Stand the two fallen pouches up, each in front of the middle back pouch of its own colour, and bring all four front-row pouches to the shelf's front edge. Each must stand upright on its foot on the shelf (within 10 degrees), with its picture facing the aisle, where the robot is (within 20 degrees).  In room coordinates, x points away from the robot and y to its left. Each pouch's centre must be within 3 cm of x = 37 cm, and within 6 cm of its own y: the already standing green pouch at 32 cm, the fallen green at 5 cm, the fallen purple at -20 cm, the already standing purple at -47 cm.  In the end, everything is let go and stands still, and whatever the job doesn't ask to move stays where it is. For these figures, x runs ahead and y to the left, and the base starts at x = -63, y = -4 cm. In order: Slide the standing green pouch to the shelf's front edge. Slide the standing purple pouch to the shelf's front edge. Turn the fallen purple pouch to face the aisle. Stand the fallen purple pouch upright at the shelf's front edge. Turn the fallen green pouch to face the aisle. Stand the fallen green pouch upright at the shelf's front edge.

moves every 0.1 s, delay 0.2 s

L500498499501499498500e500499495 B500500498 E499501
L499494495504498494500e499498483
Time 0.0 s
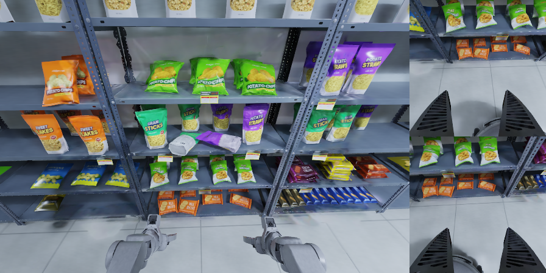C533 R568708352500586552600500500119e557604232 L454707354500585552600500501118e443604233 E500533

L496486490508495489500e499494465
L487475483512493486500e499489449
L473460477516493486500e499481436
L457442469520493489500e500472427
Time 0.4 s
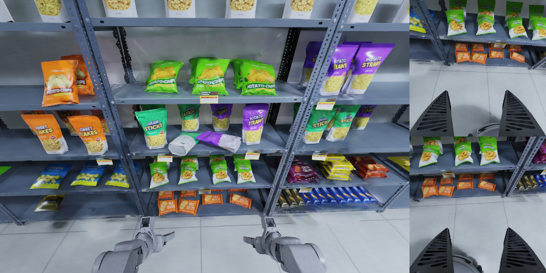C533 R568709352500586552600500500119e557604232 L452702353506580560599489505118e442602224 E500533

L444423461522495493500e501461423
L439405453523498499500e501451424
L444391448523502505500e502442428
L458385445521506510500e504436436
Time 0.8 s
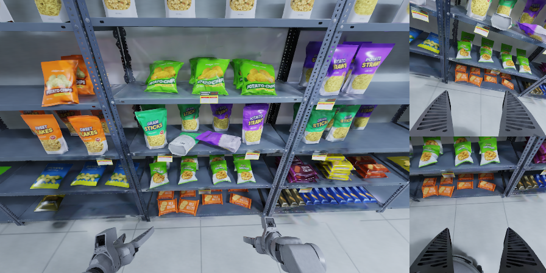C533 R568709352500586552600500500119e557604232 L432674343510557582596473507118e442590198 E500533

L476388446517510513500e505434446
L495398452513512513500e505436457
L509416460510513512500e504443469
L514440470507511510500e503455479
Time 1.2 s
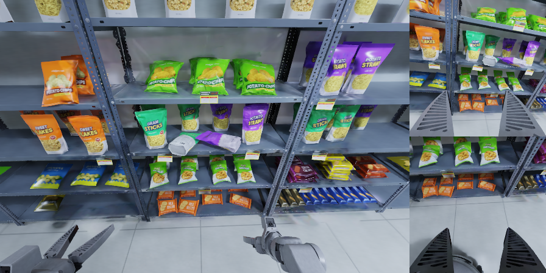C533 R568709352500586552600500500119e557604232 L416626324513532594599487491118e443567174 E500533

L511466482503507506500e502472488
L506487492501503502500e501488495
L502497497
hold
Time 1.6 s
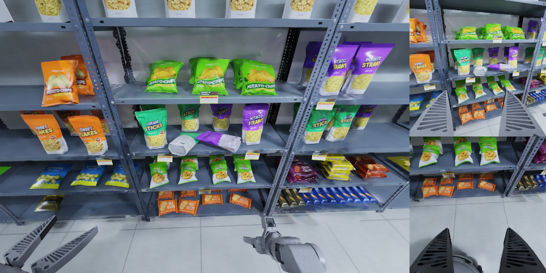C533 R568709352500586552600500500119e557604232 L419605314521526594597500478118e444552166 E500533

hold
hold
R490496508502498502500e500500502
R462486529506493506500e500501509
R423469556512486512500e500502519
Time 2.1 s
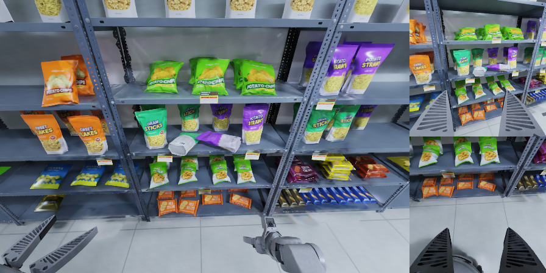C533 R568708352499585552600501500119e557604233 L420605313522526594597501477118e444551166 E500533

R390448573518480517500e501502529
R368426575522475520500e502501536
R420450545514484512500e502500524
R417440536515481512500e502499528
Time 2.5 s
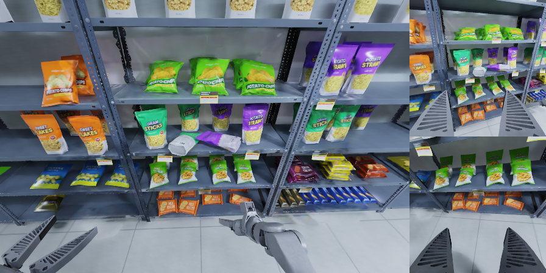C533 R531694374470572563595518525119e557605241 L420605313522526594597500477118e444551166 E500533

R375414527520470517500e503497538
R415434519515479512500e503497528
R428435506516479510500e504496529
R402420482519468513500e505493537
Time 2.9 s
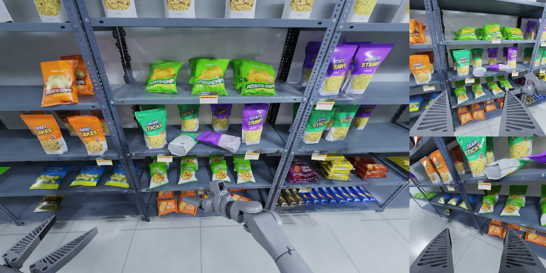C533 R489667386436547561576526559119e558604253 L420605313522526594597500477118e444551166 E500533

R404411468522463513500e506489544
R433428460520466509500e507488542
R455447457518470505500e507487536
R474463461515476503500e506488530
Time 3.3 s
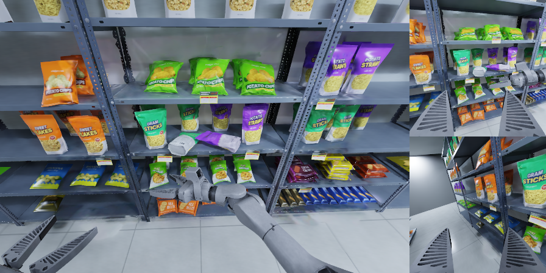C533 R452637375408521534537517591119e560601267 L420605313522526594597500477118e444551166 E500533

R487476470511482502500e505491522
R495487483506489501500e503494514
R500494495503496500500e502497506
R500498499
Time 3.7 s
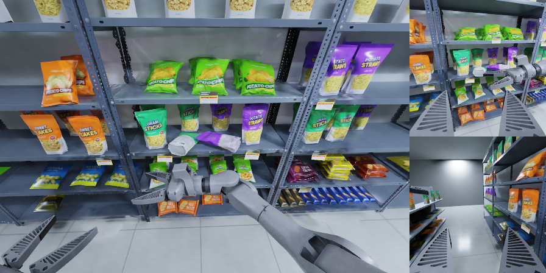C533 R441624359401514506506501600119e562598278 L420605313522526594597500477118e444551166 E500533

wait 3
B505500500
B510499500
B515498501
B519498501
B521497501
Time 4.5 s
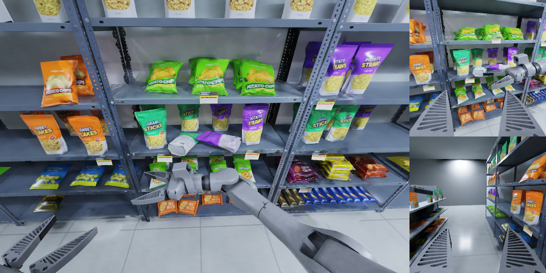C533 R441623359401514504504499600119e562597280 L420605313522525594597500477118e444551166 E500533

B522497501
B522497501
B522497501
B522496501
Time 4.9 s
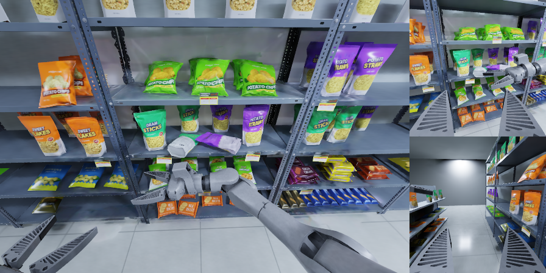C534 R435631358401514503503499600119e556605279 L414612312521525594598500478118e439559165 E500533

B522496501
B522496501
B523496501
B523497501
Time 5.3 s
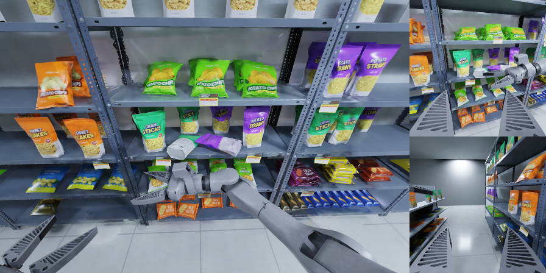C533 R438628356401514503503499600119e560602278 L417610310521525594598500479118e443556163 E500533

B523497501
B522497501
B522496501
B522496502
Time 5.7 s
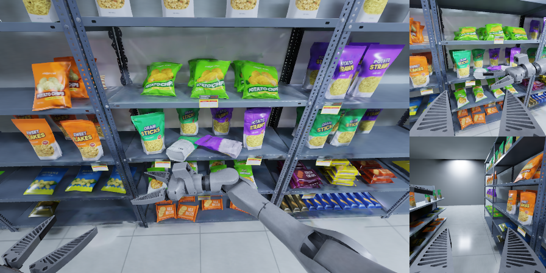C533 R436627356401514503503499600119e558600277 L416608310521525594598500478118e441554163 E500533

B522496502
B522496501
B522496501
B522496501
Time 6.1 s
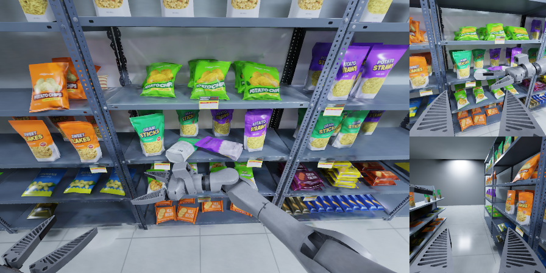C533 R438626358401514503503499600119e559600279 L417608312521525594597500478118e442554165 E500533

B522496501
B522497501
B522497501
B523497502
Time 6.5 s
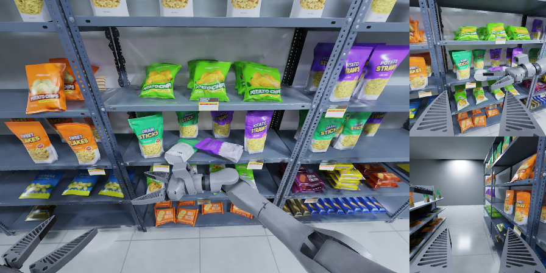C533 R437628356401514504504499600119e558602276 L416610310522525594597500477118e440556163 E500533

B523496502
B523496501
B522496501
B522496501
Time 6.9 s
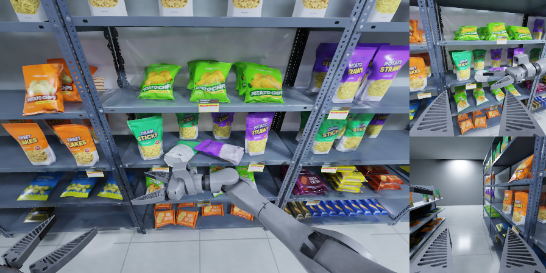C533 R436626356401514504504499600119e557600276 L415607311522525594597500477118e439554163 E500533

B522496501
B522496501
B522496501
B522497501
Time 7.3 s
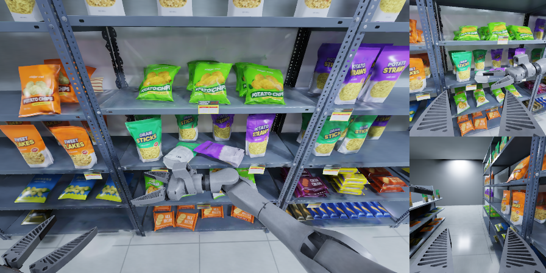C533 R436627354401514504504499600119e557601274 L415609308522525594597500477118e439555161 E500533

B522497501
B522497501
B522496501
B522496502
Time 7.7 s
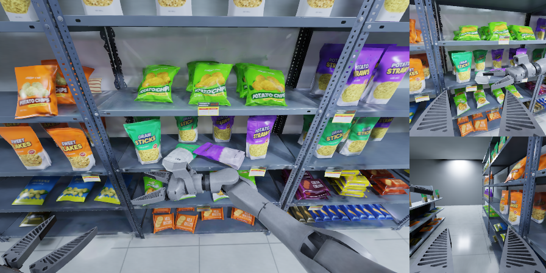C533 R437628357401514503503499600119e558602278 L416610311521525594598500478118e441556164 E500533

B522496502
B523496501
B523496501
B523496501
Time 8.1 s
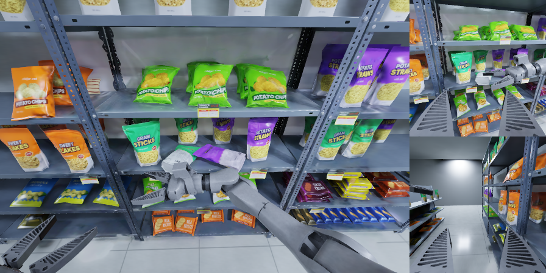C533 R437627356401514503503499600119e559601278 L416609311521525594598500478118e442555163 E500533

B522496501
B522497501
B522497501
B522497501
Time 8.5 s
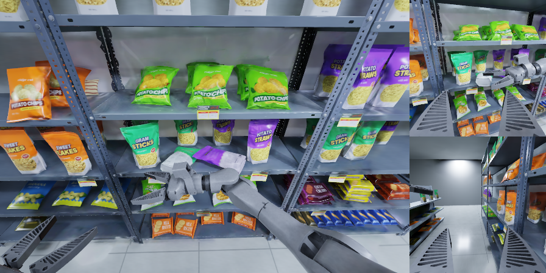C533 R438627357401514504504499600119e559601277 L417608311522525594597500477118e441555164 E500533

B522496501
B522496501
B522496502
B522496502
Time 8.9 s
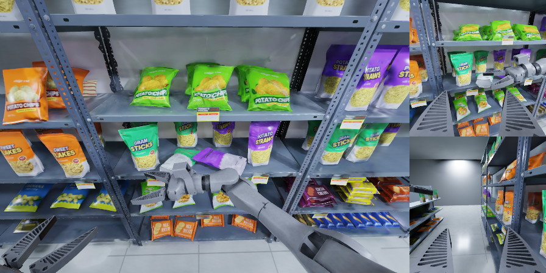C533 R437625360401514504504499600119e558599280 L415607314522525594597500477118e440553167 E500533

B522496501
B522496501
B523497501
B523497501
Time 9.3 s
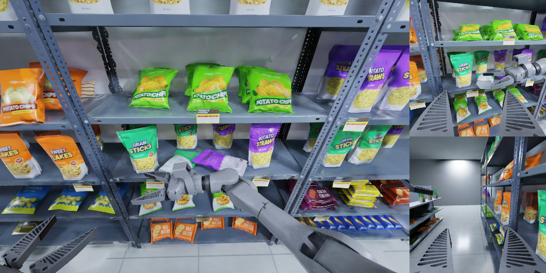C533 R435626359401514503503499600119e556600280 L414607313521525594598500478118e439554166 E500533

B523497501
B522496501
B522496501
B522496501
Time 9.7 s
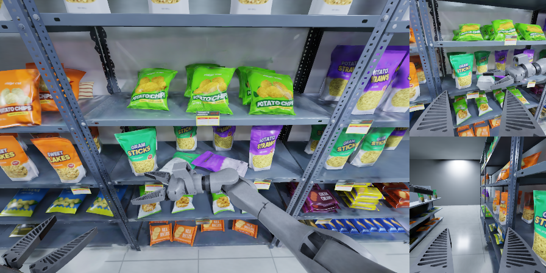C534 R434627354401514502502499600119e556601276 L414609308520525595598500479118e440555161 E500533

B522496502
B522496502
B522496501
B522496501
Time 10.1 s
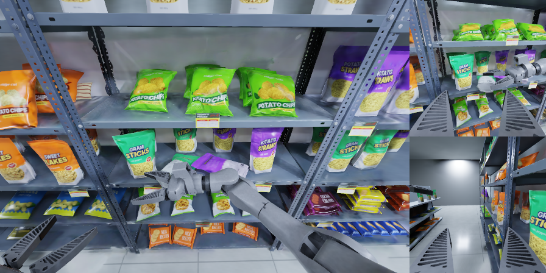C533 R435627354401514504504499600119e556601274 L414609308522525594597500477118e438555161 E500533

B522497501
B522497501
B522497501
B522496501
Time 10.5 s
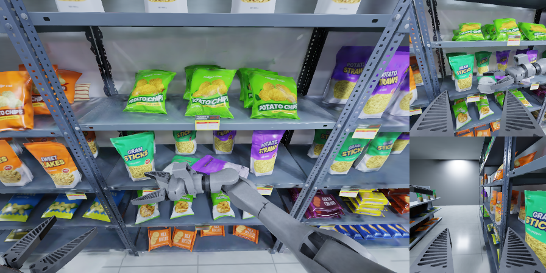C534 R437626359401514504504499600119e558600279 L416608313522525594597500477118e440554166 E500533

B522496501
B523496501
B523496502
B523496501
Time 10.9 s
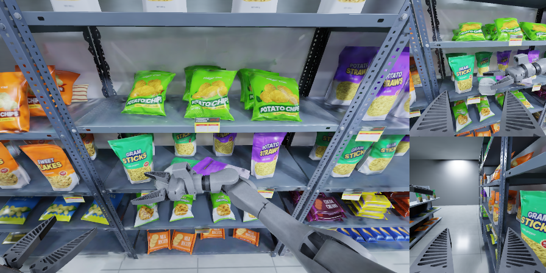C533 R435627358401514505505499600119e555601277 L413608313523525594597500476118e436555165 E500533

B522496501
B522496501
B522497501
B522497501
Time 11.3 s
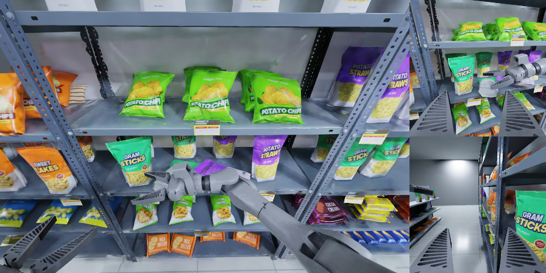C533 R438623355401514504504499600119e559596275 L416604309522525594597500477118e441550162 E500533

B522497501
B522496502
B522496502
B522496501
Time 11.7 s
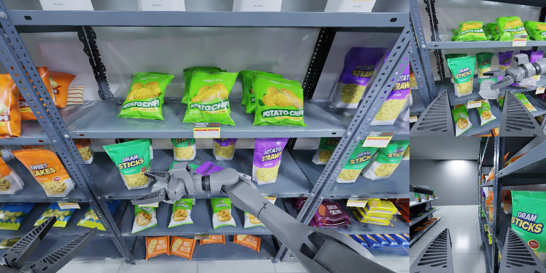C533 R434627355401514502502499600119e557601278 L414609309520525595598500479118e441555162 E500533

B522496501
B522496501
B522496501
B522496501
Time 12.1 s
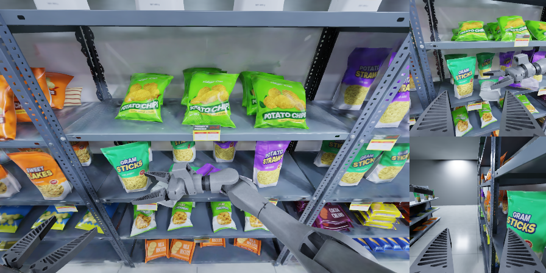C533 R438628362401514503503499600119e560601283 L417609316521525594598500478118e442555169 E500533

B523496501
B523497502
B523497501
B522497501
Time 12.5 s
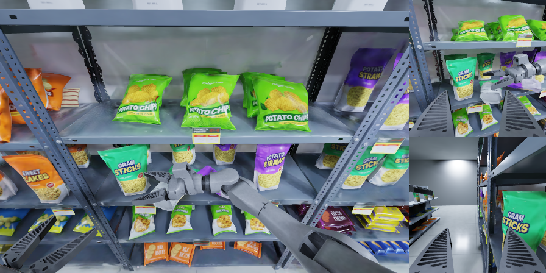C533 R433628356401514504504499600119e554601276 L412609311522525594597500477118e435556164 E500533

B522496501
B522496501
B522496501
B522496502
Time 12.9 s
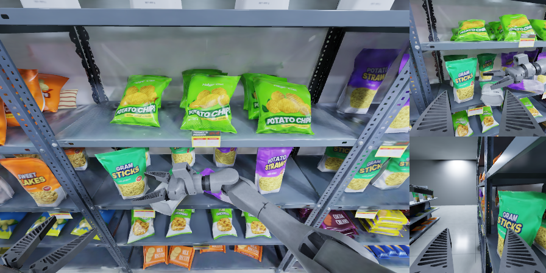C533 R440630358401514504504499600119e561604278 L418611312522525594597500477118e442558165 E500533

B522496501
B522496501
B522496501
B522496502
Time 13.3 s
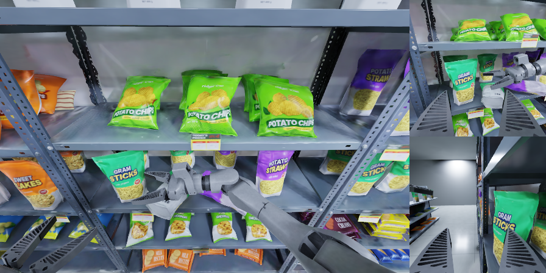C532 R437626357401514502502499600119e559600280 L416607311520525595598500479118e444554164 E500533

B522497501
B522497501
B522497501
B522496501
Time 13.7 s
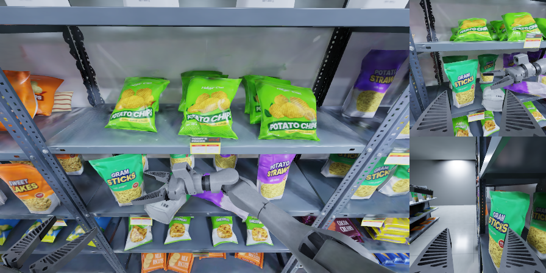C534 R437628359401514504504499600119e558602279 L415610314522525594597500477118e439556166 E500533

B522496501
B523496502
B523496501
B523496501
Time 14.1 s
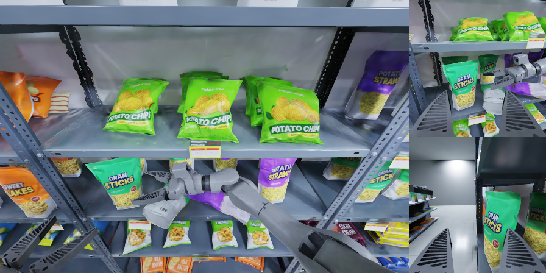C533 R435628355401514501501499600119e558601278 L415609309520525595598500480118e443555162 E500533

B522496501
B522496501
B522496501
B522497502
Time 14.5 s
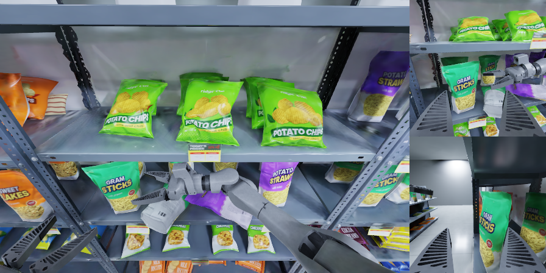C533 R436628358401514503503499600119e558601279 L415609312521525594597500478118e440555165 E500533

B522497502
B522497501
B522496501
B522496501
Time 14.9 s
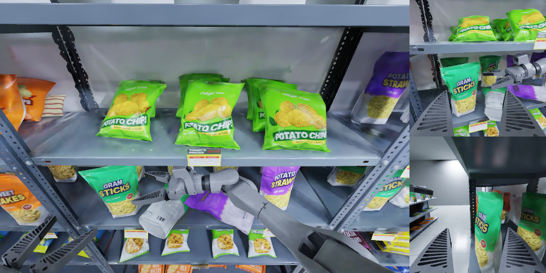C533 R437625359401514504504499600119e558598279 L416606314522525594597500477118e440552166 E500533

B522496501
B522496501
B522496501
B522496501
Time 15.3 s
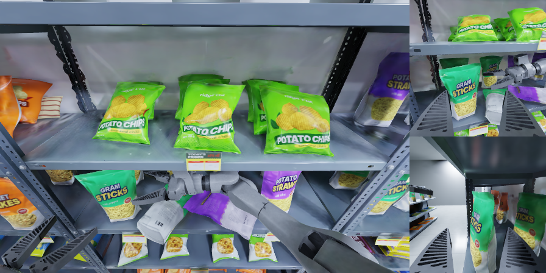C533 R440627352401514503503499600119e562600274 L419608306521525594598500478118e445554159 E500533

B522496501
B518497501
B513498501
B508498501
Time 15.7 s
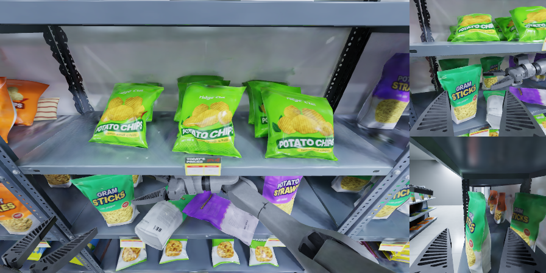C534 R436628357401514505505499600119e556602276 L414610311523525594597500476118e437556164 E500533

hold
hold
hold
hold
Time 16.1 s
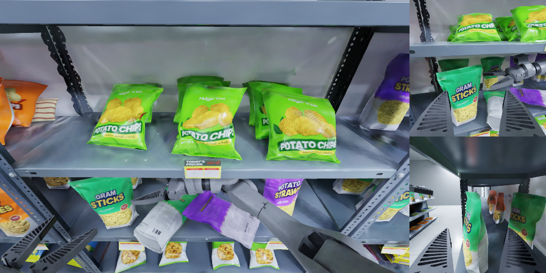C533 R436625358401514503503499600119e557598279 L415606313521525594598500478118e440552165 E500535

E500608
E500607
E500564
E500515
hold
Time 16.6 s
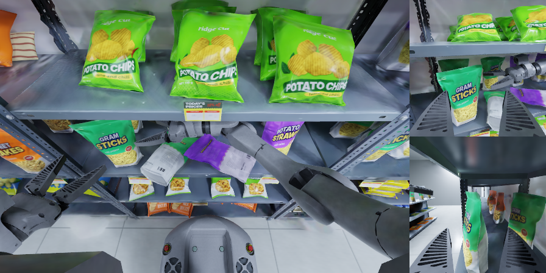C551 R437622356401514504503499600119e558596277 L416604311522525594597500478118e440550163 E500551

hold
R495501500
R489502500
R486503501
R486501502
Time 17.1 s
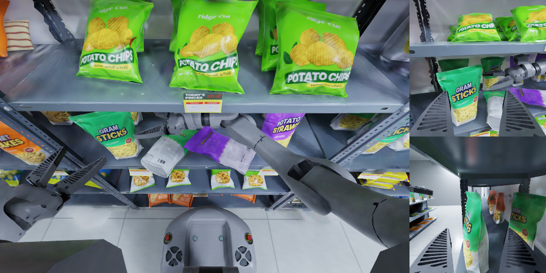C554 R435622356401514504503500600119e557595277 L416603311522525594597500478118e440549163 E500554

R486500502
R486500502
R486501502
R486501502
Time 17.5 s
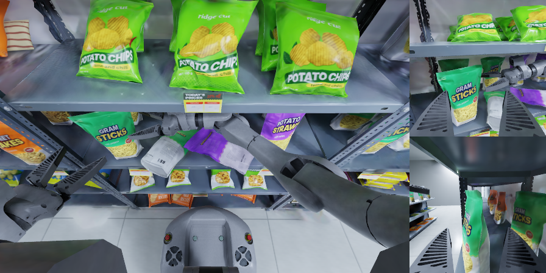C554 R430623356401514503503500600119e553594278 L416603311522525594597500478118e440549163 E500554

R485500502
R485500502
R486500502
R487500502
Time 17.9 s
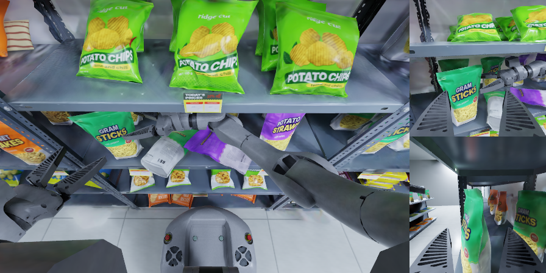C554 R424624356401514504504500600119e548592280 L416603311522525594597500478118e440549163 E500554

R491499502
R492499502
R491500502
R491500501
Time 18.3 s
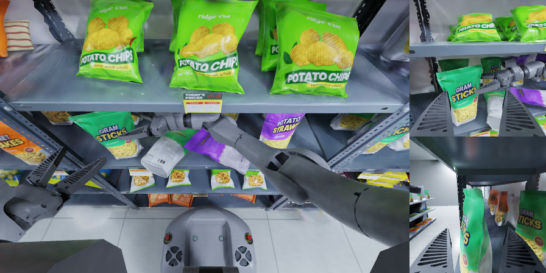C554 R420625356401513503504500600119e544590281 L416603311522525594597500478118e440549163 E500554

R495499501
R498499502
hold
hold
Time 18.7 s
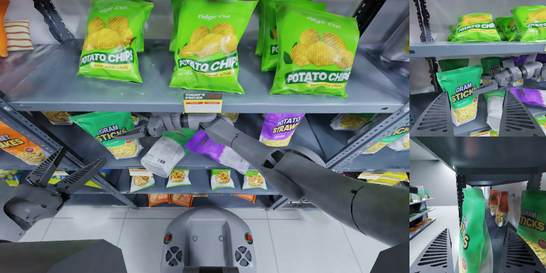C554 R417625356401513503503500600119e542589282 L416603311522525594597500477118e440549163 E500554

hold
R500500499500500500478
R500500497500500500478
R500500496500500500470
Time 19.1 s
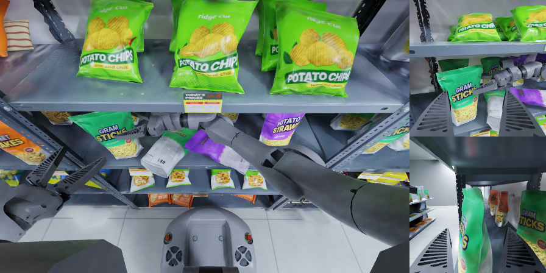C554 R417625357401513504503500600112e541589282 L416603311522525594597500477118e440549163 E500554

R501503495499500500481
R501503495499501500470
R500503495500501500480
R500504494500500499469
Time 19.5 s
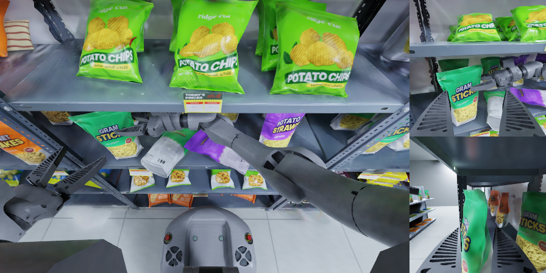C554 R417624356401513504504499600067e542589281 L416603311522525594597500477118e440549163 E500554

R501504494499500499479
R501503496499500499460
R501504498499500500460
R501504499500500500460
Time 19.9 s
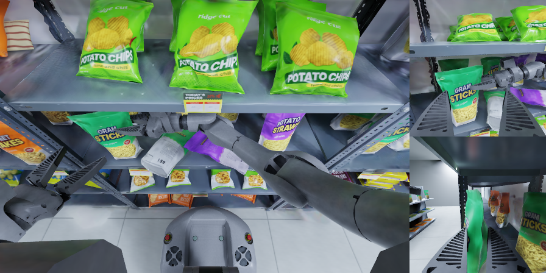C554 R417624354401513504504499600043e544591279 L416603311522525594597500477118e440549163 E500554

R501503499500500499460
R501503499
R501499499
R501493500
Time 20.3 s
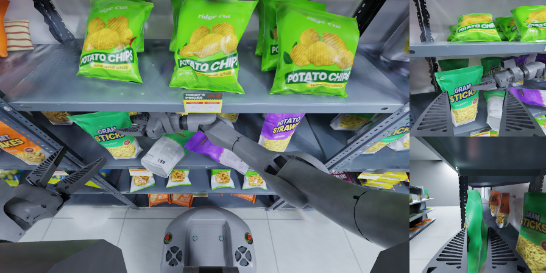C554 R417624354401513504504499600043e544591279 L416603311522525594597500477118e440549163 E500554

R500489500
R500485501
R500488501
R501493501
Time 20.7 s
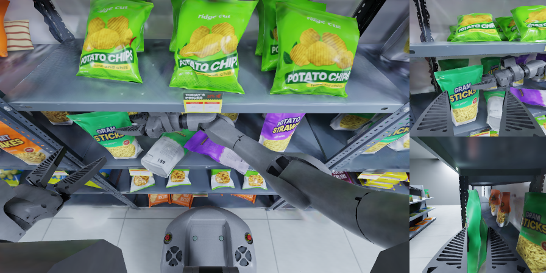C554 R417622353401514504504499600042e545592278 L416603311522525594597500477118e440549163 E500554

R500496501
R500495502
R500495502
R500495502
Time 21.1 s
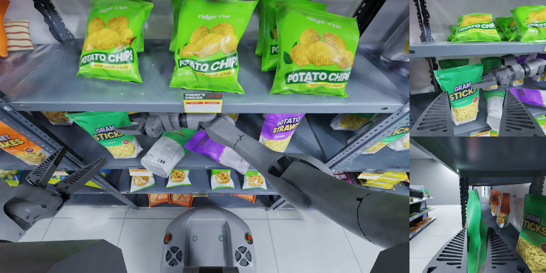C554 R417621353401515504504499600042e546592278 L416603311522525594597500477118e440549163 E500554

R499495501
R499496501
R499497500
R500498500
hold
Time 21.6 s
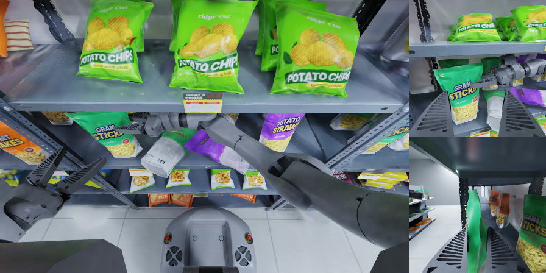C554 R417620353401514504504499600042e546592278 L416603311522525594597500477118e440549163 E500554

hold
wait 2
R496500498500502501490
R491501496500505501490
R488502492500506501490
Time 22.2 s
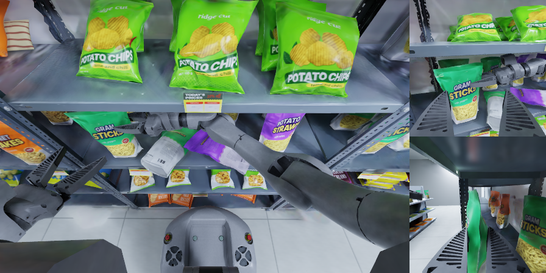C554 R417620354401514505505499600042e546593277 L416603311522525594597500477118e440549163 E500554

R487505490499505500490
R488505490499505500490
R488504491500505500490
R491504491
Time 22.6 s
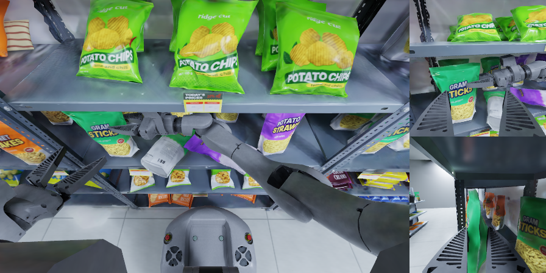C554 R413619353402512513513499599042e546595272 L416603311522525594597500477118e440549163 E500554

R492504492500502499490
R492503494500503499490
R491503493500503500490
R492503493500503500490
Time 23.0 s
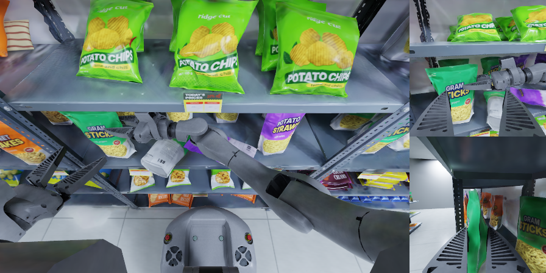C554 R410620352403512519519499598042e545597267 L416603311522525594597500477118e440549163 E500554

R492502493500503500490
R492502493
R493503493500502500490
R495503495
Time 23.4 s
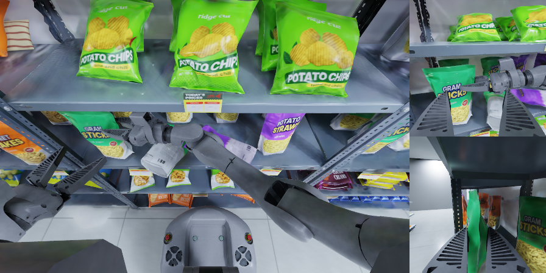C554 R407620350403511524524499597042e543598264 L416603311522525594597500477118e440549163 E500554

R495503494
R495502496500501500490
R495503496
R495502494500501499490
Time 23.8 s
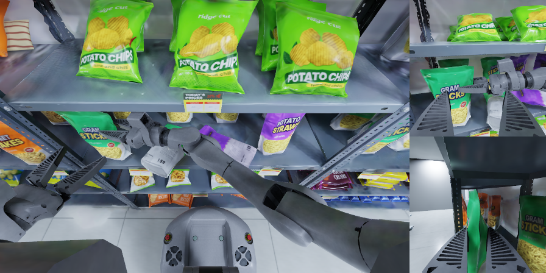C554 R406621350404511526526500597042e542598262 L416603311522525594597500477118e440549163 E500554

R496502495501501499490
R496502495
R497503496500501500490
R497504496
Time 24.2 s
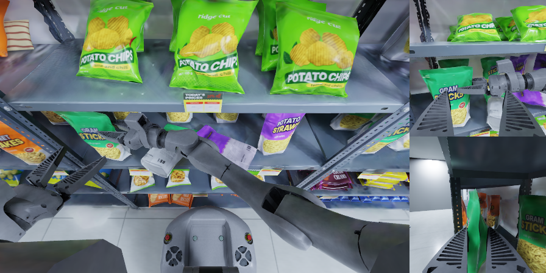C554 R405621349405511528528500596042e542598260 L416603311522525594597500477118e440549163 E500554

R497505495
R497504496
R498503497
R498503497
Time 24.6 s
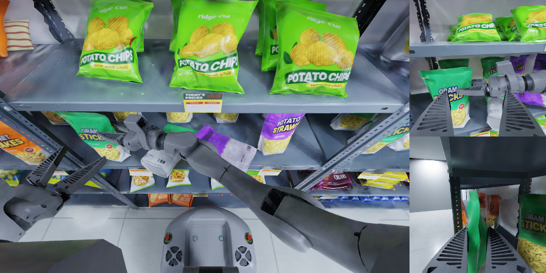C554 R404622349405511529529500596041e541598259 L416603311522525594597500477118e440549163 E500554

R498504497
R498504497
R498504497
R499504498
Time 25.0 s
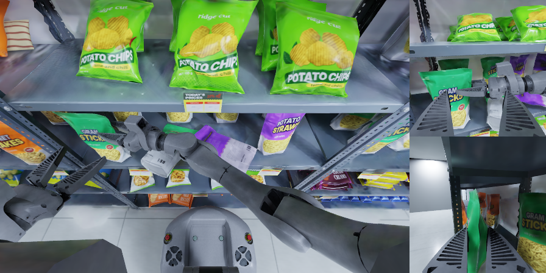C554 R404623349405511529529501596041e541598259 L416603311522525594597500477118e440549163 E500554

R499504498501500499540
R499503498501500499540
R499503497500499499540
R499504497500499499540
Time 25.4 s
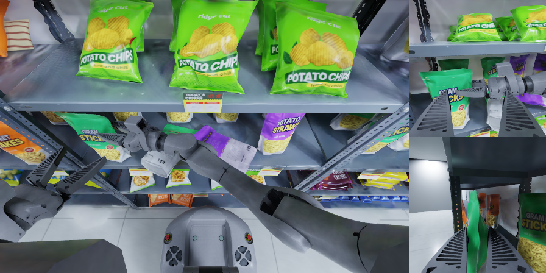C554 R404623349405510529530500596058e541598259 L416603311522525594597500477118e440549163 E500554

R499504497500499499539
R499503498500500499524
R499502498500500499508
hold
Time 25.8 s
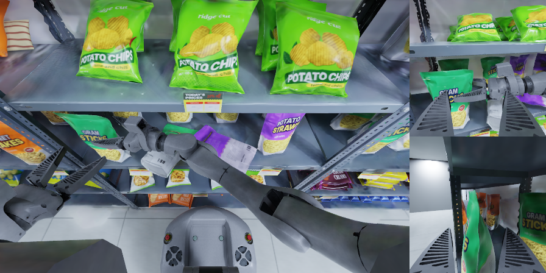C554 R404623348405510529529500596115e541598259 L416603311522525594597500477118e440549163 E500554

hold
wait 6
R502502500501501499500e501501497
R508509498503504498500e506505488
R518517496505508496500e512509475
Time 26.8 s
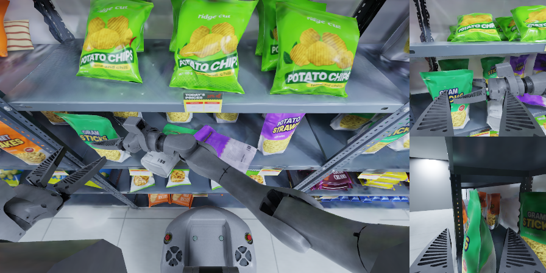C554 R404624348405511529529499596119e541598258 L416603311522525594597500477118e440549163 E500554

R528520493507512493500e517511461
R537517490508516492500e522511450
R546509486509518493500e525508442
R555498484511519494500e527503438
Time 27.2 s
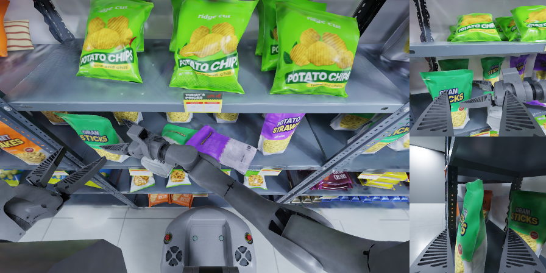C554 R412628348411515544542487590119e546601248 L416603311522525594597500477118e440549163 E500554

R561485483512520494500e528497436
R563474481511520495500e527492438
R562466481510519497500e525488444
R557465483509517498500e521486453
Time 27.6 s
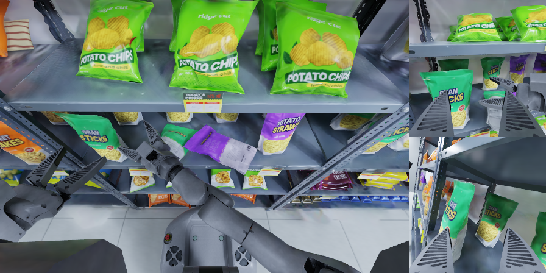C554 R435623344429511570564468570119e556602225 L416603311522525594597500477118e440549163 E500554

R546471486507513499500e516487464
R528483490503507499500e510491478
R511495495e505496491
R503500498
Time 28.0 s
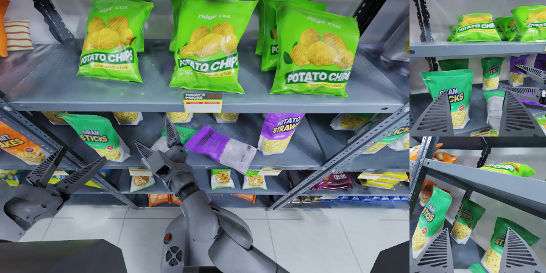C554 R456609339446503584576458550119e563598208 L416603311522525594597500477118e440549163 E500554

hold
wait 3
R509512497500502497500e505498496
R536541489498506488500e518492486
R570574475496509476500e535483474
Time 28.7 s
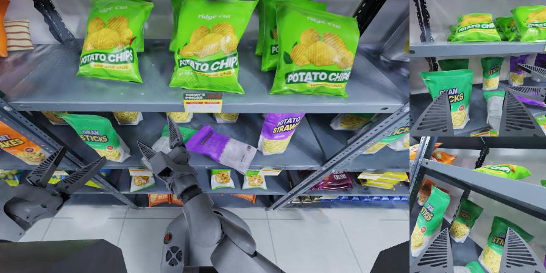C554 R458609338448503585576457548119e566596205 L416603311522525594597500477118e440549163 E500554

R602587461496512466500e549472465
R621579446499511460500e557462464
R625554439502508459500e561453467
R613524440505504461500e558449475
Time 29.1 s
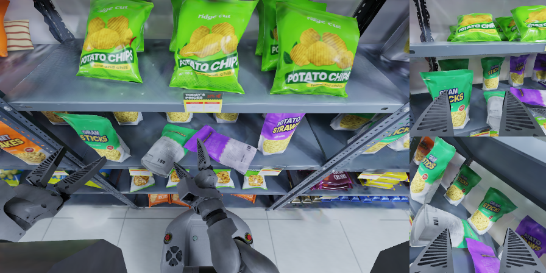C554 R490635328466521592562432539119e579588196 L416603311522525594597500477118e440549163 E500554

R590499449507500466500e551451484
R563488461507497474500e540459492
R535489476504497485500e524473497
R513496489501499494500e510489499
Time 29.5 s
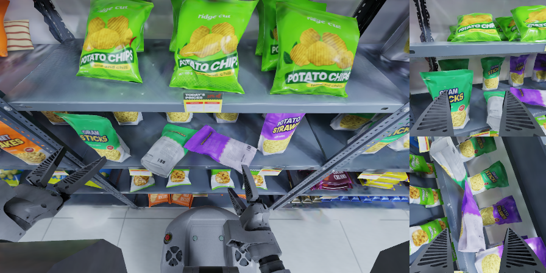C554 R531641308483525596522407528119e600571187 L416603311522525594597500477118e440549163 E500554

R503499497
hold
hold
hold
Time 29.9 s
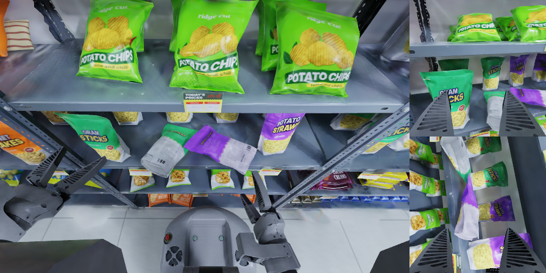C554 R537639303484524596513404526119e605565186 L416603311522525594597500477118e440549163 E500554

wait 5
L502501502e499502501
L508505508501501497500e497511504
L517510518503503494500e495524510
L526515527505505492500e493537517
L538517537506506490500e492546525
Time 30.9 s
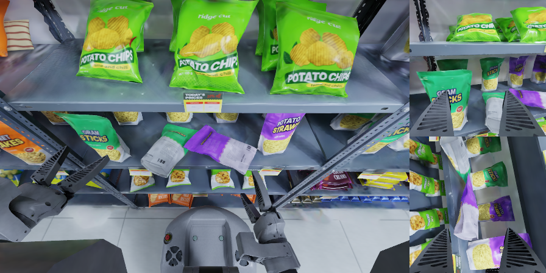C554 R537639303484524596513404526119e605565186 L418604313523524594597497477118e440553165 E500554

L551516546507509488500e491553534
L564513554508512488500e490557544
L577509559508515488500e490558553
L590503560508518489500e490556563
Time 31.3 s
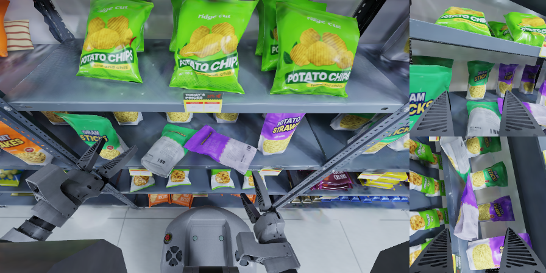C554 R538639303484524596513404526119e605565186 L436612328536511593593484466118e437570176 E500554

L601497557508521491500e490551571
L608492551508524494500e491544578
L611489543507526498500e492536583
L609488533507526502500e493526585
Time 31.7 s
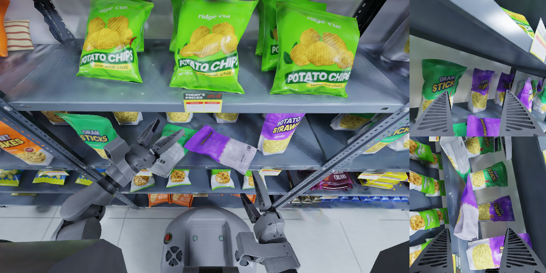C554 R538639303484524596513404526119e605565186 L476614349561495579576475440118e433591201 E500554

L602491522507526505500e494516584
L591498512507525508500e494507581
L577504506507522511500e495500576
L562510502506520512500e496493569
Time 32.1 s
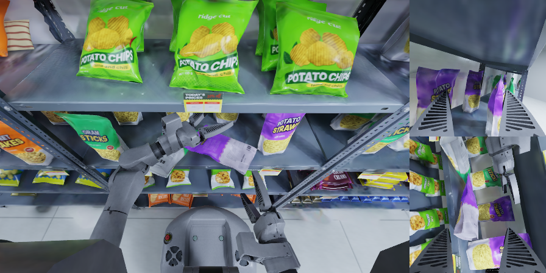C554 R538639303484524596513404526119e605565186 L522612358586492550549482414118e431601233 E500554

L547515500505517513500e497489561
L533517501505514513500e497487552
L521516502504511511500e498487542
L512514503503508509500e499489531
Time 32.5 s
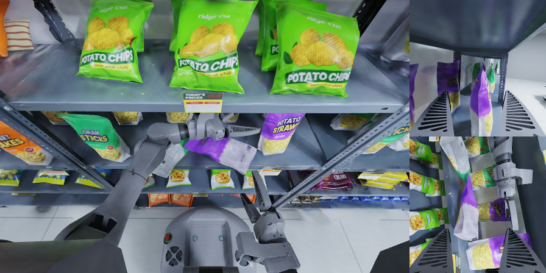C554 R538639303484524596513404526119e605565186 L547617357597504525525494403118e430599258 E500554

L505509503502504506500e499493518
L501503503501502503500e499497508
L499502502
hold
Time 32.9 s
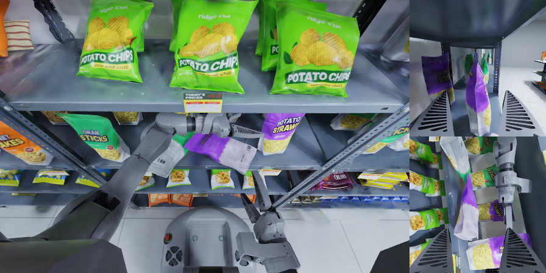C554 R538639303484524596513404526119e605565186 L552622357598513515516500401118e429596269 E500554

hold
hold
L505501501
L510502503500499500500
L514502503
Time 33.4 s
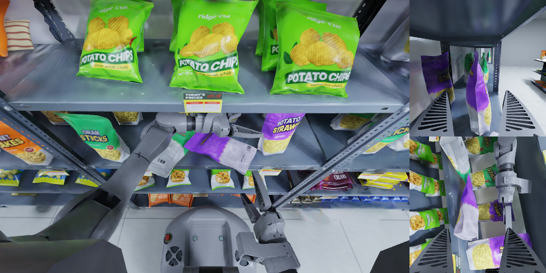C554 R538639303484524596513404526119e605565186 L552622357598514515515500401118e430595270 E500554

L514501503
L514500503
L514500504
L514500503501499500492
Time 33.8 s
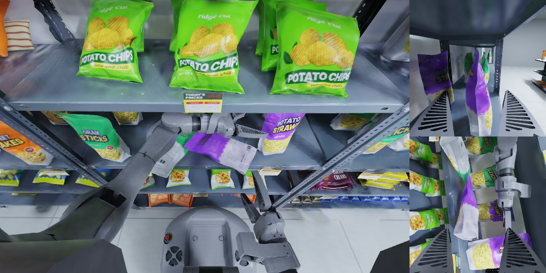C554 R538639303484524596513404526119e605565186 L557623358598514515516499401118e432596271 E500554

L514500503501499500492
L514501502500500500491e506498508
L514501503500500500495
L513499505501500499492
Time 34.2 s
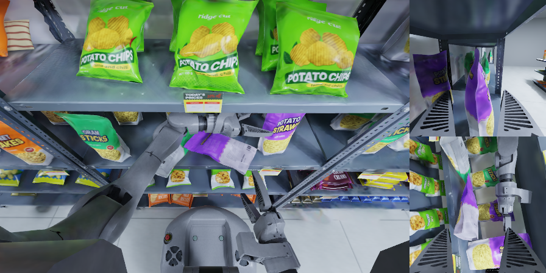C554 R538639303484524596513404526119e605565186 L562624359598515516516500401109e436596273 E500554

L513498503501500499495
L509498502
L508499502500500500495
L509501502500500500495
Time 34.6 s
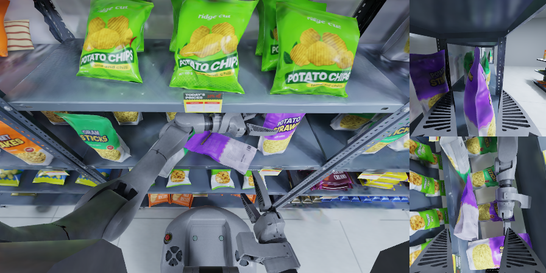C554 R538639303484524596513404526119e605565186 L567624360598514516516500401100e438595276 E500554

L509501502
L508500502501499500495
L508500502501499500495
L508500501
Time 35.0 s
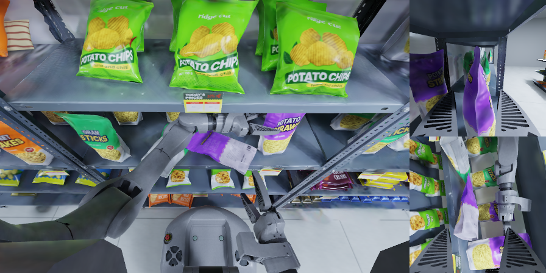C554 R538639303484524596513404526119e605565186 L570625361598514516516500401094e440594277 E500554

L507500501
L504499502
L502499501500500500460
L501500501500500500460
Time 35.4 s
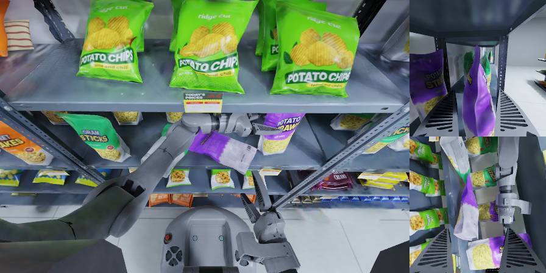C554 R538639303484524596513404526119e605565186 L573625361598514516517500401090e442594278 E500554

L501500500500500500460
L501500500500500500460
L501499500500500499460
L501499500500500499460
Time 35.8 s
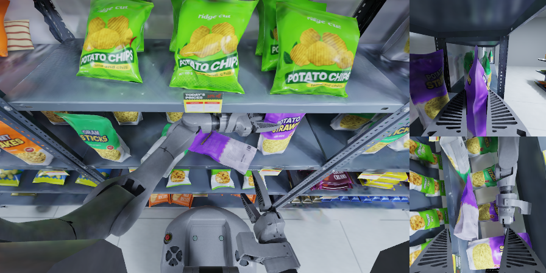C554 R538639303484524596513404526119e605565186 L573625361598514516517500401045e442594278 E500554

L500500500500500500460
L500495500
L500490500
L500486500
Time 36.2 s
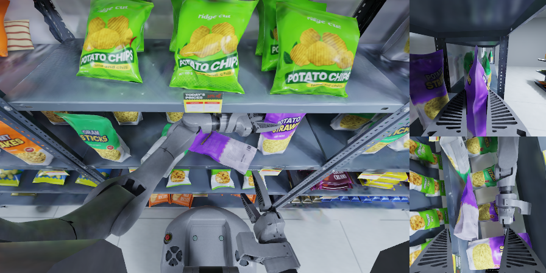C554 R538639303484524596513404526119e605565186 L573625361598514516516500401045e442594278 E500554

L499486500
L499491501
L499495501
L499497500
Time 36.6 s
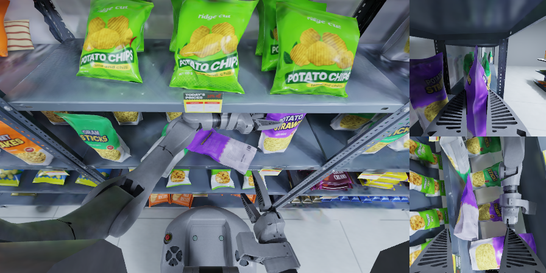C554 R538639303484524596513404526119e605565186 L573621361598515516516500401045e441594278 E500554

L499497501
L499498501
L499498501
hold
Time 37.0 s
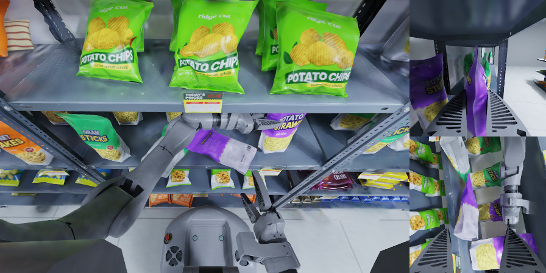C554 R538639303484524596513404526119e605565186 L573621361598515516516500401045e441594278 E500554

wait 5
L505500497
L510501494500501500490
L514501491
L513502492501502500490
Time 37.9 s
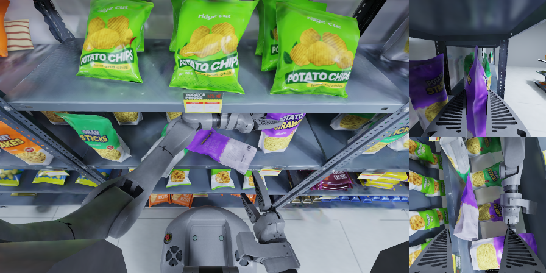C554 R538639303484524596513404526119e605565186 L574620361598514516516500401045e442594278 E500554

L513502492
L513502492
L514501493
L514502492500502500490
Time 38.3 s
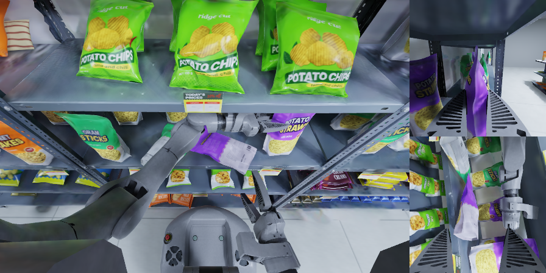C554 R538639303484524596513404526119e605565186 L579621357598513515515500401045e444595278 E500554

L514502491
L513501492
L509500495
L508502496
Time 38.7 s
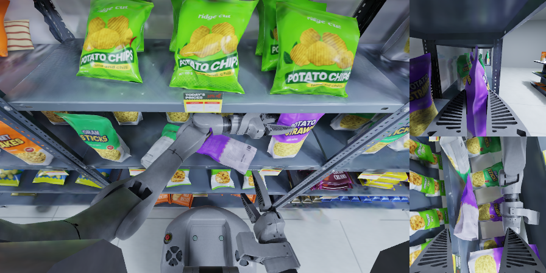C554 R538639303484524596513404526119e605565186 L583621355598513513513499401045e446595278 E500554

L509503495501501501490
L509502494
L508501495
L508501496501501500490
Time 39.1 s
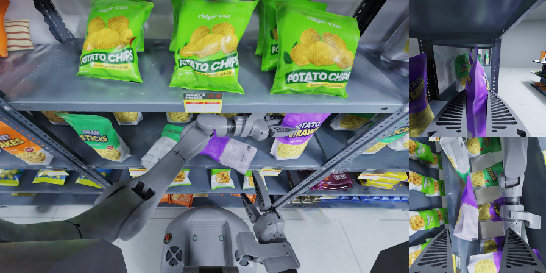C554 R538639303484524596513404526119e605565186 L586622353598513512513499401045e448595278 E500554

L508501495
L507501496
L505500498
L505501498
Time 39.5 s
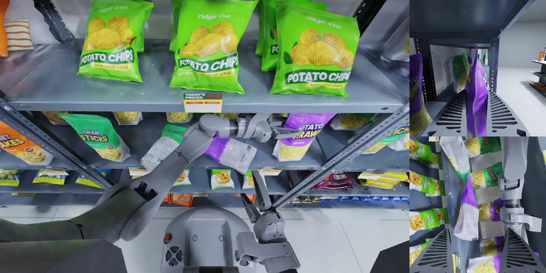C554 R538639303484524596513404526119e605565186 L589622351599513512512499401045e449595278 E500554

L505502497
L505502496
L505502497501501501490
L505502497
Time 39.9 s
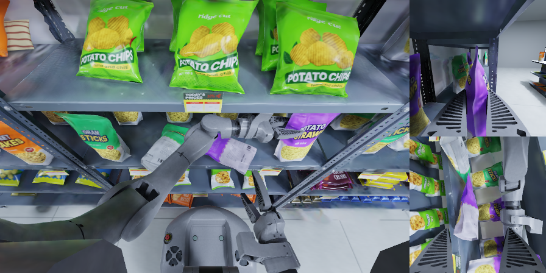C554 R538639303484524596513404526119e605565186 L590622350599512512512500401045e450595278 E500554

L505501497
L504500498
L503501499
L502503499
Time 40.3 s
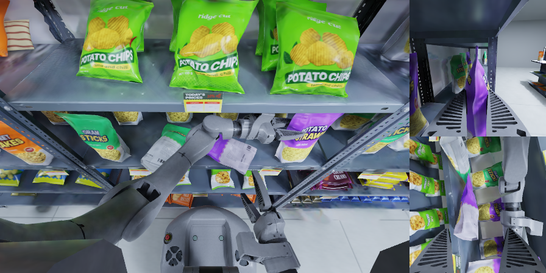C554 R538639303484524596513404526119e605565186 L592623349599513511511500401044e451595278 E500554

L503503499
L503503499
L503502499
L502502499
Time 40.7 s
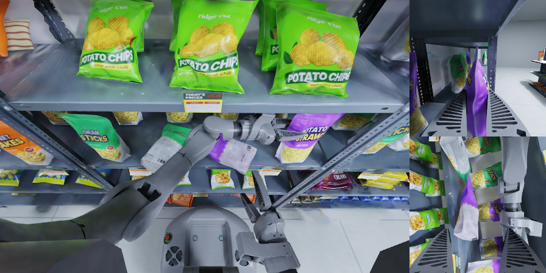C554 R538639303484524596513404526119e605565186 L592623349599513511511500401044e451595278 E500554

L502503500
L501503500
L501503500
L502503500
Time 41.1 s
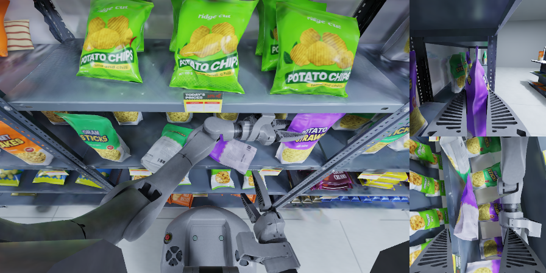C554 R538639303484524596513404526119e605565186 L592624349599513511511500401044e452595278 E500554

L502503500
L501502500501501500540
L501502500501501501540
L501501499500501501540
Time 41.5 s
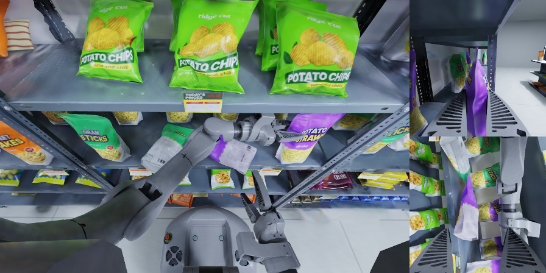C554 R538639303484524596513404526119e605565186 L592625349599512511511500401046e452594278 E500554

L501501498500501501540
L501502498500501501536
L501502498500500501520
L501502499500500500506
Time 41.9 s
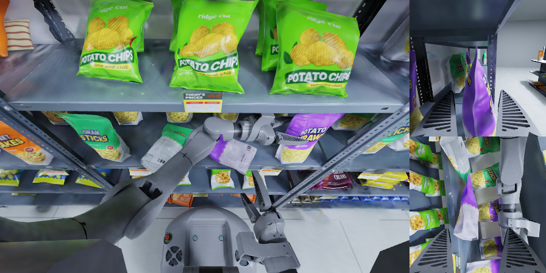C554 R538639303484524596513404526119e605565186 L593625349599512511511501401107e452594279 E500554

L500502500
hold
hold
hold
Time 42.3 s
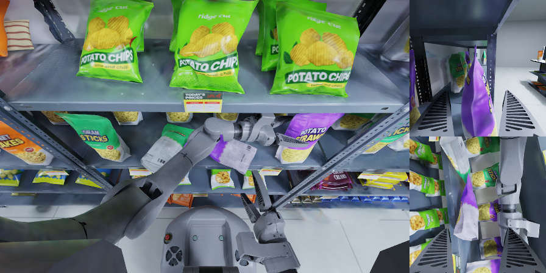C554 R538639303484524596513404526119e605565186 L593625349599512510510500401118e452594279 E500554

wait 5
L499500500e499501498
L496497502499497498500e498504492
L491493504498494495500e497509483
L484491507496491493500e495513473
L477490509494488491500e494515464
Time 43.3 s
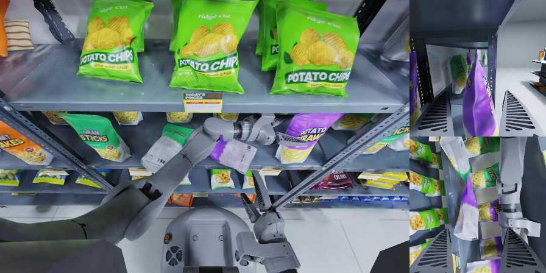C554 R538639303484524596513404526119e605565186 L592624350599511513513501401118e452595276 E500554

L467491511493485489500e493516456
L454496512493483489500e492516447
L441501513493480490500e491513439
L428506511492478491500e491509432
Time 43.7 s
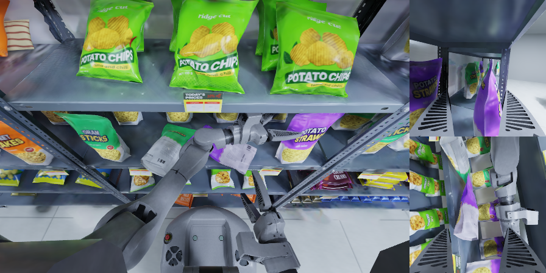C554 R538639303484524596513404526119e605565186 L580619356595499530530492405118e449600262 E500554

L414512507492476493500e490504426
L401517501492474495500e489497422
L390521491492473498500e489489419
L382524480492474501500e489480418
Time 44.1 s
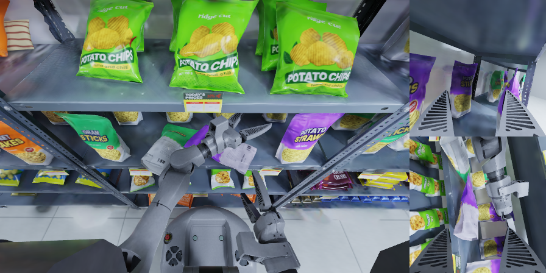C554 R538639303484524596513404526119e605565186 L548620363580494560558479421118e445603236 E500554

L379522469493475503500e490472419
L379516460494476506500e490463422
L382508452494477509500e490455426
L389499446494480511500e491448431
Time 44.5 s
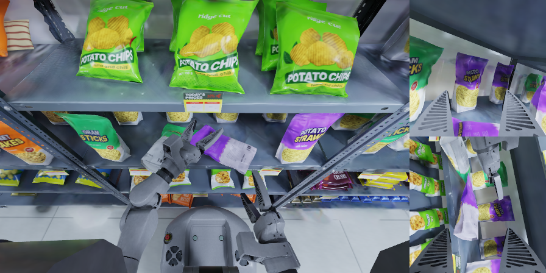C554 R538639303484524596513404526119e605565186 L499628356552501585583476450118e441595205 E500554

L400490444495483512500e492443439
L413481446495486513500e492440447
L427474450496489513500e493439455
L441470455496492512500e494440463
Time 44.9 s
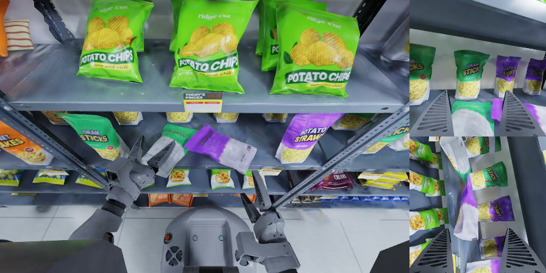C554 R538639303484524596513404526119e605565186 L453625337525513596597490476118e438576180 E500554

L453468462497494511500e495442471
L465468470497496511500e496447478
L475472477497497509500e496454484
L484476483498498507500e497462489
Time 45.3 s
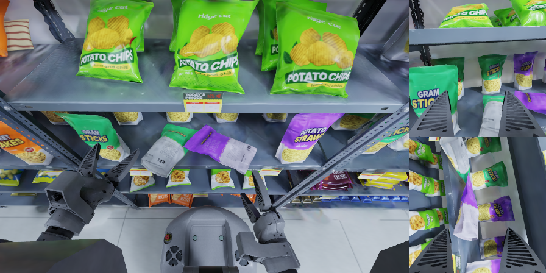C554 R538639303484524596513404526119e605565186 L430612321511520597599507487118e435554166 E500554

L490482488499499505500e498472493
L494489493e499483496
L497496497e499492498
L499499499
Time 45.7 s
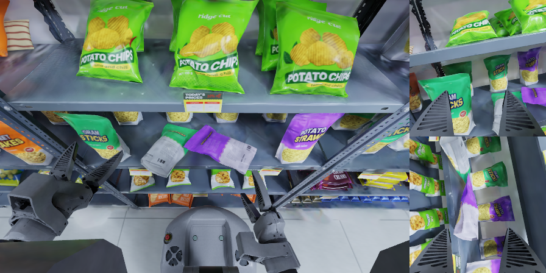C554 R538639303484524596513404526119e605565186 L423604315507523597598516489118e434540162 E500554

hold
hold
hold
hold
hold
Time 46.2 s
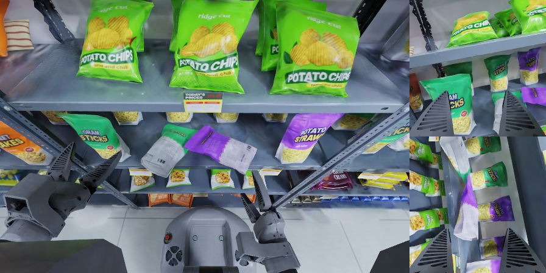C554 R538639303484524596513404526119e605566186 L423603315507523597598517489118e434539162 E500554

hold
R499511506499501497500e491510501
R495533521497505492500e467533503
R487543536497509489500e447551510
R486529537498508492500e452545514
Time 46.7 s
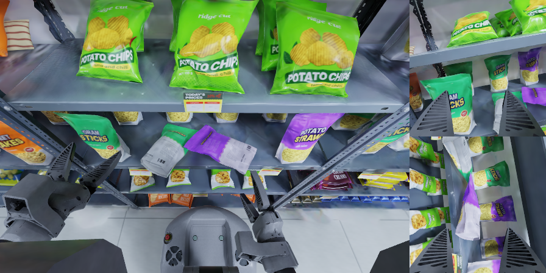C554 R537644305486526595510404528119e602568187 L423603315507523597598516490118e434539162 E500554

R493508524500505497500e476522510
R498500508
hold
hold
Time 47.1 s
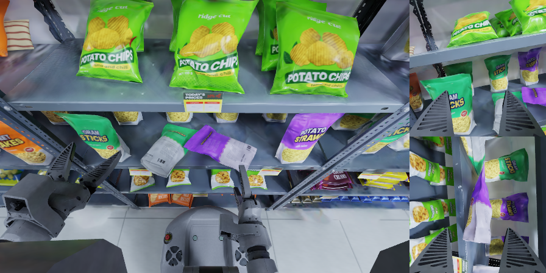C554 R533653315497530595504405530119e588581190 L423603315507523597598516490118e434539162 E500554

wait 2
R500501505
R499503510
R499503513
R498503514
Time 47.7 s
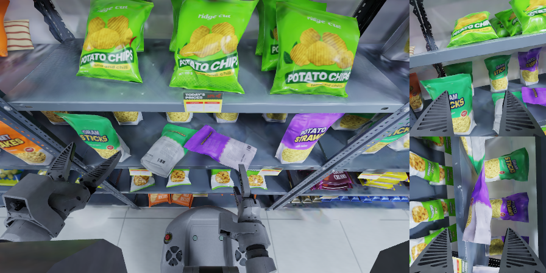C554 R533654316497530595504405530119e587582191 L423603315507523597598516490118e434539162 E500554

R498504514
R499504513
R500504513
R500504513
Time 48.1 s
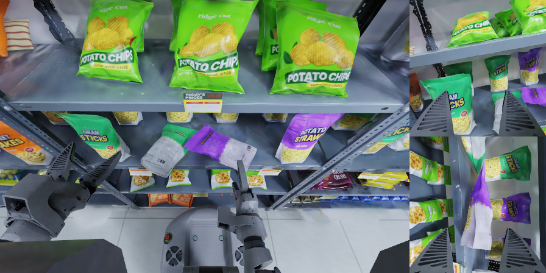C554 R532655321497530595503405530119e586585193 L423603315507523597598516490118e434539162 E500554

R499504514
R499505514
R500504514
R500504513
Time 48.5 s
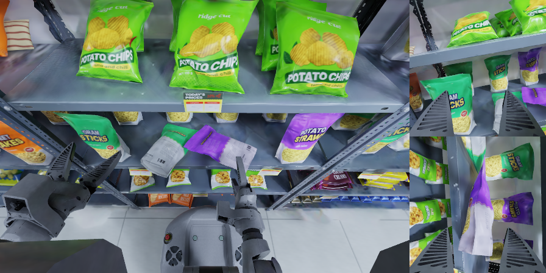C554 R532657326497530595503405530119e585587196 L423603315507523597598516490118e434539162 E500554

R499504513
R499505514
R500504514
R500504513
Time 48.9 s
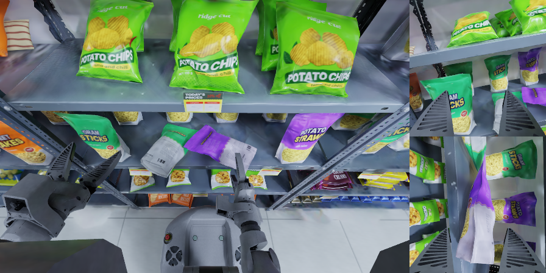C554 R532658331497530595503405530119e584590199 L423603315507523597598516490118e434539162 E500554

R500503508
R500503508
R500504509
R500503509
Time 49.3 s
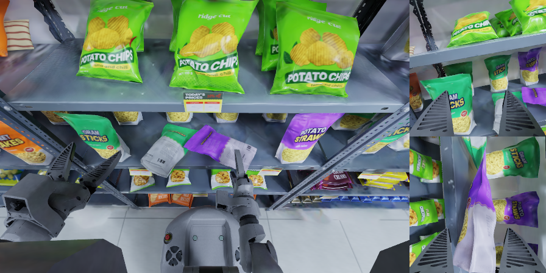C554 R532659335497529596503405530119e583592202 L423603315507523597598516490118e434539162 E500554

R499502505500501500460
R500501502500501500460
R500500501500500500460
R500498501501500500460
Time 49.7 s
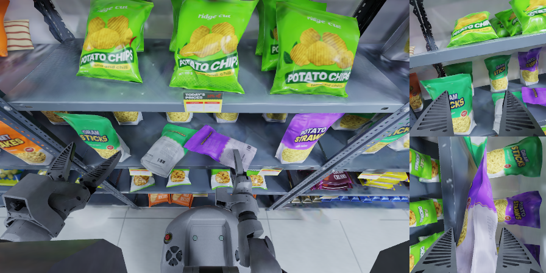C554 R532660337498530595504405530092e582593203 L423603315507523597598516490118e434539162 E500554

R500498501501500500460
R500498501501500501460
R500498501500500501460
R500493501
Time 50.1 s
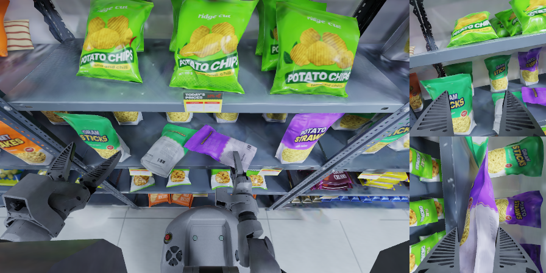C554 R532661337498530595504405530083e582593203 L423603315507523597598516490118e434539162 E500554

R500488500
R500486499
R500487498
R501487498
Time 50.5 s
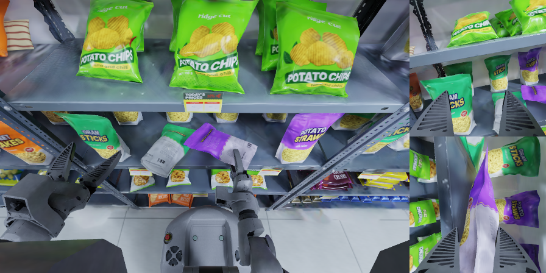C554 R532657338498530595504405530083e583592203 L423603315507523597598516490118e434539162 E500554

R501487499
R500493499
R500497498
hold
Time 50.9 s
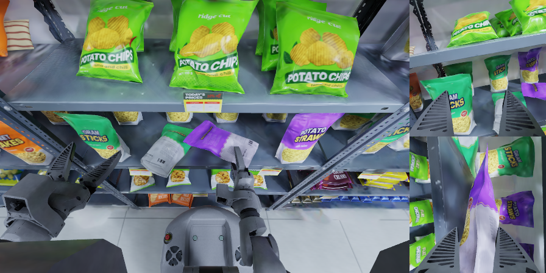C554 R532653338498530595504405530083e585591203 L423603315507523597598516490118e434539162 E500554

hold
hold
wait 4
R504502499501495500490
R509503499501490500490
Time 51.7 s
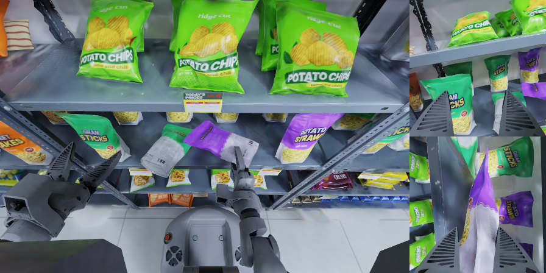C554 R532652337498530595504405530083e587591203 L423603315506523597598516490118e434539162 E500554

R512503498501487500490
R511503496501486500490
R510503495501485500490
R510503495501484500490
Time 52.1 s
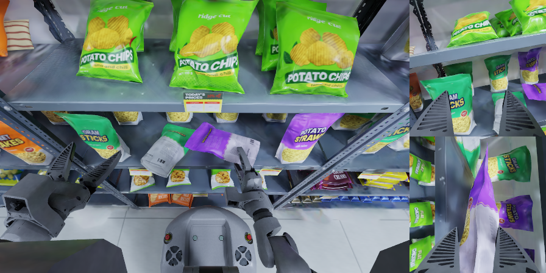C554 R535653337485528595501404529083e598586204 L423603315506523597598516490118e434539162 E500554

R511503496501484500490
R512505496500484499490
R512505496500485499490
R513505497500486500490
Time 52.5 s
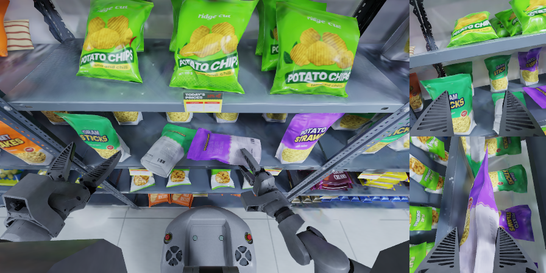C554 R539654335465527590495404527083e613576210 L423603315506523597598516490118e434539162 E500554

R513504499500487500490
R514503501500488500490
R514503502500490500490
R514503503501491500490
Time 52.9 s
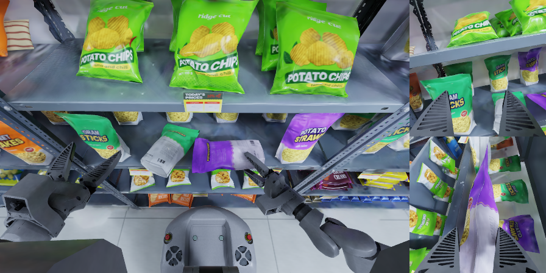C554 R543657333447528580490404526083e622569218 L423603315506523597598516490118e434539162 E500554

R511504504501493500490
R508505503500495500490
R504505504
R502505504e493510496
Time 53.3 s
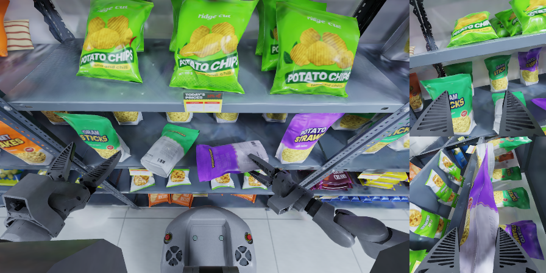C554 R547659332438528574486404525083e625567223 L423603315506523597598516490118e434539162 E500554

R500502503501500500524e493509494
R501503499500501501524
R500502499499500501521
hold
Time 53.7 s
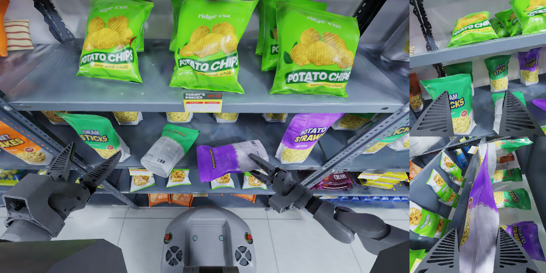C554 R548660333437527573485404523093e623570223 L423603315506523597598516490118e434539162 E500554

R502500502
R502500502
R502500502
R505499497500501500511
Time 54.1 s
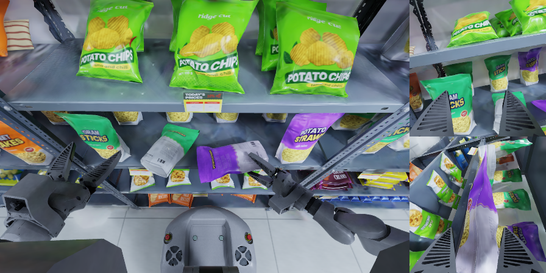C554 R548661333437527572486404524105e623570222 L423603315506523597598516490118e434539162 E500554

R508497493500501500511
R509497489500501500507
R509497488
R509497488500502499500
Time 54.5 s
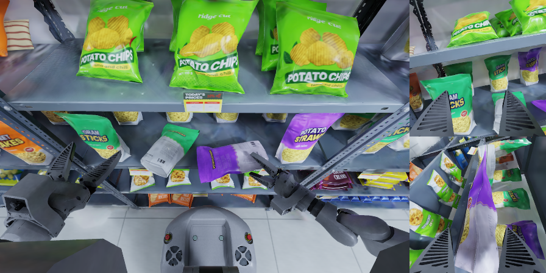C554 R550660331437527573486404524115e624568222 L423603315506523597598516490118e434539162 E500554

R509497488
R509497487500502500500
R510497488500502500500e500492487
R509497488500502499500e499493485
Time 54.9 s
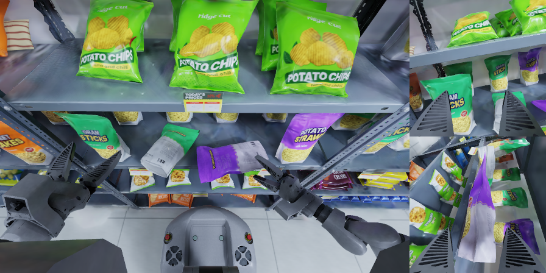C554 R553658327439527574486404524116e626564220 L423603315506523597598516490118e434539162 E500554

R506502480498502500500
R506501481
R508498486500502499500
R506498489500503499505e498494486
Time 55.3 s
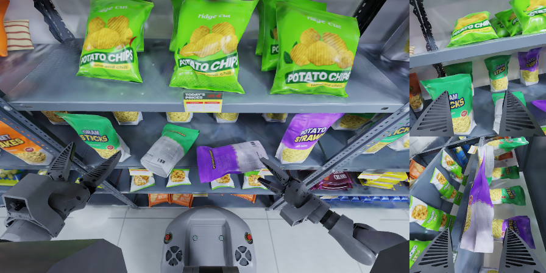C554 R557657324441527576486404524116e626561216 L423603315506523597598516490118e434539162 E500554

R503498489500503500505e495498482
R497503484499504500500
R493503487500505500500
R491500492501505500500
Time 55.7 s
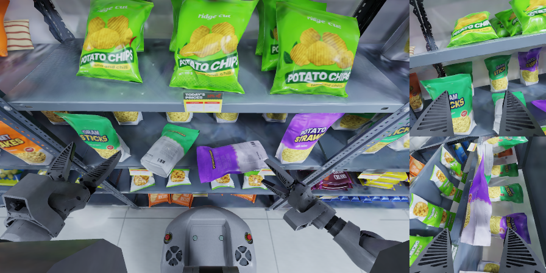C554 R559655321445527579486404523119e625559212 L423603315506523597598516490118e434539162 E500554

R488501493501506500500
R486501494501506499500e483511478
R486501494501506500500
R488501495501507500500
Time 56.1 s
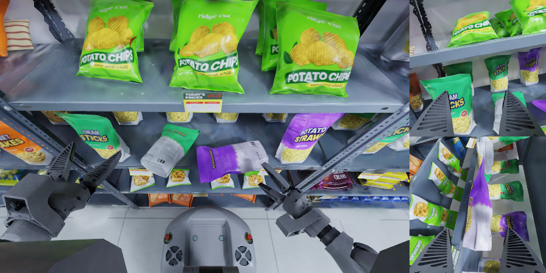C554 R555656318451526583487404523119e622562206 L423603315506523597598516490118e434539162 E500554

R487501495501507500500
R487499497502507500500
R487499498502507500500
R487499498502507500500
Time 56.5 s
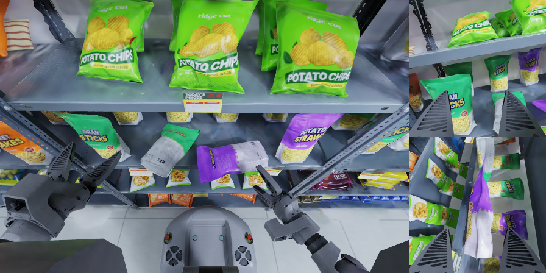C554 R550656316458525587488403523119e615566198 L423603315506523597598516490118e434539162 E500554

R487499498502507500500
R487499498502507500500
R488499499502506499500
R488500498502506499500
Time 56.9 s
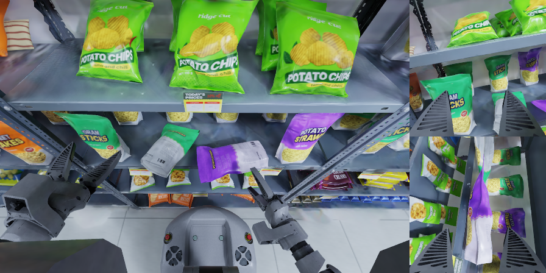C554 R545656314467523591490403521119e606571192 L423603315506523597598516490118e434539162 E500554

R488500498502507500500
R488500498502507500500
R489500498502507499500
R493499499501504500500
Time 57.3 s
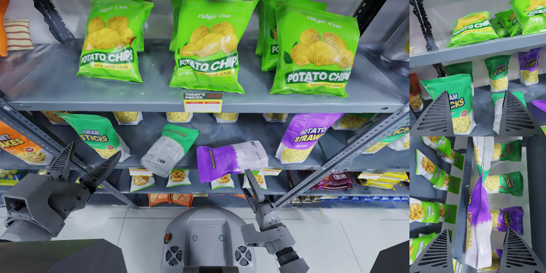C554 R539657313475521594491402520119e597575188 L423603315506523597598516490118e434539162 E500554

R494499499501504500500
R492499499502504499500
R491499498502504500500
R493499499502504500500
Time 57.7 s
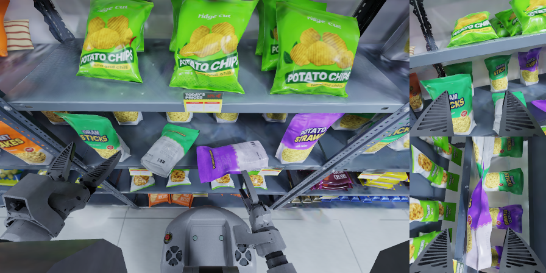C554 R536657312481520596492402519119e589577186 L423603315506523597598516490118e434539162 E500554

R493499499501504500500
R493499499501503500500
R493499499501503499500
R494498499501503499500
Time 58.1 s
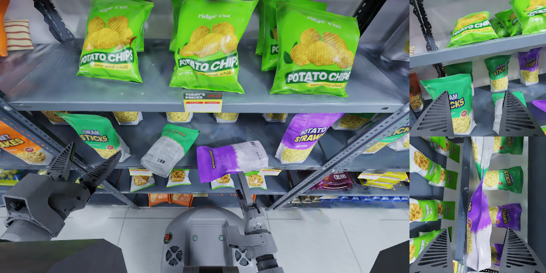C554 R533657311486519597493402518119e583579185 L423603315506523597598516490118e434539162 E500554

R495498499
R495499499501502500500
R495499499
R495498499501502500500
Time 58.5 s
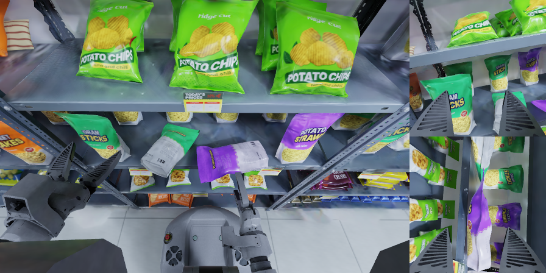C554 R531657311489518598493402518119e578580184 L423603315506523597598516490118e434539162 E500554

R496498499
R497498499501502500500
R497498500
R496498500
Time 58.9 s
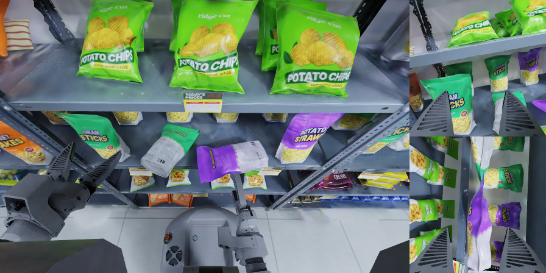C554 R530658310492518598493402517119e575581184 L423603315506523597598516490118e434539162 E500554

R496498499501501499500
R497499499
R497498499501501500500
R497498500
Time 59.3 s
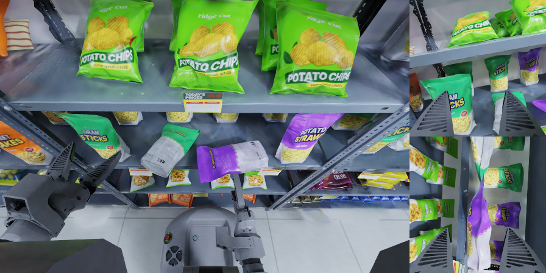C554 R529658310493517598493402517119e572581184 L423603315506523597598516490118e434539162 E500554

R496499499501502500500
R496498499
R496498499
R497498500501501500500
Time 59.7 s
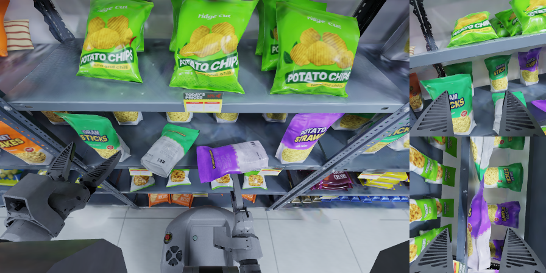C554 R528658310495517599493402516119e570582184 L423603315506523597598516490118e434539162 E500554

R498498500
R498499500
hold
hold
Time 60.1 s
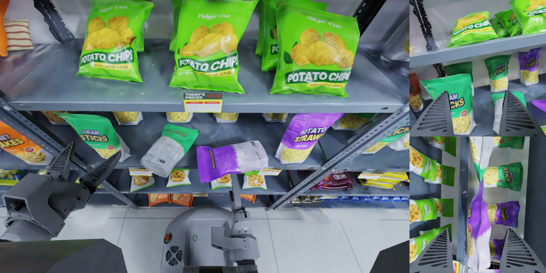C554 R527658310496516599494401516119e568582184 L423603315506523597598516490118e434539162 E500554

R500498499
R500498499
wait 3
R499501505
R499502511
R499503515
R498502515
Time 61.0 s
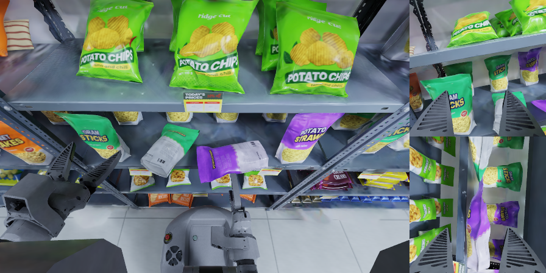C554 R527657311496516599494401515119e568582185 L423603315506523597598516490118e434539162 E500554

R498502515
R498502515
R498503515
R499502515
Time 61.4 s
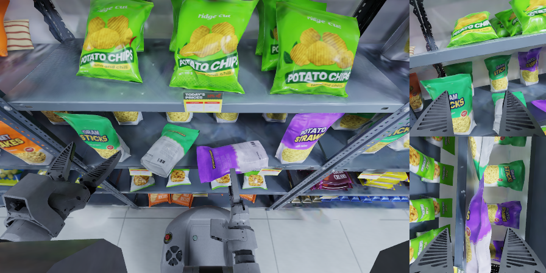C554 R527658316497516599494401516119e567585188 L423603315506523597598516490118e434539162 E500554

R500502516
R500502516
R499502516
R499503516
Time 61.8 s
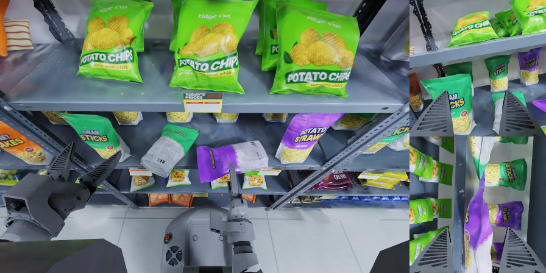C554 R526659321497516599494401516119e567587191 L423603315506523597598516490118e434539162 E500554

R499503516
R500502516
R500502515
R500503515
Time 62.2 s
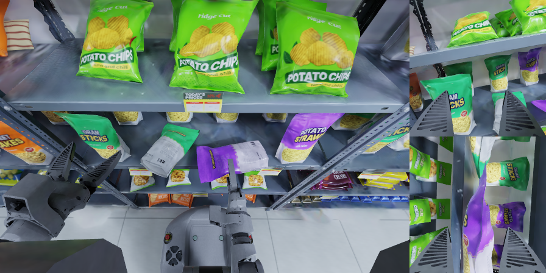C554 R526660327496516599494401515119e566590194 L423603315506523597598516490118e434539162 E500554

R500502510
R500502509
R500503510
R500503511
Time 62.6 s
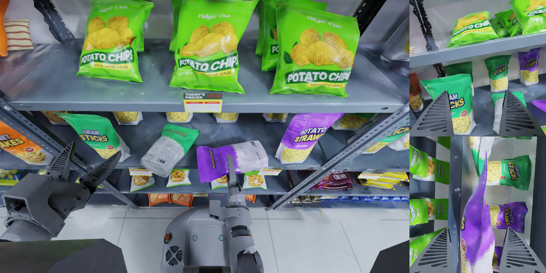C554 R526660331496515599493401515119e566591196 L423603315506523597598516490118e434539162 E500554

R501502507500501500460
R501502503500501500460
R501501501500500500460
R502500502500500500460
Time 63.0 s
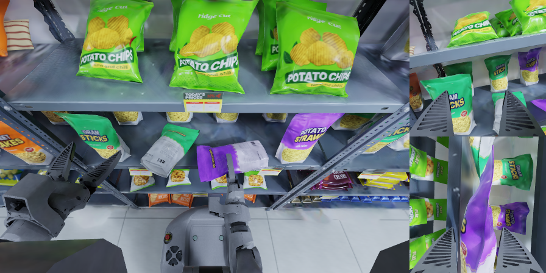C554 R525661334497516599494401515089e565592198 L423603315506523597598516490118e434539162 E500554

R501499502500500500460
R501499502500500500460
R501499501500500500460
R500495501
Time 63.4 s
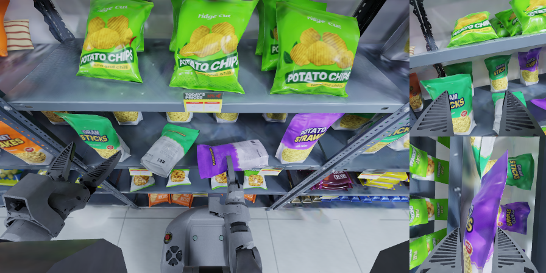C554 R526662334497516599494401516075e565593198 L423603315506523597598516490118e434539162 E500554

R500491501
R500488499
R500488498
R499488497
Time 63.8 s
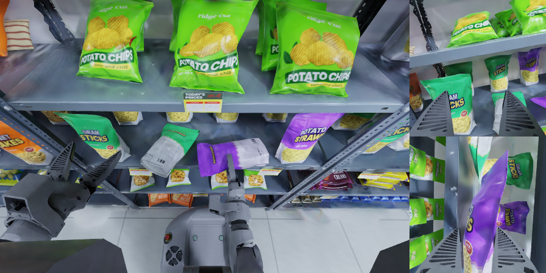C554 R526659335497516599494401516075e566592198 L423603315506523597598516490118e434539162 E500554

R499489497
R499489497
R499489498
R499493498
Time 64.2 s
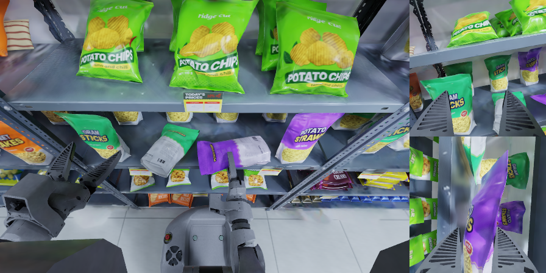C554 R526655335497516599494401516075e568591196 L423603315506523597598516490118e434539162 E500554

R499497497
R499499497
R499499498
R499499498
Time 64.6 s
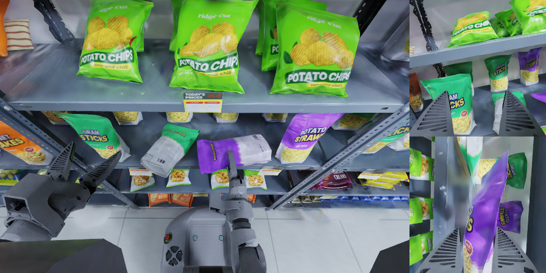C554 R526653335497516599494401516075e569591195 L423603315506523597598516490118e434539162 E500554

R499499498
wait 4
R499495500500495506490
R498490501499490512490
R498487501498488514490
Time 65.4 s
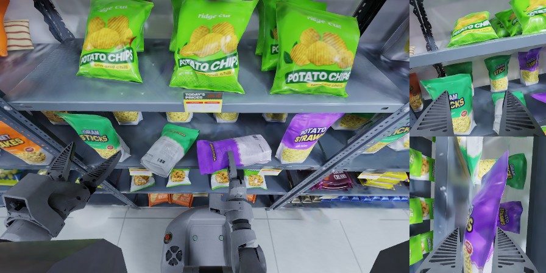C554 R526652334495516599495401516075e571590195 L423603315506523597598516490118e434539162 E500554

R497486499498487514490
R497486499497487514490
R498486499496487513490
R497485499496488513490
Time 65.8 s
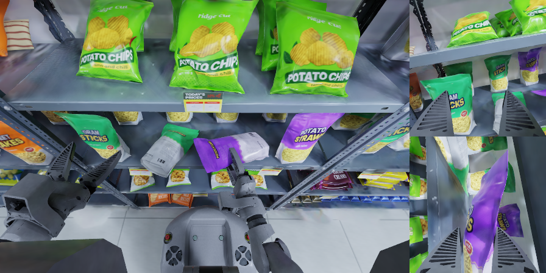C554 R525648335477517596512403520075e586586195 L423603315506523597598516490118e434539162 E500554

R497486498495488513490
R498486498494488513490
R498486498494489512490
R498486498493489512490
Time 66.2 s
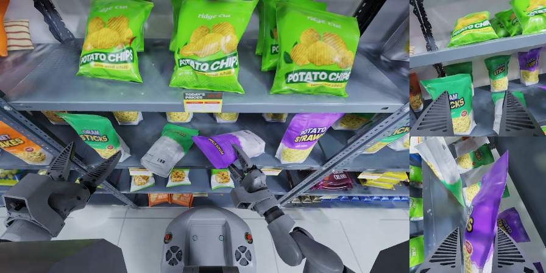C554 R525642335459517590526408529075e602581200 L423603315506523597598516490118e434539162 E500554

R498486499493489513490
R499485499492489512490
R500486500491489512490
R500485501491489512490
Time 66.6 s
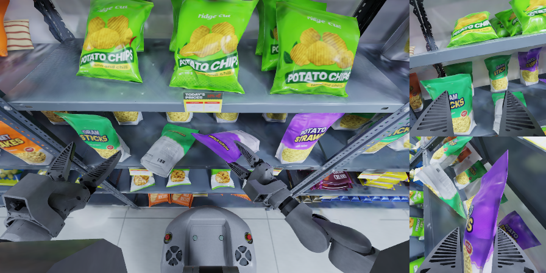C554 R525637335443517581537418543075e613575207 L423603315506523597598516490118e434539162 E500554

R501486502490489512490
R503485505490489511490
R503484506490489510490
R503484507490490510490
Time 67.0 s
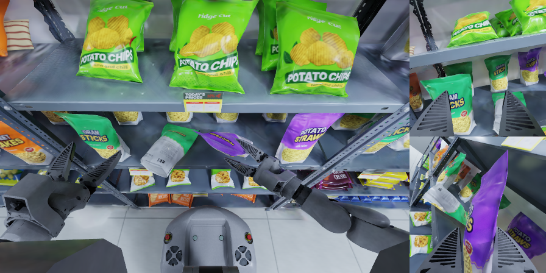C554 R525633334429518568542433561075e620570216 L423603315506523597598516490118e434539162 E500554

R502486507489491510490
R502487509488491510490
R502486511488491509490
R502487512489492508490e495511517
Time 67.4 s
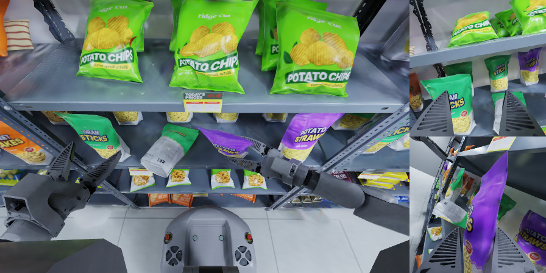C554 R525630334418519553540452578075e623570225 L423603315506523597598516490118e434539162 E500554

R502488512490493507490e493513515
R502492511493496506490
R502494511495498504490
R501495509494498504490
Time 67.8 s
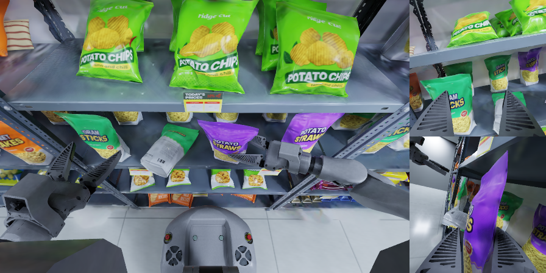C554 R525628336410519540534471589075e622573232 L423603315506523597598516490118e434539162 E500554

R500495508494497504490
R501496509495497503490
R501495509496498503490
R501495508497499503490
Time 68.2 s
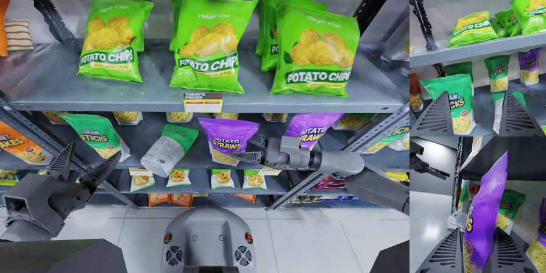C554 R525629337408518534530481593075e621576235 L423603315506523597598516490118e434539162 E500554

R500496507497499502490
R500496507497499502490
R501496507496499503490
R501496507496499503490
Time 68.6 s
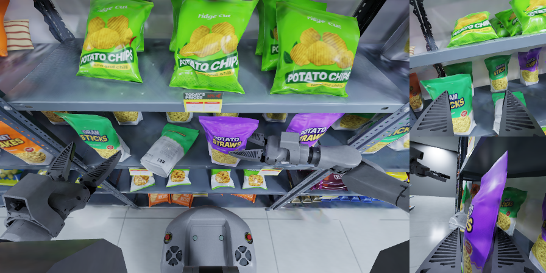C554 R525630338406518530528487595075e619578238 L423603315506523597598516490118e434539162 E500554

R500496508497499502490
R500496507497499502490
R500496507497499503490
R501495506
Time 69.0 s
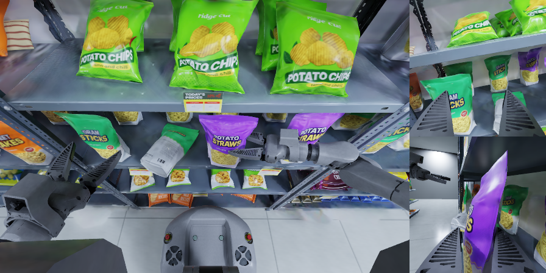C554 R525630339405518526525493597075e618579241 L423603315506523597598516490118e434539162 E500554

R501494506
R500495504
R500495504
R501495504
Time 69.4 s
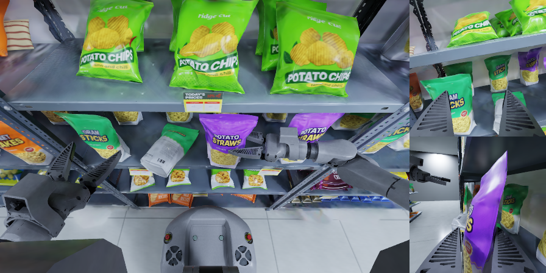C554 R525630339405518525524496597075e617580242 L423603315506523597598516490118e434539162 E500554

R501496503
R500497501
R500498501
hold
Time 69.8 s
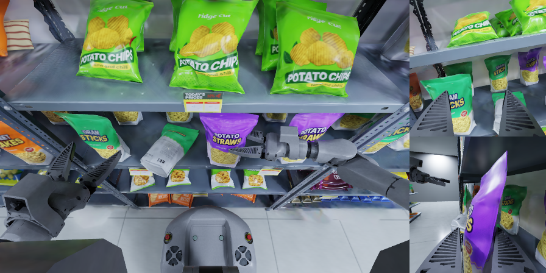C554 R525630340405517525525496597075e617580243 L423603315506523597598516490118e434539162 E500554

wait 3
R501500501
R501501502
R501501502500499499490
R501502502
R501504501
R500506499
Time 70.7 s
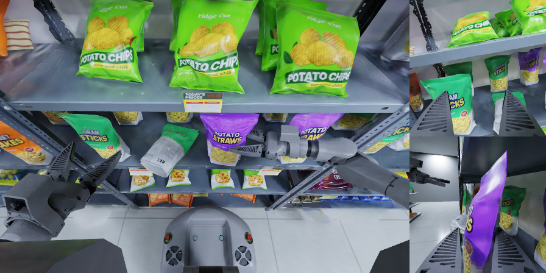C554 R525629341405517525524495597075e617581243 L423603315506523597598516490118e434539162 E500554

R499506498
R499505498
R500504499
R500505498
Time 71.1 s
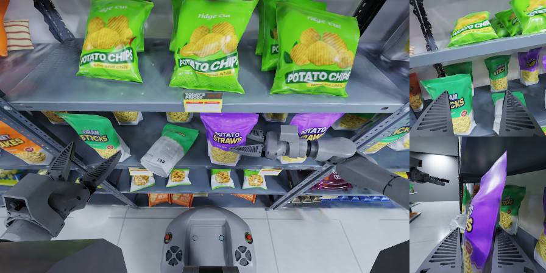C554 R526630342405517525524496597075e616581244 L423603315506523597598516490118e434539162 E500554

R500505498
R499505498
R499503498500500500540
R499502498500500500540
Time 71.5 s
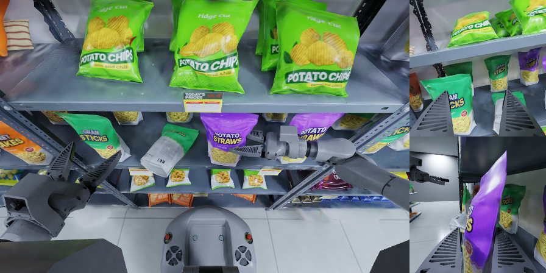C554 R526631342405517525524496597075e616582244 L423603315506523597598516490118e434539162 E500554

R500503498500500499540
R500504498500500499514
R500504498500500499505
R500503499
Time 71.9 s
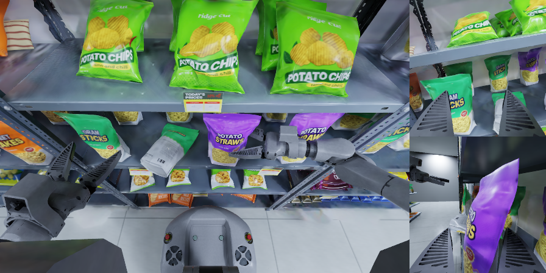C554 R526631342405517525525495597117e615582244 L423603315506523597598516490118e434539162 E500554

R500502499
hold
hold
hold
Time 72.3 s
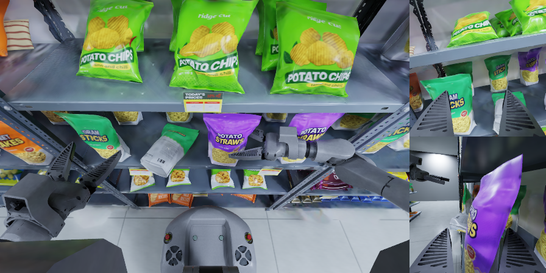C554 R526632341405517525525495597119e615582244 L423603315506523597598516490118e434539162 E500554

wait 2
R502499500e498502499
R507498501503503502500e495505492
R514499499505506503500e491509483
R525502496507509503500e488511473
R537506490507512503500e485511464
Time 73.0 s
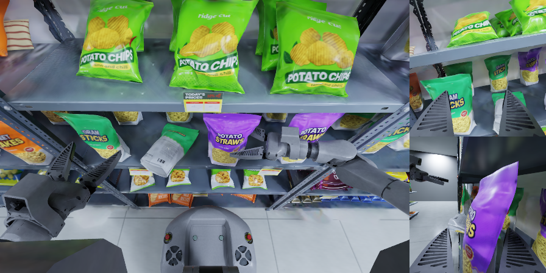C554 R528630342405515528527492596119e614583241 L423603315506523597598516490118e434539162 E500554

R549512482507515501500e483509455
R559518471506517499500e483504449
R567523461504518496500e483499446
R571525452502517493500e484494447
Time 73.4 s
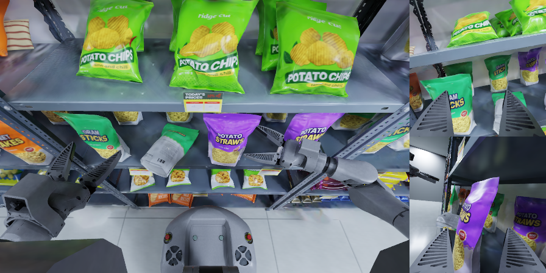C554 R546630340412509547545480587119e609587228 L423603315506523597598516490118e434539162 E500554

R568524446500516492500e486490451
R559521445499513492500e489487458
R546516453499510493500e492488468
R528510469499506496500e494492481
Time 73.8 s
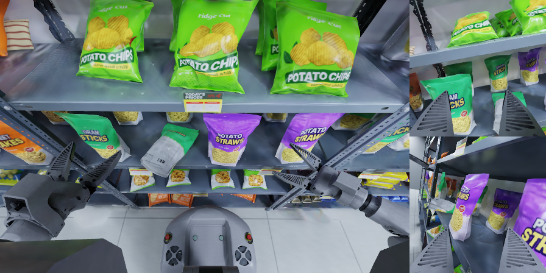C554 R574637324427514566561470573119e603585209 L423603315506523597598516490118e434539162 E500554

R511505486499503499500e497497492
R503502496
hold
hold
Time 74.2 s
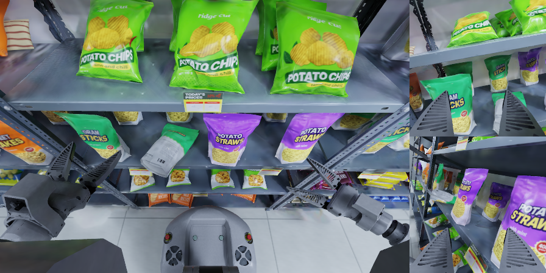C554 R584641313432518571564467569119e601582201 L423603315506523597598516490118e434539162 E500554

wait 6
L501502500499501501500e499499500
L505510499498501502500e498501501
L510521499496502503500e496504502
L512532498494503505500e495507503
L515540498492504507500e493510504
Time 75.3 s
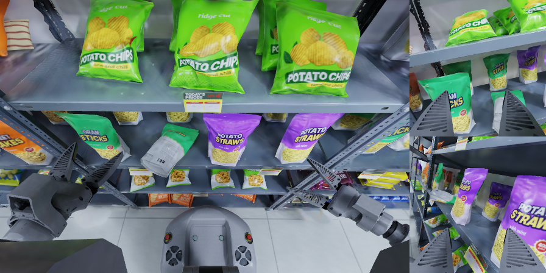C554 R584641313433518572565467569119e601582201 L424605315507525597598518488118e433539162 E500554

L518546497491504509500e492512505
L520549495491505511500e491514506
L520551493491506513500e490515507
L519552492491507515500e490516508
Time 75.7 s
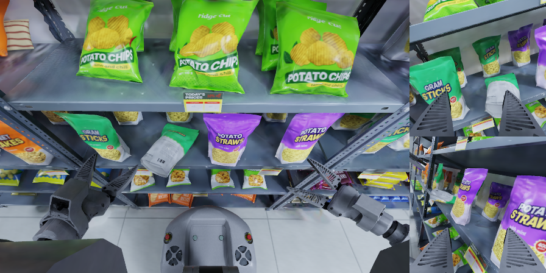C554 R584641313433518572565467569119e601582201 L432622313509537592594527480118e431543164 E500554

L518550492492508517500e489517509
L517546493493509518500e489517510
L515540494495509519500e489517511
L513533495497510521500e489516511
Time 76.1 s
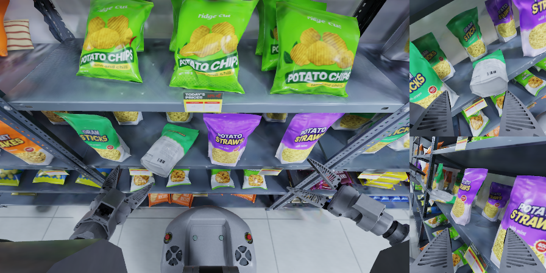C554 R584641313433518572565467569119e601582201 L440643309509550586583543466118e427549167 E500554

L513527497499510522500e489516511
L512519500501510521500e490515512
L511511503503511521500e490514512
L512505506505511520500e491513511
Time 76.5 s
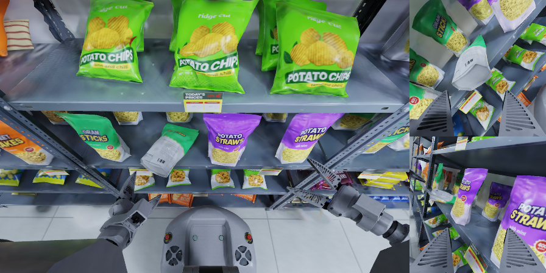C554 R584641313433518572565467569119e601582201 L446656307505556583561564453118e423556171 E500554

L513499507506511519500e492512511
L513494508506510517500e493510510
L514491508507509515500e494509509
L514490507507508512500e495508508
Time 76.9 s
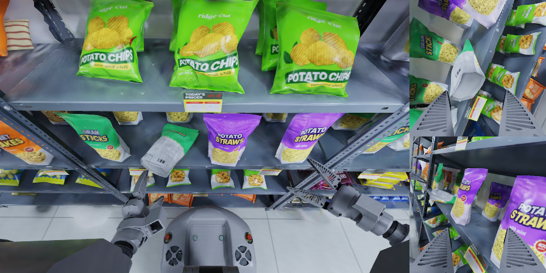C554 R584641313433518572565467569119e601582201 L452658309504551586533580450118e420560175 E500554

L512491506506507510500e495506506
L509492505505505508500e496504505
L505494503503503504500e498502503
L501497502e499500501
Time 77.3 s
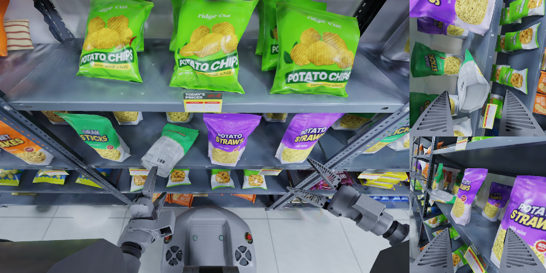C554 R584641313433518572565467569119e601582201 L458654311505545589514588455118e418563178 E500554

L500498502
hold
hold
hold
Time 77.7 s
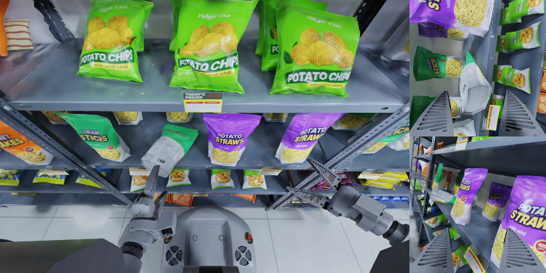C554 R584641313433518572565467569119e601582201 L459653311506543590511589456118e418564179 E500554

hold
L499501506500499501500
L498504510500497502500
L498507512500496502500
L497508512500496502500
L497507512499496501500
L497507512499496501500
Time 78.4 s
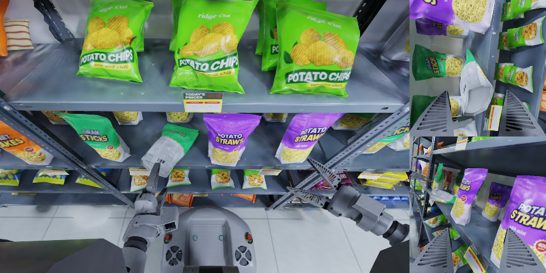C554 R584641313433518572565467569119e601582201 L458654315502543590510590457118e421568180 E500554

L497506512500496502500
L497507512500496502500
L497507512499496501500
L497507512499496501500
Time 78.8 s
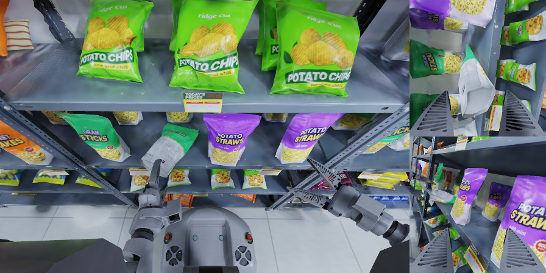C554 R584641313433518572565467569119e601582201 L457657320497543590510590457118e425573182 E500554

L497506512499496502500
L497507512499496502500
L497507512500496501500
L497507511500496501500
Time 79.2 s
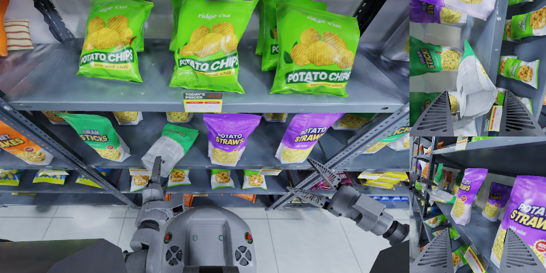C554 R584641313433518572565467569119e601582201 L456659324491544589510590457118e429579185 E500554

L499504507
L499504507499498501500
L499505507499498501500
L499504507500497501500
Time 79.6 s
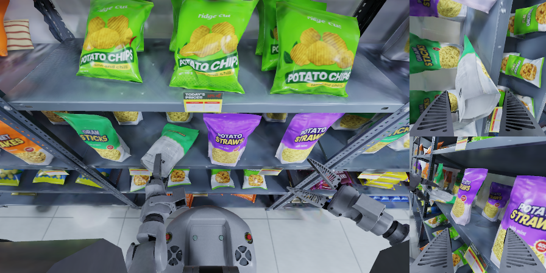C554 R584641313433518572565467569119e601582201 L455661328487544589511590457118e433583188 E500554

L499503503500498500460
L500502501500499500460
L500501500500500500460
L499501500499500500460
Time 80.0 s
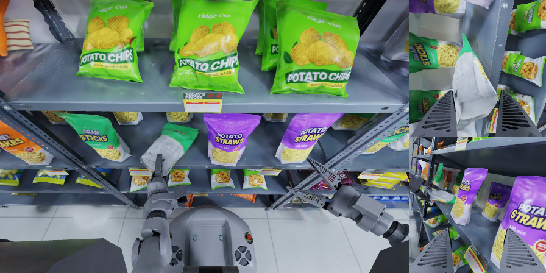C554 R584641313433518572565467569119e601582201 L455662330484544588511590457094e435585190 E500554

L500501500499500499460
L500501499500500499460
L500497499
L500491499
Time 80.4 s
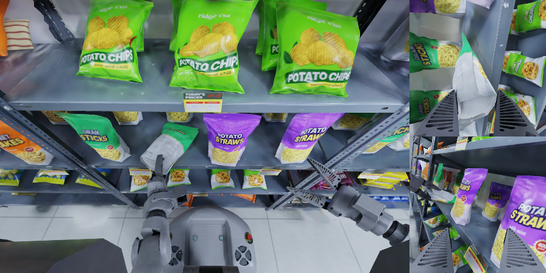C554 R584641313433518572565467569119e601582201 L455662331484544588511590457087e435585190 E500554

L500487499
L500486499
L500486499500500501460
L500486499500500501460
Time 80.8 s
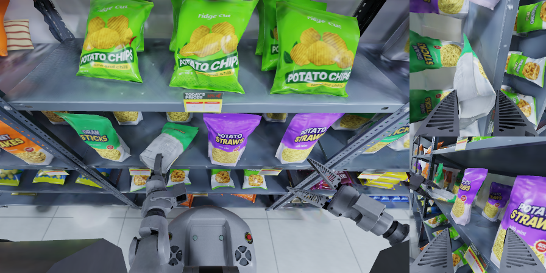C554 R584641313433518572565467569119e601582201 L455659331485544588511590457084e435584189 E500554

L500490500500500500460
L500495500500500500460
L500497500500500500460
L500497500
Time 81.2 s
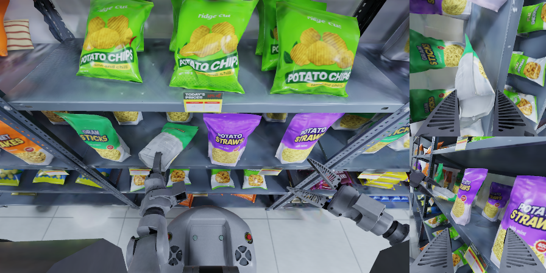C554 R584641313433518572565467569119e601582201 L455655330484545588511589457081e434583188 E500554

L500498500
L500498500
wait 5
L496499496501502500490
L492498491501504500490
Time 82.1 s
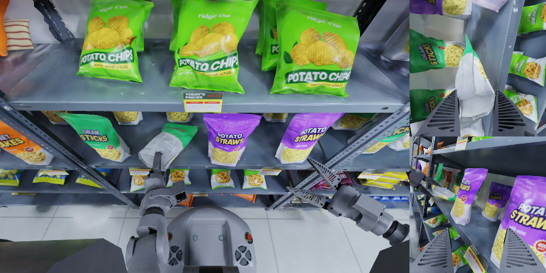C554 R584641313433518572565467569119e601582201 L455655330484545588511589457080e434582187 E500554

L494499492500504500490
L495499492500505500490
L493499491501505500490
L495499492501504500490
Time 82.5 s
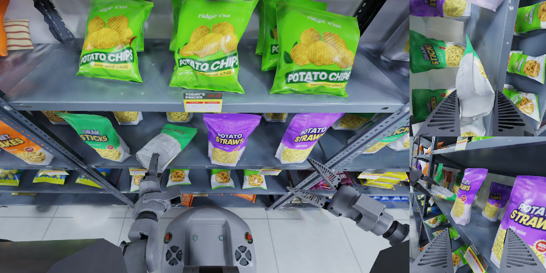C554 R584641313433518572565467569119e601582201 L452654328488544589508590457079e429579185 E500554

L495499492501505499490
L492498492501506499490
L495499493501505500490
L496499493501506500490
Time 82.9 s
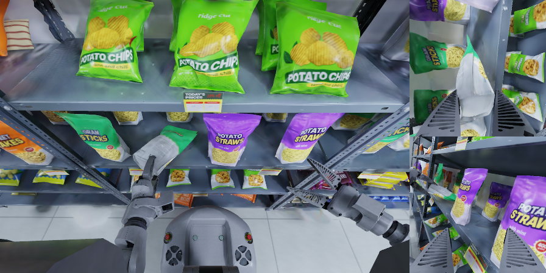C554 R584641313433518572565467569119e601582201 L449653325494543590506590458078e422573184 E500554

L491499492501507500490
L493500493500506500490
L495501492500507499490
L491499493502509499490
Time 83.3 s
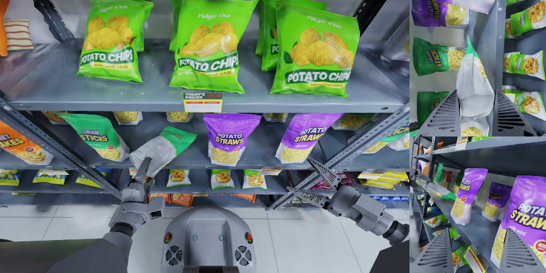C554 R584641313433518572565467569119e601582201 L446652323501541591501591459078e414567183 E500554

L493500494501507500490
L494502494501510500490
L490500496502514499490
L492502496501511500490
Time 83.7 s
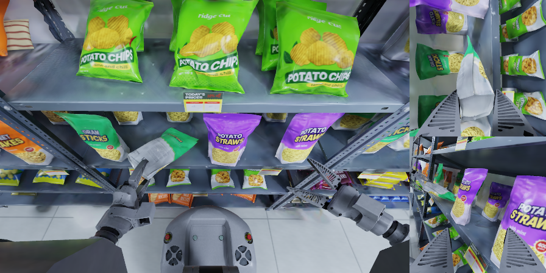C554 R584641313433518572565467569119e601582201 L443652321511540591497592461078e405561186 E500554

L495504499500513500490
L491503503501517499490
L491504508502519499490
L495504512502519499490
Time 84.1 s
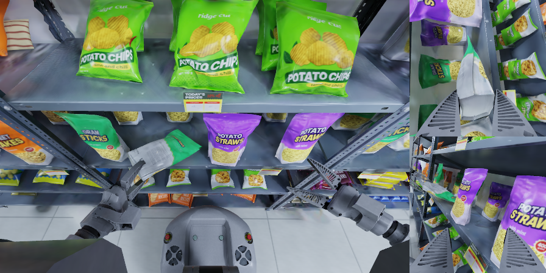C554 R584641313433518572565467569119e601582201 L439653320528538588489593464078e395555193 E500554

L495500512502511499490
L495499514502510499490
L497500515502513499490
L495499514502510500490
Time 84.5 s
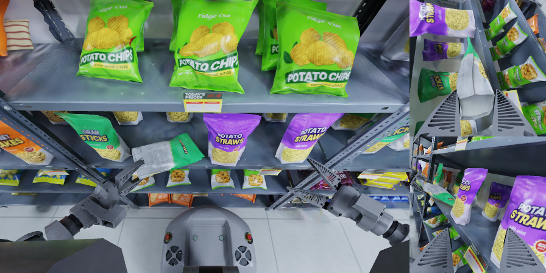C554 R584641313433518572565467569119e601582201 L437655322547536580482593468078e386552207 E500554

L496499515502511500490
L498502515502514499490
L495498517502510500490
L494497521502510500490
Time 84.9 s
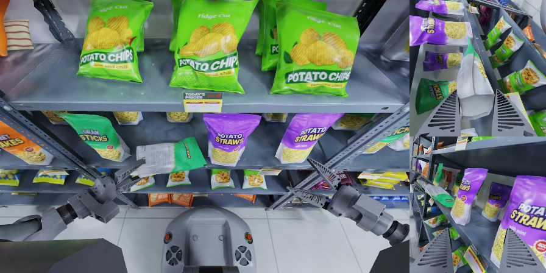C554 R584641313433518572565467569119e601582201 L438657325561535571478594472077e383554221 E500554

L499501516502514499490
L494497520503510500490
L492497522503509501490
L497502516502512500490
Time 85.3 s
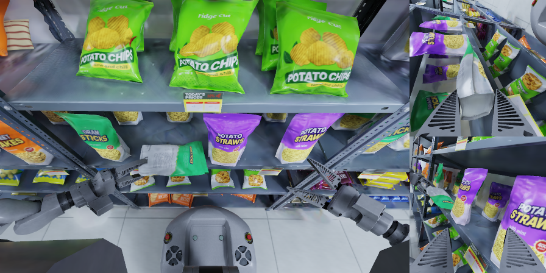C554 R584641313433518572565467569119e601582201 L438660328573534559474594477077e383558236 E500554

L496503517502508500490
L495502518
L498502510501499500528
L499501504500499500529
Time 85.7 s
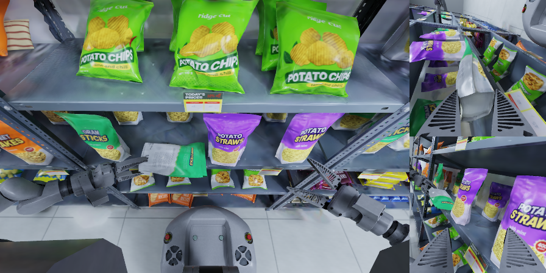C554 R584641313433518572565467569119e601582201 L437662331580534550471594483076e385562248 E500554

L499501502500500500524
L499499502500500499505
L499498503
L499498502
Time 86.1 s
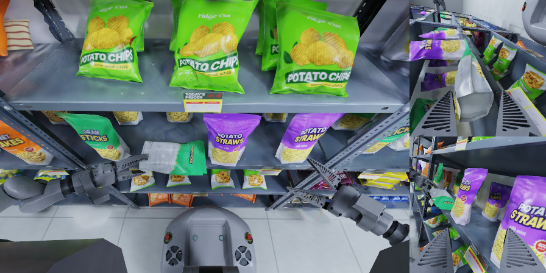C554 R584641313433518572565467569119e601582201 L436663332580534550471594483102e385563250 E500554

L499499502
L495497499500499500512
L490495495500498500512
L492497494500499500506
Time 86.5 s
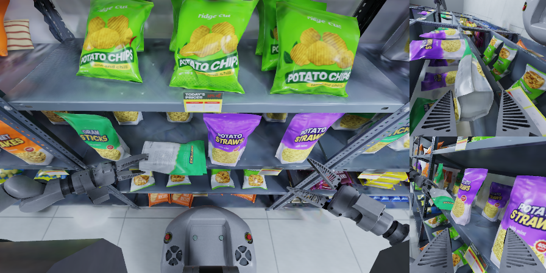C554 R584641313433518572565467569119e601582201 L436662333580533550471594483105e385563250 E500554

L491498493501497501500
L489496493502494501500
L492501489500496501500
L493502487500496501500
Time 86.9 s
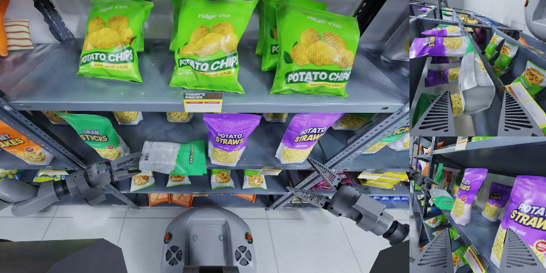C554 R584641313433518572565467569119e601582201 L432659332578532554472595484112e384561246 E500554

L489497492502493502500
L492501490500495502500
L493503486499496501506
L490498491501494501506e500498476
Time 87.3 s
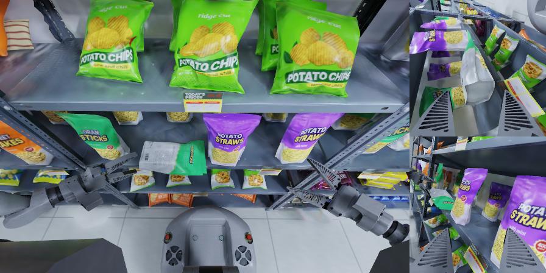C554 R584641313433518572565467569119e601582201 L429658330572532561471594484112e382558239 E500554

L493501491501495501500e501500478
L496505485500495500500
L493501488501494501500
L496500489501493501500
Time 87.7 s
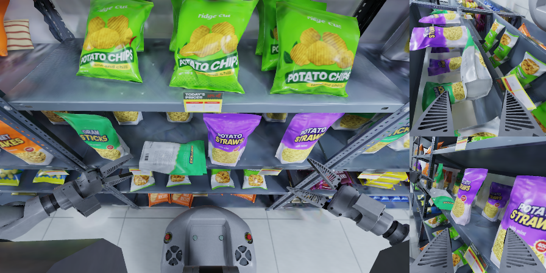C554 R584641313433518572565467569119e601582201 L425657328567532567472594484116e382556231 E500554

L501502488501493501500
L508503489501493500500
L513504491501494499500
L514503493501494499500
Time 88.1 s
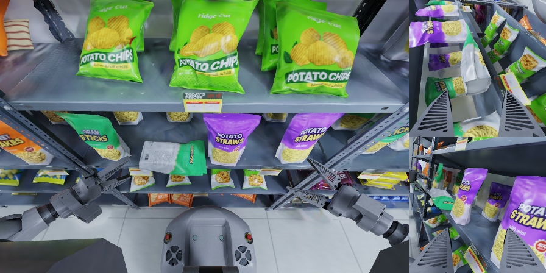C554 R584641313433518572565467569119e601582201 L424656325560531573471594483116e383555223 E500554

L513502495501494499500e510508476
L509501496501496499500e508507482
L510502494501497500500
L512503495501496500500
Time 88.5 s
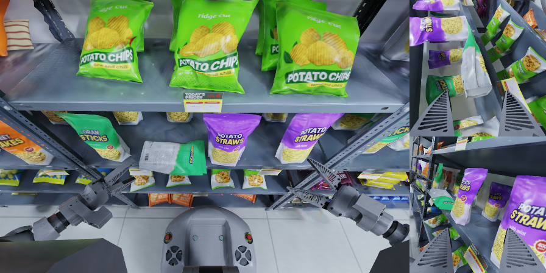C554 R584641313433518572565467569119e601582201 L429657323555529578474595483116e386557215 E500554

L509502495501497500500
L510503495501497500500
L513503495501496500500
L511503495501497500500
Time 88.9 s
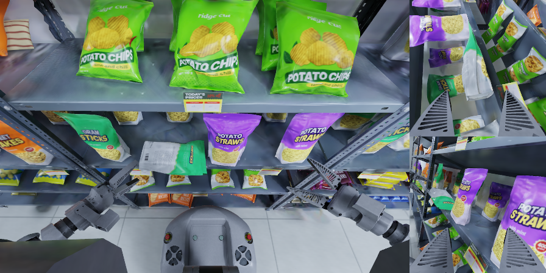C554 R584641313433518572565467569119e601582201 L433657322551528581475595483116e388559210 E500554

L510503495501496500500
L512503495501495500500
L511502495501497500500
L510502495501497500500
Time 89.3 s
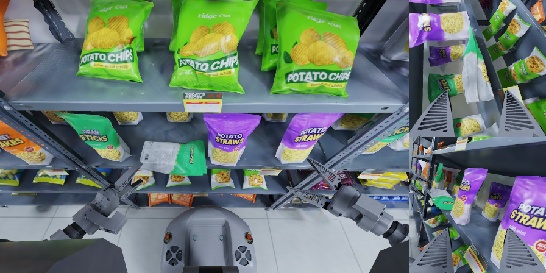C554 R584641313433518572565467569119e601582201 L437658321546526585476596483116e391561205 E500554

L513503495501496500500
L511502495501497499500
L510502496501496500500
L512502496501496500500
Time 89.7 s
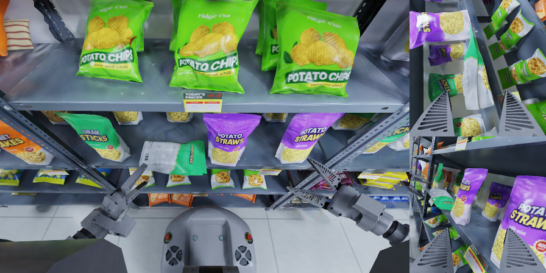C554 R584641313433518572565467569119e601582201 L441659319542525587478596484116e395564201 E500554

L510501496501497500500
L510501496501497500500
L513502495501496500500
L510502496501496500500
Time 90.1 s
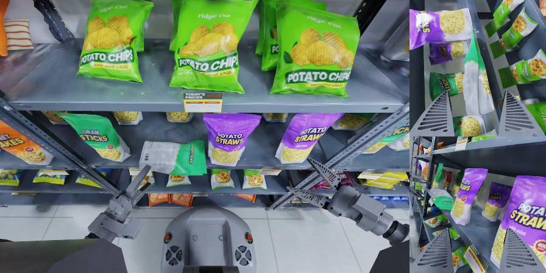C554 R584641313433518572565467569119e601582201 L445659318538523590479596484116e399566197 E500554

L510502497501496500500
L513502496501496500500
L510501497501497500500
L509501498502496500500
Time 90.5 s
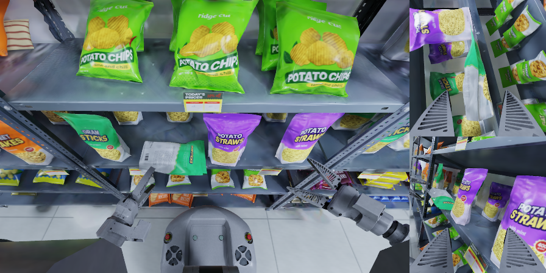C554 R584641313433518572565467569119e601582201 L449660316532522592480597484116e404569194 E500554

L513501497502496500500
L510500498501497499500
L509500498502496500500
L513500497502496500500
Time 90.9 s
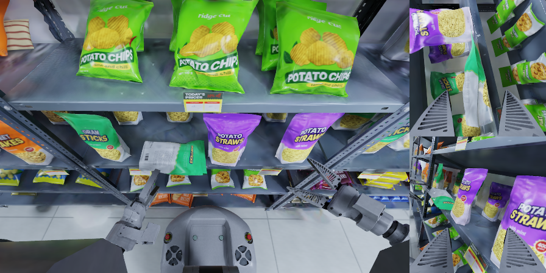C554 R584641313433518572565467569119e601582201 L453660315528521594481597484116e410572191 E500554

L510500498501497500500
L509500498502497500500
L513501497502496500500
L510500498501496500500
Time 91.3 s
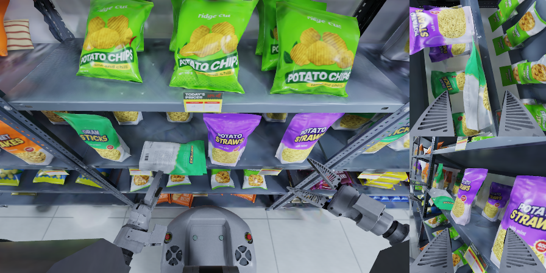C554 R584641313433518572565467569119e601582201 L457661314523519595482597485116e415574189 E500554

L509499499502496500500
L511500498502497500500
L511501498502497500500
L510500498502497500500
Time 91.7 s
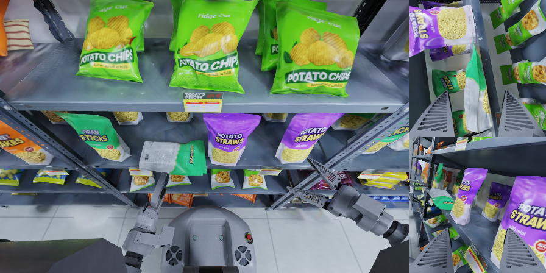C554 R584641313433518572565467569119e601582201 L461661312518518597483598485116e421577187 E500554

L510500498501497500500
L509499499501497500500
L509500499
L508500499501498500500
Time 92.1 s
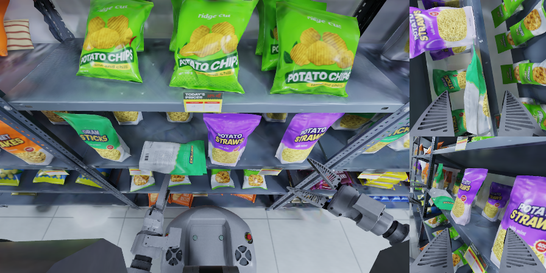C554 R584641313433518572565467569119e601582201 L464662311513516598484598486116e426579187 E500554

L508499499502498500500
L508499499
L507499500501499500500
L506499500
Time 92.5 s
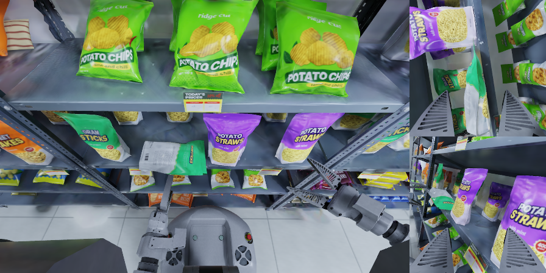C554 R584641313433518572565467569119e601582201 L467662310510515598485598486116e430580186 E500554

L506499499501499500500
L506499499
L506499500501499500500
L505498500
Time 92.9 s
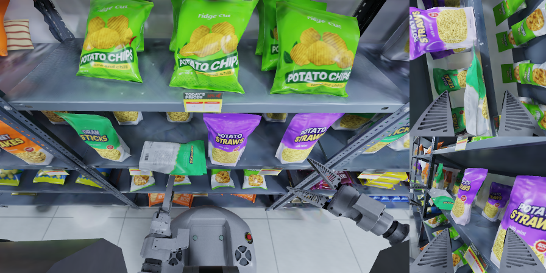C554 R584641313433518572565467569119e601582201 L468662310508515599486598486116e432581186 E500554

L506498500
L506498500501499500500
L505499500
L505499500
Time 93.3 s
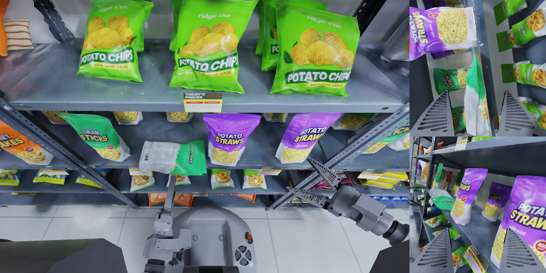C554 R584641313433518572565467569119e601582201 L469662310507515599486598486116e434581186 E500554

L505498500502500501500
L506498500
L506499500501499500500
L506499500
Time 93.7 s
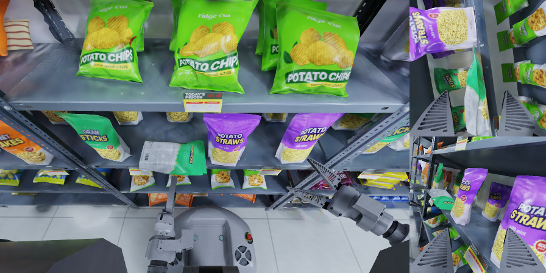C554 R584641313433518572565467569119e601582201 L470663309505514599486598487116e436582186 E500554

L506498500
L505498500
L504498501
L503498501
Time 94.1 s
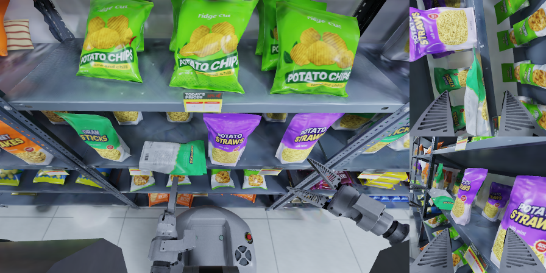C554 R584641313433518572565467569119e601582201 L471663309504514599487598487116e437583186 E500554

L503498501
L503498501
L502499500
hold
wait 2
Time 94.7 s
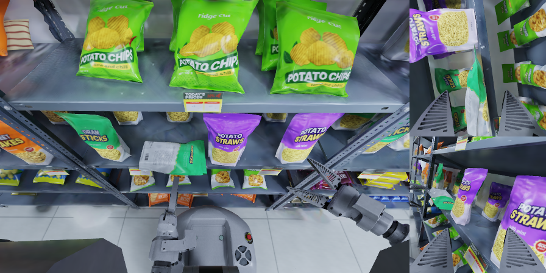C554 R584641313433518572565467569119e601582201 L472662309504513599486598488116e438583187 E500554

L501500505500498500500
L503501510
L503502513500497500500
L502502514500497500500
L502502514500497500500
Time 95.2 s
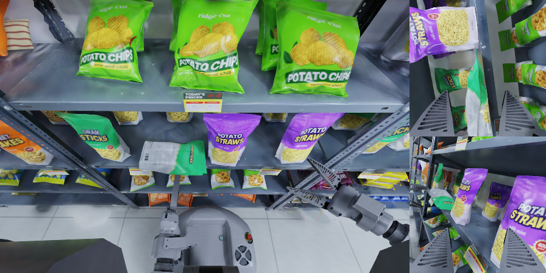C554 R584641313433518572565467569119e601582201 L473662312502513599486598488116e440584188 E500554

L502502513500497500500
L502502513499497500500
L501503513499496500500
L498502513500496500500
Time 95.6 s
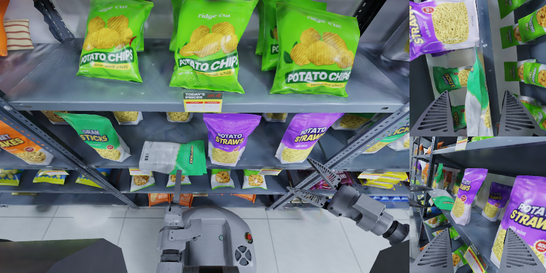C554 R584641313433518572565467569119e601582201 L474663317498512599487598488116e443587191 E500554

L498502513500496500500
L497502513500496500500
L497502513501496500500
L497503513500496500500
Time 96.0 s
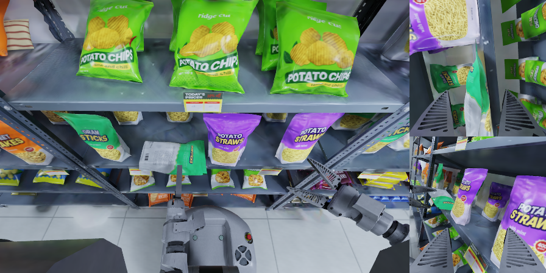C554 R584641313433518572565467569119e601582201 L473663322493512599487598487117e447589194 E500554

L495502514500496500500
L495503514500496501500
L495503513500496501500
L495503513500496500500
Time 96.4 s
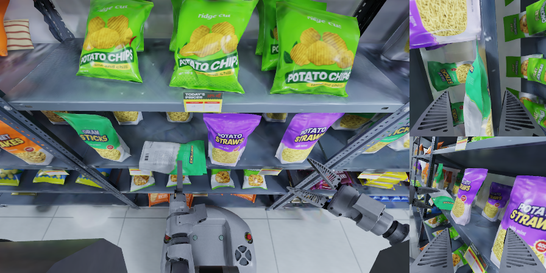C554 R584641313433518572565467569119e601582201 L473664327488511599488598487117e451592198 E500554

L495503513500496500500e502509516
L496502508e498507513
L495503508500497501500
L495504509500497500500
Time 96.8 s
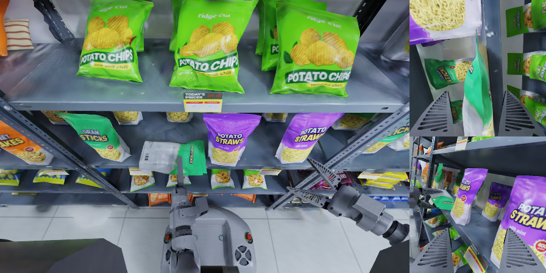C554 R584641313433518572565467569119e601582201 L472664332483511598488598487117e453595202 E500554

L496502508500497500500
L496502504500498500460
L497502501500499500460e497502504
L497502500500499499460
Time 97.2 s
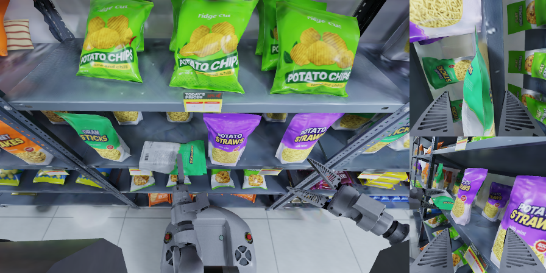C554 R584641313433518572565467569119e601582201 L471664335481510598487598487107e454596206 E500554

L497500500500500500460
L498499500500500500460
L498498501500500500460
L498498501500499500460
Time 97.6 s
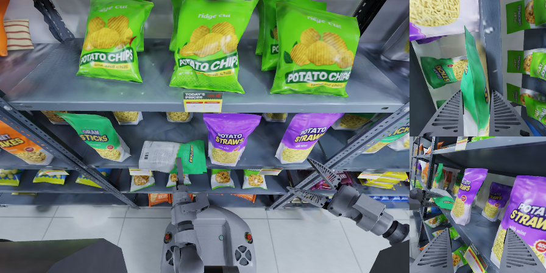C554 R584641313433518572565467569119e601582201 L471665335480511597487598487060e454597207 E500554

L499498501501499500460
L499494501
L498490501
L498487501
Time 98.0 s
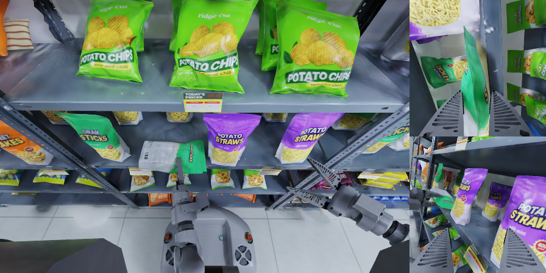C554 R584641313433518572565467569119e601582201 L471665334480511597487598487060e454597207 E500554

L499486501
L499487500500500500460
L500489498499500500460e491498495
L500488498500500501460e491498496
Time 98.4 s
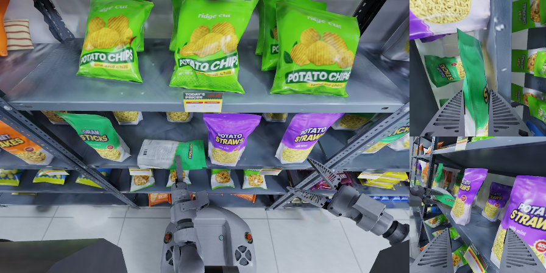C554 R584641313433518572565467569119e601582201 L470661335479510597488598487054e453596205 E500554

L496491498500500501460
L497496498500500500460
L500497499500500500460
L501499499500500500460
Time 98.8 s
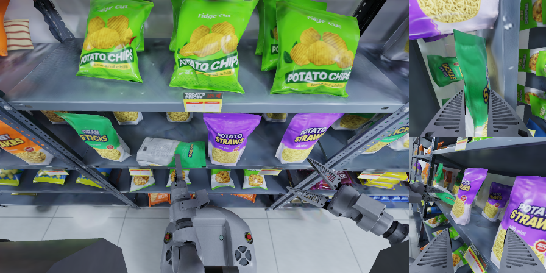C554 R584641313433518572565467569119e601582201 L470657335479511597488598487051e451595203 E500554

hold
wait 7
L497495501501501497490
L495490502502502493490
L492489502503502491490
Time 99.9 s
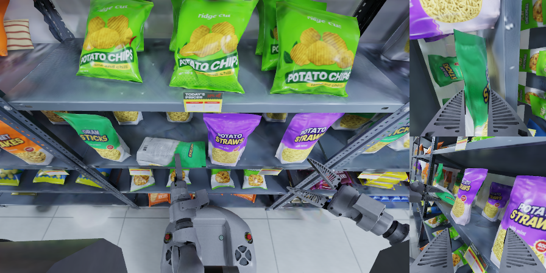C554 R584641313433518572565467569119e601582201 L470656335480510597488598487051e450595202 E500554

L491489502503502491490
L492488502502503491490
L492488502502503491490
L492490501502503490490
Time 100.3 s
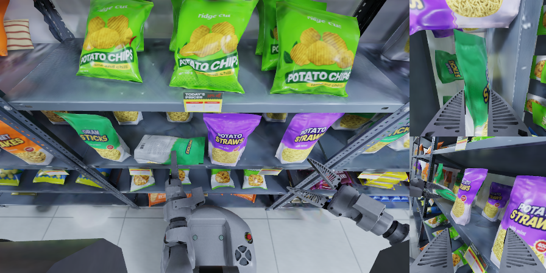C554 R584641313433518572565467569119e601582201 L468651336484508598499600491051e445593199 E500554

L492490501502504490490
L493488501502504490490
L493487501502504490490
L493487501501504490490
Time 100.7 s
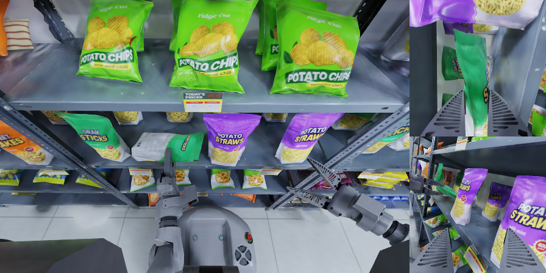C554 R584641313433518572565467569119e601582201 L465646337490507599512599494051e437590196 E500554

L493488501501505490490
L494489500501506489490
L494489500501506488490
L495488500500506488490
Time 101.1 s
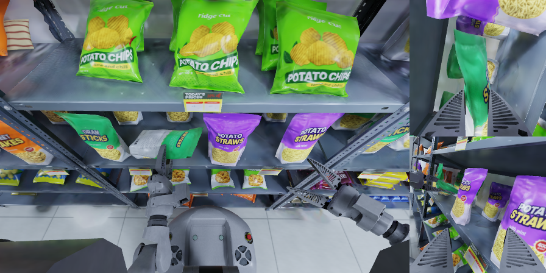C554 R584641313433518572565467569119e601582201 L462641337496506600526596495051e429586193 E500554

L495488500500507488490
L495488500499507487490
L496488500499508487490
L497487499499509486490
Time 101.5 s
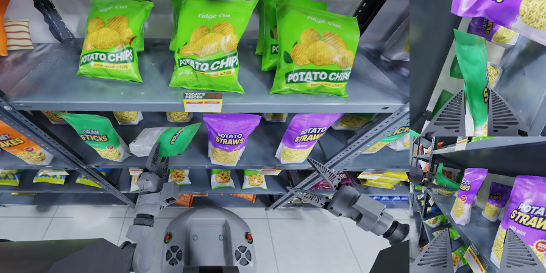C554 R584641313433518572565467569119e601582201 L459637337505505600541591493051e420581192 E500554

L496488499498510485490
L497487498496511485490
L498487498496512485490
L500488498495513485490
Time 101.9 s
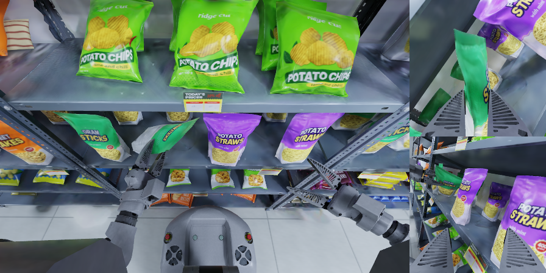C554 R584641313433518572565467569119e601582201 L456632337518506598557581485051e409574194 E500554

L499491498494514485490
L500491498494514486490
L501492498493514487490
L502492499492514488490
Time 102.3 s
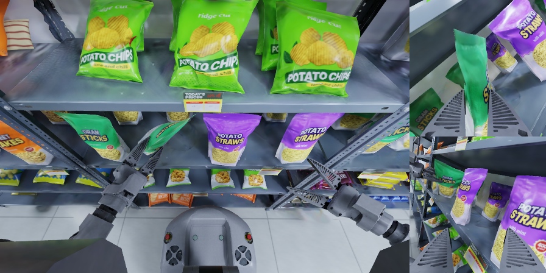C554 R584641313433518572565467569119e601582201 L454629336535508593569565468051e398566200 E500554

L502492500492514488490
L502493502492515489490
L503493503492515490490
L505494504491515492490
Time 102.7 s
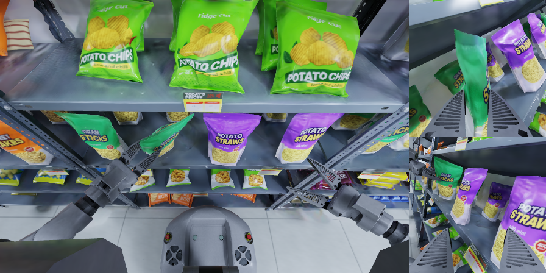C554 R584641313433518572565467569119e601582201 L454628335554511583571547448051e389560210 E500554

L506494505491515493490
L506495506492514494490
L505494507493512496490
L504492508495510497490
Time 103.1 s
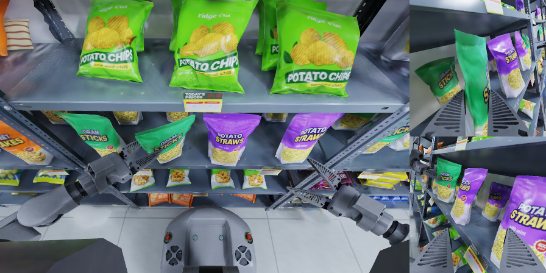C554 R584641313433518572565467569119e601582201 L457629335571516569563529428051e383555225 E500554

L503494507496508497490
L502495507497506498490
L502494508497505498490
L503495507497505498490
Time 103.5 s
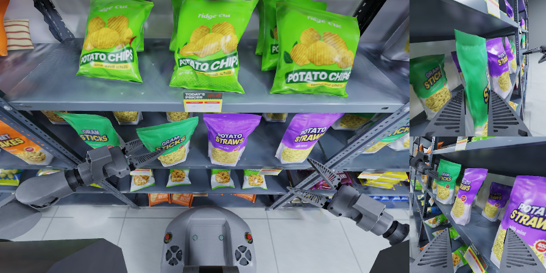C554 R584641313433518572565467569119e601582201 L459629335580519557554519418051e381554234 E500554

L502495507498505499490
L501494507499504499490
L500493506e502505500
L501493505499501498490e502505498
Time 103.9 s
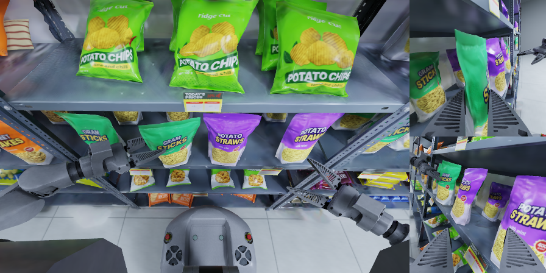C554 R584641313433518572565467569119e601582201 L460630336584521549547514413051e381555238 E500554

L502495503499502498490
L503495503499503498490
L501494506499502499490
L501494506499502499490
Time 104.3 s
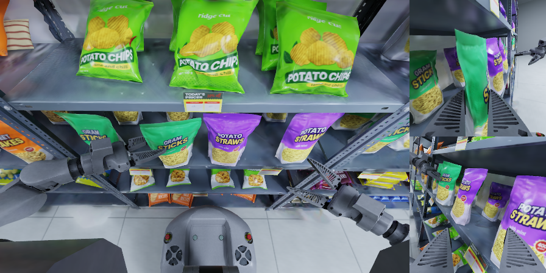C554 R584641313433518572565467569119e601582201 L461630337586521546545512411051e382556238 E500554

L502494504499503498490
L502494504499503498490
L502493506499502499490
L502494506499502499490
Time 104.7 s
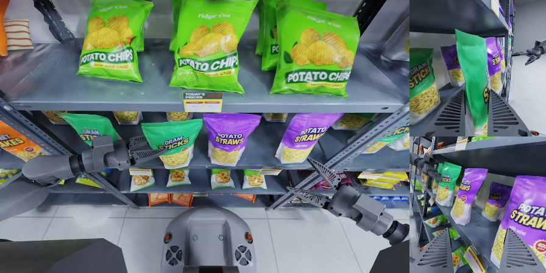C554 R584641313433518572565467569119e601582201 L462631337588523542541509409051e382557241 E500554

L503494504499503498490
L501493504
L500493504
L500493503
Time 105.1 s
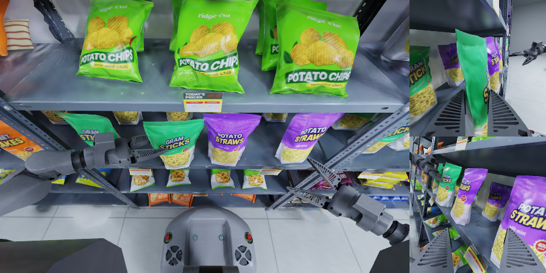C554 R584641313433518572565467569119e601582201 L462631338589523539538506408051e383558243 E500554

L500493502
L500493502
L500495502
L500496501
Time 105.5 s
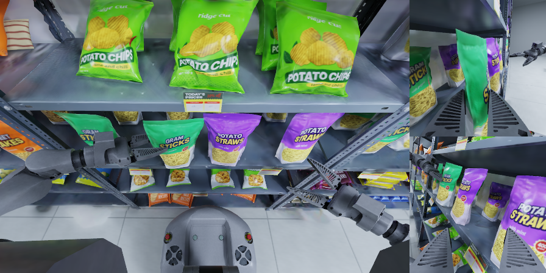C554 R584641313433518572565467569119e601582201 L462631338589523539538506408051e383558243 E500554

L500498501
hold
hold
hold
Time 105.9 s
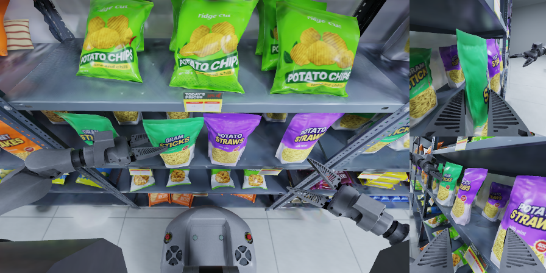C554 R584641313433518572565467569119e601582201 L462630339590522539538506408051e383558243 E500554

hold
L500501500499500499490
L500502500498499499490
L500503500498499498490
L500504500
L500504500
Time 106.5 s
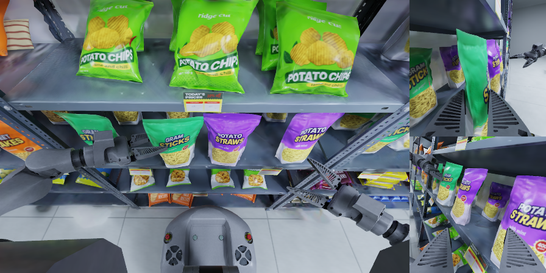C554 R584641313433518572565467569119e601582201 L462630339590521539539505408051e383559243 E500554

L500503500
L501504499499500500490
L501503499
L500504499
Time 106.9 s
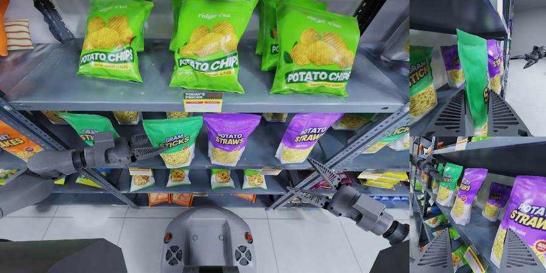C554 R584641313433518572565467569119e601582201 L462631339590521539539504408051e383560243 E500554

L500505499
L501505498
L501505498
L501504498500500500540
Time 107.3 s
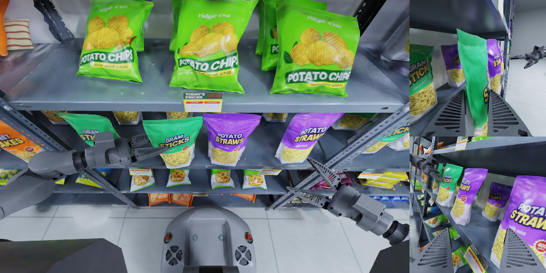C554 R584641313433518572565467569119e601582201 L462632339590520540540503408051e384561243 E500554

L501503498500500500540
L501503498499501501540
L500504498499501501537
L500504498499500501529
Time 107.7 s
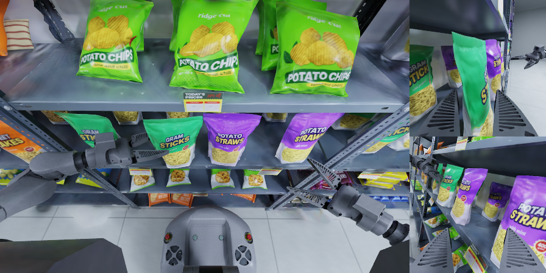C554 R584641313433518572565467569119e601582201 L462632339590520540540503408087e384561243 E500554

L500503498500500501514
L500503498
hold
hold
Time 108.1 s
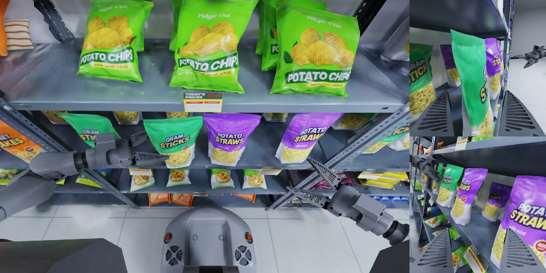C554 R584641313433518572565467569119e601582201 L463633339590521539540503408118e384561243 E500554

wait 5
L497500498e499499498
L490500492499497499500e498495492
L480500483499495499500e496490484
L473500474499494499500e494484478
L471499469498493499500e493480477
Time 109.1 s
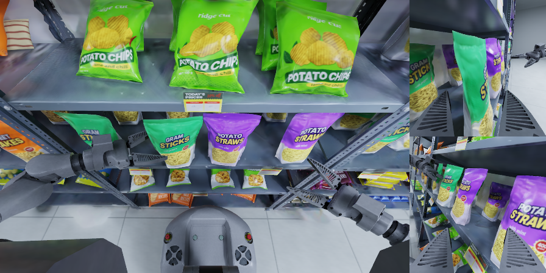C554 R584641313433518572565467569119e601582201 L459632337588521542542504409118e383560241 E500554

L470498468498493500500e493477478
L474496468498494500500e494476481
L479495472498495500500e495478486
L485496477498496500500e496482491
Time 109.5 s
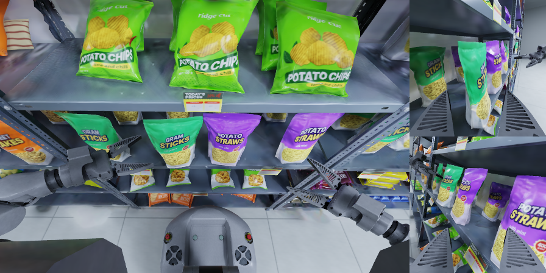C554 R584641313433518572565467569119e601582201 L447630328584520551551504414118e381552233 E500554

L492498484e498489495
L498500492e499496499
hold
hold
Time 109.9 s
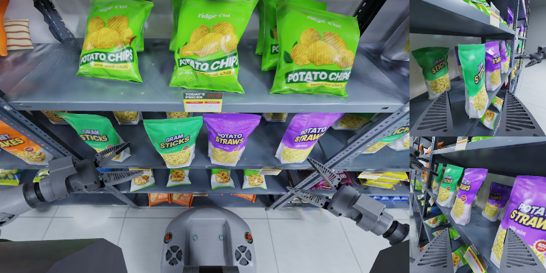C554 R584641313433518572565467569119e601582201 L441628321581521554554504416118e380546230 E500554

hold
hold
hold
hold
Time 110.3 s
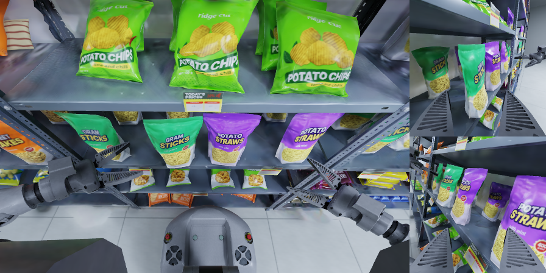C554 R584641313433518572565467569119e601582201 L441628321581521554555503416118e379546230 E500554

hold
hold
hold
hold
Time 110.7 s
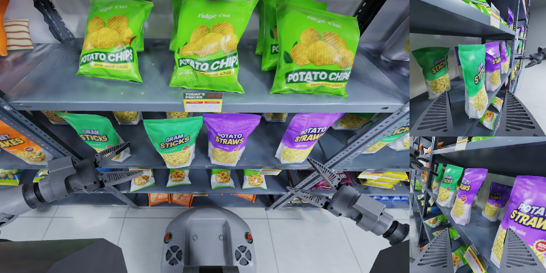C554 R584641313433518572565467569119e601582201 L441628321581521554555503416118e379546230 E500554

hold
hold
hold
hold
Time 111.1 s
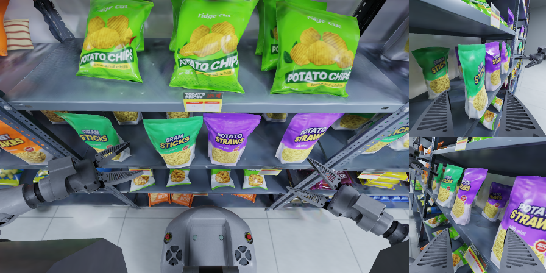C554 R584641313433518572565467569119e601582201 L441628321581521554555503416118e379546230 E500554

hold
hold
hold
hold
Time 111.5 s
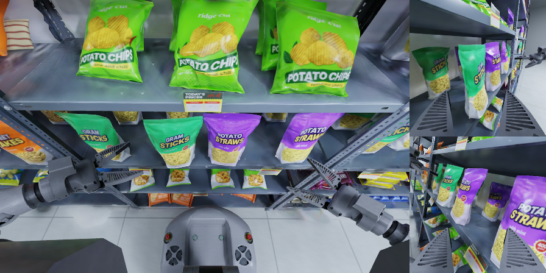C554 R584641313433518572565467569119e601582201 L441628321581521554555503416118e379546230 E500554

done
